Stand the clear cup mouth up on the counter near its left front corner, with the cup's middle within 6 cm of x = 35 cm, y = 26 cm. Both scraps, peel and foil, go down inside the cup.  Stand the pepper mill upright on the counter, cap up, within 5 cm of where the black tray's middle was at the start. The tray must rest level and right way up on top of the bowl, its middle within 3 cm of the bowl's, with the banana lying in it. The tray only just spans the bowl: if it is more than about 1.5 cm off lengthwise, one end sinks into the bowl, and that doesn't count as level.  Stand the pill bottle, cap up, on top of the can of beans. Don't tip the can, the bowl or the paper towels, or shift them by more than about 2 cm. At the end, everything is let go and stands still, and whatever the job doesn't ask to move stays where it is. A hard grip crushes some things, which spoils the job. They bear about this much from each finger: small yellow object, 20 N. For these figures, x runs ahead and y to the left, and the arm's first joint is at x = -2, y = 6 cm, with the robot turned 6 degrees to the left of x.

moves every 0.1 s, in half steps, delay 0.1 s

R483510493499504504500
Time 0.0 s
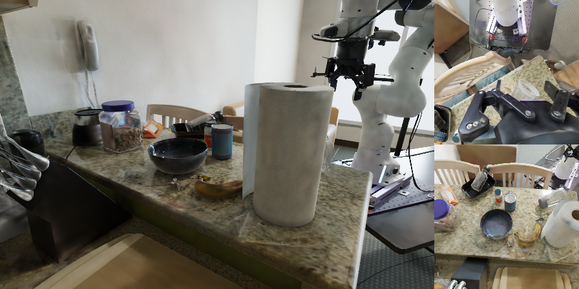C521 R597534437510598517538512408089e689465492

R468520487498508507500
R449532481496520514500
R437540477496528520500
R427546476496536525500
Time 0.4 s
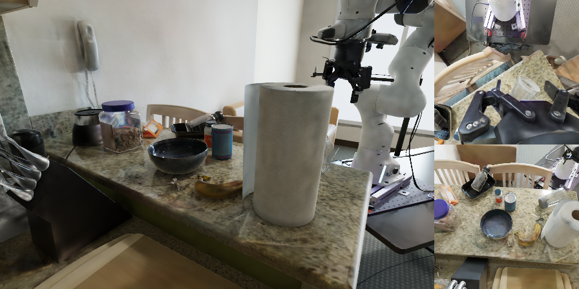C521 R593537435507599515533512406089e688465492

R422548476494542527500
R418550477493544530500
R417550479491544530500
R420552481489544529500
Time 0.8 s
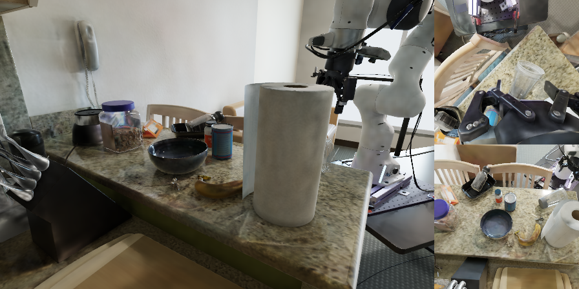C521 R582544430496599509513510401089e685464488

R420552483489544529500
R442538490494532521500
R449534494495526516500
R454530494496522514500
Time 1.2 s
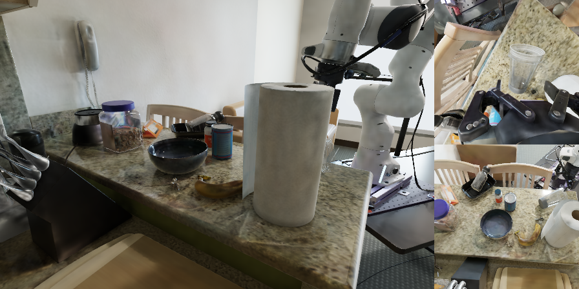C521 R572551426485599504493503400089e682463485

R452530495496520514500
R461526498498516511500
R468526500501512508500
R476524504502508506500
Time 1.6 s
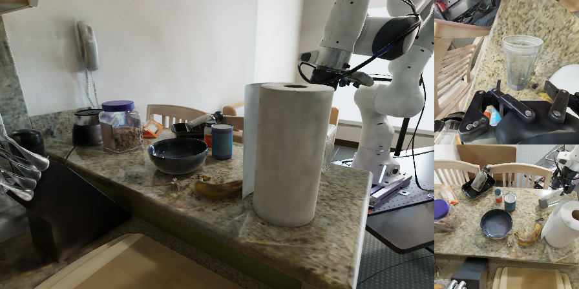C521 R566556424481598502484499401089e679462483

R479522505504504505500
R481520506
R481520506
R481518506
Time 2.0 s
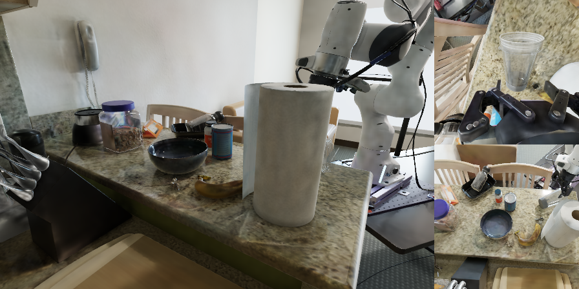C521 R565559424480598502483499401089e677462482

R481518506
R484514508
R487510506
R490504508
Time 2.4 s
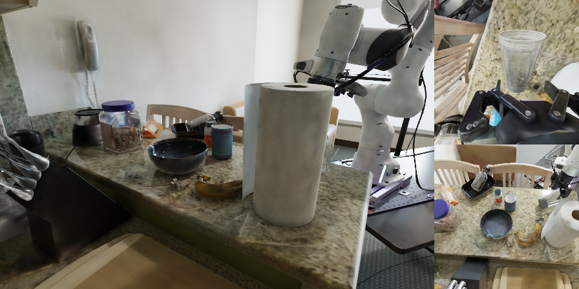C521 R563561424480598502483499401089e675462481

R492502507
R492500507
R490500508
R492500507
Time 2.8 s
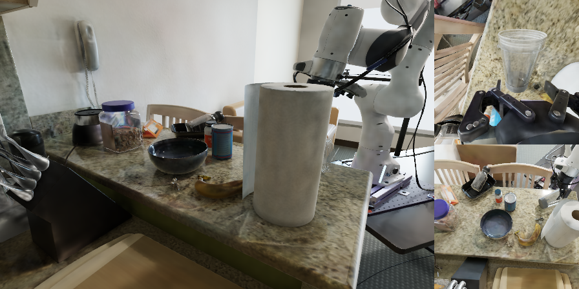C521 R563561424479598503483499401089e675462481

R496500506
hold
hold
hold
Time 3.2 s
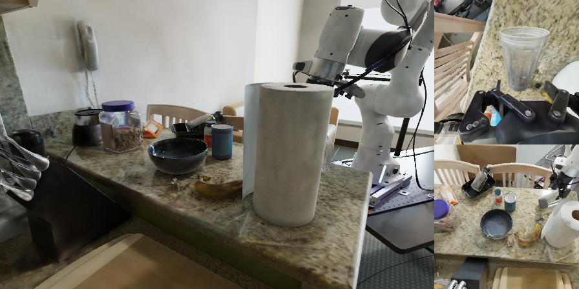C521 R562561425478598504482500402089e674462480

hold
R495522497
R489544498499498498500
R483570499
R478588499
R480574498
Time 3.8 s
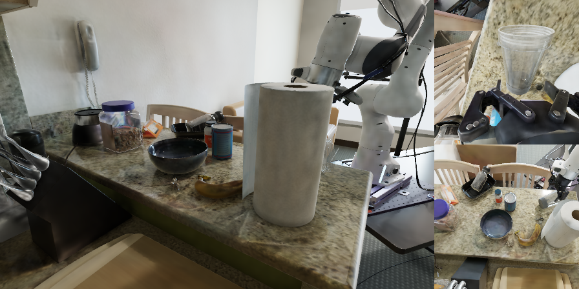C521 R560569425478597504483500401089e670461479

R482568498
R484560497
R487548498
R491540499
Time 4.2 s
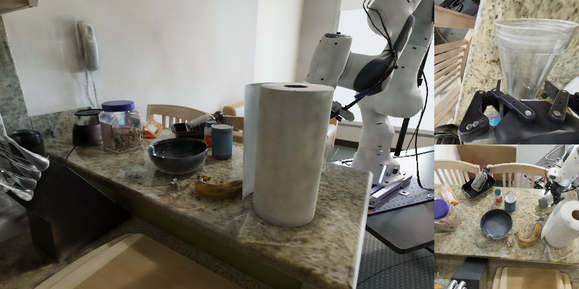C521 R558578425479598504483500401089e663461477

R494526500
R496518499
R496510501
R498506501
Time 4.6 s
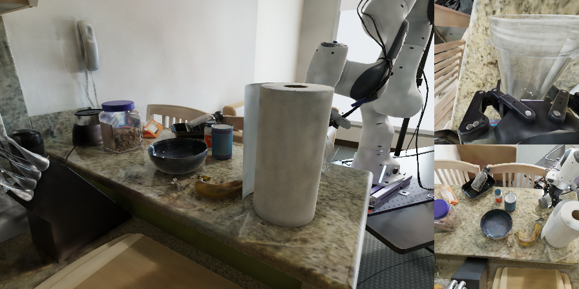C521 R557582424479598504483500401089e659461476

R499502503500498500460
R499500503500498500460
R499500503500498500460
R501500502500498500460
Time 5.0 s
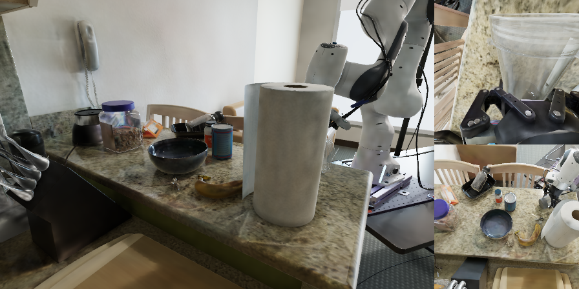C521 R557583424479598503483500401081e658461476

R501500502500498500460
R501500502500498500460
hold
hold
hold
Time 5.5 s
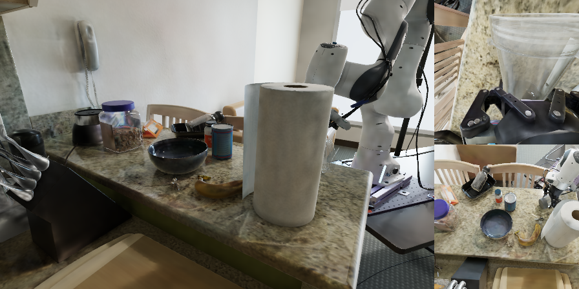C521 R557583424479598503483500401081e658461476

hold
R501490502
R501478502
R501456502
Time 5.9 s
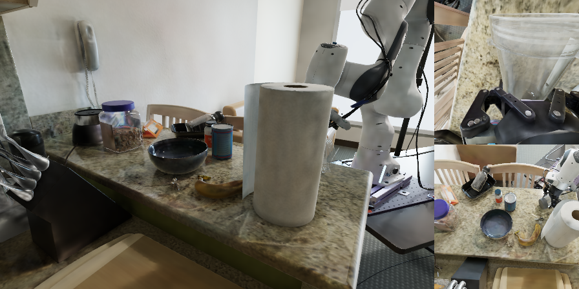C521 R557583424479598503485500401081e659461476

R501432502
R503410501
R506394498
R509414495
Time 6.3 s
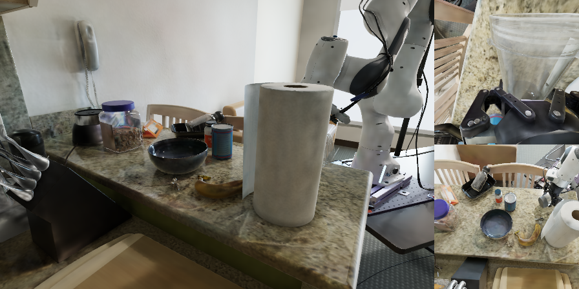C521 R556577425478597504485500401081e662461477

R513440494
R514468491
R514482491498502494490
R513486489498502494490
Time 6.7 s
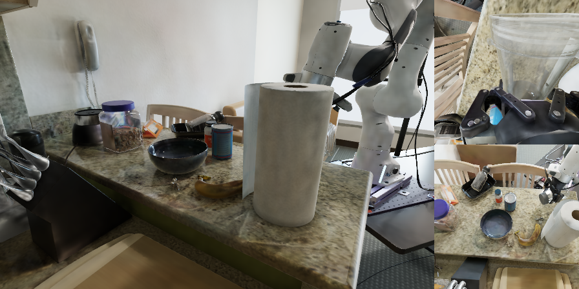C521 R555570426476597504485501401081e667461478

R513486489498502494490
R509486490
R504486494
R501490497
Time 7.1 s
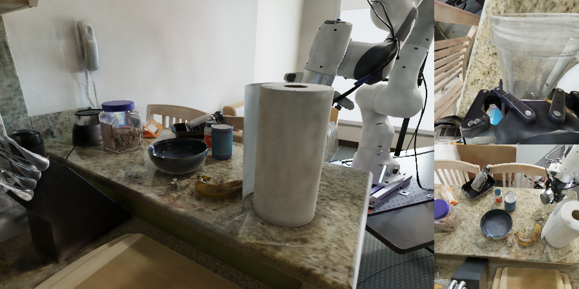C521 R557569425479598504484500401081e667461478

R500496500
hold
hold
hold
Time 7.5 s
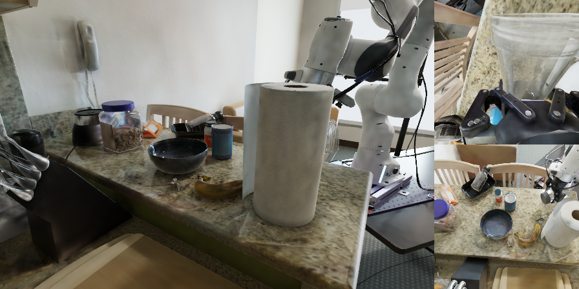C521 R557568425479598504484500401081e667461479

R510504499499500492490
R522504497499500485490
R525502494499498473490
R525500492499496465490
R521502489498496456490
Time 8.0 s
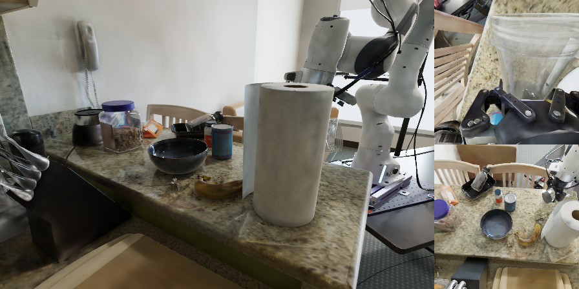C521 R561568425487599504484502401081e666461479

R518506485499496452490
R515510482499496448490
R513514481499496446490
R511514482498496444490
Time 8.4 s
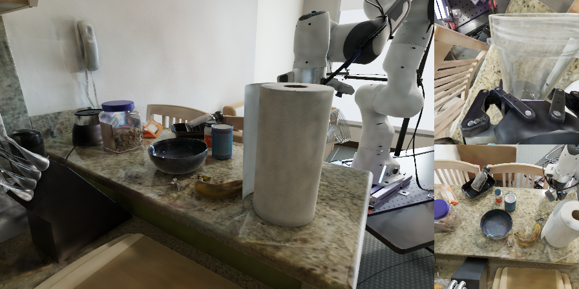C521 R568567425514599503488505401081e658461478

R511514482496496444490
R509514484496496444490
R509514484497498446490
R508514487499498446490
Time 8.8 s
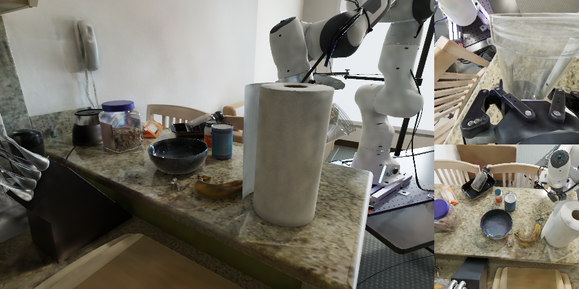C521 R572567423538593502492506400081e646463475

R508514487499498446490
R509514489496498444490
R507514489496500444490
R507514489496500444490
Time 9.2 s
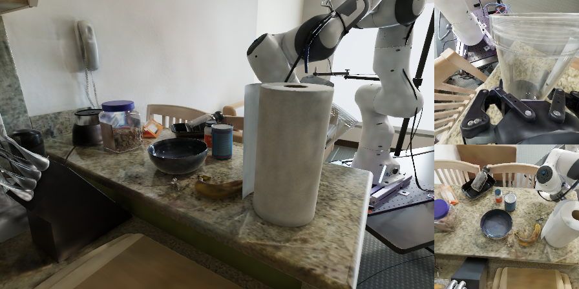C521 R577567422561579502497505400081e633468473

R506514492496500444490
R505516490497502446490
R506518492497502446490
R506518492497502446490
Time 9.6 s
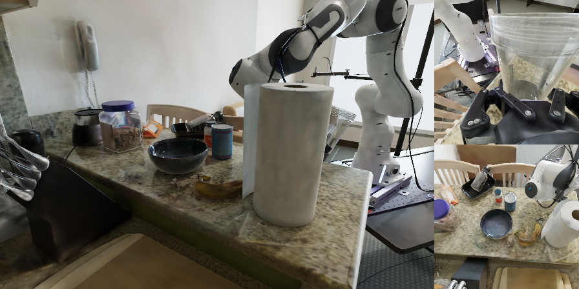C521 R582567421581559501499503400081e619475471

R508518491497502446490
R511524490500502456490
R516530490500502464490
R510526492501502478490
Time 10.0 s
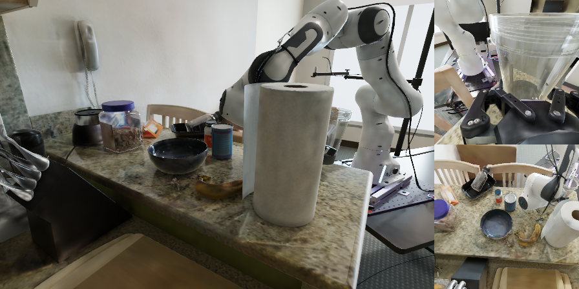C521 R585569420593538500500500400081e609483469

R506526494502502487490
R504524494504502494490
R503522497
R501526497
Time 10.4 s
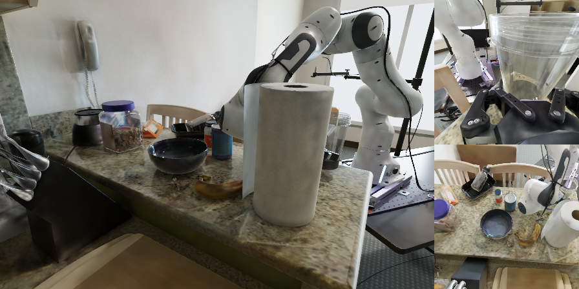C521 R587572419595531499500499400081e605487469

R499530498
R499534498
R499538498
R497540499
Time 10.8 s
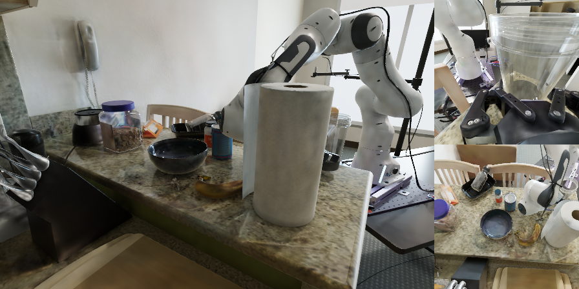C521 R588573419596530500500499400081e605488468

R497536497
R495532497
R495528497505502503490
R495526497506502504490
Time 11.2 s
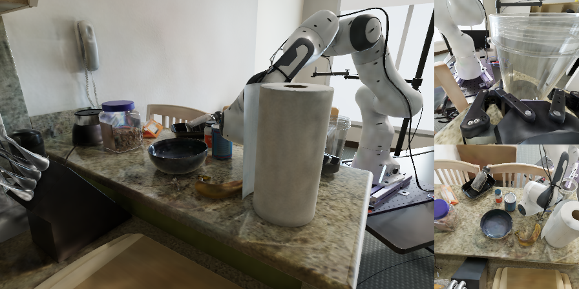C521 R588574419596529499500499400081e604489468

R495526497506502504490
R495526497506502504490
R497522499
R499516503
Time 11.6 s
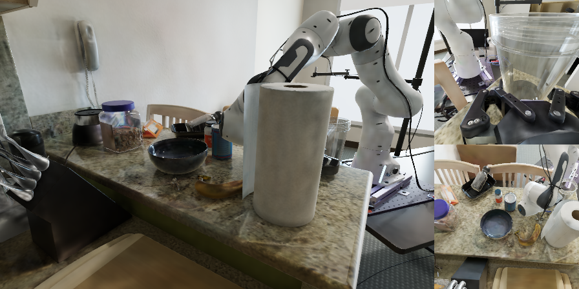C521 R587576418595530499499498400081e604489468

R499510504
R500504506
R498504507
R498502507
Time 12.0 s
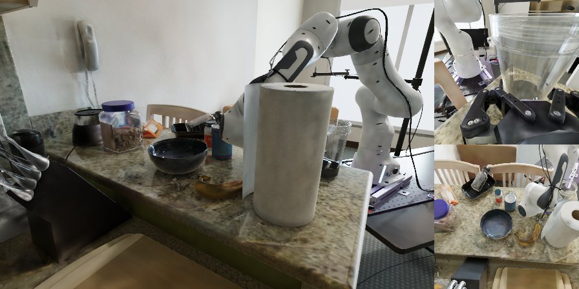C521 R588577418595530499499501400081e603489468

R497502505
R499502504
hold
hold
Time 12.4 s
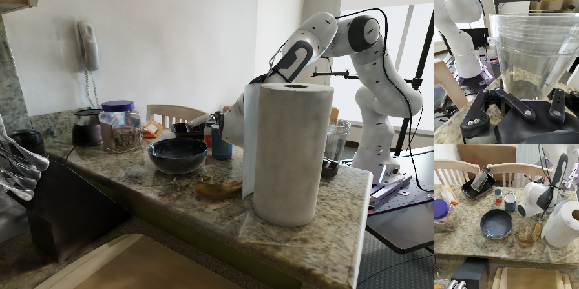C521 R587577418595530499499501400081e603489468

hold
R501502502500498500514
R501502502500498500508
R501502502500500500508
hold
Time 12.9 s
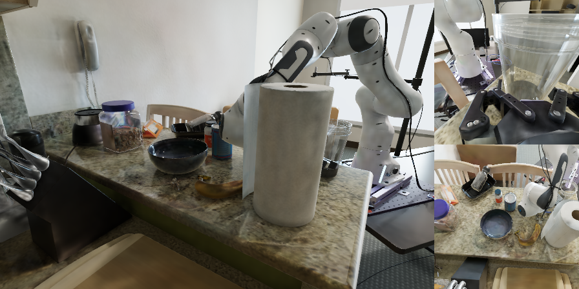C521 R587577419595531500500502400089e603489468

R501498496
R501498496
R501498496
R501498496
R501498496
R501498496
R501498496
R478490497
R454482496
R429470496
R411460498
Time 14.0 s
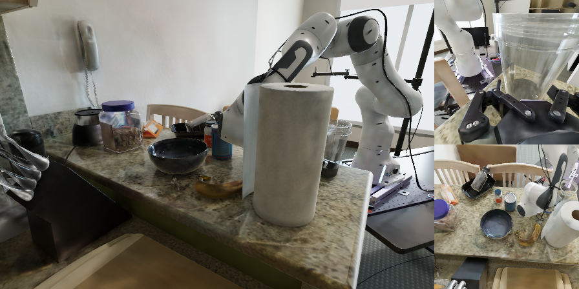C521 R585577419595532499499501400089e602490469

R405456500
R414428502508504504465
R424400500515508514465
R430388505521514525468
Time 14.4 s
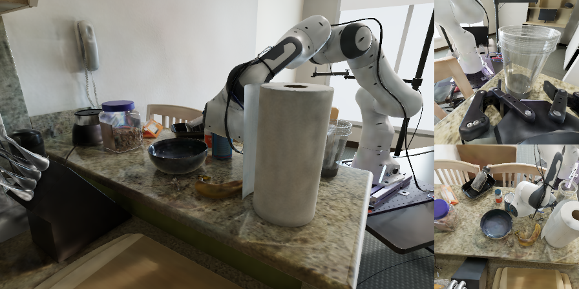C521 R573570419594534498497500400081e599494469

R431384508526520533478
R427404514527524537489
R420426521527526537500
R434456518520520529500
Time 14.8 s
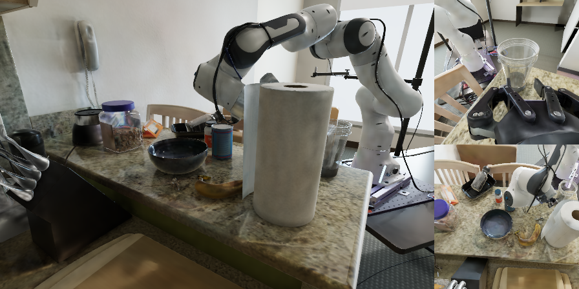C521 R562556419587549493487509401054e602490470

R426480519520522529500
R418494519523522530500
R429500520521520525500
R423498522520520527500
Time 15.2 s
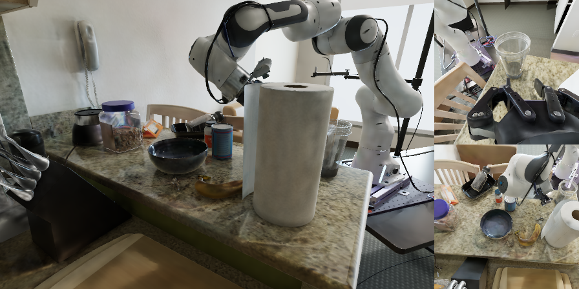C521 R551552422577562487474513404055e604488471

R414498521521524531500
R426498519520520527500
R421496516520522529500
R416496514521526531500
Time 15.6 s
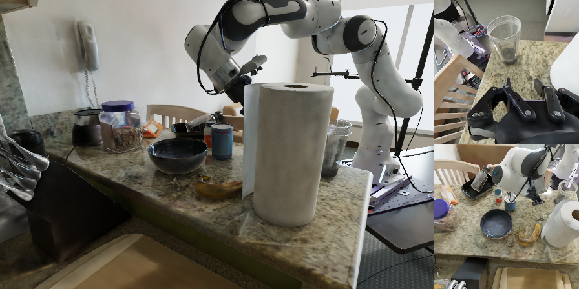C521 R540553424567573483461515409055e604488472

R428496512517522526500
R424496507518524528500
R417496503518528530500
R429496501517524526500
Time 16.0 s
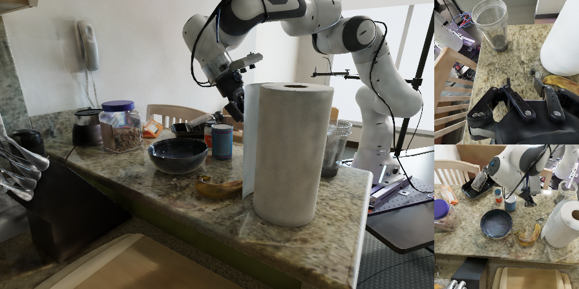C521 R528553424554582479448513416055e604488472

R427496495517526526500
R419496491516528528500
R432496491515524525500
R428496486513526525500
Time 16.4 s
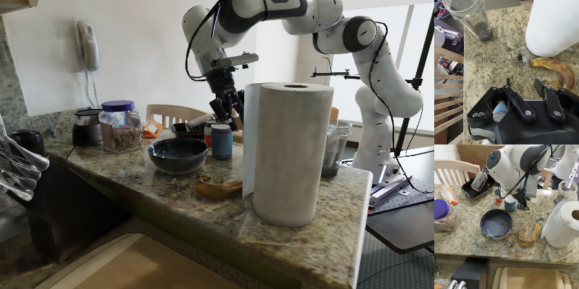C521 R516553423539589477435508424055e604488472

R422496480513530527500
R434496484512526523500
R431498477510528524500
R425498471509532527500
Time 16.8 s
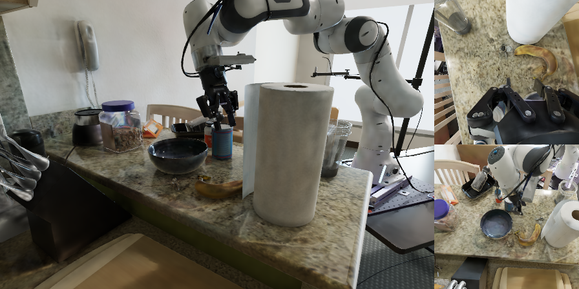C521 R505553419524594475425501434055e604488470

R437500475510528522500
R435504471508530523500
R430508467506532525500
R438512472507528521500
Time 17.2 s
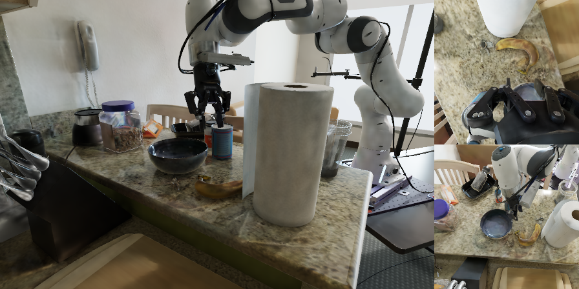C521 R495552414508596473416491446055e605488468

R435516469505528521500
R429518465504530524500
R435518471503528522500
R447536474504524518500
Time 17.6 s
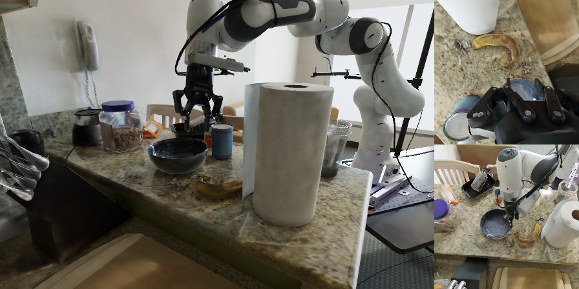C521 R484552409492596472411480458055e604489465

R457548479504518513500
R463554485503516509500
R471550489504512507500
R480546492506510504500
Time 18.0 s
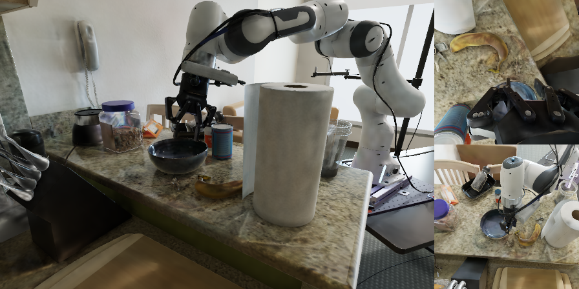C521 R478558405483594472410473467055e603491463

R487538494505506503500
R492532494505504503500
R494528496504502501500
R495526497506502500500
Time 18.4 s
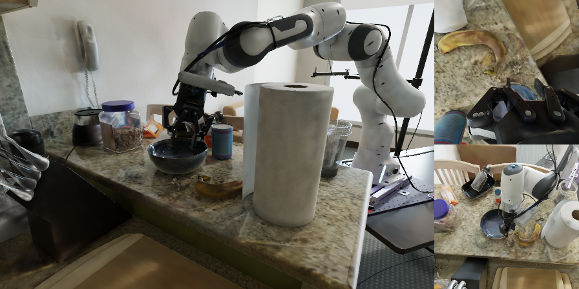C521 R476563404481594472409472469055e602493462

R494526496
R494526496
R494524494
R494518496
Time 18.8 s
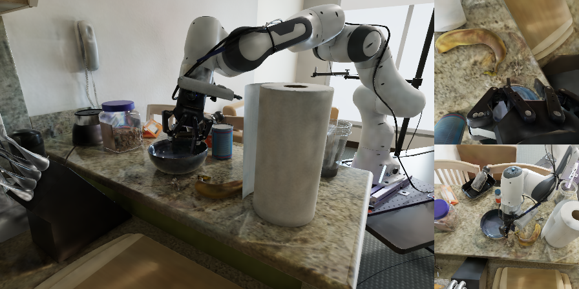C521 R476565403481594472409473469055e601494461

R495514497
R495508497
R496506499
R496506499
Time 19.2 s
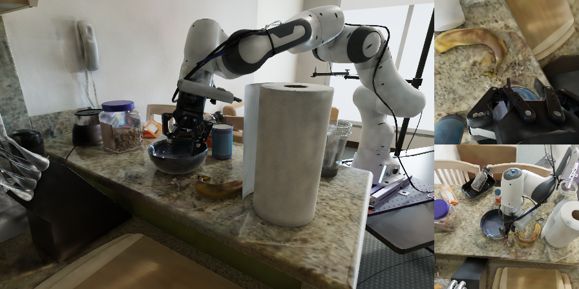C521 R475567403481594473409473468055e601495461

R496506499
R495506497
R495504497
R496502499
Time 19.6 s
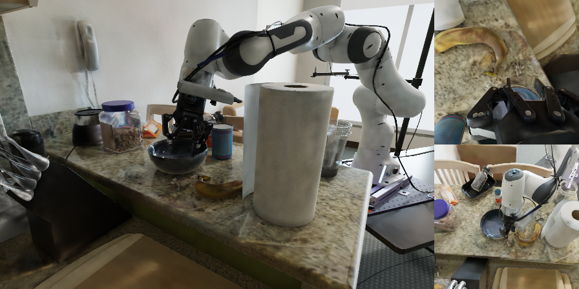C521 R475567403481595475409473469055e601495461

R496500501
hold
hold
hold
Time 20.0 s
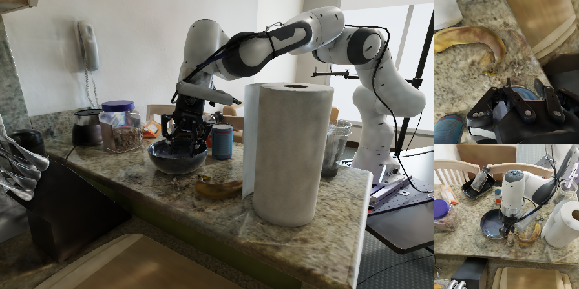C521 R475567403480595475409473469055e601496460

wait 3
R499516492504498499500
R495532485508496497500
R491556473509496497500
R485574467509496497500
R483578470508496497500
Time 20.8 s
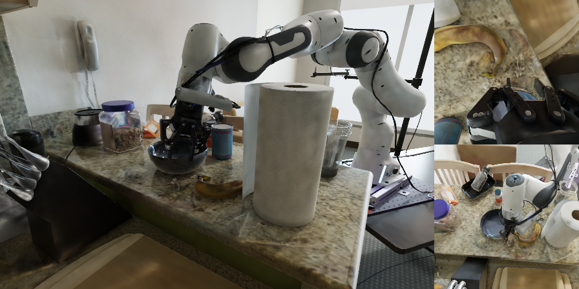C521 R474572401481596477409474467055e599499459

R482574477
R482556485
R484538491
R485520494
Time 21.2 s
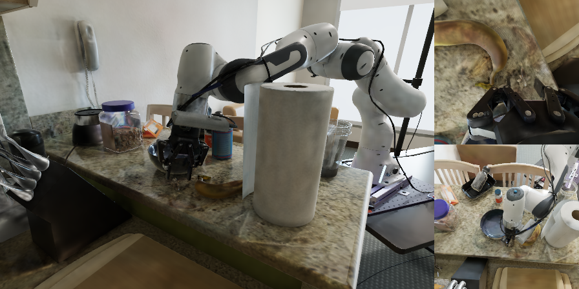C521 R473583398483596480410476465055e595507456

R490510495
R492504496500502500494
R495500497500502500494
R497498499500500500495
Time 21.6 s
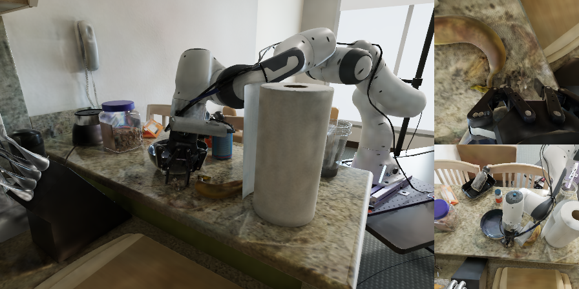C521 R472586397482596480409476465051e594510455

R498500501
hold
hold
hold
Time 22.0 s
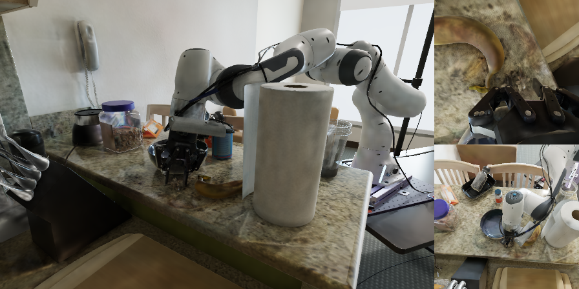C521 R471586397482596480409476465049e594510455

hold
hold
hold
R502500499500500500460
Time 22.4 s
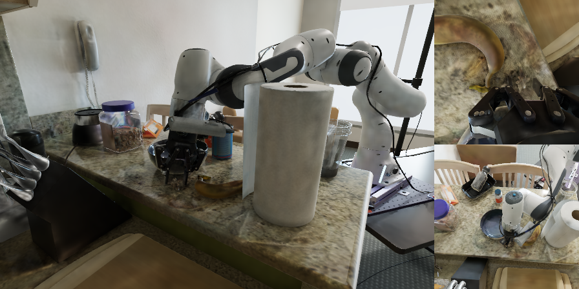C521 R471586397482596480409476465049e594511455

R502500499500500500460
R502500499500500500460
R502500499500500500465
R502500499500500500473
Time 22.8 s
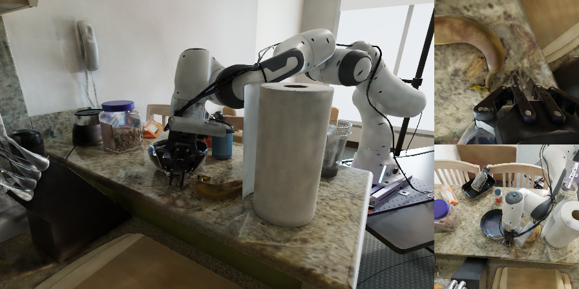C521 R471586397483596480409476465027e594511455

R502500499500500500473
R502500499500500500473
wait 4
R504486499
R507472496
R513446494
R516420492
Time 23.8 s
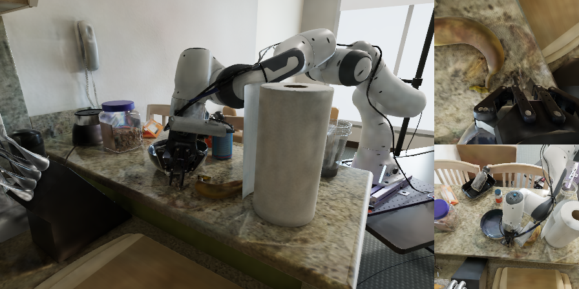C521 R471584396482596480410476465027e595510455

R523400492
R525392494
R520420497
R513452502
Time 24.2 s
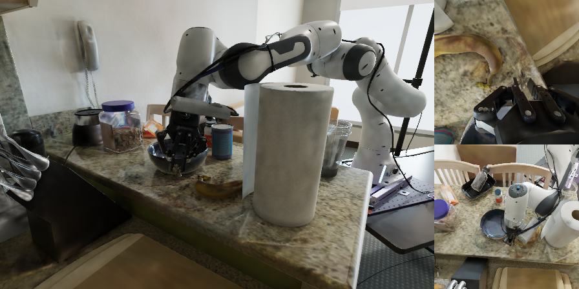C521 R473572394482596479410475464027e596506455

R508482506
R503498508
R503502508
R502500506
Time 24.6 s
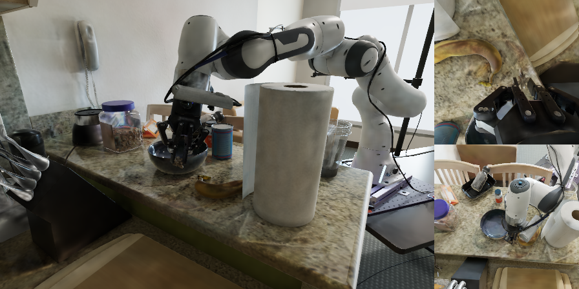C521 R475568394482596479410476464027e597504455

R502500506
hold
hold
hold
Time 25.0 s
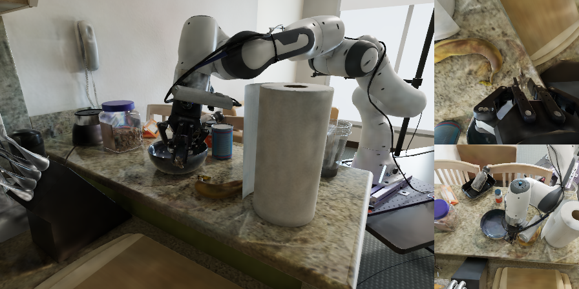C521 R475568394482596480409476465027e597504455

hold
R511478502
R520456504500498500490
R537420509503488501490
R550390511506480500490
R568368513509468501490
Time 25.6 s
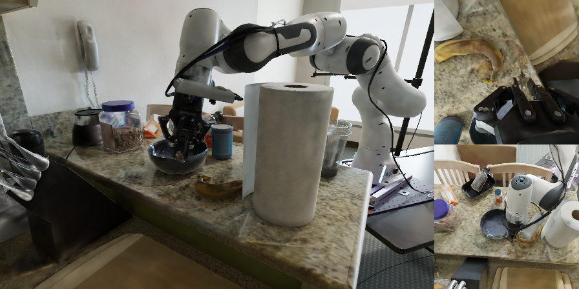C521 R476562395482596480410476464027e599501456

R577358514511458502490
R590362516513450502490
R597370518513448502490
R608384520513446500490
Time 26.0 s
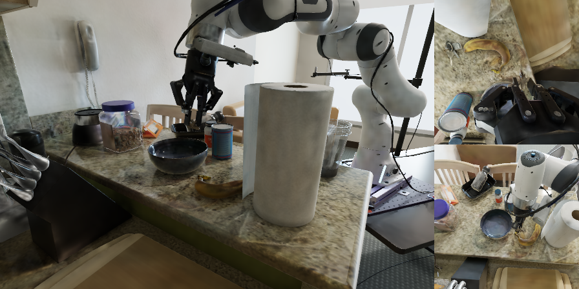C521 R486541398484597484418478447027e605491458

R617394522513444500490
R617420522513450500490
R612440519511454501490
R608456519510458499490
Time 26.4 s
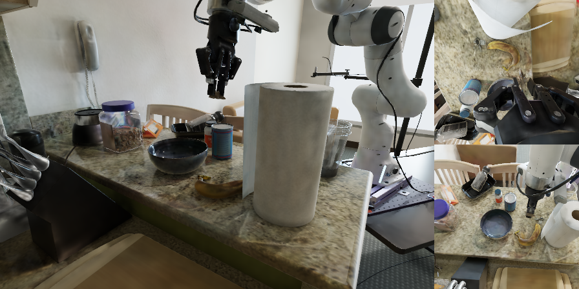C521 R501524401487598487433482428027e615481462

R581476515506468500490
R581484515506468500490
R586488517506466500490
R597488518506464500490
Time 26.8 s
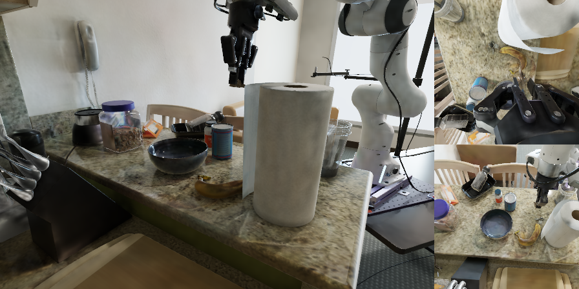C521 R513519403490599489444485419027e625473465

R580490513504470501490
R585492515504470501490
R590498516504466501490
R599502519506464500490
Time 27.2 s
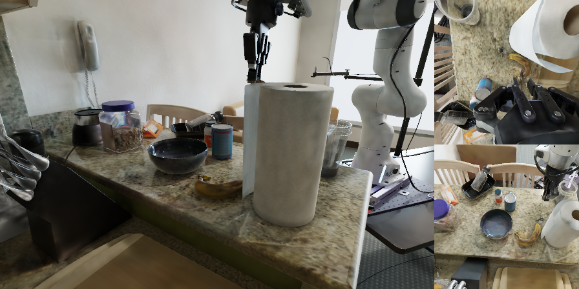C521 R524517406492599491455488412027e634468469

R581502515505470503490
R583504514505470503490
R587506515505466503490
R594510517505462503490
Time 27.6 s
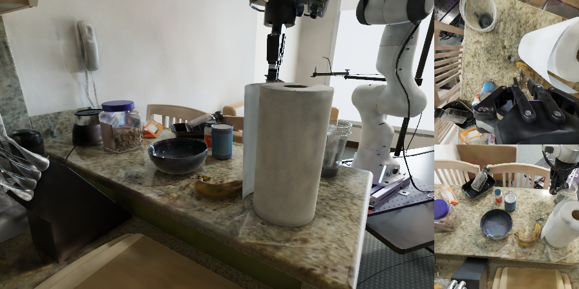C521 R536517408495600493466492406027e643464474

R574508513503470503490
R577512514501470504490
R578516514501468504490
R587522515503464501490
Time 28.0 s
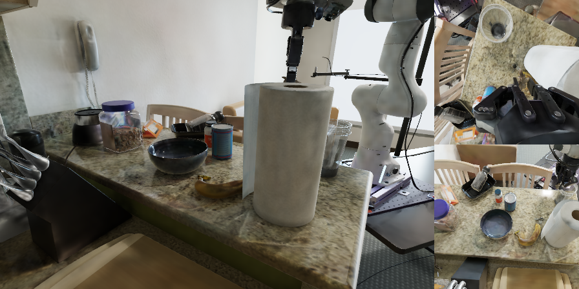C521 R548519411497600495478495402027e652462478

R568518509501470504490
R568526507499468504490
R570534506499466504490
R575542509499462504490
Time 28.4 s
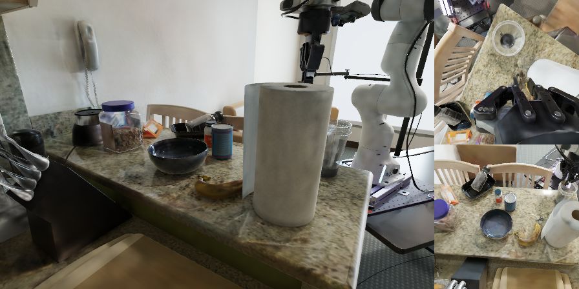C521 R560522414500600498491498400027e660461482

R558534504499470504490
R553542501497470505490
R551552500497470505490
R553566501497466503490
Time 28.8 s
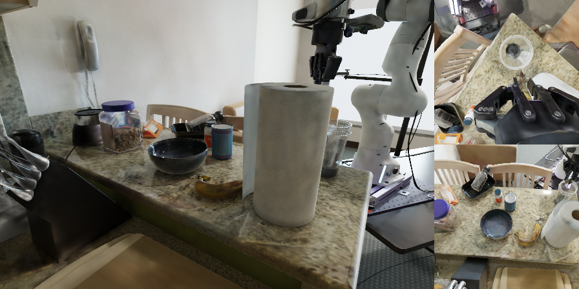C521 R570529417501600500504500400027e667461486

R542554499497472503490
R537558496495478504490
R534562495496482506490
R533568493496484506490
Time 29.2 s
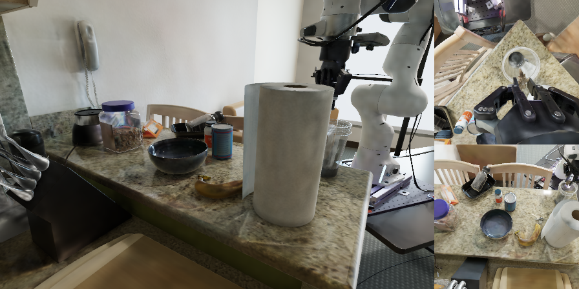C521 R577538418503600502514502401027e672461489

R525552492494486506490
R516546490494488506490
R507538489491492505490
R502536487491492505490
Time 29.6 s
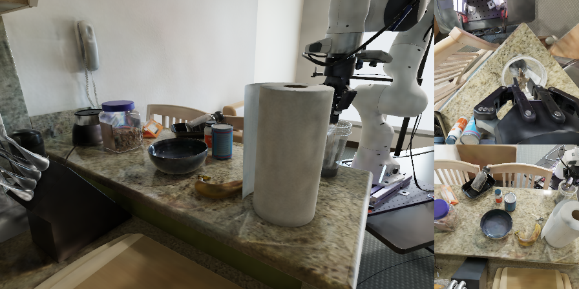C521 R581548419502600503518503402027e674461490

R501532485493492504490
R500524481493494504490
R497518480493494504490
R495516479491494505490
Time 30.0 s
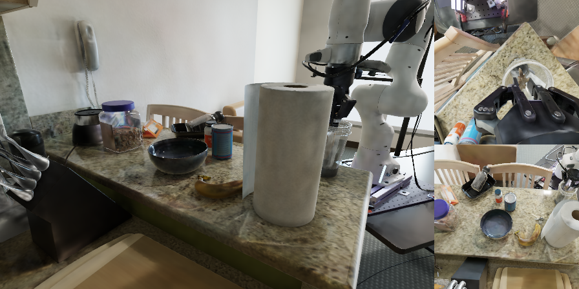C521 R582553420502600503518503402027e674462490

R495516479491494505490
R495516479493494504490
R495516479492494503490
R493512479492494503490
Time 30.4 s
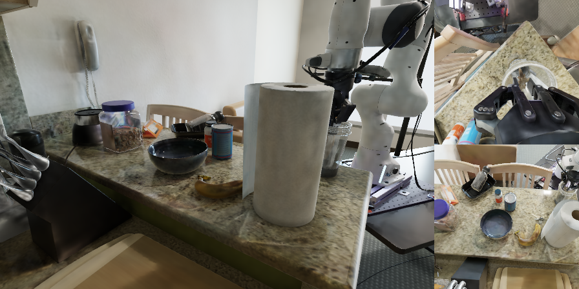C521 R583556420502600503519503402026e674462490

R492506477492494503490
R492502477492494503490
R490500476492494503490
R490498476492494503490
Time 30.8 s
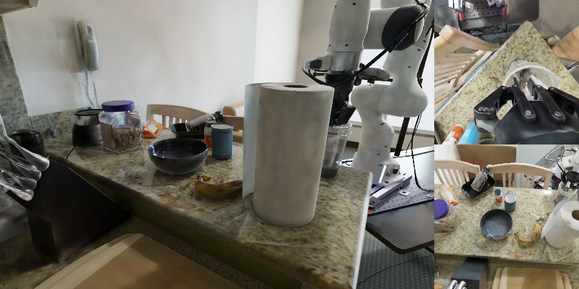C521 R583557421502600503519503402026e674462490

R490498476492494503490
R493500479492496503490
R497500484
R499502492
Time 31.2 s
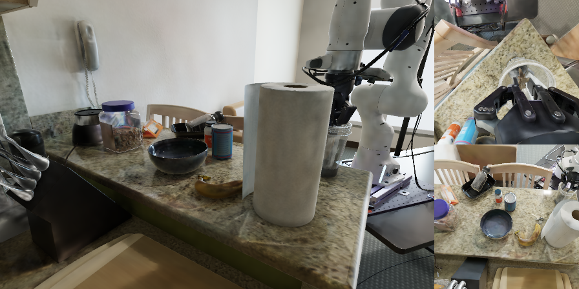C521 R582557418500600500521500402026e674462490

hold
hold
hold
hold
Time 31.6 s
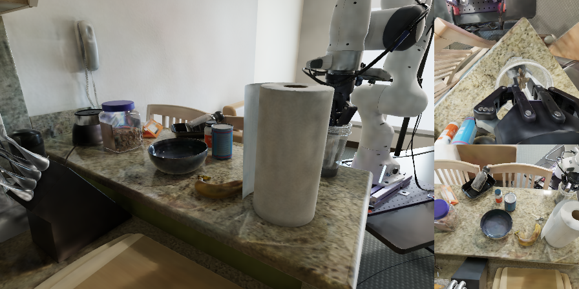C521 R582557417500600499521499402026e674462490

hold
R499498503502500499514
R499498503500500500512
R499498503500500500512
R499498503500500500505
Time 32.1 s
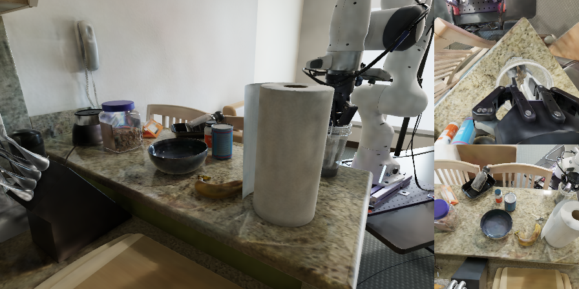C521 R582557418500600499521499402036e674462490

hold
hold
hold
hold
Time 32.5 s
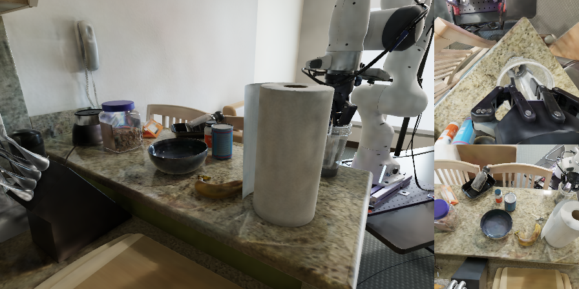C521 R582557418500600499521499402038e674462490

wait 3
R500476500
R500452500
R492414503
R486384509
R451382523501502504500
R417392534499504509500
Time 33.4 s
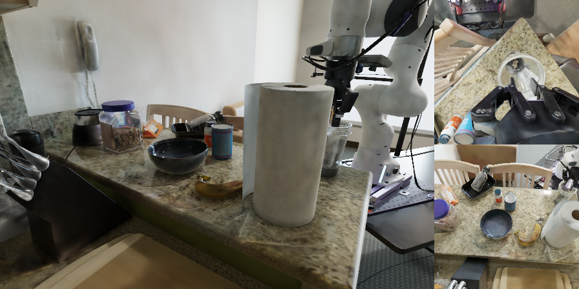C521 R580546417499600498521498402038e675462491

R398430543499506511500
R394464548503506509500
R395488544505504509500
R417500528504502507500
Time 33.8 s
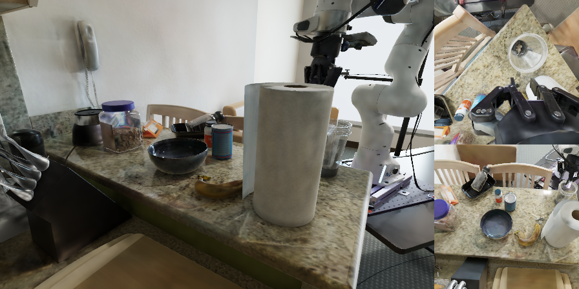C521 R568534423493600494518496402038e675462490

R412504519503502509500
R405504517504502511500
R393502519503504514500
R410502516504502511500
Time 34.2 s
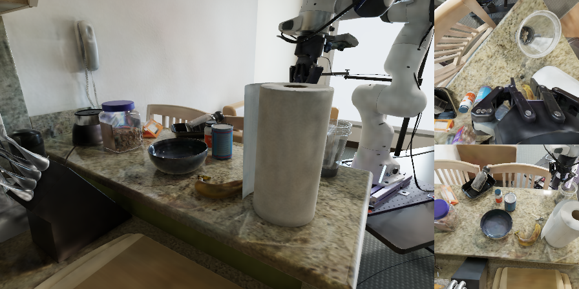C521 R557534425489599493517495402038e670461488

R406504509504502511500
R401502500504502511500
R391502495503504514500
R408504497504504511500
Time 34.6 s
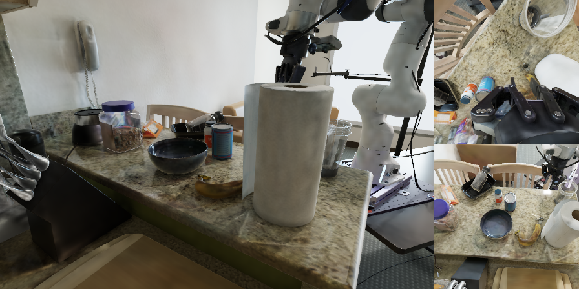C521 R545534426483598492516495401038e664461485

R406506490504504511500
R403504482504504511500
R394502473502504512500
R412504477503504509500
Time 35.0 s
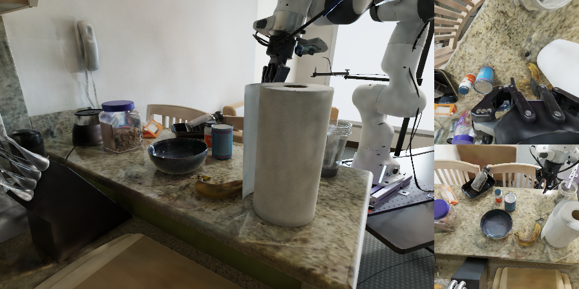C521 R534534424478597491515494401038e657461482

R410508471504504511500
R406510466502506512500
R399510458501508515500
R416510465502508512500
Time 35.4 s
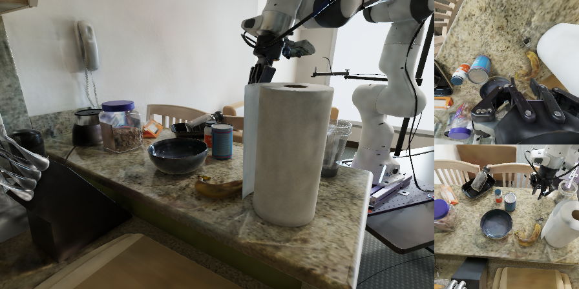C521 R523534420473596489514493401038e649462478

R418526464502508512500
R419538460502508512500
R415548455501508515500
R432542462501506510500
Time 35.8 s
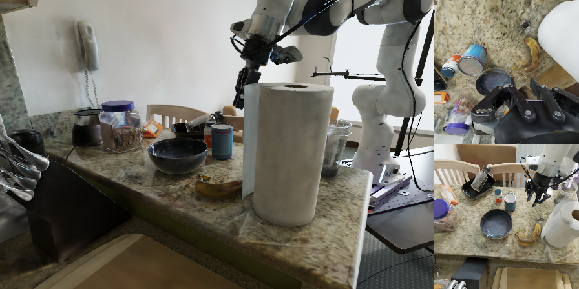C521 R512537415468594488512492401038e641464475

R447558469501506510500
R463572477502506512500
R470588481501506515500
R482574485502506512500
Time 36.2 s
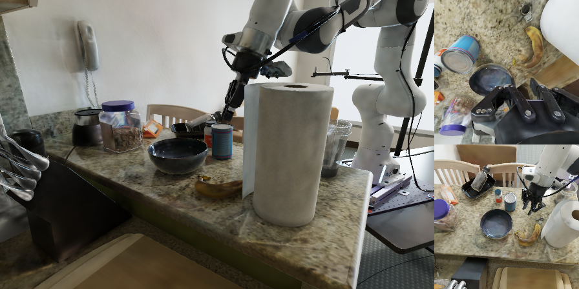C521 R505545412463592487511490401038e635467472

R492578488501504508500
R495570491503504508500
R496568493503504508500
R496564493502504506500
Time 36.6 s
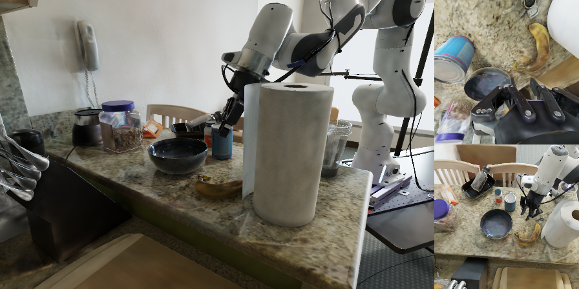C521 R503556411460590487510490401038e632468470

R497548492
R496540493
R492532494
R492530494
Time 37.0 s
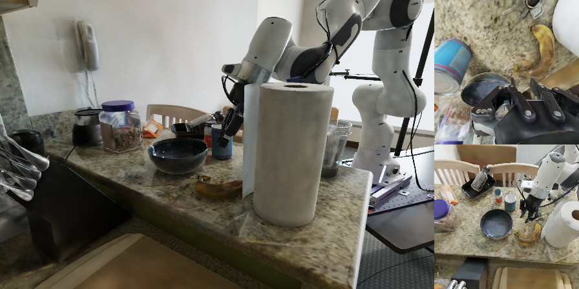C521 R502562410459590486509489401038e630469469

R490530495
R490530495
R490530495
R489530493
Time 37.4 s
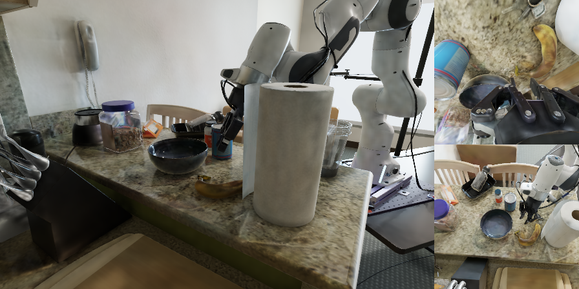C521 R502565410459590486509489401038e628470469

R489526493
R492520494506502504500
R492514494506502504500
R492510494
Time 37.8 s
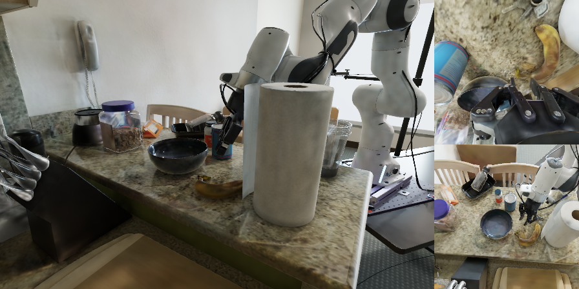C521 R501568410459590486509489401038e627471468

R494508494
R494508494
R496508493
R496506493
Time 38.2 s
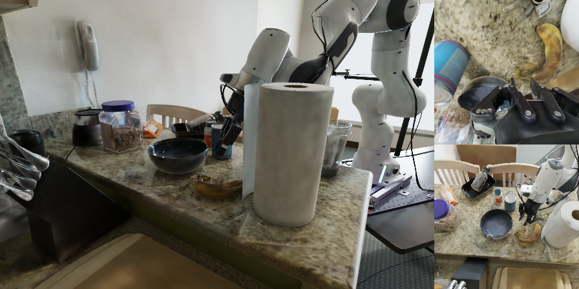C521 R501568410458590488509491401038e627471468

R495502497
R496500499
R496498501
hold
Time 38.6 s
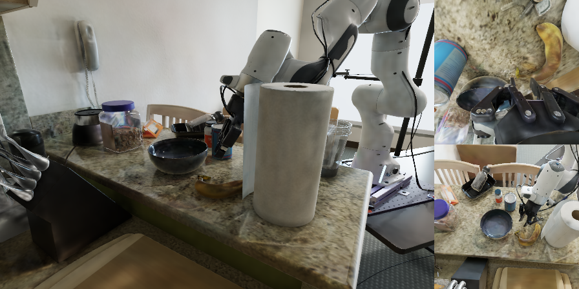C521 R500569409457590489509492401038e626472467

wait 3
R495516497
R489532493499498498500
R478556491
R468572486
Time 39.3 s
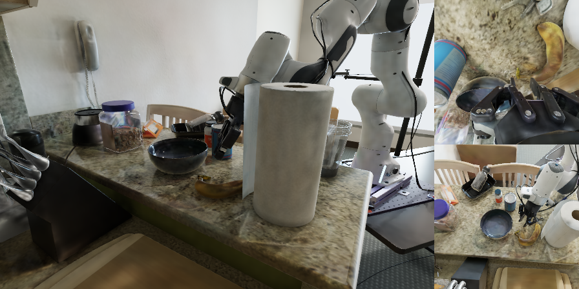C521 R500571409457590489509492401038e625473466

R464574487
R462568487
R466550493
R471536495
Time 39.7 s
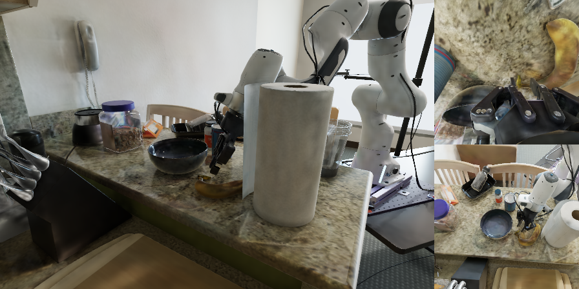C521 R496582407458590489509492401038e619477463

R478520497
R484512497
R487504498
R487500500
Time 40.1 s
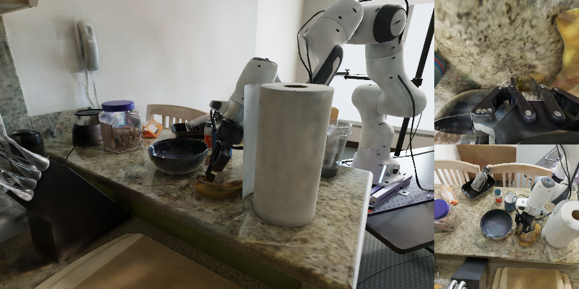C521 R494586406458590489509492401038e615480461

R484498501
R482498502
R480500503
R480502503
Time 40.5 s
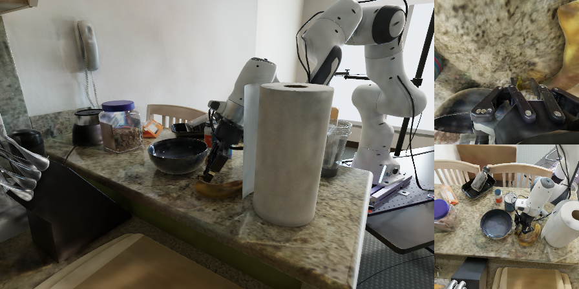C521 R492585406457590488509492401038e614481461

R484502503497498499490
R491502503499498498490
R495500504499498498493
hold
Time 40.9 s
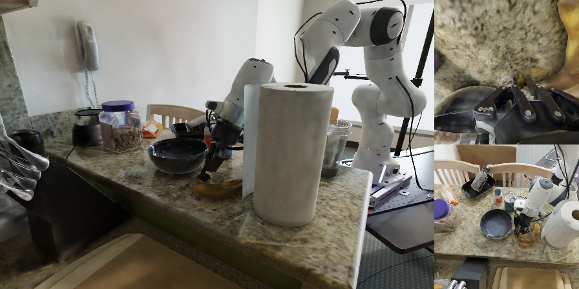C521 R490586406457589488509491401027e613482461

hold
hold
hold
hold
hold
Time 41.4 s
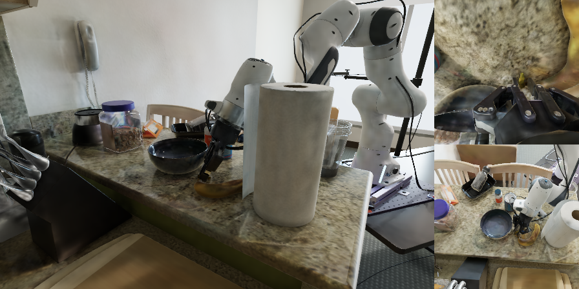C521 R489585406457589488509492401028e613482461

R503502497
R503502497499500498472
R503500497499500498472
R502500499499500498475
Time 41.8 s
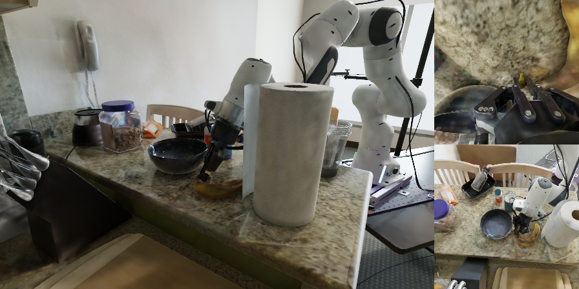C521 R490586406457590488510491401016e613482462

R500500500500500500485
R499500503500502500488
R499500503500502500488
R499500503500502500488
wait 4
R505486503
R512474504
R526448508
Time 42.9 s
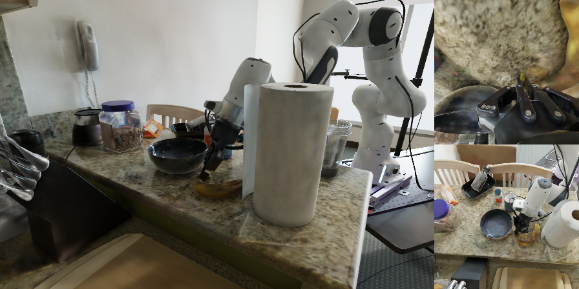C521 R490585406458590488510491401012e613482462

R540424512
R552404516
R565396518
R562424515
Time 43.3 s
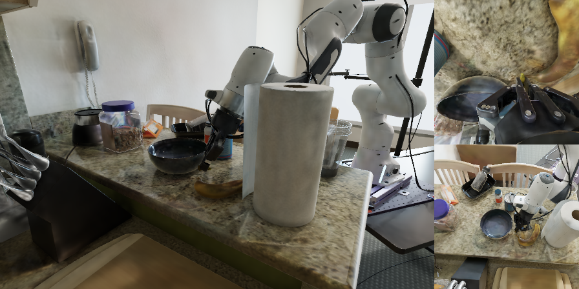C521 R490576407457589488509491401012e616479463

R554456511
R542484507
R533502504
R526504502
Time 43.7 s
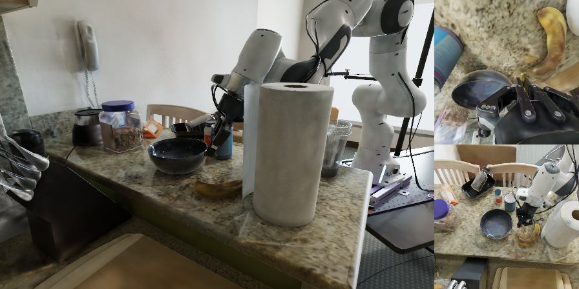C521 R494568408457590488509491401012e622474466

R523502501
R519496500
R515492501
R507492502
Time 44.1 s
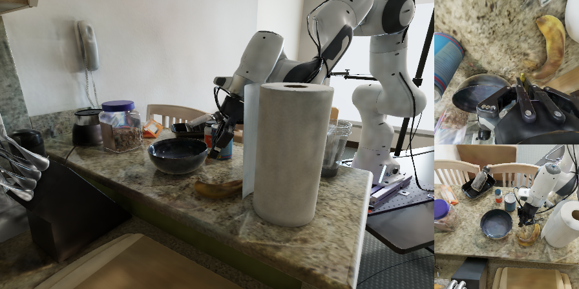C521 R497570408458590488509491401012e623474466

R503496501
hold
R496502499
R493502498
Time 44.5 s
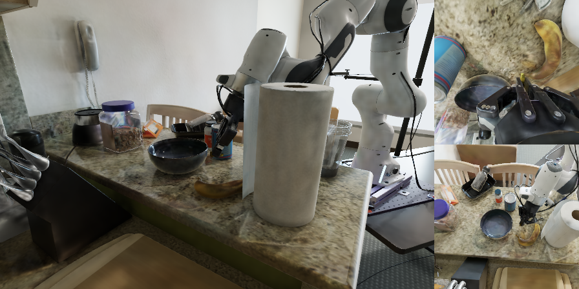C521 R498569409458590488509491401012e625473467

R493502498
R493502498
R494502500
R494504500
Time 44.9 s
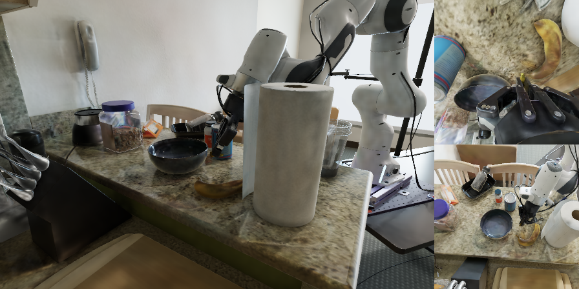C521 R498569408458590488509491401012e625472467

R494504500
R496504499
R504482501
R513458502
R531420504503500495490
R551386506503498491490
R575360510507498483490
R592348511508496478490
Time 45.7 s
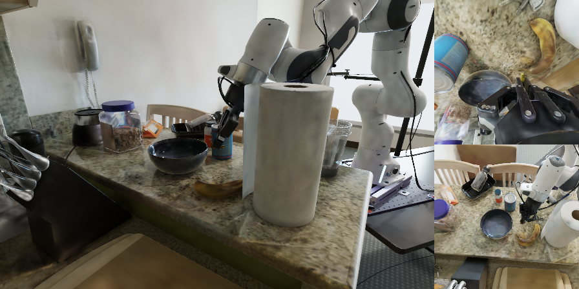C521 R500560409459590488508491401012e629470468

R610354514509496476490
R621364516509496476490
R620394517508496478490
R613420515506494481490
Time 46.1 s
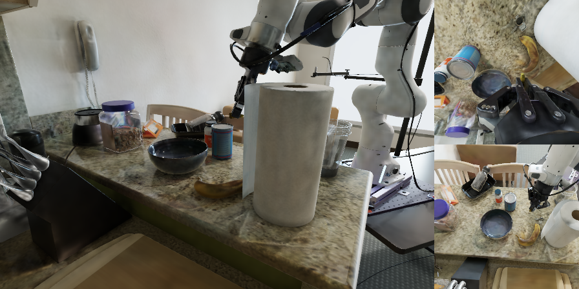C521 R514539410468594491506492400012e640465473

R607440517506494481490
R583464514506496485490
R586476517506496485490
R595484519506496485490
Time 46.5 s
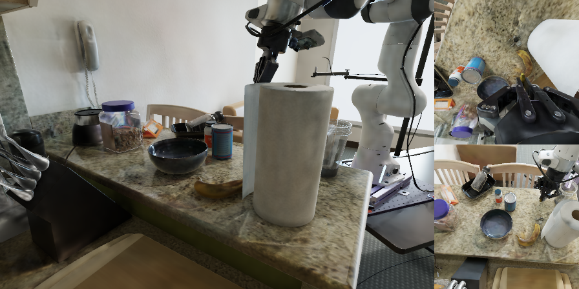C521 R526529411474596492506493400012e648463477

R610486520507496483490
R595488519506496487490
R599490519506498487490
R606496521506498487490
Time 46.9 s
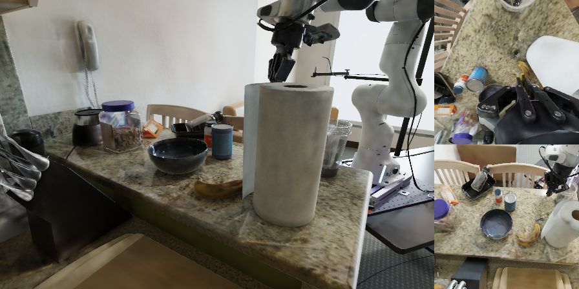C521 R537528412480598493508495400012e654461479

R615500522506500485490
R597500520504500488490
R600504521504500488490
R604508522506502487490
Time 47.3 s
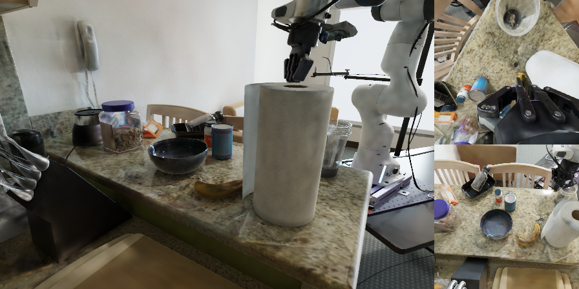C521 R549528414486599495508496400012e660461482

R613514523506502485490
R596510521505502490490
R594520521505500490490
R596530522506500487490
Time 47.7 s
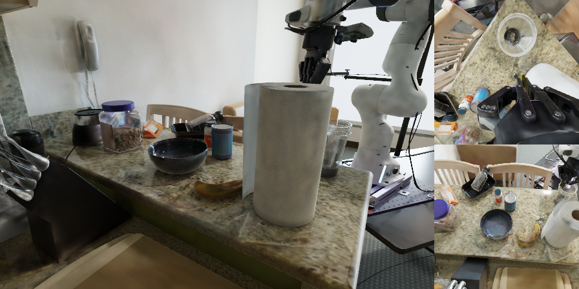C521 R561530415491600496508497400012e667461485

R603542522506500485490
R585534520507502489490
R576544519506502492490
R570554519504502494490
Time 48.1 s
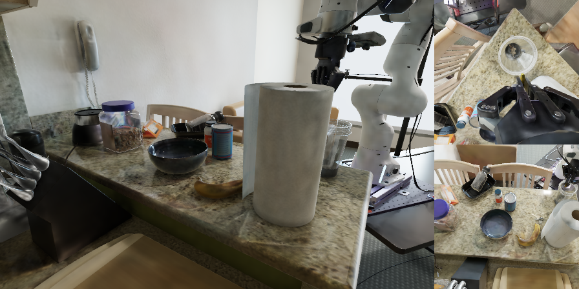C521 R573537417498600498508498400012e672461488

R567564517504502494490
R549550513
R535546509
R523540507
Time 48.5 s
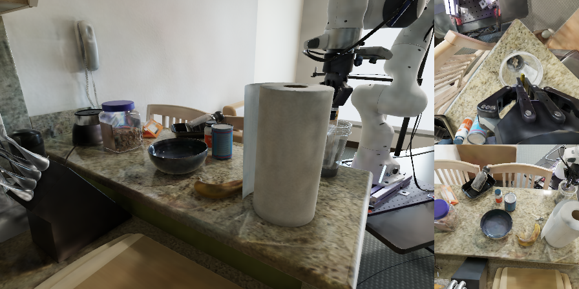C521 R580545418501600500508500400012e675462490

R519540506
R516536505
R516528503
R513520502
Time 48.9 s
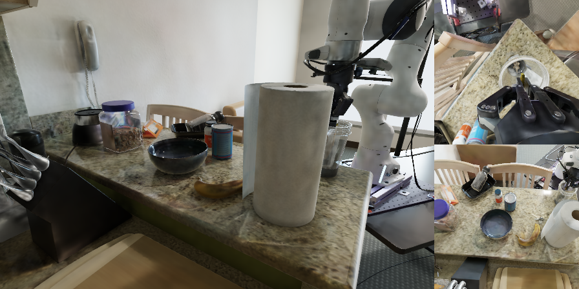C521 R581552419501600500508500400012e675462490

R511516502
R511516501
R509516501
R509516501
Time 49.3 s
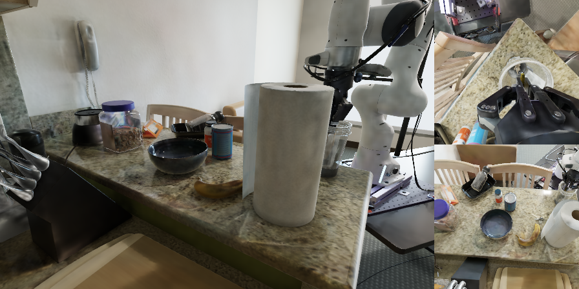C521 R582555419501600500508500400012e675462490

R508514499
R508508499
R508504499
R506500498
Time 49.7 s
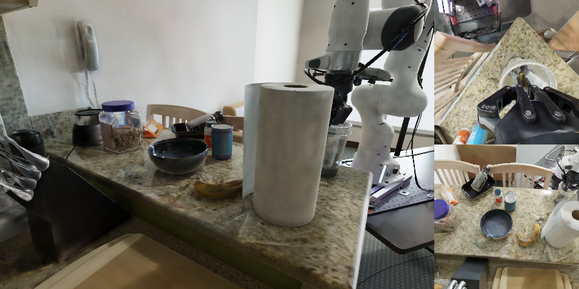C521 R582557419500600500508500400012e675462490

R506498498
R506498498
R506498498
R506498498
R504498501
R503498503
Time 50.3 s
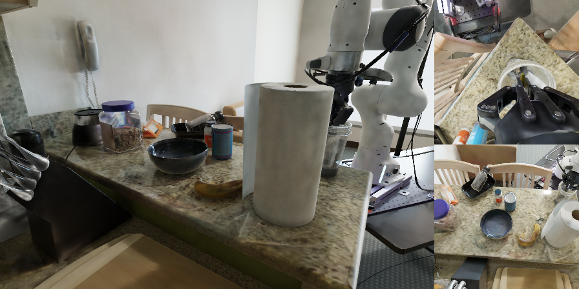C521 R582557418500600500507500400012e675462490

R501498504
R501498504
R501498504
hold
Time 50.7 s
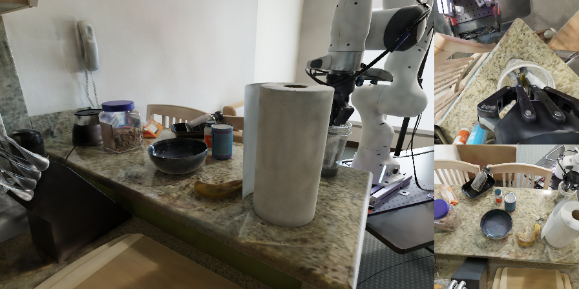C521 R583557418500600500507500400012e676462490

hold
hold
hold
hold
R498500501499500498518
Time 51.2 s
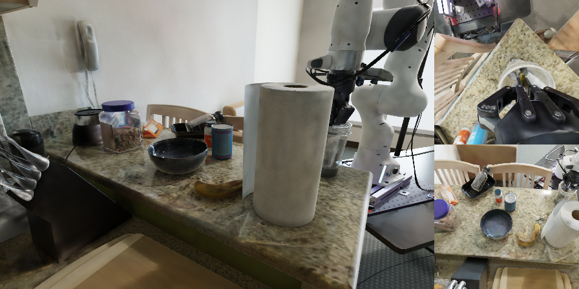C521 R583557419500600500507500400012e676462490

R498500501499500498518
R500500500500498500518
R500500500500498500510
hold
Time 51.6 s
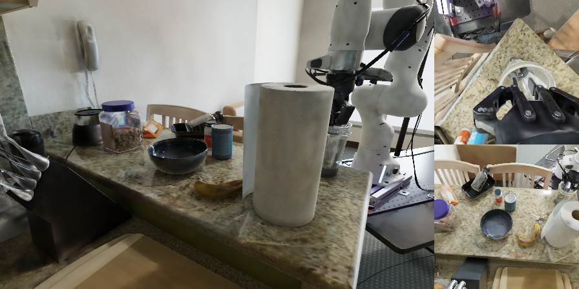C521 R583557419500600500507500400030e676462490

hold
hold
hold
hold
hold
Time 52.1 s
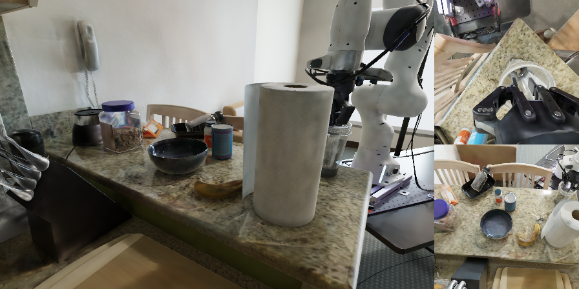C521 R583557419500600500507500400030e676462490

hold
R500476500
R500452500
R482428521
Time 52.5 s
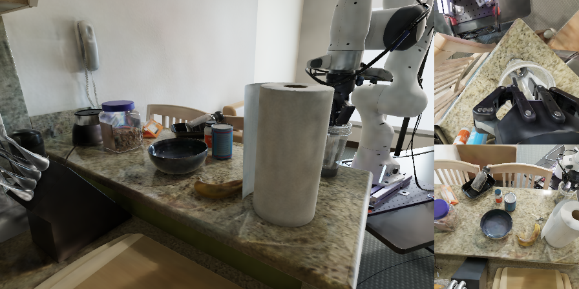C521 R583556419500600499508499400030e676462490

R464410544
R446426567500498500540
R436448579501496502540
R431468584501494502540
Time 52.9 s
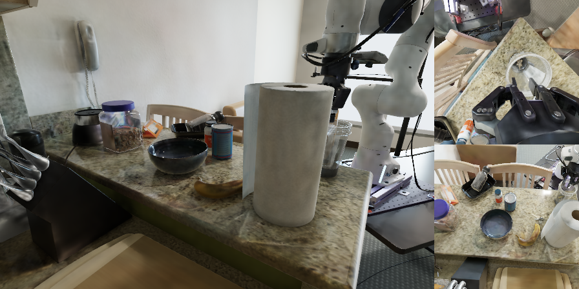C521 R578546423499600497508497400038e678462491

R447484569503494501540
R446488567503492503533
R443490568504490505523
R435490575503490508514
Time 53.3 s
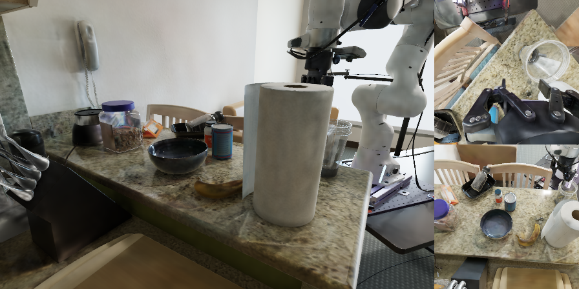C521 R571543433498600495511495401076e678462492

R441492562503492508500
R435496564503492508500
R432498567503490509500
R422500575501490510500
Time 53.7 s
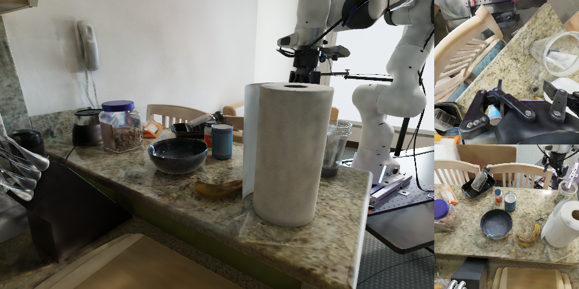C521 R564542443496600494516495401085e678462493

R432500561503492508500
R431502564503492508500
R427502565503490508500
R419502574503490509500
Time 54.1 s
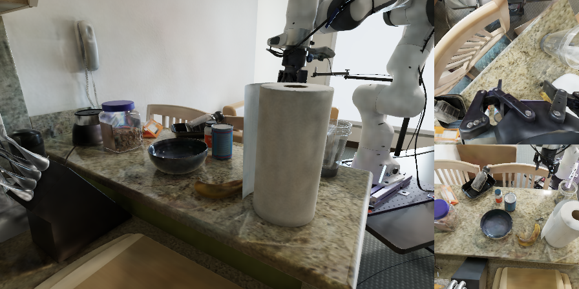C521 R557542452492599491521493402085e676462494

R431504564504492507500
R428504567504492507500
R424504568505490509500
R418504576505490509500
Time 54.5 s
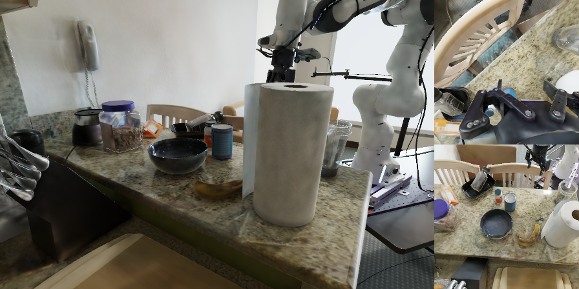C521 R549542460489599490525493404085e673462494

R429504566504492507500
R428504567504492507500
R426504567504490507500
R419504574503490508500
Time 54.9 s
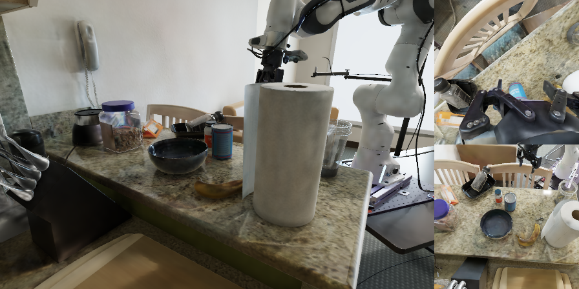C521 R541542470486598489530493405085e669461494

R430504562502492506500
R427506560500492506500
R424506562500492506500
R418506570501492508500
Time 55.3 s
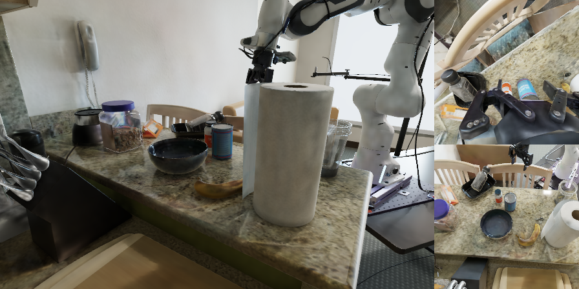C521 R534542480483598488535495406085e664461493

R429506558500494506500
R427508560500492506500
R424508562501492508500
R417508572501490508500
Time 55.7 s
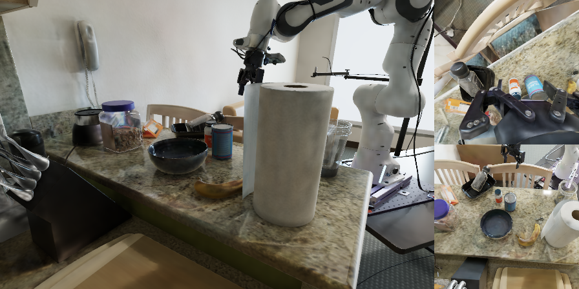C521 R525542489479597485540494408085e657461492

R427508560502494506500
R424510564504492507500
R421512567504492507500
R415514573503490508500
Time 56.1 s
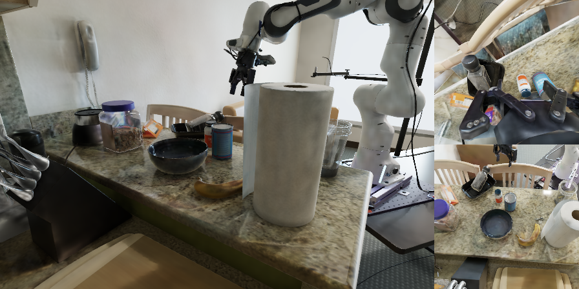C521 R518543497477596484544495410085e651462491

R428514562502494506500
R426518567504494507500
R424520568504492507500
R417520574504492507500
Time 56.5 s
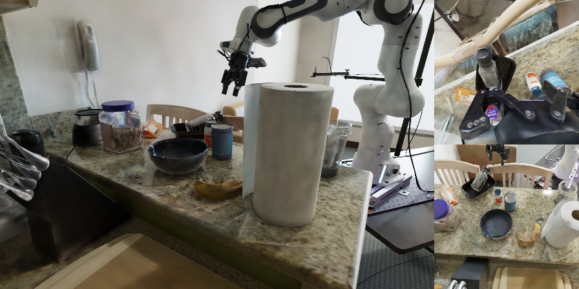C521 R511544506474595481547496412085e643463490

R429520564504494505500
R430526562505496503500
R434530554504496501500
R436530549
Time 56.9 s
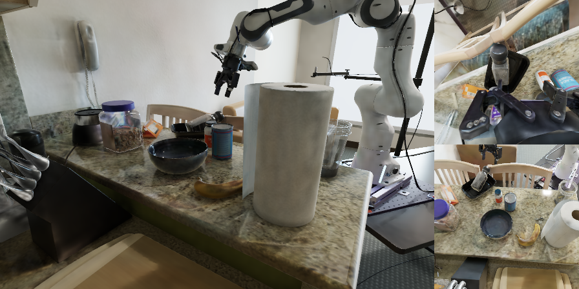C521 R503546515471594481550498413085e634466489

R443530544
R456524532504498499500
R463524521
R470524510
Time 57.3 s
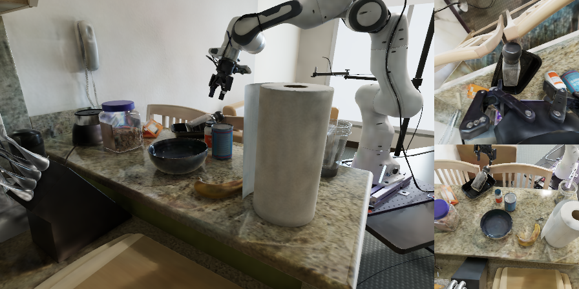C521 R497550520470593481551499414085e627469488

R473524507
R475524506
R475524506
R475524506
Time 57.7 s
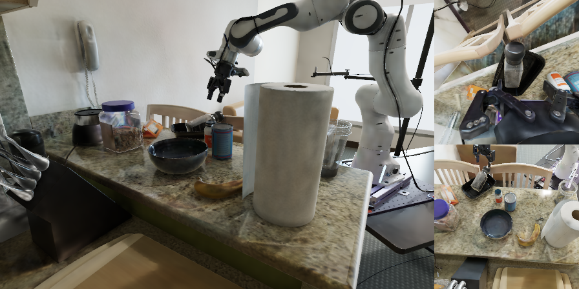C521 R495553521470593481551499414085e624470488

R473524507
R475520506
R477514506
R479510507
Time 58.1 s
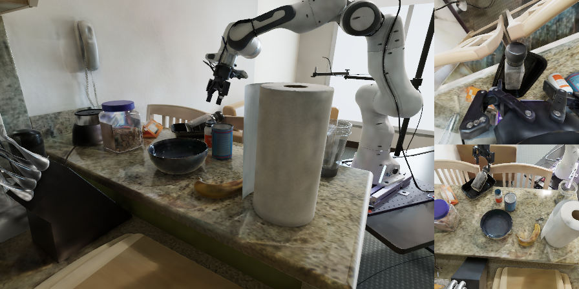C521 R494555521471594481551498414085e622471488

R479506507
R479504507
R483506506
R486506503
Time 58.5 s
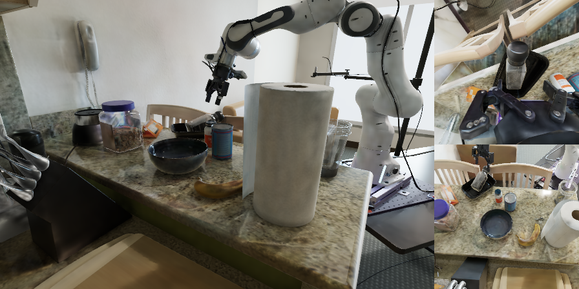C521 R493556522471594481551499414085e621472488

R492504503
hold
hold
R502496499
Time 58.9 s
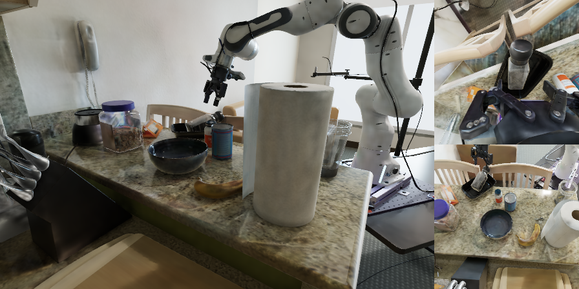C521 R491557522471594482551500414085e619473488

R504498499
R503498497
R503498497
R503498497
R503498497
R503498497
R503498497
R498516494499498498500
R492534490501498496500
R485560486503496495500
R478584486503496495500
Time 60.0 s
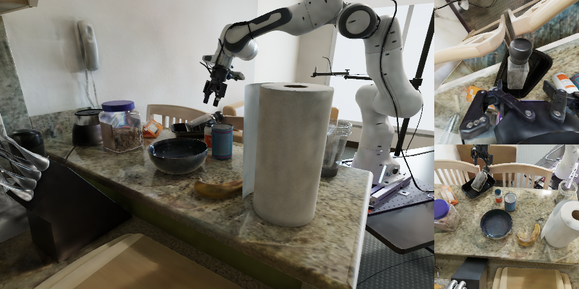C521 R491559520472594481552499415085e618474487

R473590490
R473588494
R477570499
R480552503
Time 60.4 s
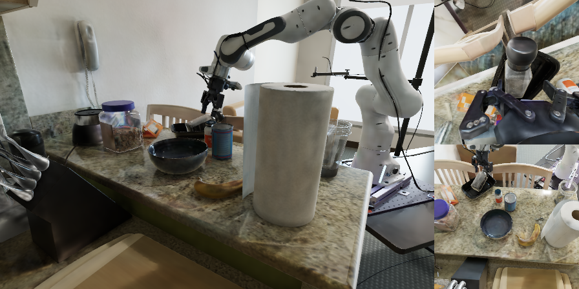C521 R488569518473595482553498415085e614477487

R485532505
R487520504
R487512506503498501460
R489508506503498501460
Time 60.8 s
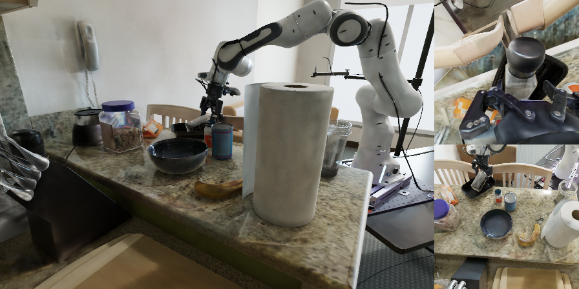C521 R487575517474595482552498415084e611479486

R489506506503498501460
R489506506503498501460
R491508505502498499460
R491508505502498499460
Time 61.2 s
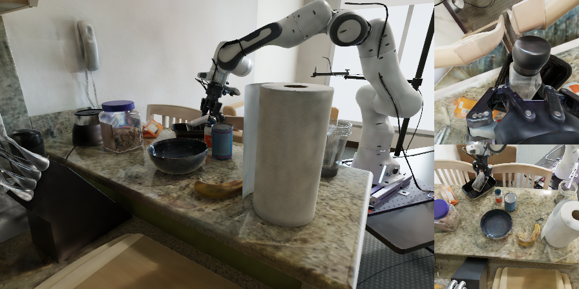C521 R487574517473595482552499415058e611479486

R493508504502498499460
R495508504502500499460
R497508503
R499508503
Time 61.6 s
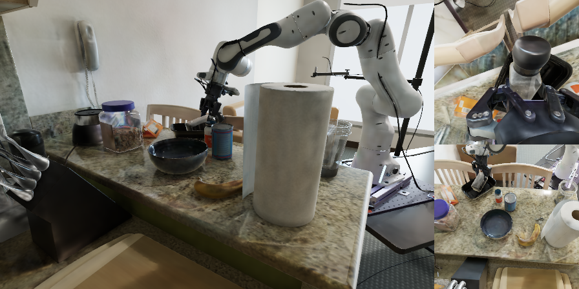C521 R486574518473595482553500415058e610480486

R501508502
R503508501
R503492501
R503478501
R503446501
R503414501
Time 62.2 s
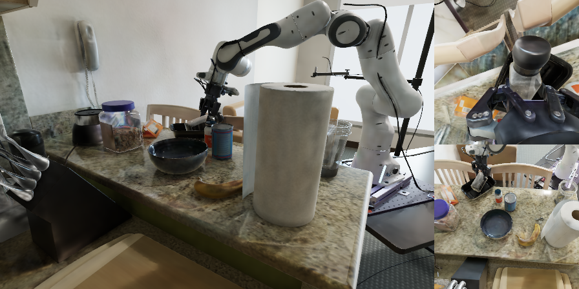C521 R485574518473595483553500415058e610480486

R504384501
R509362503
R515384501
R522412501
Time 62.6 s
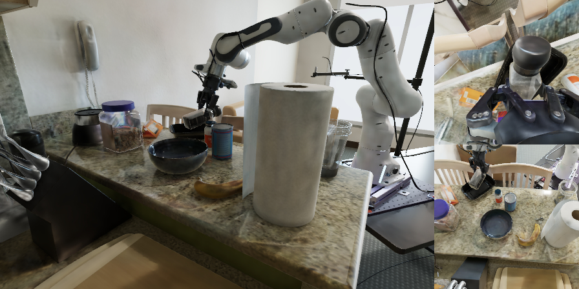C521 R483564518472595483554500416058e611479487

R523444501
R523464501
R522468501
R522468501
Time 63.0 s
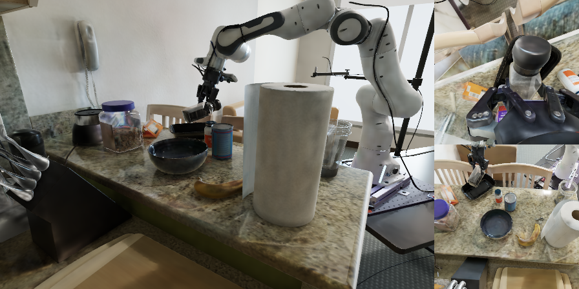C521 R483559518472594482554500416058e612478487

R519468500
R515472499
R509482497
R507496496
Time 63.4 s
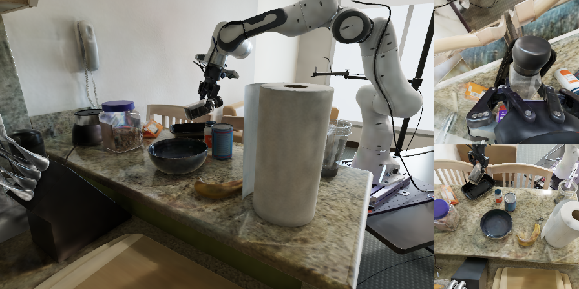C521 R485555519473595483553500415058e614477487

R503506497
R501512497
R501510497
R498506501
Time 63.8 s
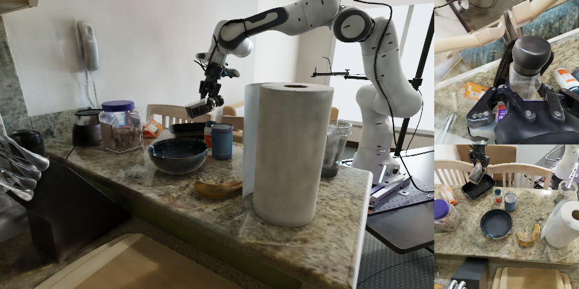C521 R486555518474595483553499415058e615476487

R496502501
R495498504
R495498504
R494498502
R494498502
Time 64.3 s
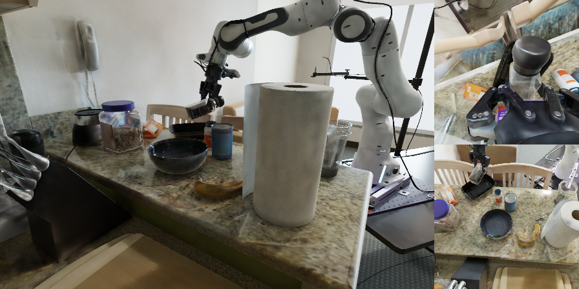C521 R486556518474595483553499415058e615476487

R496500501
hold
hold
hold
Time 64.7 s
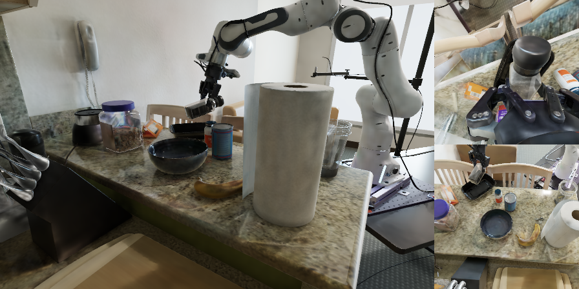C521 R486555518473595483552500415058e615476487

hold
R505482490497502499490
R513462481492506496490
R522442471486516490490
R530428464478524484490
R536424463474532479490
R537428464471536476490
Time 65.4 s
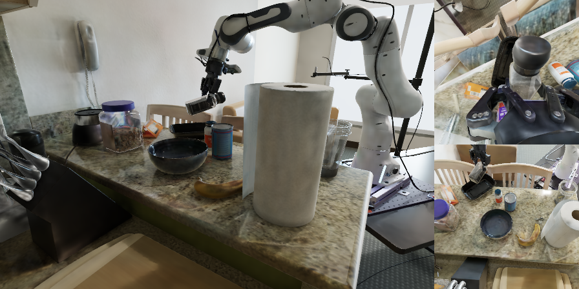C521 R488549515475595479545493411058e617475487

R536434463470538474490
R535440459468538473490
R533444453467538471490
R534446451467538471490
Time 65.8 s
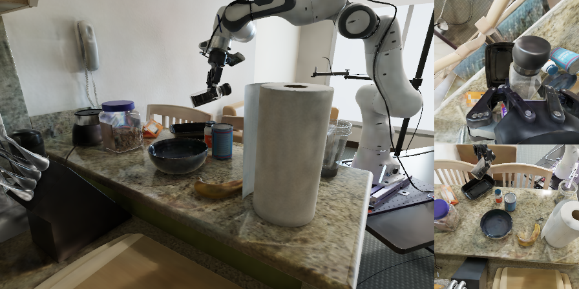C521 R493541510481594472526477406058e619473488

R536448450468538468490
R537452447468540468490
R540456444468538467490
R542460444470538466490
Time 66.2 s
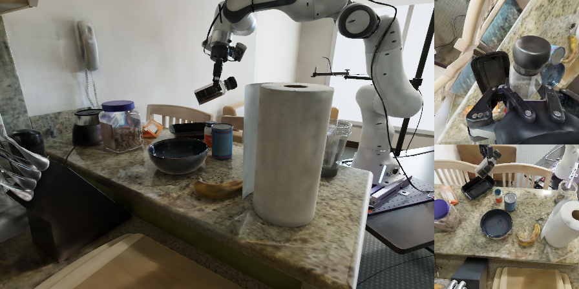C521 R498535503489592463503463407058e620473488

R545466440471538465490
R547470440471538463490
R548476435473536463490
R551482432472536461490
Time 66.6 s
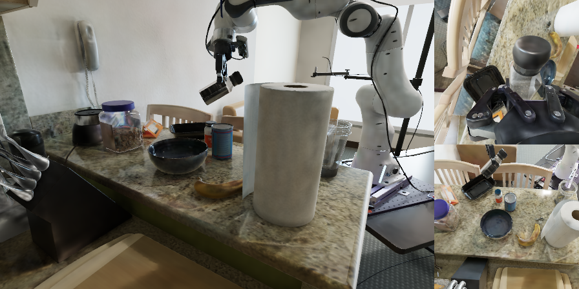C521 R504532496495589454478454414058e621472489

R552490430474536460490
R556494428474534460490
R556498428473534458490
R558502428473534458490
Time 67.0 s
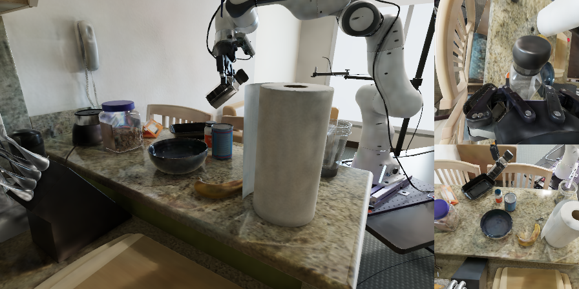C521 R510533489503584446454453424058e622472488

R555508431475534456490
R555512433476532455490
R552518436478532455490
R547522440478530453490
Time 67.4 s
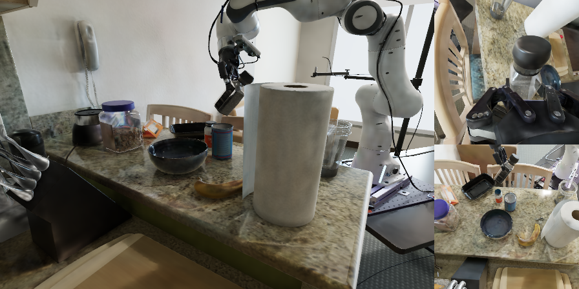C521 R516537481510578439433459438058e623471488

R545528445480530452490
R538534449480530452490
R531540456481528449490
R526544458481528449490
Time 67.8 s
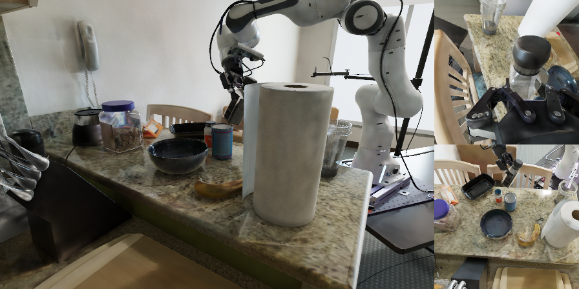C521 R523544474517570431415475453058e622471487

R521552461483526449490
R519556464485524448490
R517556469486518458490
R512550473488514470490
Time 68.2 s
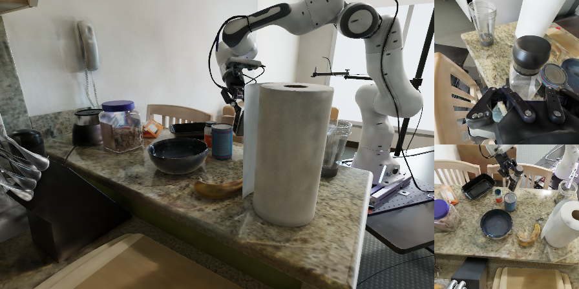C521 R526554471523564427407491463058e619474486

R509538478489510480490
R504518482489508487490
R499510485491506492490
R496508487490506495490
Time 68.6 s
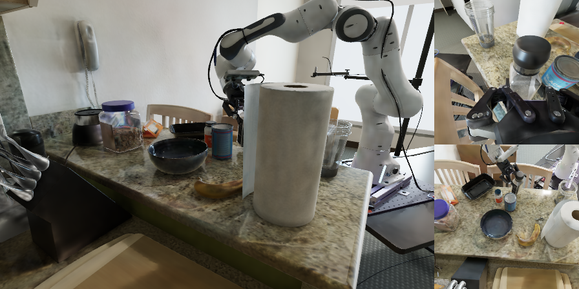C521 R529562469527561425406500466058e615476486

R494508487491506497490
R492510488491506497490
R490510489491504499490
R490508491491504499490
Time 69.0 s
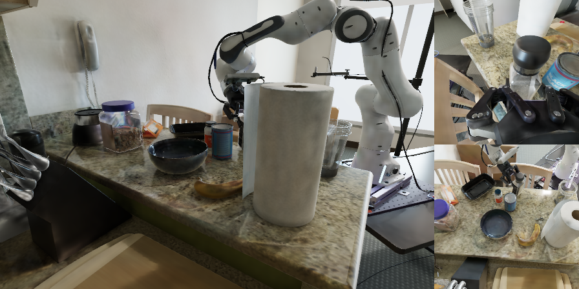C521 R529565468527560425406501467058e614476485

R489508491492504501490
R489510491492504501490
R491510492492502501490
R491510492492502501490
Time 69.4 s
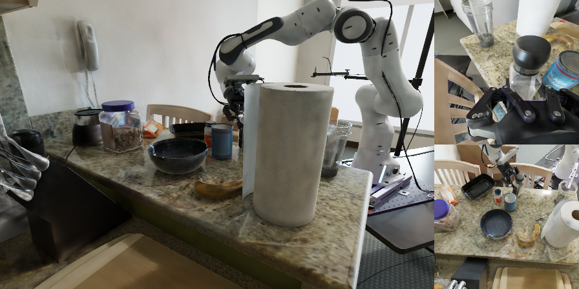C521 R529566468527559424405502468058e614477485

R491508492492502501490
R491508492492502501490
R491508492494502500490
R491508492494502500490
R492508494494502500490
R495508497
R497506499
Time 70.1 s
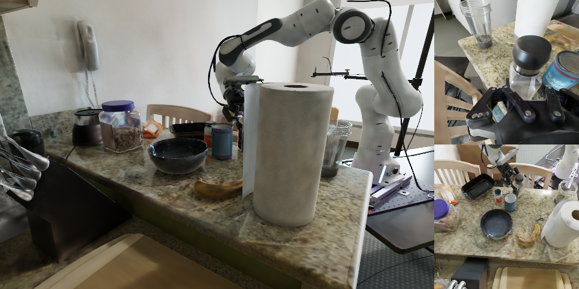C521 R528566467526557422405501469058e613477486

R500506500
R499504498
R499504498
hold
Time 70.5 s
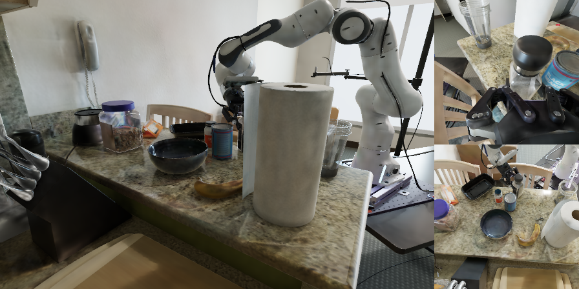C521 R528566467525557422405500469058e613478486

hold
hold
R501502502502498499528
R501502502502498499528
R501502502502498499528
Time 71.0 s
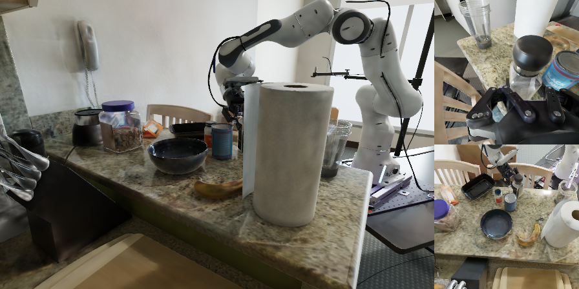C521 R528567467526556422405500469061e613478486

R499498503502500499521
R499490503503500501511
R499484503
R501484502
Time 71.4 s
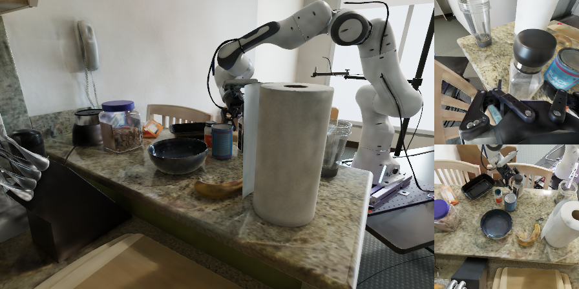C521 R527568467526557422405500468086e612479486

R505488503
R507492502
R509494501
R509496501
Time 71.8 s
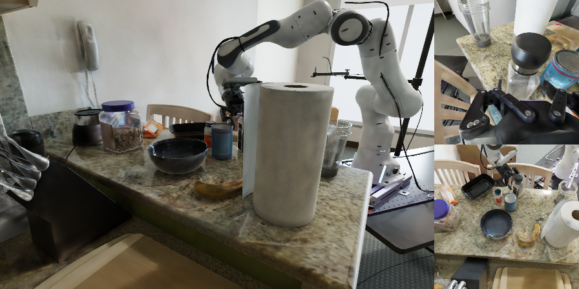C521 R527567467526557422405499468085e612478486

R509498501
R508500499
R501488516
R493474534
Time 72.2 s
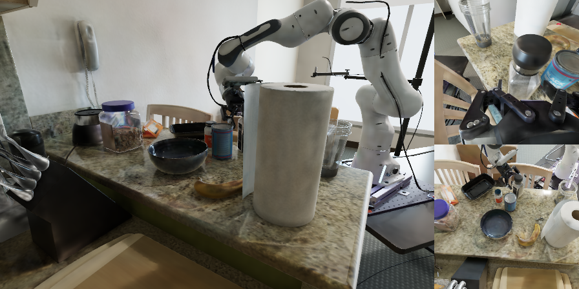C521 R527567468526558422405500468085e613478486

R483442556
R474414574499500498500
R474380568503508491463
R476358554509514484463
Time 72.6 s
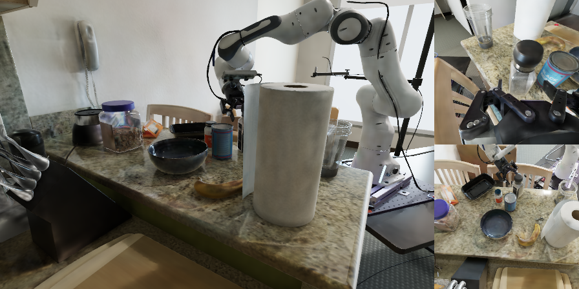C521 R526559474525558422405501470084e613477488

R480350522516522478466
R483346493520526472476
R480368446523530469486
R476390411525532466500
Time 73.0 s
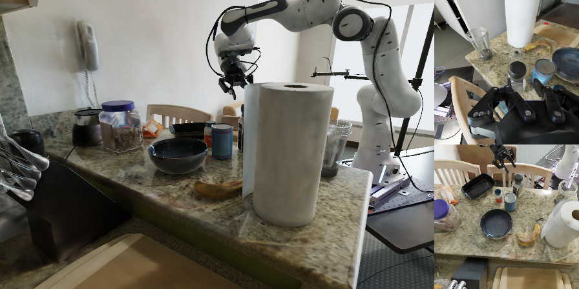C521 R523537478521561423402513483050e617474490

R475432394521530470500
R470464392521528474500
R467484401518526479500
R473496431512520485500
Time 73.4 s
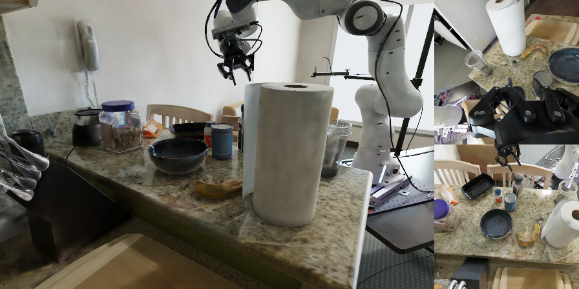C521 R521524463519565427404529501048e623471486

R473498433512520485500
R472500429512522485500
R469498415514524485500
R476498428511518488500
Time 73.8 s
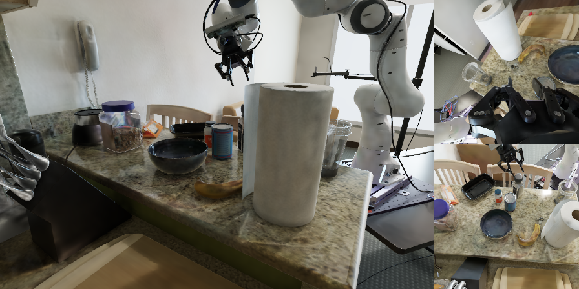C521 R518523452517568429408537513048e624471483

R476500424511520488500
R472502423511522488500
R469504413512526485500
R474504429509520489500
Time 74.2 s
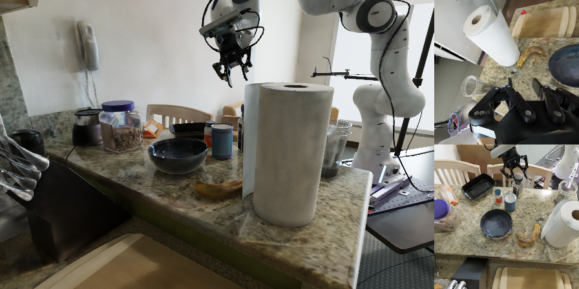C521 R516523441515571431413542525048e624470480

R474508424509520489500
R471510421511522488500
R466512412512526485500
R469512428509520490500
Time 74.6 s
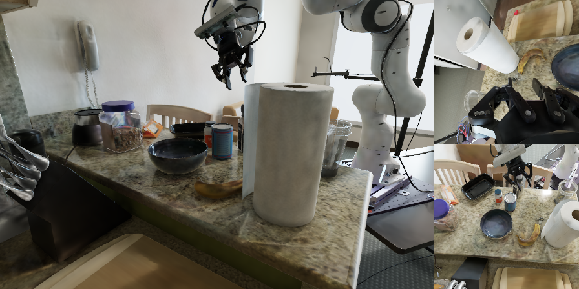C521 R514523429512573433420547537048e625470477

R468522424511520490500
R464530424511522488500
R459538415512526485500
R461536429509520489500
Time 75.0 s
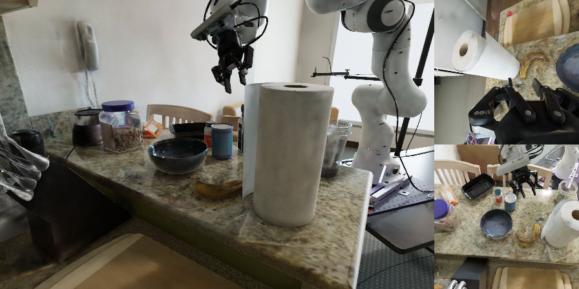C521 R512525418510576435428550548048e625471474

R463552434509522489500
R463564441511524488500
R462578439512528485500
R471566451509520490500
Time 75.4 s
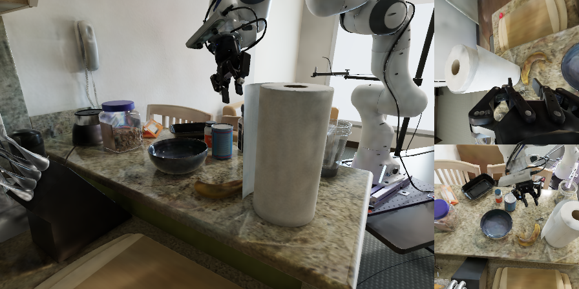C521 R510531409507578438438552558048e623473470

R476578466508520491500
R481588481507522489500
R484600491506526487500
R489584493505520490500
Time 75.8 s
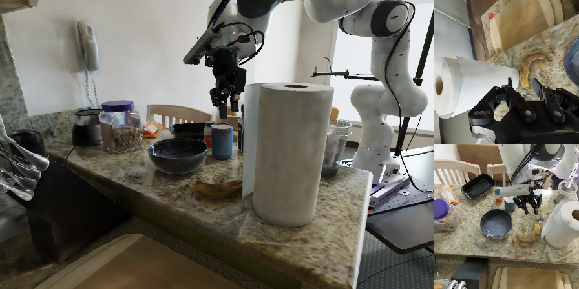C521 R508541404505580441448553567048e621474467

R490584489504516492500
R490578484503512495500
R490574482501510497500
R490568482501508497500
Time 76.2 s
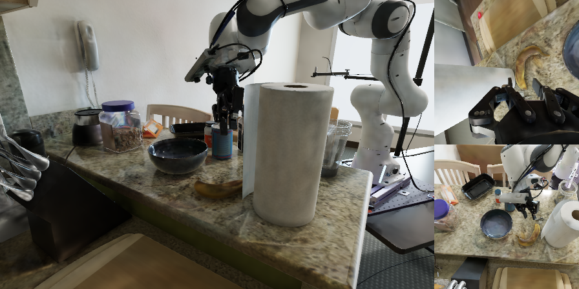C521 R508552404504582443456552573048e621475465

R490552482499506498500
R489542480
R489536479
R488532477
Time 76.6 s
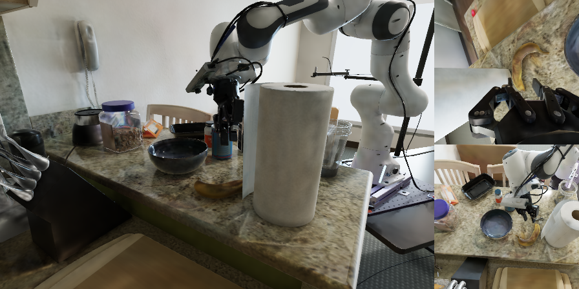C521 R508559403503583445458551575048e620476464

R487532475494502500500
R487532475494502500500
R487532475494502500500
R487532475494502502500
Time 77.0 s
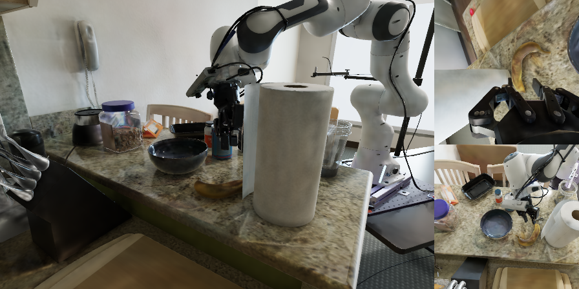C521 R508562402504583445459551575048e620477463

R487528475494502502500
R487522479494502502500e489516480
R487516481494500500500e490514482
R487514486494500502500
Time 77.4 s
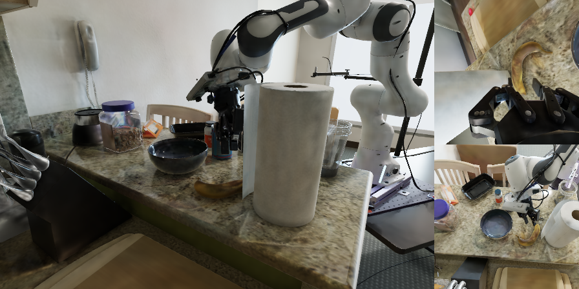C521 R508564401503583445459551576048e619477462

R487514487
R486512490494500502500
R487512492
R487510494
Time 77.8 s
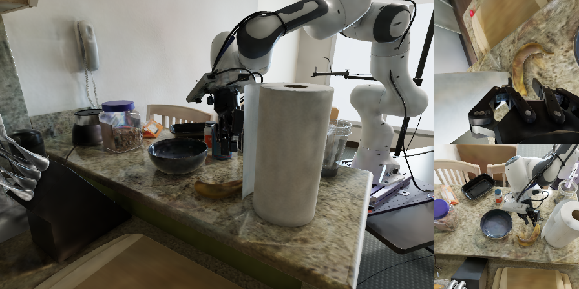C521 R508565400503582443460553575048e619478461

R490504495
R492498494
R495496497
R497496499
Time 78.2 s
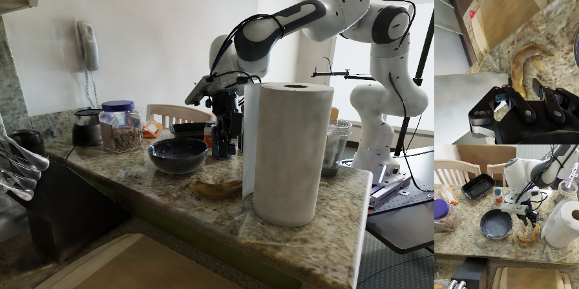C521 R507566399502582443459553574048e618479460

hold
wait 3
R502516489
R503532478
R502556463499502498500
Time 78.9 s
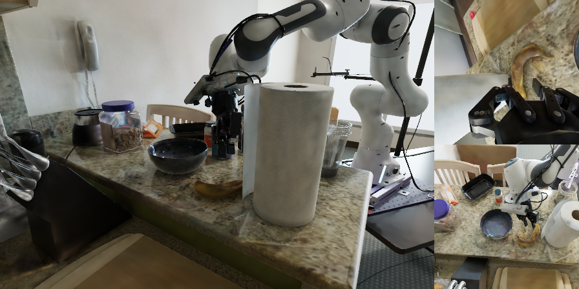C521 R506566399502582443459553574048e618479460

R502574451
R501560460
R500556462
R499546465
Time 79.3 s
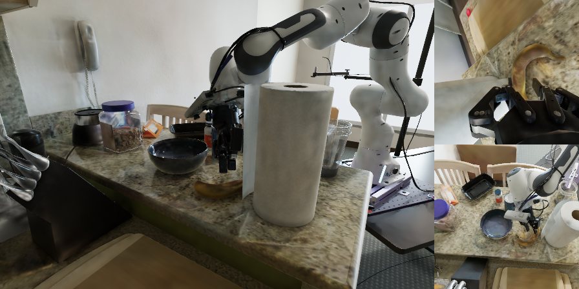C521 R507576393502582443460553575048e616483456

R497528473
R497522478
R497520480
R498516482
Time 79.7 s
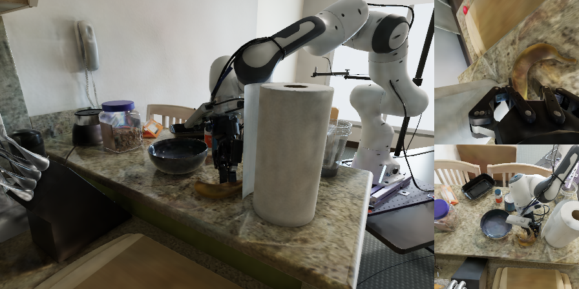C521 R507581389503582443460553575048e614485454

R499514484
R497508486498500501494
R499502490498500501494
R497498492498500501495
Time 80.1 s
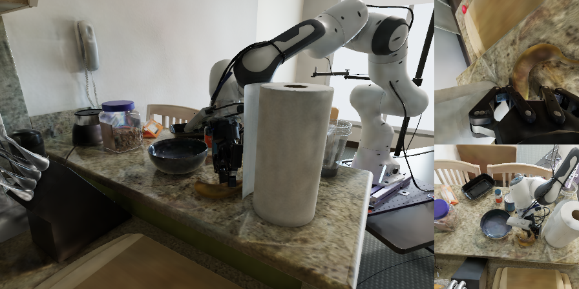C521 R507583388502582443460553575044e613486453

R500498494
R500498494
R500498494
R501498496
hold
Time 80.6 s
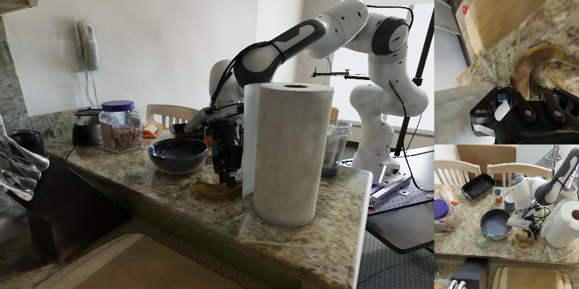C521 R507583387502582443460553575042e613486453

hold
hold
R499498503500500500491
R499498503500500500491
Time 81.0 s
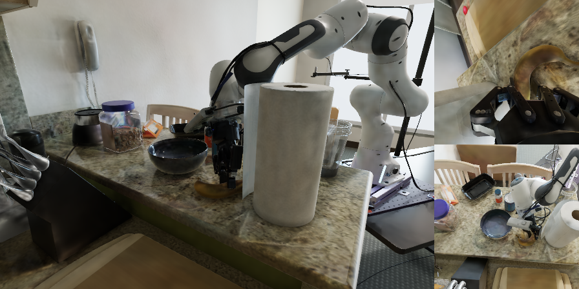C521 R507583387502582443460553575041e613486453

R500498500500500500493
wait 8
R503500501
R501500504500498500500
R502500506500496500500
R503500508500494500500
R503500509500492500500
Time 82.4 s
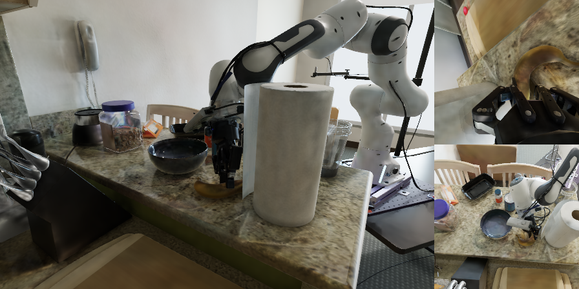C521 R506583387502582443460553575033e613486453

R504500513500490500500
R505500515501486497500
R506502519501484497500
R507502521501482497500
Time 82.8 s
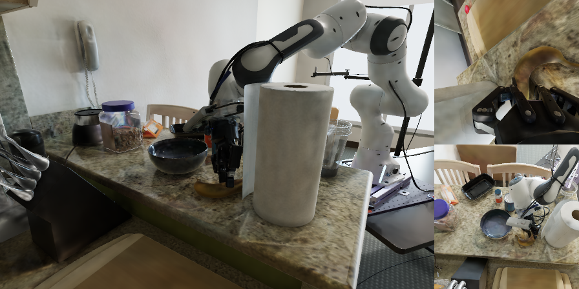C521 R506583388503581442457553573033e613486454

R506506523503482497500
R506508525503480497500
R506510525505478496500
R505512528506478498500
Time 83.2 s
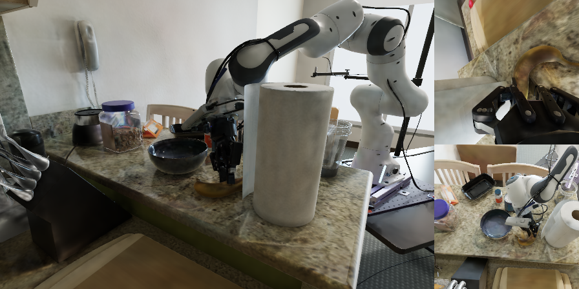C521 R507581390508581442451554569033e611487455

R503514522506482498500
R503514516506488498500
R504514511505492496500
R505512509505492496500
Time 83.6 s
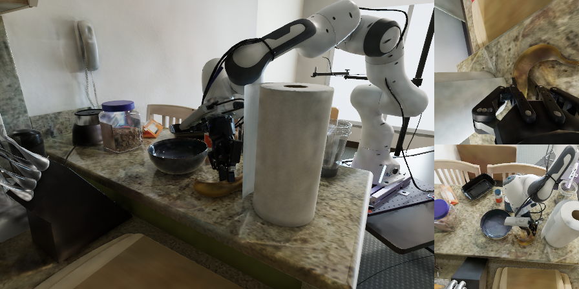C521 R507582392510581442448554567033e610488455

R505512509503494497500
R503512509503494497500
R503510509503496497500
R503508508
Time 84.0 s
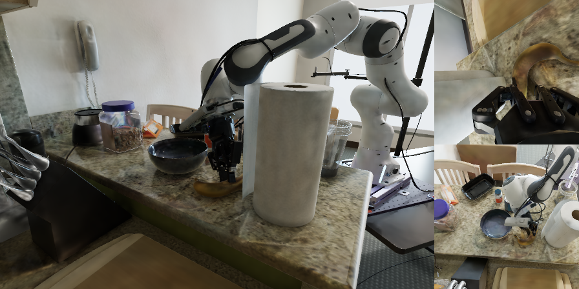C521 R507582392512581443447554566033e610488455

R500506506
R501506504
R501506502
R501504502
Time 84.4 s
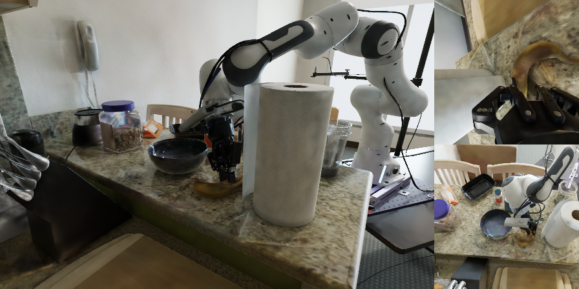C521 R507583393513582444447554566033e609489455

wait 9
R499504509502496506500
R499504515503490509500
R500504519506486517500
R500504525508482523500
R501506529509482527500
R504508530510482530500
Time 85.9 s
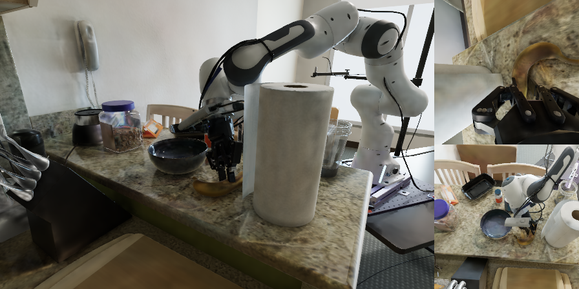C521 R507583394512583446440549563033e610488456

R508510531508482531500
R512512534508482531500
R515514537508482531500
R516514541510482530500
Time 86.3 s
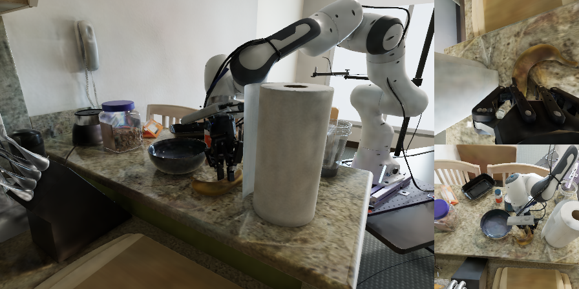C521 R506582396504586449427538558033e613485456

R517516543510482530500
R518518542510482528500
R519520544509482527500
R521522544509482527500
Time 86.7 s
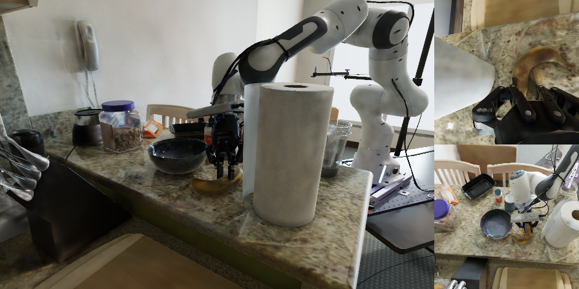C521 R506582398497587451419527553033e616482457

R521524544508484525500
R521524544508484525500
R522520539508486523500
R521512531505486521500
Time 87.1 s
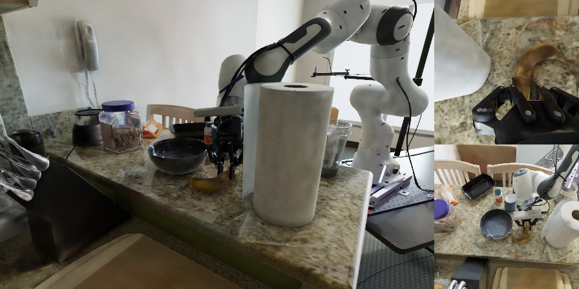C521 R506585402491588454413516546033e618480457

R523504524502488518500
R523500520499490517500
R523500518499492515500
R523500513498494513500
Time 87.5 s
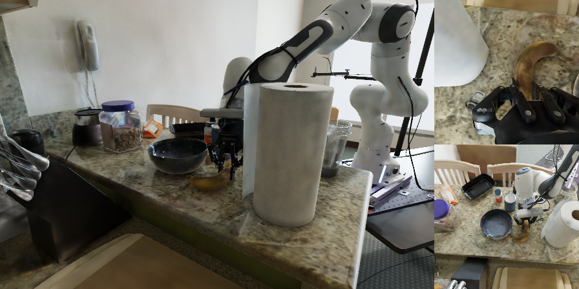C521 R506586406486588455409506541033e620479458

R523498511498494511500
R522498508495496510500
R521498506494498508500
R521498506496500506500
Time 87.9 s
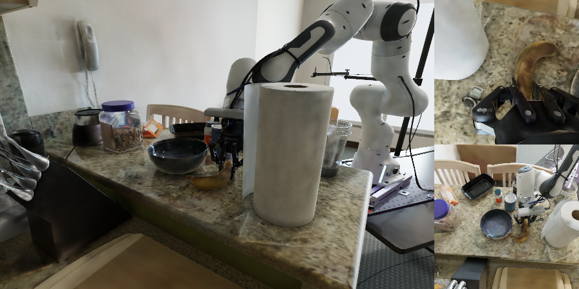C521 R506586407483588456407501537033e621478459

R520494504495500504518
R520490504494500502518
R520490502494502502516
R519488500494502502506
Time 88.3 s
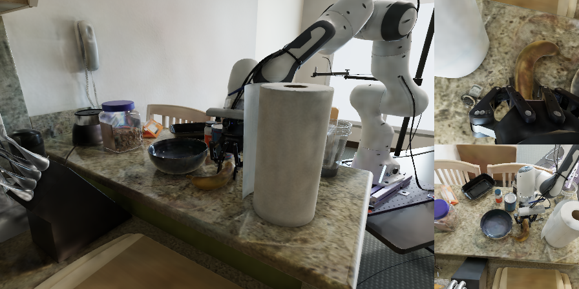C521 R507587408482588456407500537051e621477459

R518486498494502502500
R518486498494502502500
R518486498494502502500
R518486498494502502500
R516486497494500502500
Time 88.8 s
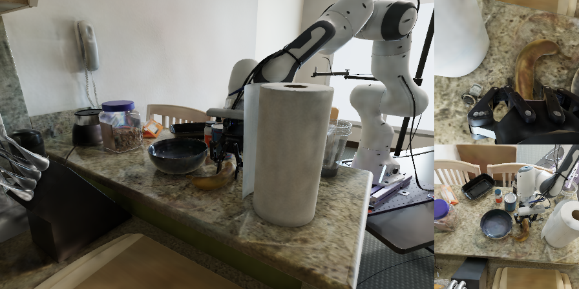C521 R507587408482588456407500537051e621477459

R513486494
R506486492
R500488494
R498492494
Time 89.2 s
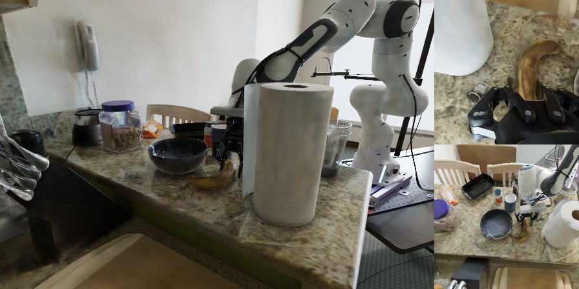C521 R509586408482587454407500537051e623476460

R497498497
R496502499
R496502499
R496502499
R496502499
R496502499
R496502499
R496502499
R496502499
R496502499
R489504491496506501500
R482504483492510503500
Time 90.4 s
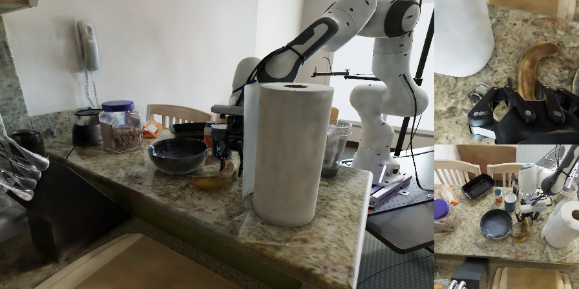C521 R509585407481587454407500537051e624475461

R475506475487516506500
R471508470484518510500
R472510474484518510500
R474510479487514506500
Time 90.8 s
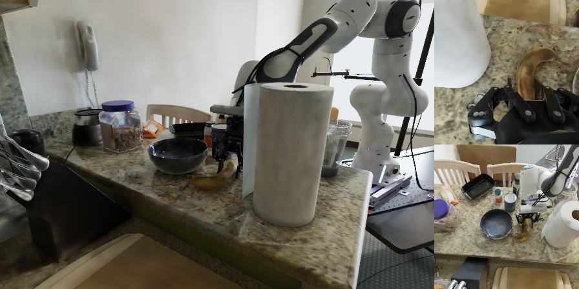C521 R507585404475583449410500544051e623476460

R479508488491510505500
R478504492493508504500
R482500496497504503494
R485500499499502503494
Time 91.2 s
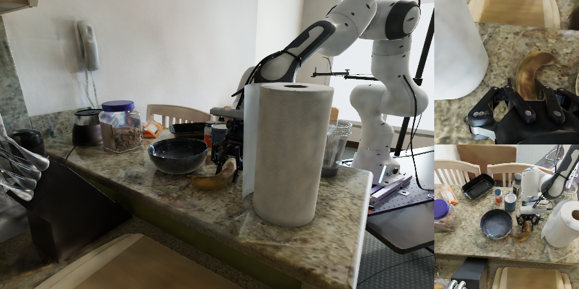C521 R505586401471580447413500549051e622477458

R487500500498502501495
R489502499
R490502501
R492502501
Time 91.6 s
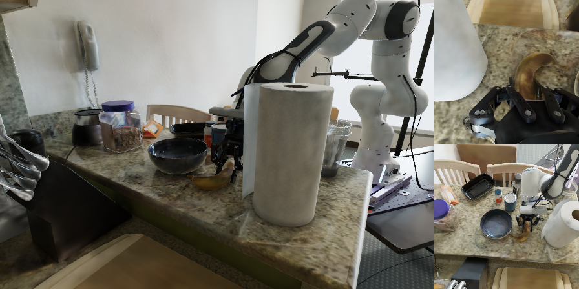C521 R505586401470579447413500549045e622477458

R492502501
R494502500
hold
hold
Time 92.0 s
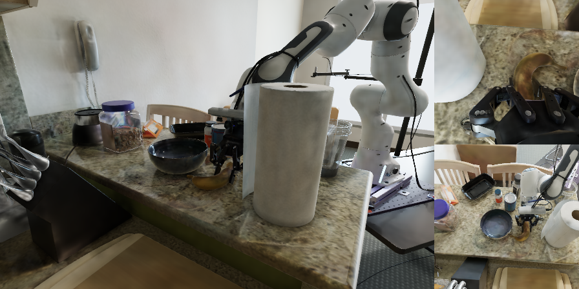C521 R504586401470579446413501550045e621478458

R500500500501500502486
R502498499501500502486
R502498499500500500489
hold
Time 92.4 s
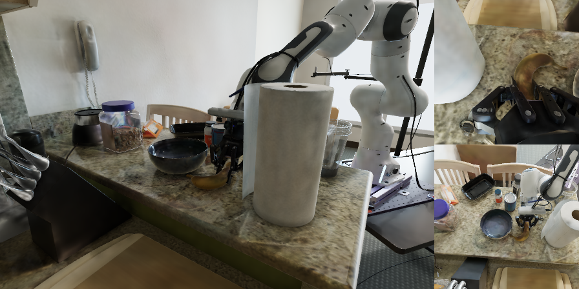C521 R503586401469579447413500550032e621478458

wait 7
R509484503
R518468504
R534436507
R550406511
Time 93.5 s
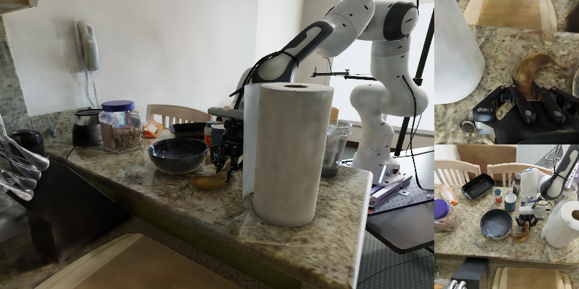C521 R503585401469579446413500550031e622477459

R564384514
R575374517
R567408517
R554446516
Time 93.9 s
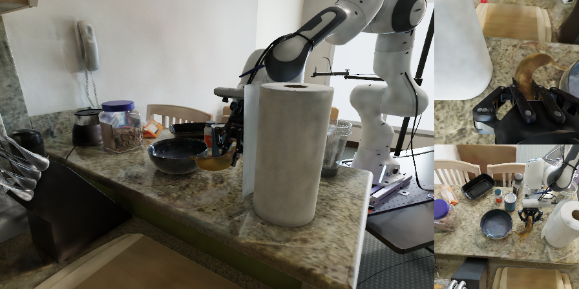C521 R507570401468578447413498550031e629472463

R541480514
R527500512503498495500
R522504508503498495500
R516500505
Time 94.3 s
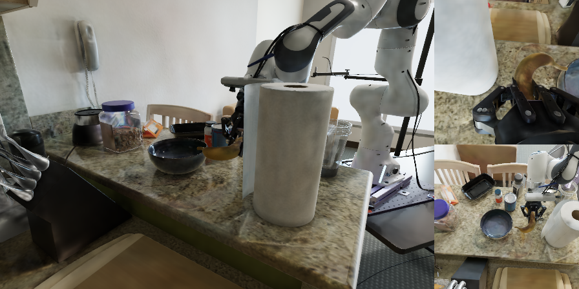C521 R511566403468578446413499550031e634468467

R514494504
R509490501
R507490502
R504494501
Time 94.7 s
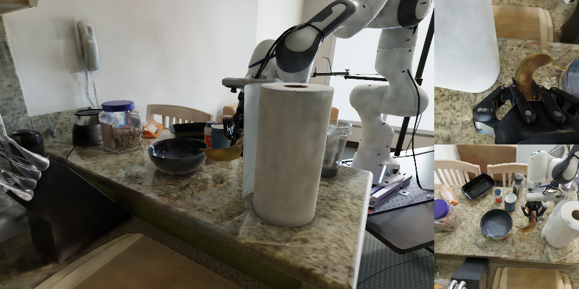C521 R513566403470579447413500549031e634468467

hold
hold
R497504499
R497502499
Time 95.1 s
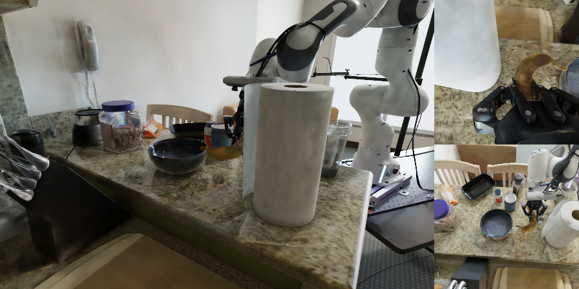C521 R514565403470579446413500549031e635467468

R496502499
R496502499
R496502499
R496502499
R496502499
R496502499
R490484514
R485466530
R475438557500504500500
R470412580
R467398602497506499500
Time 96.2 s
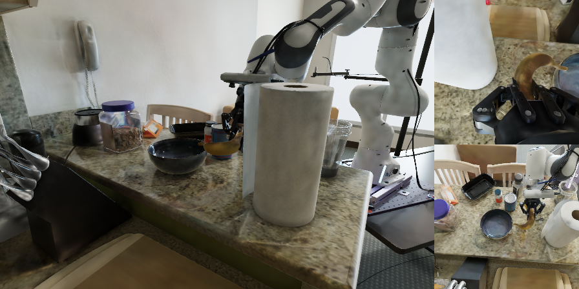C521 R511562408469580448413499550031e636467470

R463396616497508499500
R468414610497508499500
R470434599499506498500
R474450585
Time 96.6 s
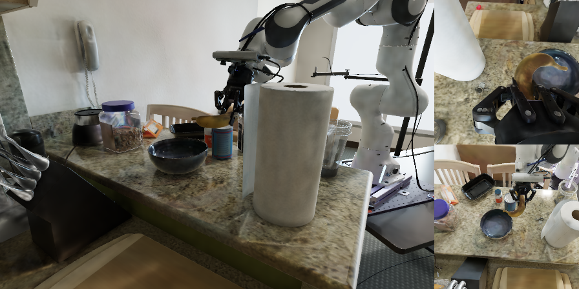C521 R505549425467579449415499553031e639465476

R479468558
R475474557499504498500
R473476564
R467476577500504500500
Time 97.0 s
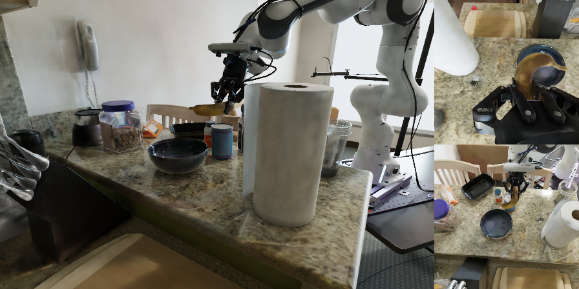C521 R502544437467580449417500555031e639464479

R469480565
R466486568
R462494570503500501500
R457498580
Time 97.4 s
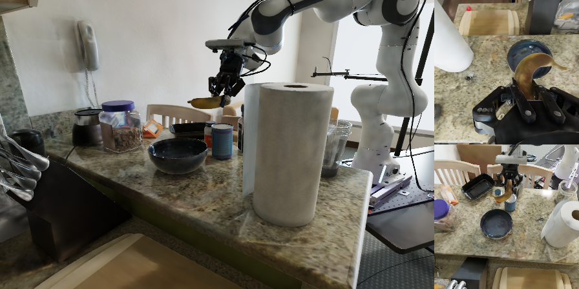C521 R499541448466579450419501558031e638464481

R460500564503500501500
R458502565501500502500
R455504566501502502500
R452506575
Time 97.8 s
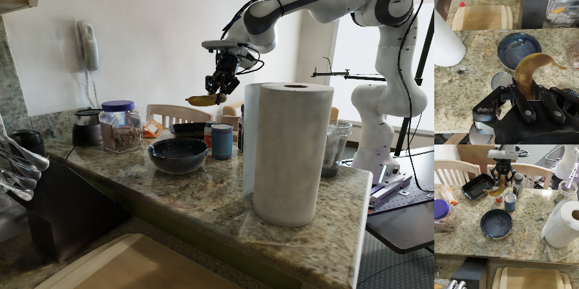C521 R496541460465581452420501560031e635465481

R457504559
R455510562497500503500
R453516562
R450522572497502503500
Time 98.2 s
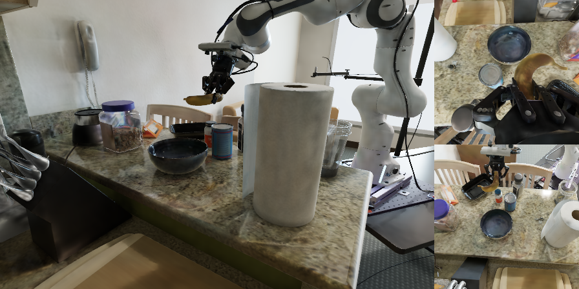C521 R492543471465581454421501562031e631467482

R454520558
R454528558
R453536556497500505500
R452544563497502505500
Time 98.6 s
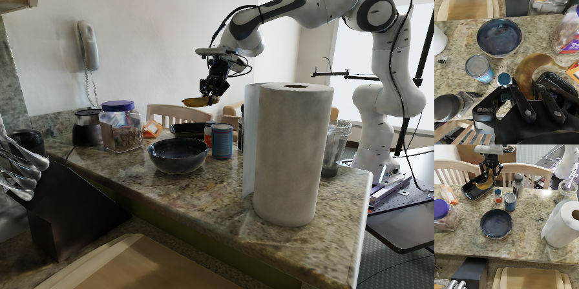C521 R489547482464582455423501563031e626469482

R458538550
R460548545
R461556541497500505500
R460568543497502505500
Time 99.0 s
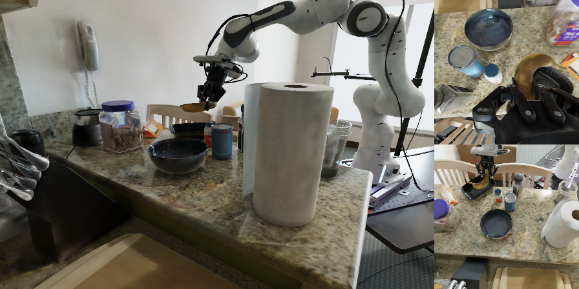C521 R485554490463582456424501565031e620473482

R463556536
R462562536497502505500
R460566537497502505500
R460572539496502508500
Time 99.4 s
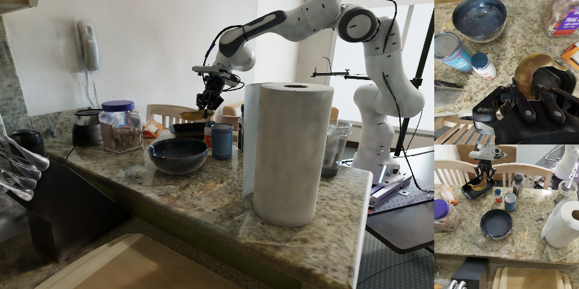C521 R484564496463582456425502566031e615476482

R463558529498500507500e458534518
R464556525498500507500
R464548518499500509500
R466544518499500509500
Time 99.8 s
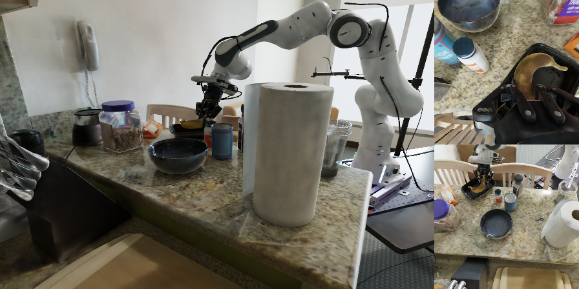C521 R482573501464582456425503566031e610480484

R468530513499500509500
R470528510499502509500
R470524506497502509500
R472522503497502509500
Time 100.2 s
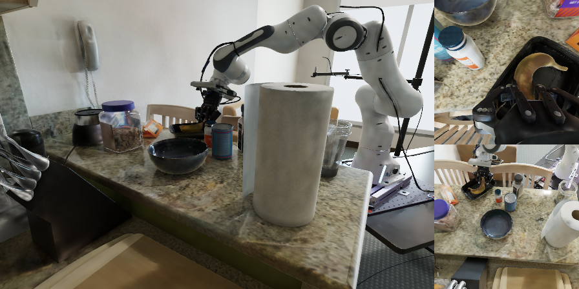C521 R481579502464582456425503566031e607483484

R474522505497500509500
R474522505499500509500
R474520505499500509500
R474522505499502509500
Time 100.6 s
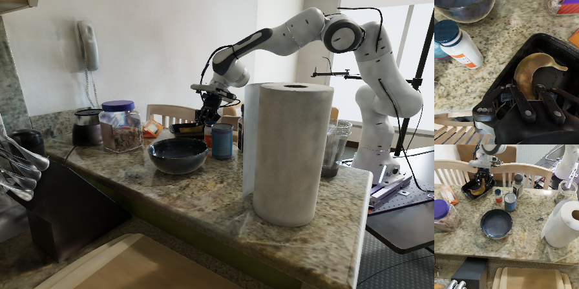C521 R481582502464582456425503566031e606484484

R474522505499502509500
R476516504499502509500
R476512504499502509500
R476506504499502509500
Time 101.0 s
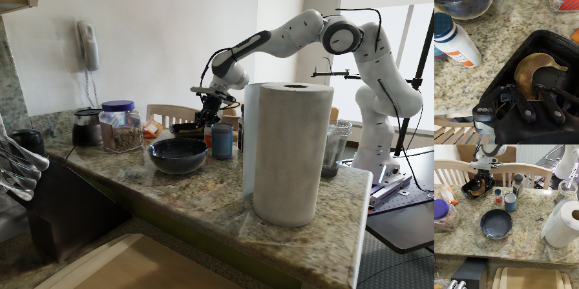C521 R481584502464582456425502566031e605485484

R476502504499502509500
R478502503499502509500
R478502503499500509500
R482504504498500507500
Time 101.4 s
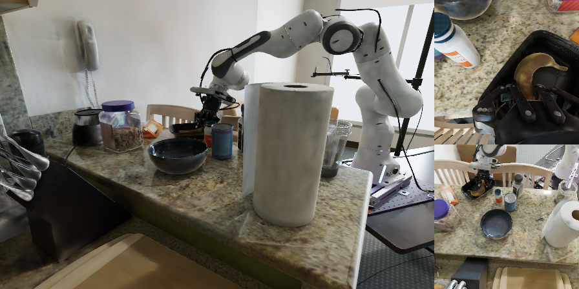C521 R480584502462582456425501567031e605485484

R487504504
R492502503
R496500499
hold
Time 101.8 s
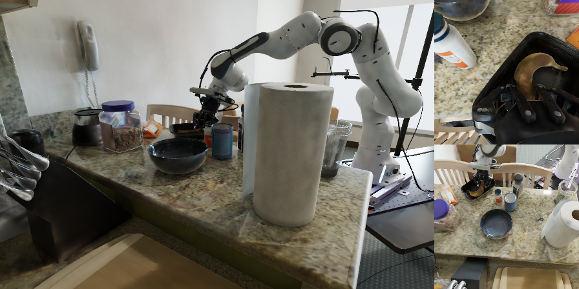C521 R478585503460580455425500567031e604486485

hold
hold
hold
hold
R502500499499500498514
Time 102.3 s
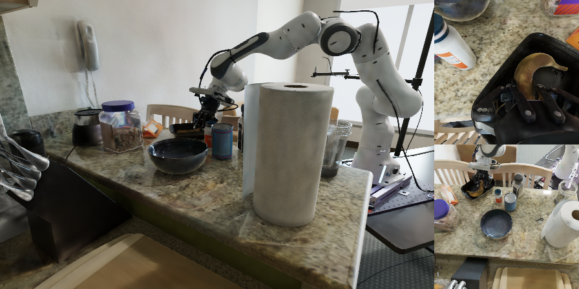C521 R478585503460580455425500566031e604486485

R502500499499500498514
R502500499499500498512
R504502501
R504504501
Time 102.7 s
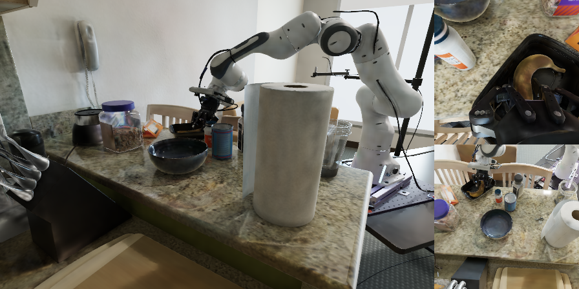C521 R477584503460580455425500566045e604486485

R504504501
R504504501
R504502501
R504502501
R504502501
R504500501
R512482511
R522462520
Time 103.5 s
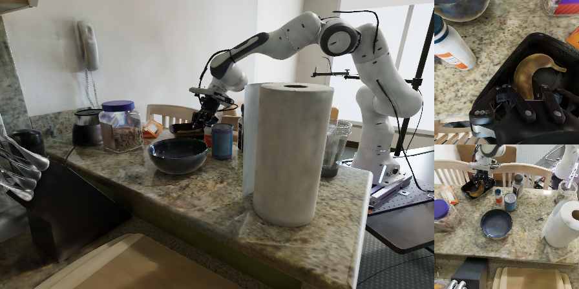C521 R478585503460580455425500567045e604486485

R529438537503496501500
R535416547506490504500
R532424538511478509500
R524440528516466516500
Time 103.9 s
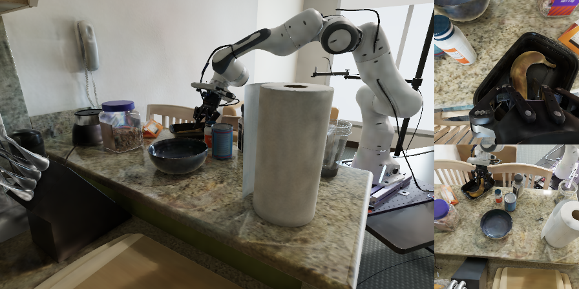C521 R480578509461581456424499566045e605484487

R518462515521456518495
R512478511523450520495
R507484508523448520500
R503484509524448521500
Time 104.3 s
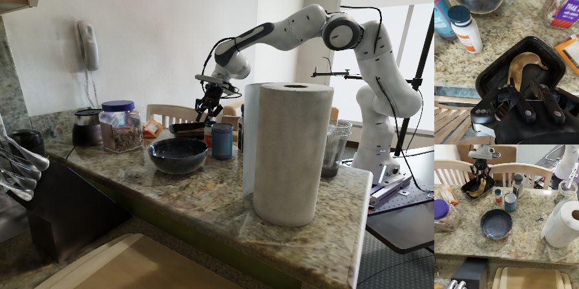C521 R482573512462581456414487550040e608482488

R500482513524448521500
R498484513524446521500
R498484513524446521500
R494486515523446520500
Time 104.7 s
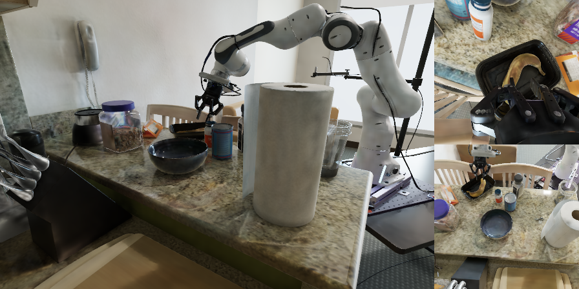C521 R483570514465583456407474526040e608482490

R492490515523446520500
R490492514523446520500
R490492514523446520500
R491494516522446520500
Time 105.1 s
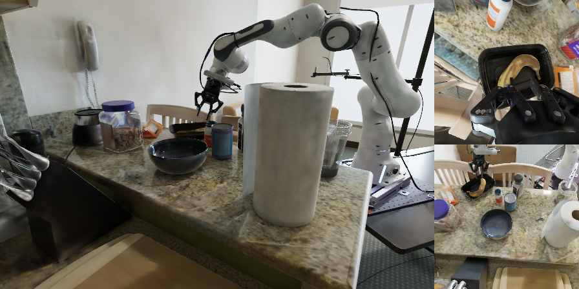C521 R483568516468584456407464500040e607482491

R489492516522446520500
R489492516522446520500
R487492517522444520500
R487492517522444520500
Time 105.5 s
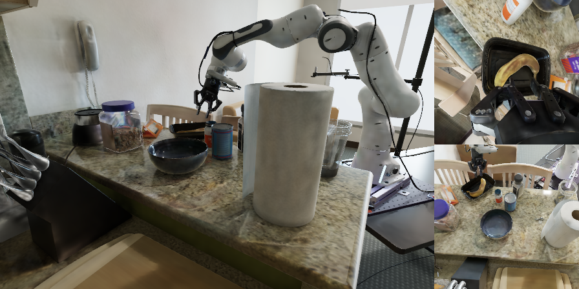C521 R482567519470585457414456474040e606484493

R487492517522444520500
R487492517522444520500
R487492517522444520500
R485492518520444521500
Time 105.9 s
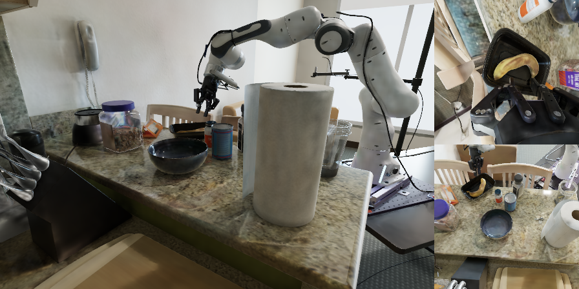C521 R482566521473586457428452450040e605485495

R485492518520444521500
R485492518520444521500
R485492518520444521500
R484492516520442521500
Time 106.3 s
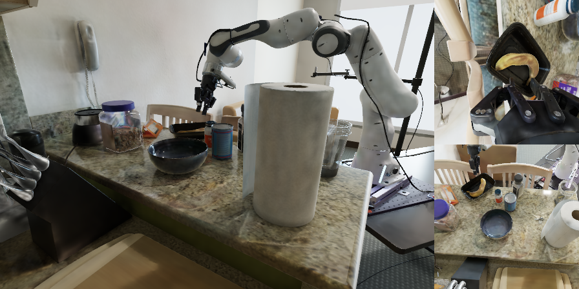C521 R481565524475587458448451430040e603487497

R484492516517442520500
R483492518517442520500
R481494519517442520500
R482494521518442521500
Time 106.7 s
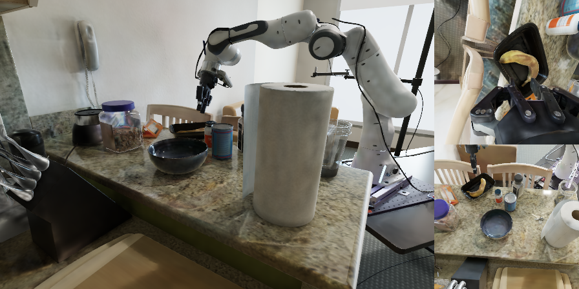C521 R481563526479588458472453416040e602490500

R481494519518442521500
R481492519518442521500
R478492522517444520500
R477490525515448518500
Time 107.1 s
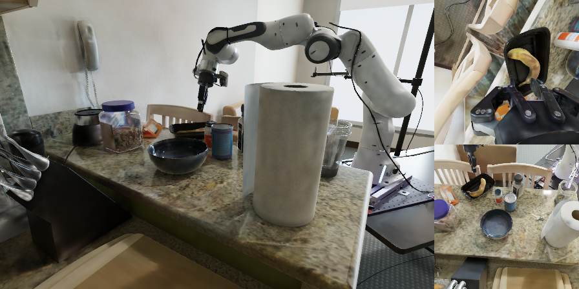C521 R480563528481589459499458409040e600493503

R474500522511462515500
R473508515510474509500
R475516508506484506500
R476516504506488504500
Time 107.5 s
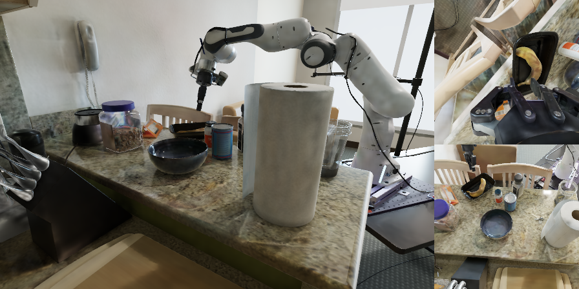C521 R478563531483590459515461409040e597497505

R478516503506490504500
R478514503506490504500
R482506504504490505500
R484502503504490505500
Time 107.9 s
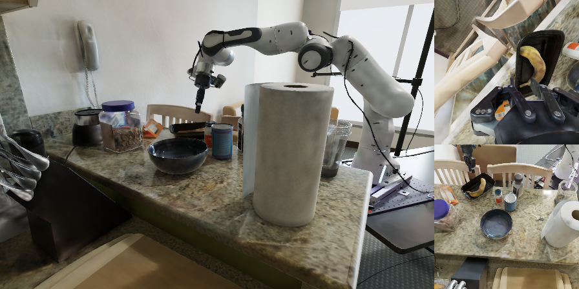C521 R476566531484590459517462409040e596500506

R488498502504492505500
R488494502504492505500
R489494499504492505500
R489494499504492505500
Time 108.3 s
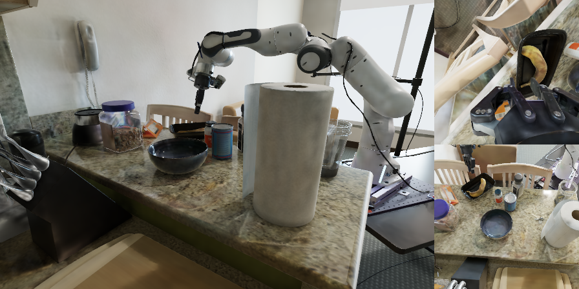C521 R476566532484590460518462409040e595502507

R492496501503494503500
R494500502
hold
hold
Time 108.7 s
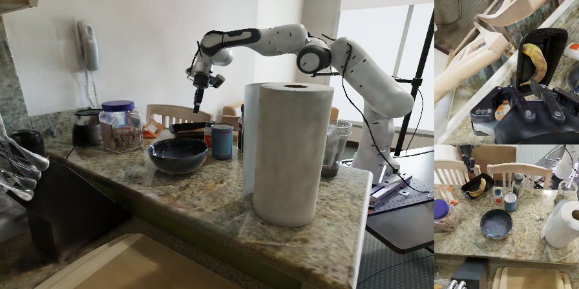C521 R475565532483590460521464409040e595502507

hold
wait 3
R499516490
R497532484
R493558473
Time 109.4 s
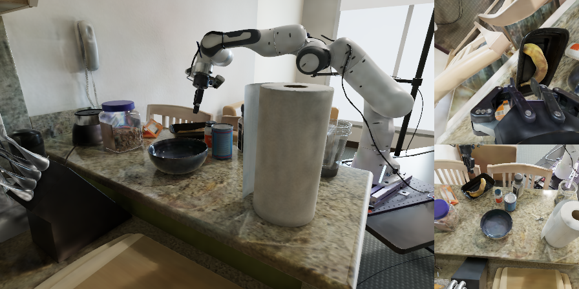C521 R475566531483590460521464409040e594503507

R488576466
R486580465
R486576465
R489558472
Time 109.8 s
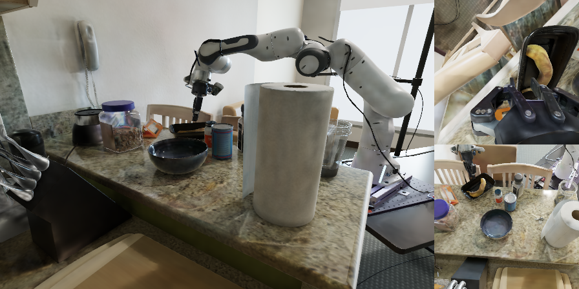C521 R473576527485590460522463410040e593505506

R491542480
R492528488500504506500
R493518492500504506500
R496512495499504504460
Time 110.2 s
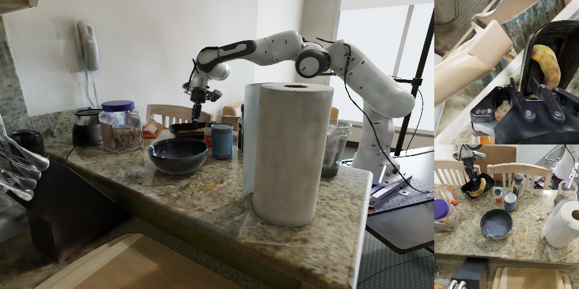C521 R472582524485591460522464409040e592506504

R496506495499504504460
R496504493499504504462
R496504493499504504473
R496504493499504504483
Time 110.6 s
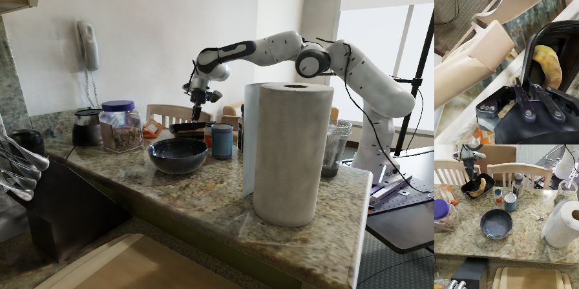C521 R472583524485591460522464409013e592506504

R497502492499504504492
R501502496499502503492
R503502497501502502493
R504502499
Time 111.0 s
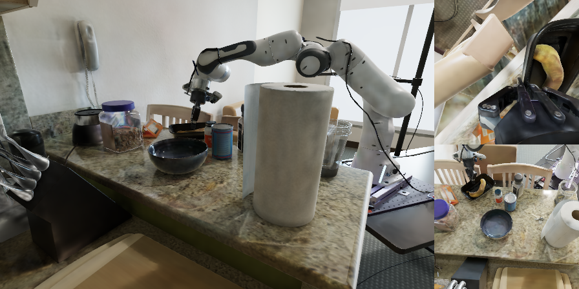C521 R471583524483590460521464409008e592505503

R504502499
R506502498
R504502501
R506486500
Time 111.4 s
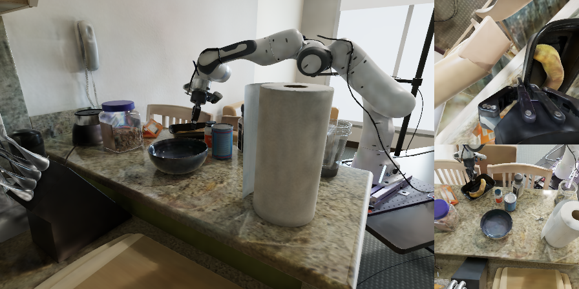C521 R472583523482590461521464409008e593504502

R509468497
R515434493
R521400489
R527374487
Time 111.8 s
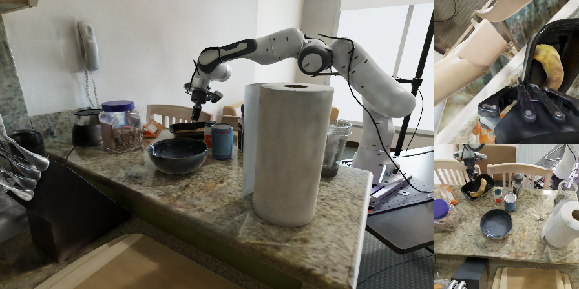C521 R472581523482590461521465409008e593502502

R535360484
R532392489
R526432495500502494493
R519468500499502492493
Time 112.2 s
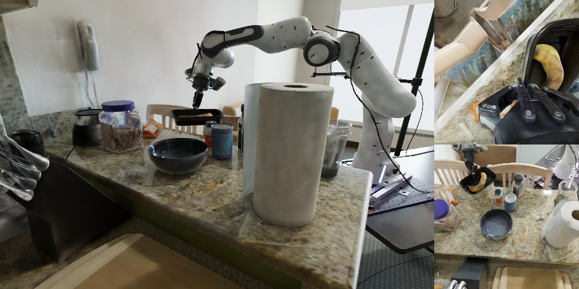C521 R474565521480589460523465409008e597495500

R513488502501502491493
R509492503501502491493
R508488504502502493493
R503486503
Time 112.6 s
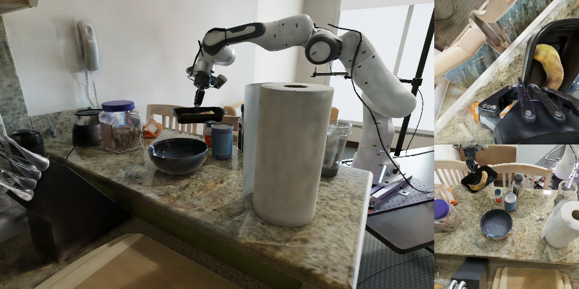C521 R476564520482590460522464410008e598494500

R499486503
R497488503
R497492503
R497498503
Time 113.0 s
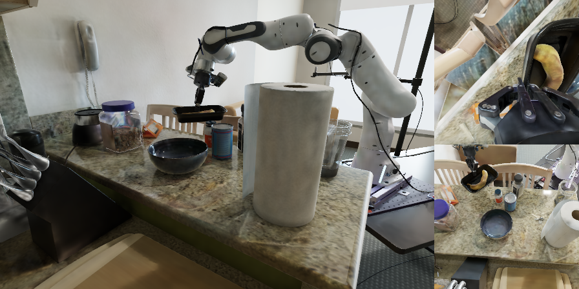C521 R477562521483590461521464409008e598494500

R497502503
R496504501
R496504499
R496504499
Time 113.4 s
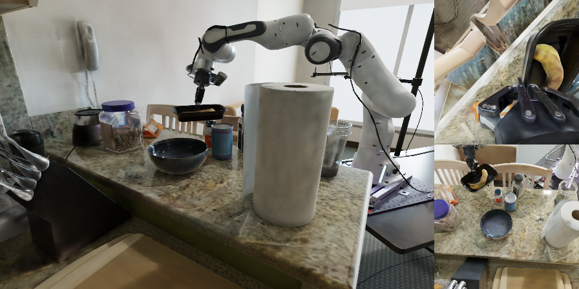C521 R477562521483590460521464409008e598494501

R496504499
R497504499
hold
hold
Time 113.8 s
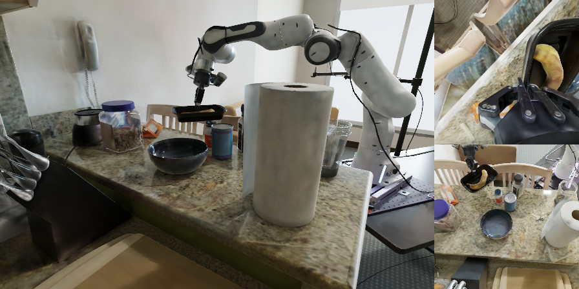C521 R476562521483590460521464409008e598494501

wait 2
R499476498
R500456494500502500493
R499426473500510500493
R502404451502516499493
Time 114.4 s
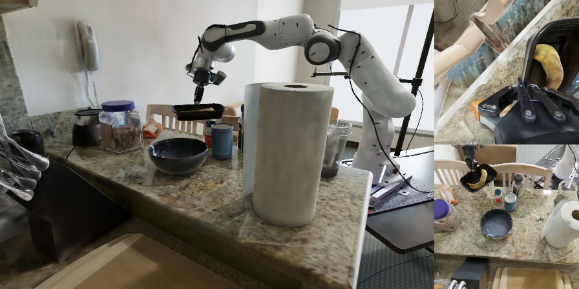C521 R476559520483590460521464409008e598494500

R505410427501520497493
R511422408501520497493
R514440403501520497493
R517468431501516497493
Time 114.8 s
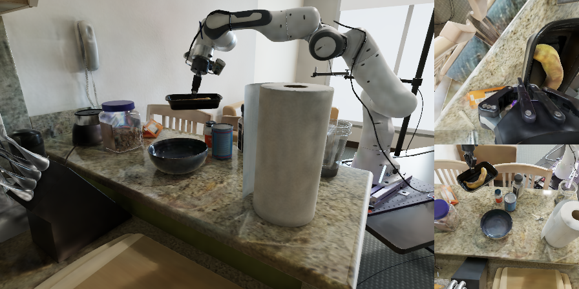C521 R474547510480590462514464408008e601490497

R516482435502518499493
R516490434502520499493
R516490421502522499493
R518492435503518501493
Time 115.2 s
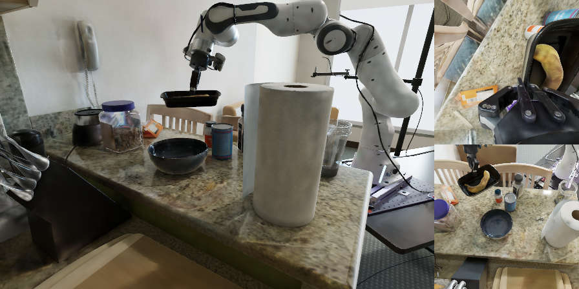C521 R473543499478591464506465407008e604486491

R519492430501518502493
R520496428501520502493
R520496422501522502493
R519498439501518502493
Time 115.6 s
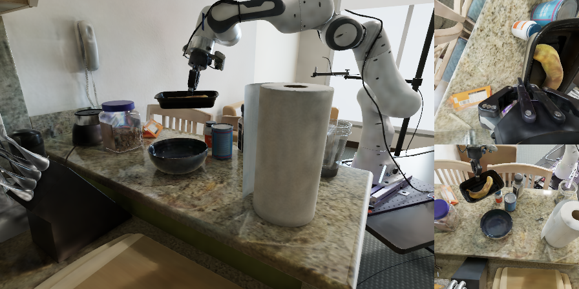C521 R472542487475591466499465406008e607483486

R520502434501518502493
R519504432501520502493
R519506424501522502493
R520506440501518502493
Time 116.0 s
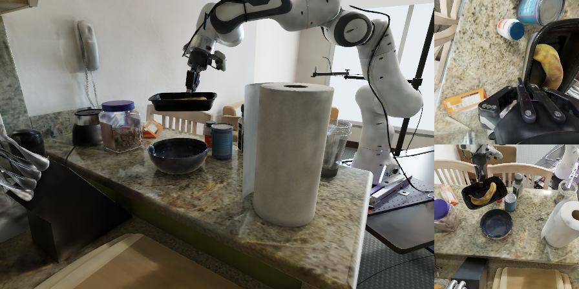C521 R472542475473591468492465407008e610480481

R521508436501518502493
R520512434501520502493
R519516426499522503493
R519514443499518503493
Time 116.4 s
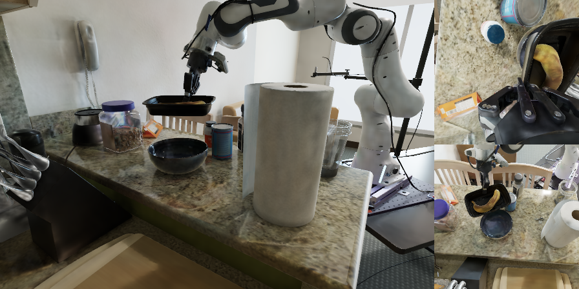C521 R472543464470591471485465408008e612479477

R519524443499518503493
R519532445501520502493
R517542439501522502493
R518532454501516502493
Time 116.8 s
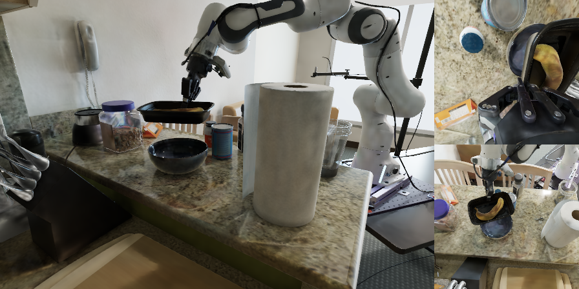C521 R472546453468591473477465409008e613479473

R517546463501514502493
R513554477501512502493
R511554488501512504493
R509556495501508504493
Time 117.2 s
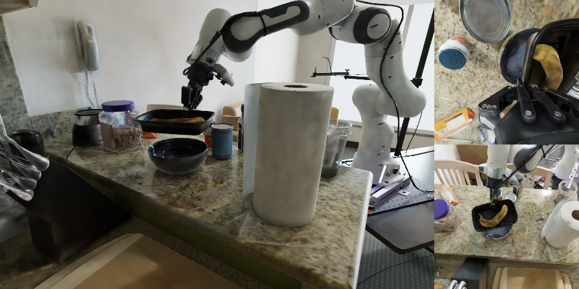C521 R473552445467591474472464411008e614479470

R508552499501506504493
R509538501499506503493
R508532504
R507528502
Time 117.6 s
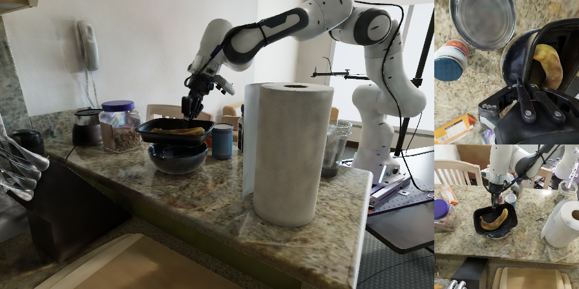C521 R473559444466591476471465411008e613480469

R508524499
R508524497
R508524497
R506522498
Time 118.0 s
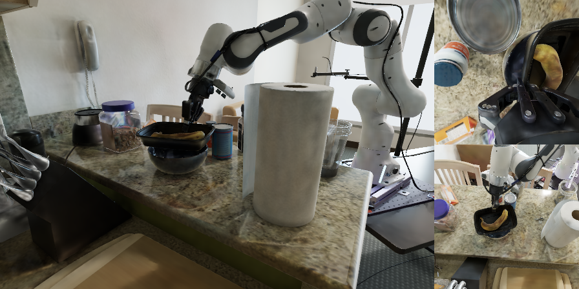C521 R473562444466591477470466411008e612480468

R506522500
R506524500
R506518500
R506512500
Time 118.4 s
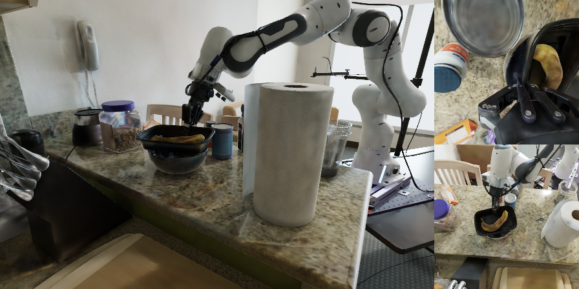C521 R473565444466591477469466411008e612481468

R506508500
R509508501
R509508501
R509506501
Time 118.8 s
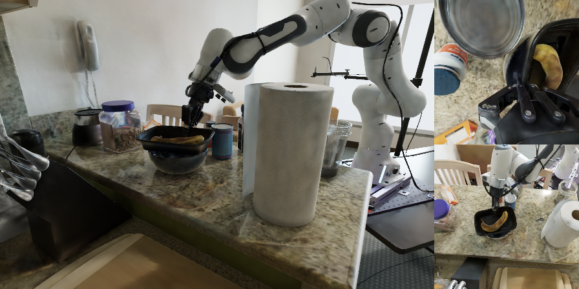C521 R473566444465591476469465412008e612481468

R511504501
R513502500
R511500501
R509500501
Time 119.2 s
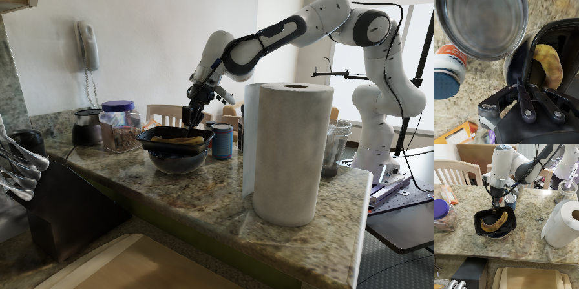C521 R473566444464590475469463412008e612481468

R506500500
hold
hold
hold
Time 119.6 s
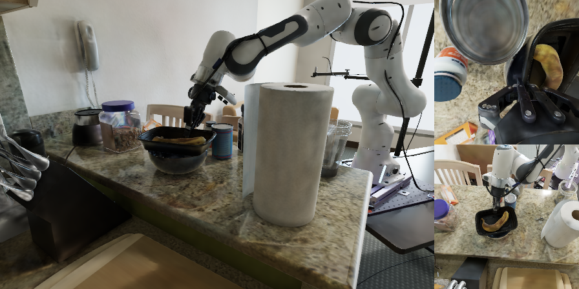C521 R474567444464590475470463412008e613480468

hold
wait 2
R499500503502500499533
R499500503502500499533
R499500503502500499531
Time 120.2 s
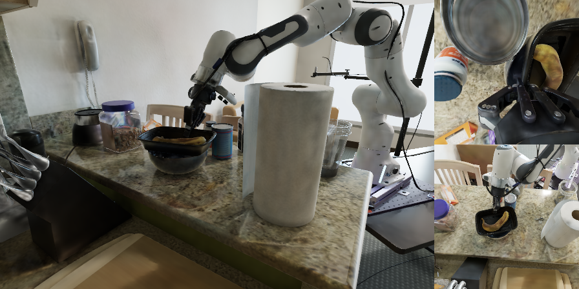C521 R474566444464590475470464412014e613480468

R498500501502500499522
R500500500502500499512
hold
hold
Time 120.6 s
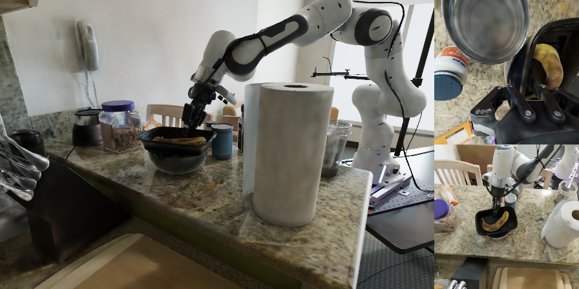C521 R474566444464590475470464412041e613480468

hold
hold
hold
hold
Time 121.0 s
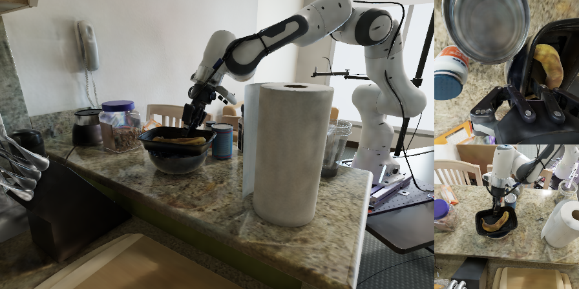C521 R474566444464590476470464411041e613480468

hold
hold
R508478504
R516456509
R532432527502504493540
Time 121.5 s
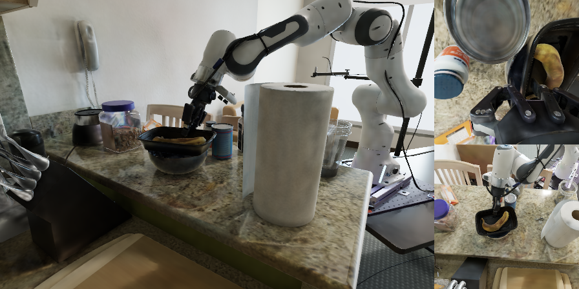C521 R474566445464590476470465411041e613480468

R548414543503506484540
R557418557510512473537
R560426564516516465527
R557440567520520459518
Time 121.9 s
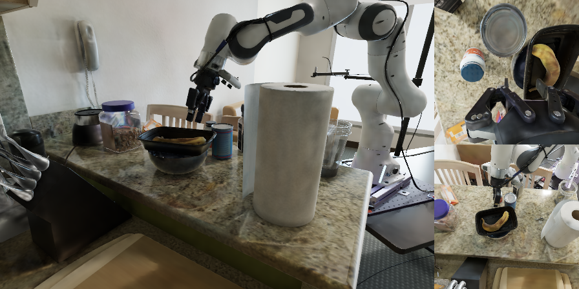C521 R481555452472594481464472411067e617476471

R548454562523520461508
R527472542516516471500
R517486537516512478500
R509496533514510480500
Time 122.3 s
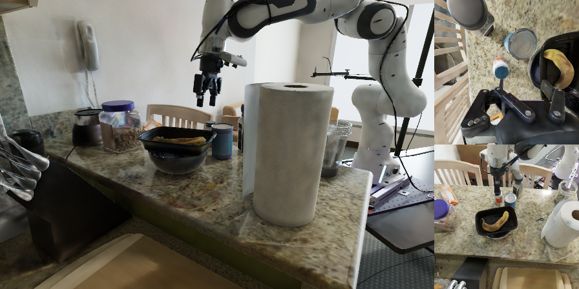C521 R490546462489599492451488414080e618475472

R509500533514510480500
R502500525511508484500
R497510516508504491500
R491518511
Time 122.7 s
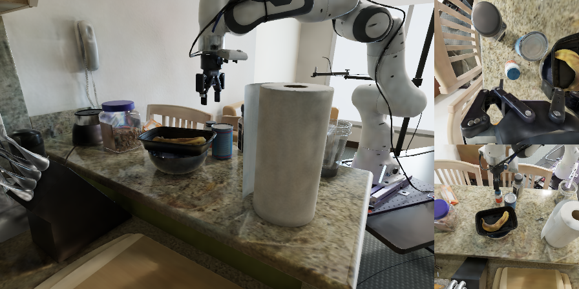C521 R494545468499600499446499416080e616477471

R492524507
R493526504
R495526504
R495526504
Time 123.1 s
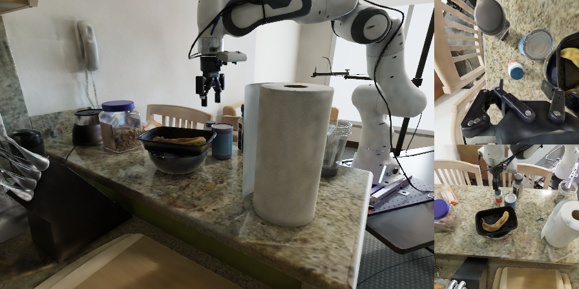C521 R495547469500600501445501416080e615478471

R495526504
R492522501
R489516499
R488512496497496503500
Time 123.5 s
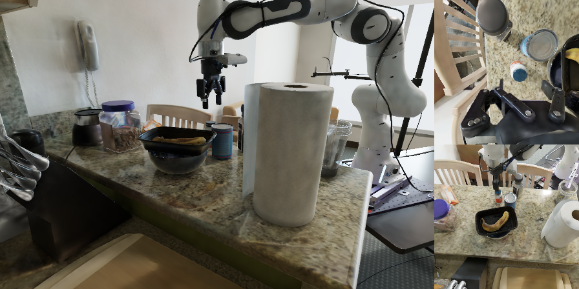C521 R496549471502600501445502417080e615478471

R488510496497496505500
R488510496497496505500
R488510496497496505500
R490510495
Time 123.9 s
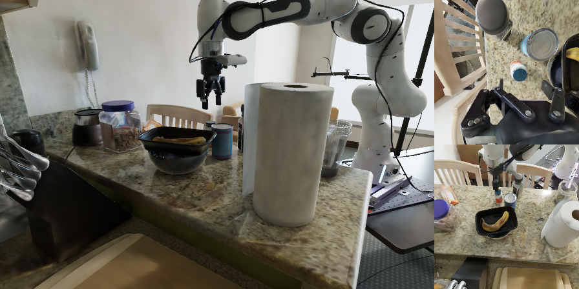C521 R495549471501600501444502417080e615478471

R494506494
R497504492
R498502494
hold
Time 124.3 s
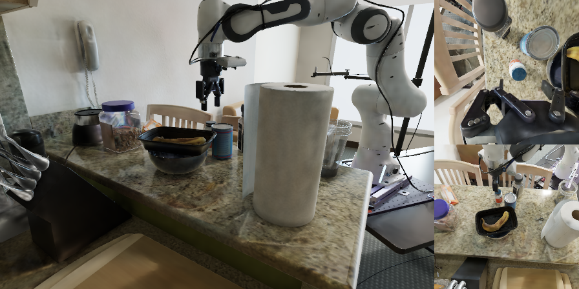C521 R494550470500600501446501416080e615478471

hold
hold
hold
R501498497
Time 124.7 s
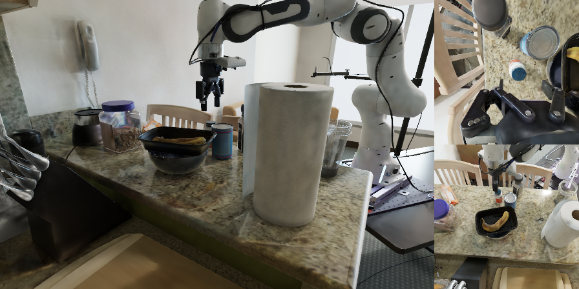C521 R494551470500600501446501416080e615478471

R501498496
R501518496
R501540497
R501568497
R504590499
R502578499497500499500
R502578499
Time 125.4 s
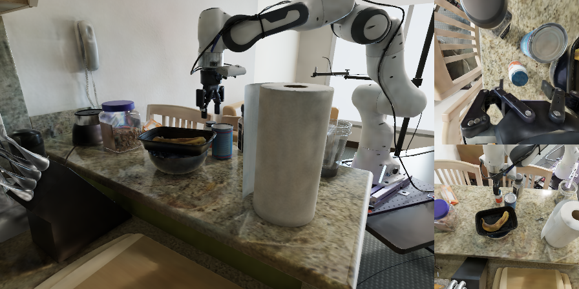C521 R494559470500600500446500416080e614478471

R500574500
R498564501
R498556501
R498540501
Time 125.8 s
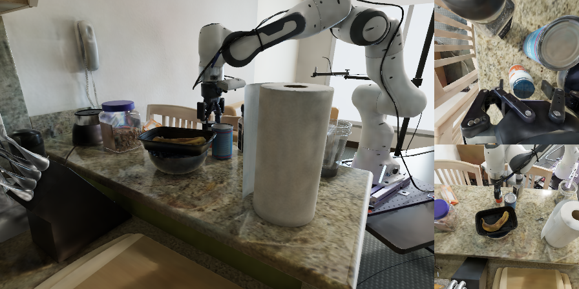C521 R495569470500600499446499416080e613479470

R497530499
R496518499500500500460
R496510499500500500460
R496506501500500500460
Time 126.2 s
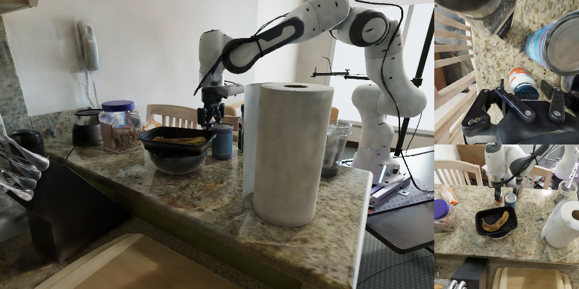C521 R495573470500600499446500416072e612480470

R496506501500500500460
R496506501500500500460
R496506501500500500460
R496506501500500500460
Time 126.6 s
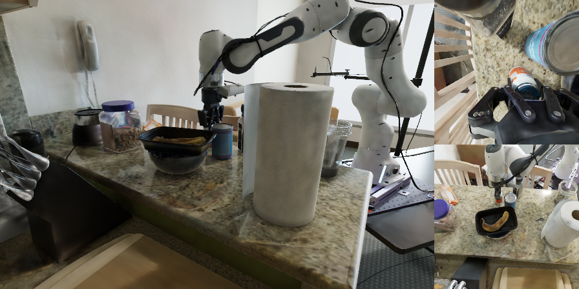C521 R495573470500600499446499416051e612480470

R496506501502500499460
R496506501
R496506501
R496506501
R496506501
R496494501
R499480503
R501456502
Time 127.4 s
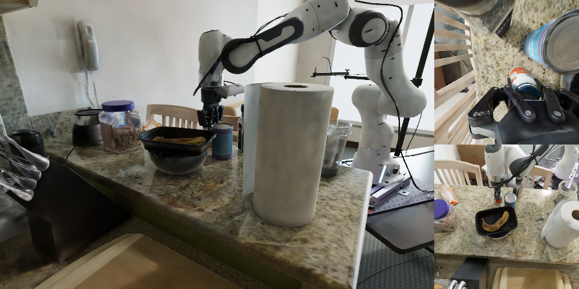C521 R494573470500600499446499416051e612480470

R503432503
R505398503
R509372503
R511364502
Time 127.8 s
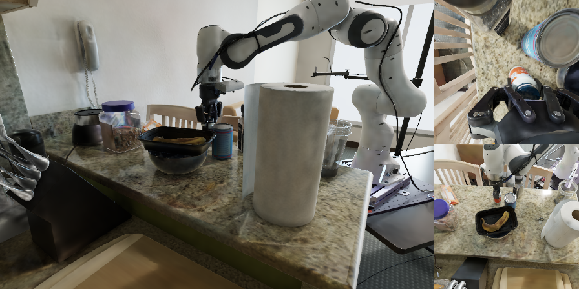C521 R492568470499600499447499415051e612480470

R516364505
R519396506
R520430510
R521456512
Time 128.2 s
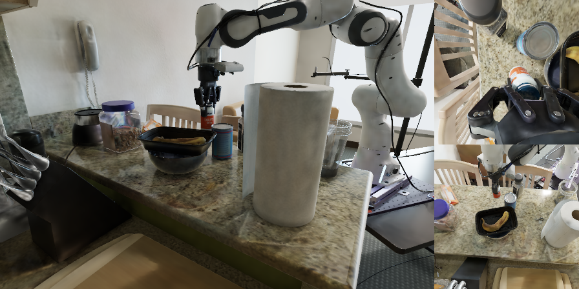C521 R492554469499600498447498415051e613479471

R521470512503504497490
R521472512503504497490
R519472513503504497490
R518472511
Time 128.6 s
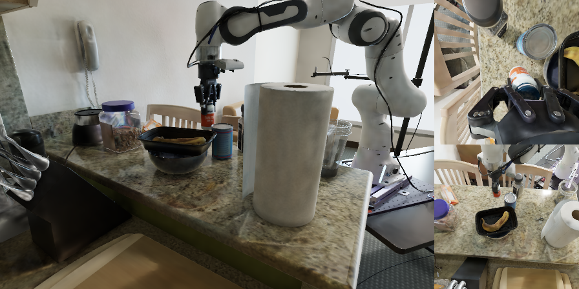C521 R492552469499600499447499415051e613479471

R513476506
R509484503
R506494498
R501502497
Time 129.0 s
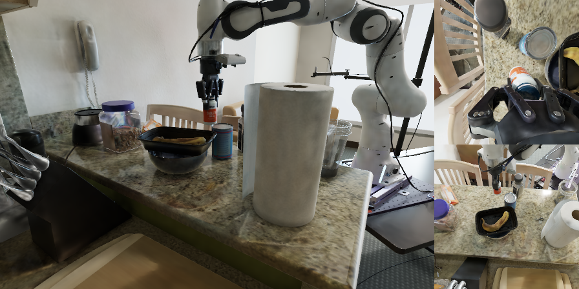C521 R494548470500600500446500416051e614478472

R501508497
R499508498
R499508498
R497506499
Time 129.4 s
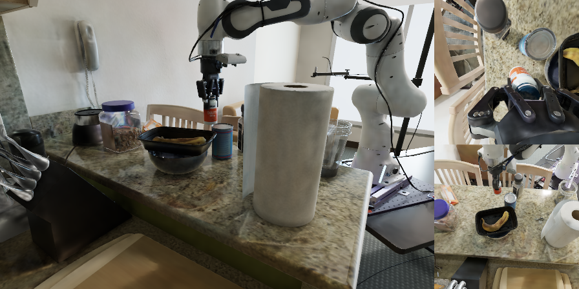C521 R494548470500600500446500416051e615478472

R498504501
R496502501
R496502501
R496500499
R496500499
R496500499
R496486499501494502490
R497470499500486500490
R498454494500474500490
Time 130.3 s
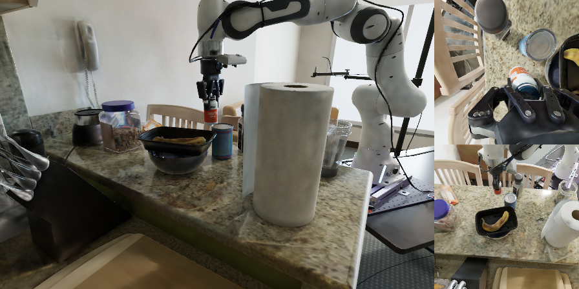C521 R495549470501600500446500416051e615478472

R502444493500462500490
R510438486499452498490
R516438480499448498490
R525444468499444496490
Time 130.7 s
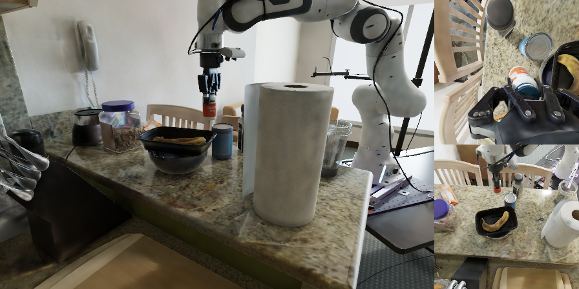C521 R494543468499600500461499408051e615478472

R529450461501444496490
R533464455501442496490
R534474451501442496490
R538486449501442496490
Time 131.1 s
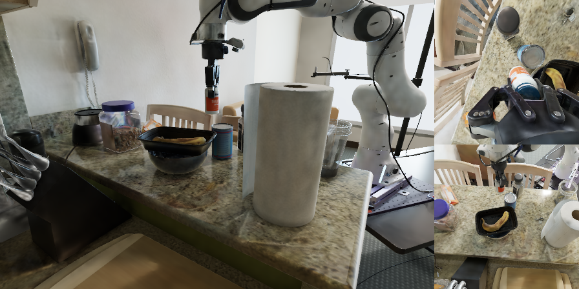C521 R497537462500600500486500401051e616476472

R540492449501442496490
R540500451501446496490
R542504454499452496490
R538514464499464498490
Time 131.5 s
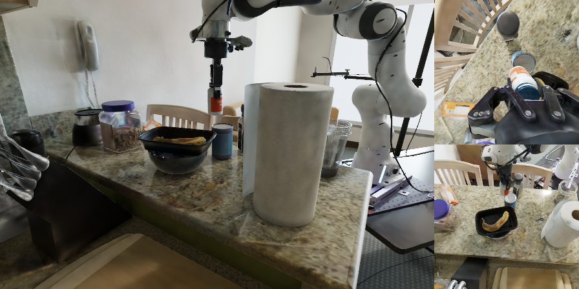C521 R500536454501600500513500401051e618476471

R535520471499474498490
R526518483500484500490
R518520492498488501490
R512520498499492503490
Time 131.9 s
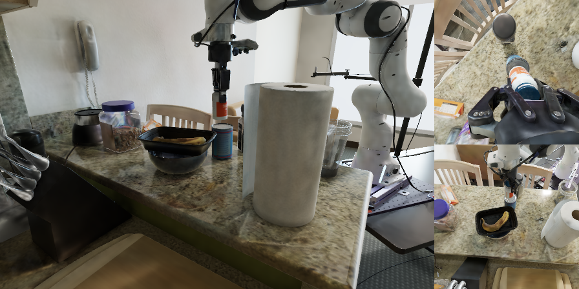C521 R503539450502600500523500403051e620474470

R511518501499494503490
R511516501499494503490
R510516499498494501490
R509512497498494501490
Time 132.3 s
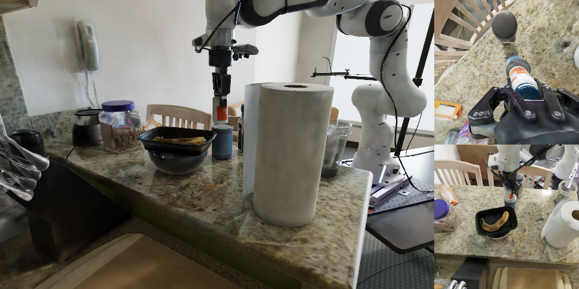C521 R503542450502600500524500403051e621474471

R509512497
R508514497
R508510497
R508504497
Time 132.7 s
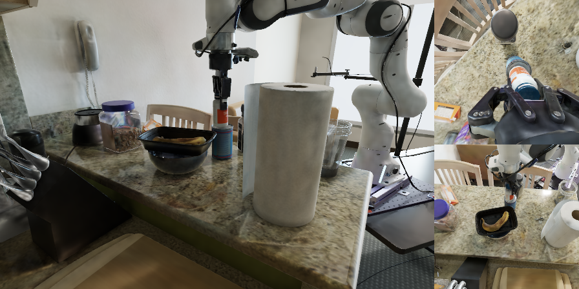C521 R504545450502600500524500403051e621474471

R508502497
R508500497
R507500496
R507500496
R508500497
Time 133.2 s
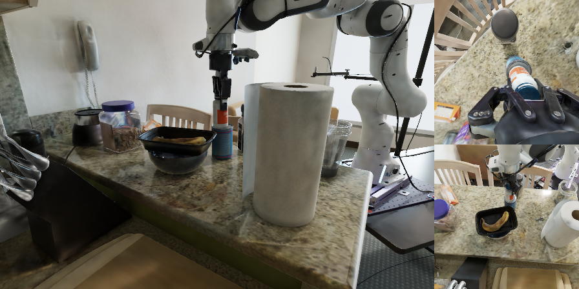C521 R504545450502600500525500403051e621474471

R508500497
R504500501
hold
hold
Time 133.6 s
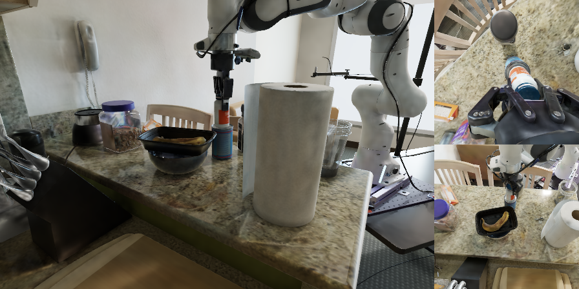C521 R505545450502600500526499404051e622473471

hold
hold
hold
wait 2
R499500496500500500527
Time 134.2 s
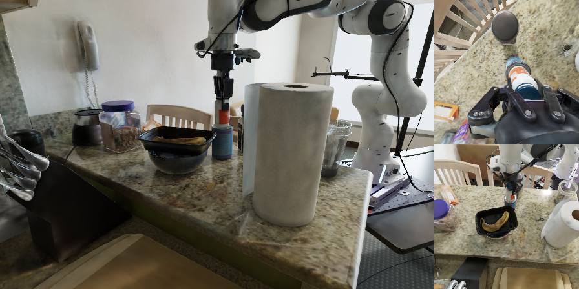C521 R505545450502600500526499404051e622473471

R499500496500500500527
R499500496500500500527
R497500499500500500520
R497500499500500500511
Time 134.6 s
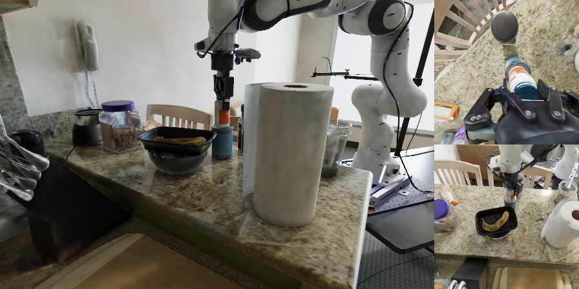C521 R505545450502600500527499404072e622473471

hold
hold
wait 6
R497480499
R497460499
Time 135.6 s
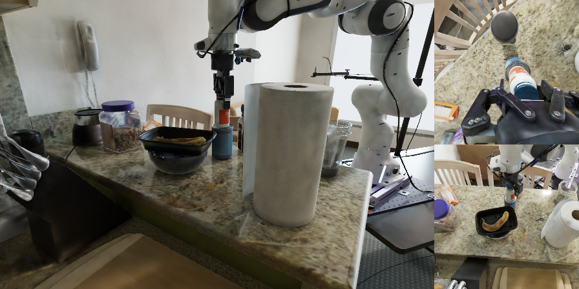C521 R505545450502600500527499404078e622473471

R506430506
R519408513
R545412527499504504507
R566424539499504511507
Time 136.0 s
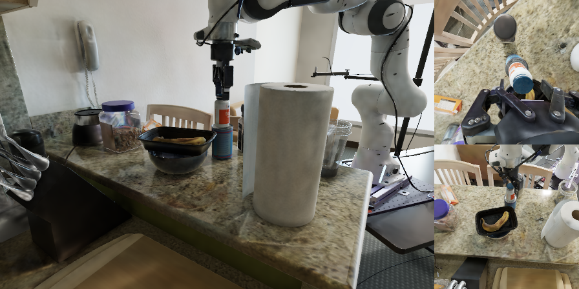C521 R504536450499600499527499404079e624472472

R584442548498506513506
R601462555499506517500
R610480556500508519500
R613492553500508519500
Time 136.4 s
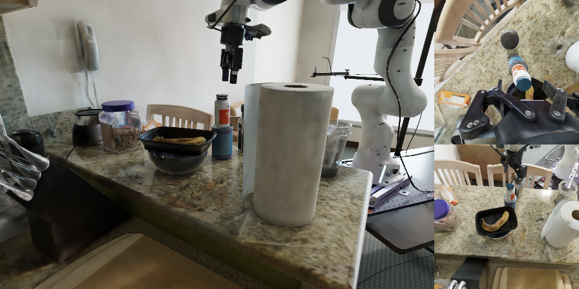C521 R511525456492600497525499403085e634466477

R611502547499506517500
R600510540499504515500
R589514533501504515500
R574514526500504513500
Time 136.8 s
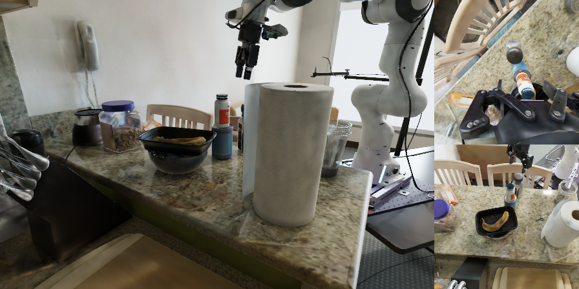C521 R522524463484599496522499402085e651462486

R559512518501502510500
R544518511504502507500
R530524509506502504500
R523528507505502503500
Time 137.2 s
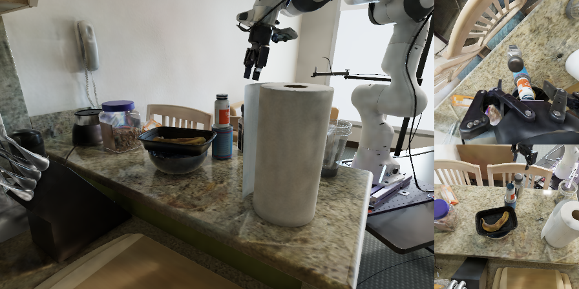C521 R528525466481598494522498402085e659461491

R517528507505502503500
R516526509505502503500
R516524511505502503500
R516518511505502503500
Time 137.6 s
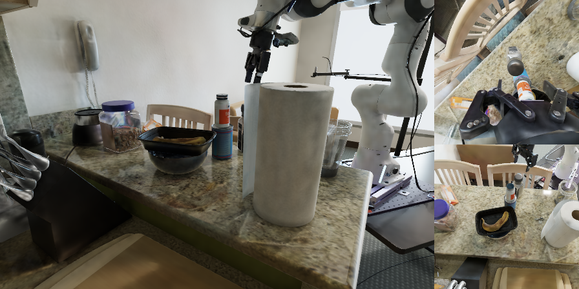C521 R529528465481598494522498402085e660461492

R515512512506502504500
R515508512506502504500
R515504512505502503500
R515504512505502503500
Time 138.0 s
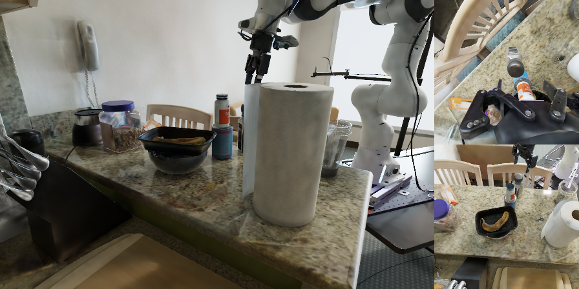C521 R529530465481598494522498402085e661461492

R515502512505502503500
R512502511
R510502505
R506500500
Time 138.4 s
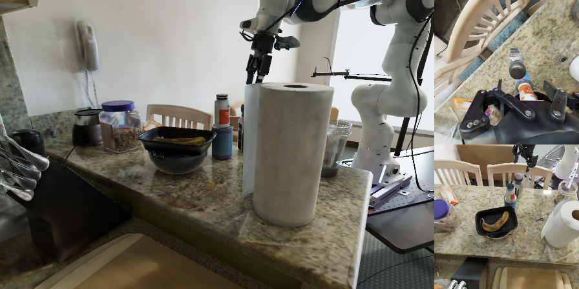C521 R531530467480598496521500402085e662461493

hold
hold
hold
R496502501
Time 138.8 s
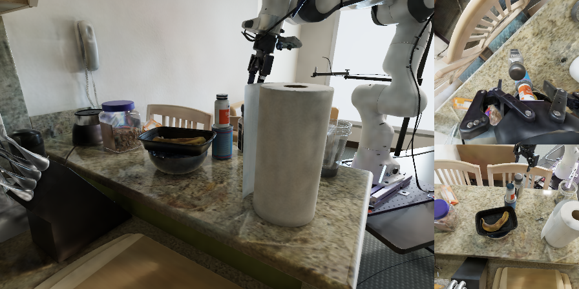C521 R532530467479598496521501402085e663461493

R496502501
R496502501
R496502499
R496502499
R496502499
hold
R493520498
R489538499
R485566499
R483584499
R487568500
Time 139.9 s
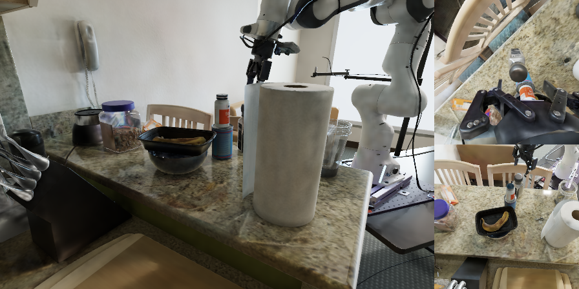C521 R530536466479598497521501402085e662461492

R489562499
R489556498
R491548497
R493544498
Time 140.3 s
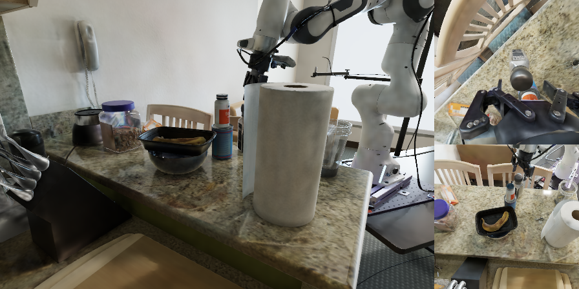C521 R528547466479598498520503402085e658461490

R495532497
R497522497
R499510496497498499460
R501504496496498499460
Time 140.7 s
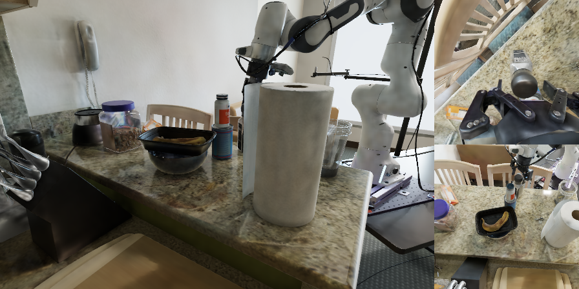C521 R527551467479598499520503402083e656461489

R501500497496498499460
R501498497496498499460
R503498497496498499460
R503498497496498499460
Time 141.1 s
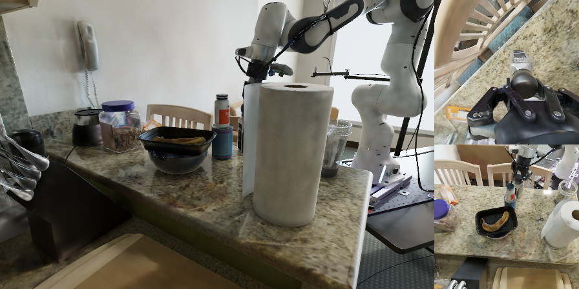C521 R527551467479598499520503402054e655461489

R503498497496498499460
R503500497496498499460
R503500495
R503500495
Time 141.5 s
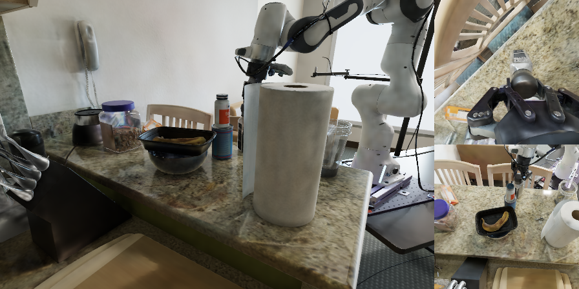C521 R527551467479598498521502402054e655461489

R504500494
R504500494
R503486495
R503472495
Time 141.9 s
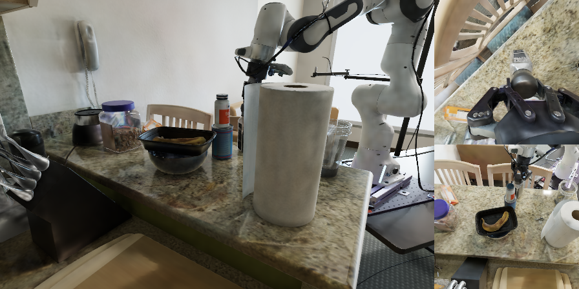C521 R527551467479598497521502402054e656461489

R503446497
R503420501
R503426503
R502444506
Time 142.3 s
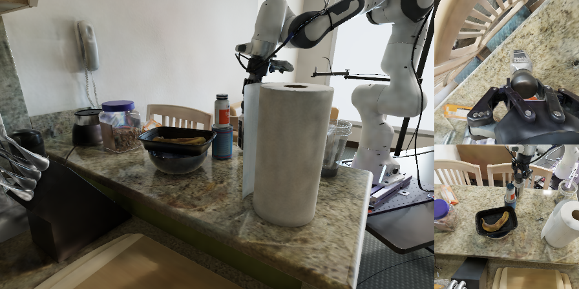C521 R527547466479598496522501402054e656461490

R504466505
R502482506
R501486504
R501486504
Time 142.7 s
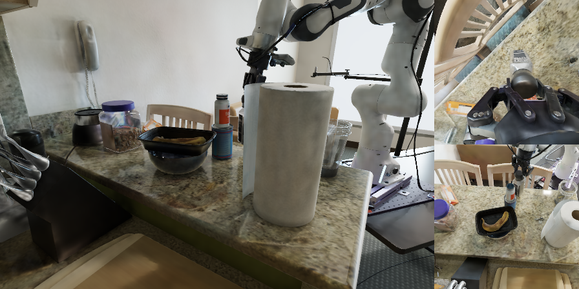C521 R527543466479598495522500402054e658461491

R499486504
R497488503
R497492503
hold
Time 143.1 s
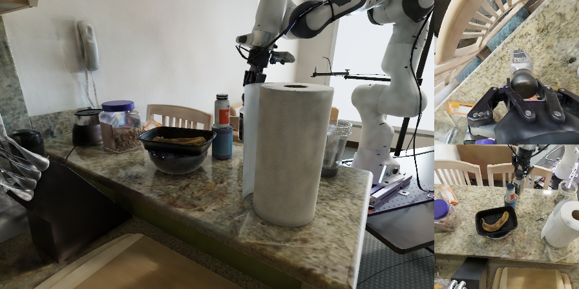C521 R527541466480598496522500402054e658461491

hold
R499504503
R497504503
R497504505
R497504505
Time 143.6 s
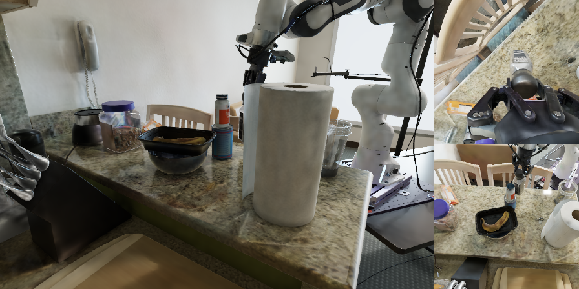C521 R527541466480598496522501402054e658461491

R499502503
hold
hold
hold
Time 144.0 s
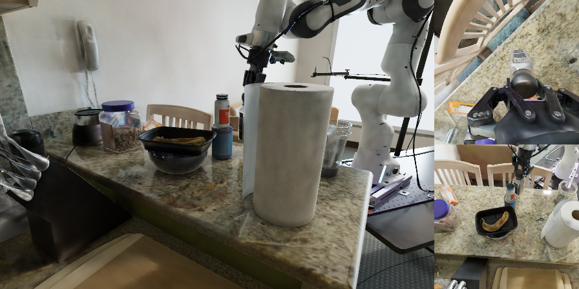C521 R527541466480598497522501402054e658461490

R482500515
R463500527
R440500541
R422500552
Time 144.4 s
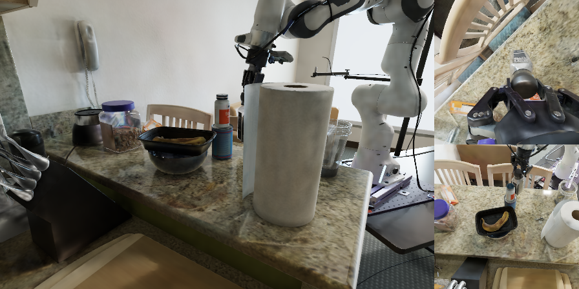C521 R524541469479598498520502402054e655461489

R421502548
R417502547
R414502546
R410500547
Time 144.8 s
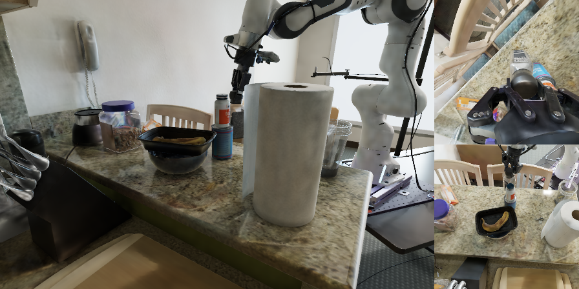C521 R515541477479598499519503402054e648462487

R433498533
R431498534
R427498535
R418496545496496499490
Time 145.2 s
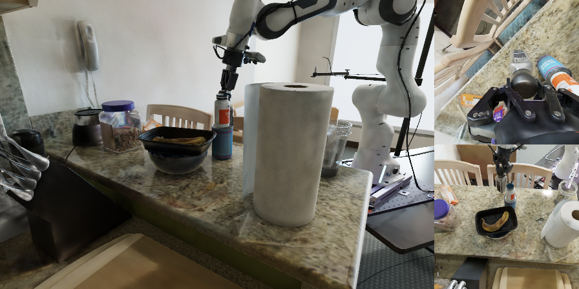C521 R505542483479598499519503402054e639464484

R434498535
R431500538
R426500538
R416500545496496499490
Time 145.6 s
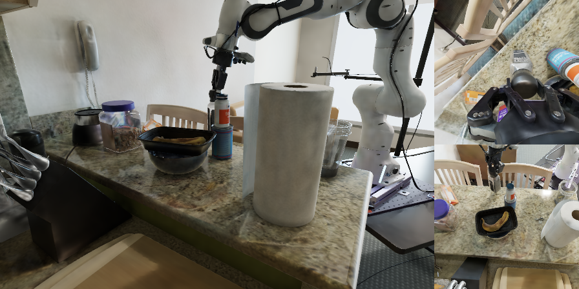C521 R496542490479598499519503402054e630468481

R432498536
R429502539
R423504541497494499490
R421504541496494501490
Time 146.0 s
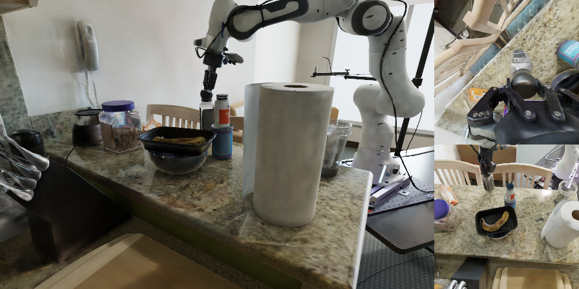C521 R488543496480598499518503402054e620473481

R421508541496494501490
R429512534498494501490
R439510525498494501490
R451504512496494501490
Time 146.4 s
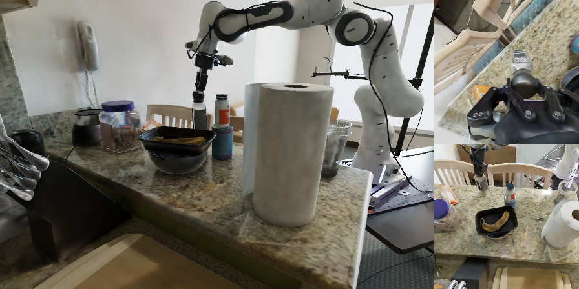C521 R479545503481598499519503402054e611479481

R461506505495494504490
R470506499495494504490
R478506499494494502490
R482506496495494504490
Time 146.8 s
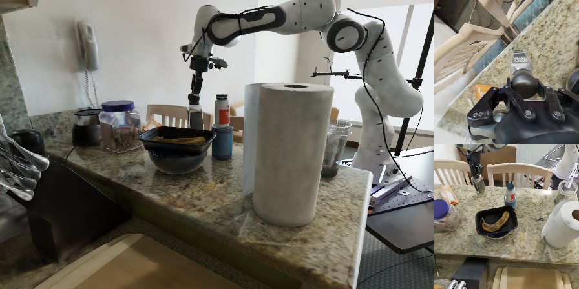C521 R475548506481598500519503402054e606484482

R485508494495494504490
R487506494495496504490
R487506494495496504490
R487508494495496504490
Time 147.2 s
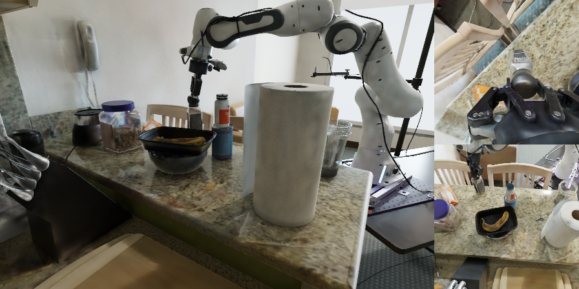C521 R474550506482598500519503402054e605485482

R487504494494496506490
R487500494494496506490
R488498496494496506490
R488498496494496506490
R488498496496496506490
R488498496496496506490
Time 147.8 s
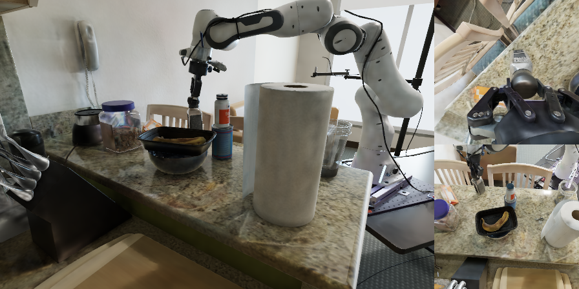C521 R474551506482598499519503402054e604485482

R489498498496496506490
R491498499
R496498499
hold
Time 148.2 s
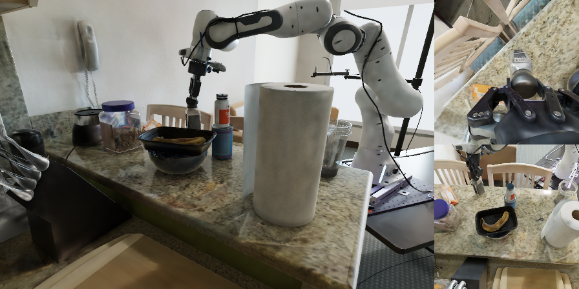C521 R473551505480598497521501402054e604485482

hold
hold
hold
R502500499500500500532
R502500499500500500532
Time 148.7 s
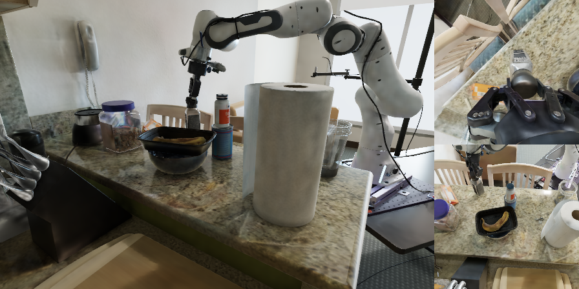C521 R473551505480598497521501402054e604485482

R502500499500500500532
R504500499500500500524
R506500498499500498514
R506502498499500498505
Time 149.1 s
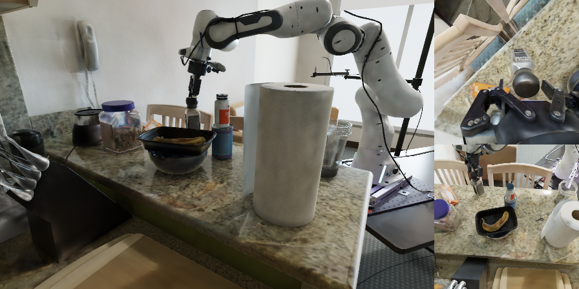C521 R472551505479598497521502402083e604485482

R506502498
R506502498
R506502498
R506502498
R506500498
R506500498
R504500499
R508480499
R511462501
R515430501
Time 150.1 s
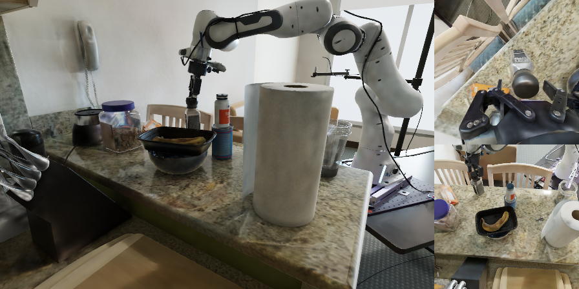C521 R473551505480598497521501402086e605485482

R518406504
R515386508
R511378513
R503386516506502500500
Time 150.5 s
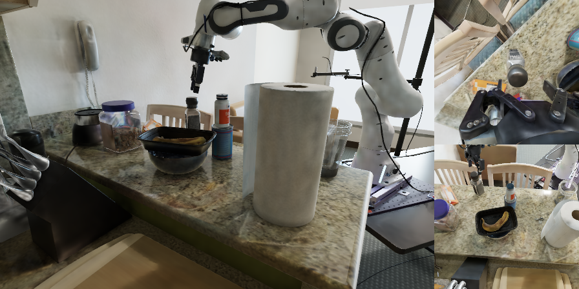C521 R476538503480598494522499403086e607482483

R496400518508504499500
R491438518508506499500
R485470518508506499500
R481498519508506497500
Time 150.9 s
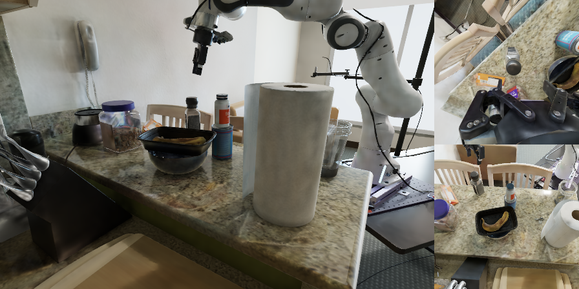C521 R479522503479597493524498403086e608482485

R480510517508506497500
R480510517508506497500
R480508515508506499500
R484502514506506500500
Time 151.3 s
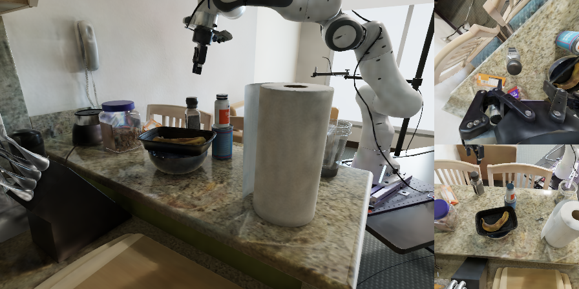C521 R478523504480598494523499403086e607483485

R487494511507504502500
R494488506
R499486503
R502488499
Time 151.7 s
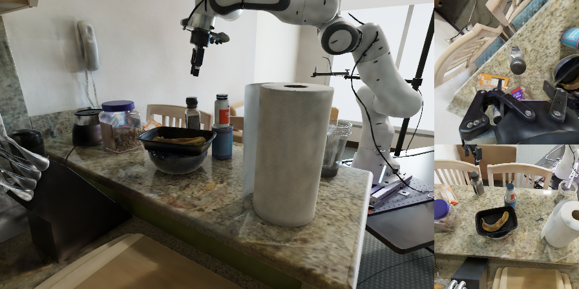C521 R476524505480598497521501402086e604485486

R504494499
hold
R504502499
R504502499
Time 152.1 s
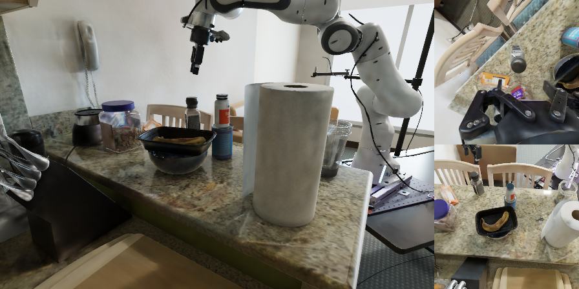C521 R476522506479598498521502402086e604485486

R504502499
R503504497
R503504497
R503502497
R503502497
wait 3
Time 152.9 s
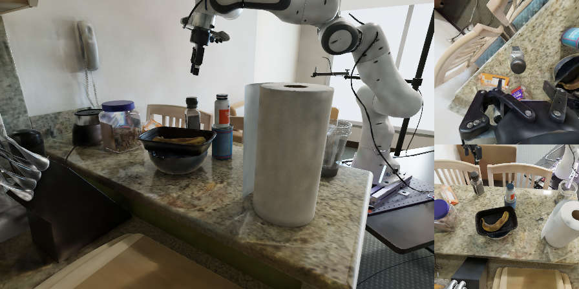C521 R476523505480598498521502402086e604485485

hold
hold
hold
hold
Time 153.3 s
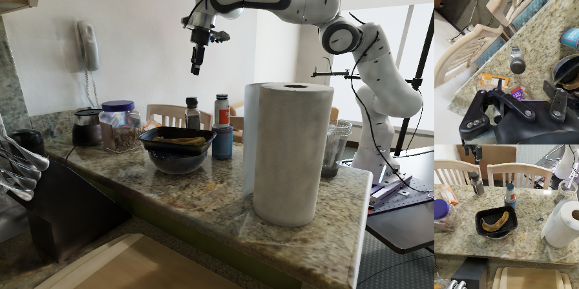C521 R476523505480598497521502402086e605485485

hold
R496500501
R496500501
R496500501
hold
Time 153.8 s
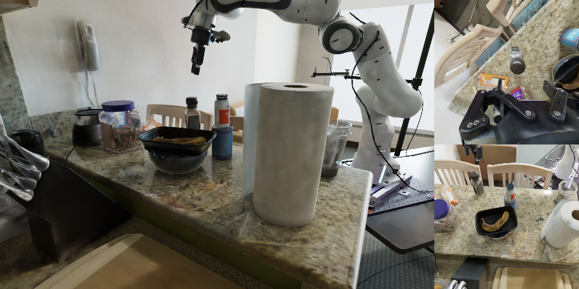C521 R477523505480598497521502402086e605484485

hold
hold
hold
hold
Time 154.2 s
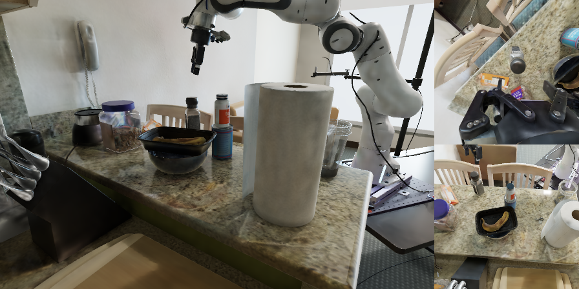C521 R476523505479598497520502402086e605484485

hold
hold
hold
hold
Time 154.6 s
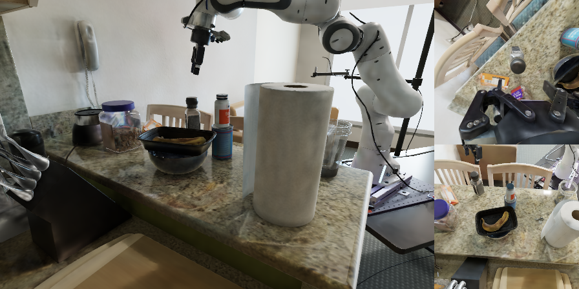C521 R476523505479598497520502402086e605484485

done
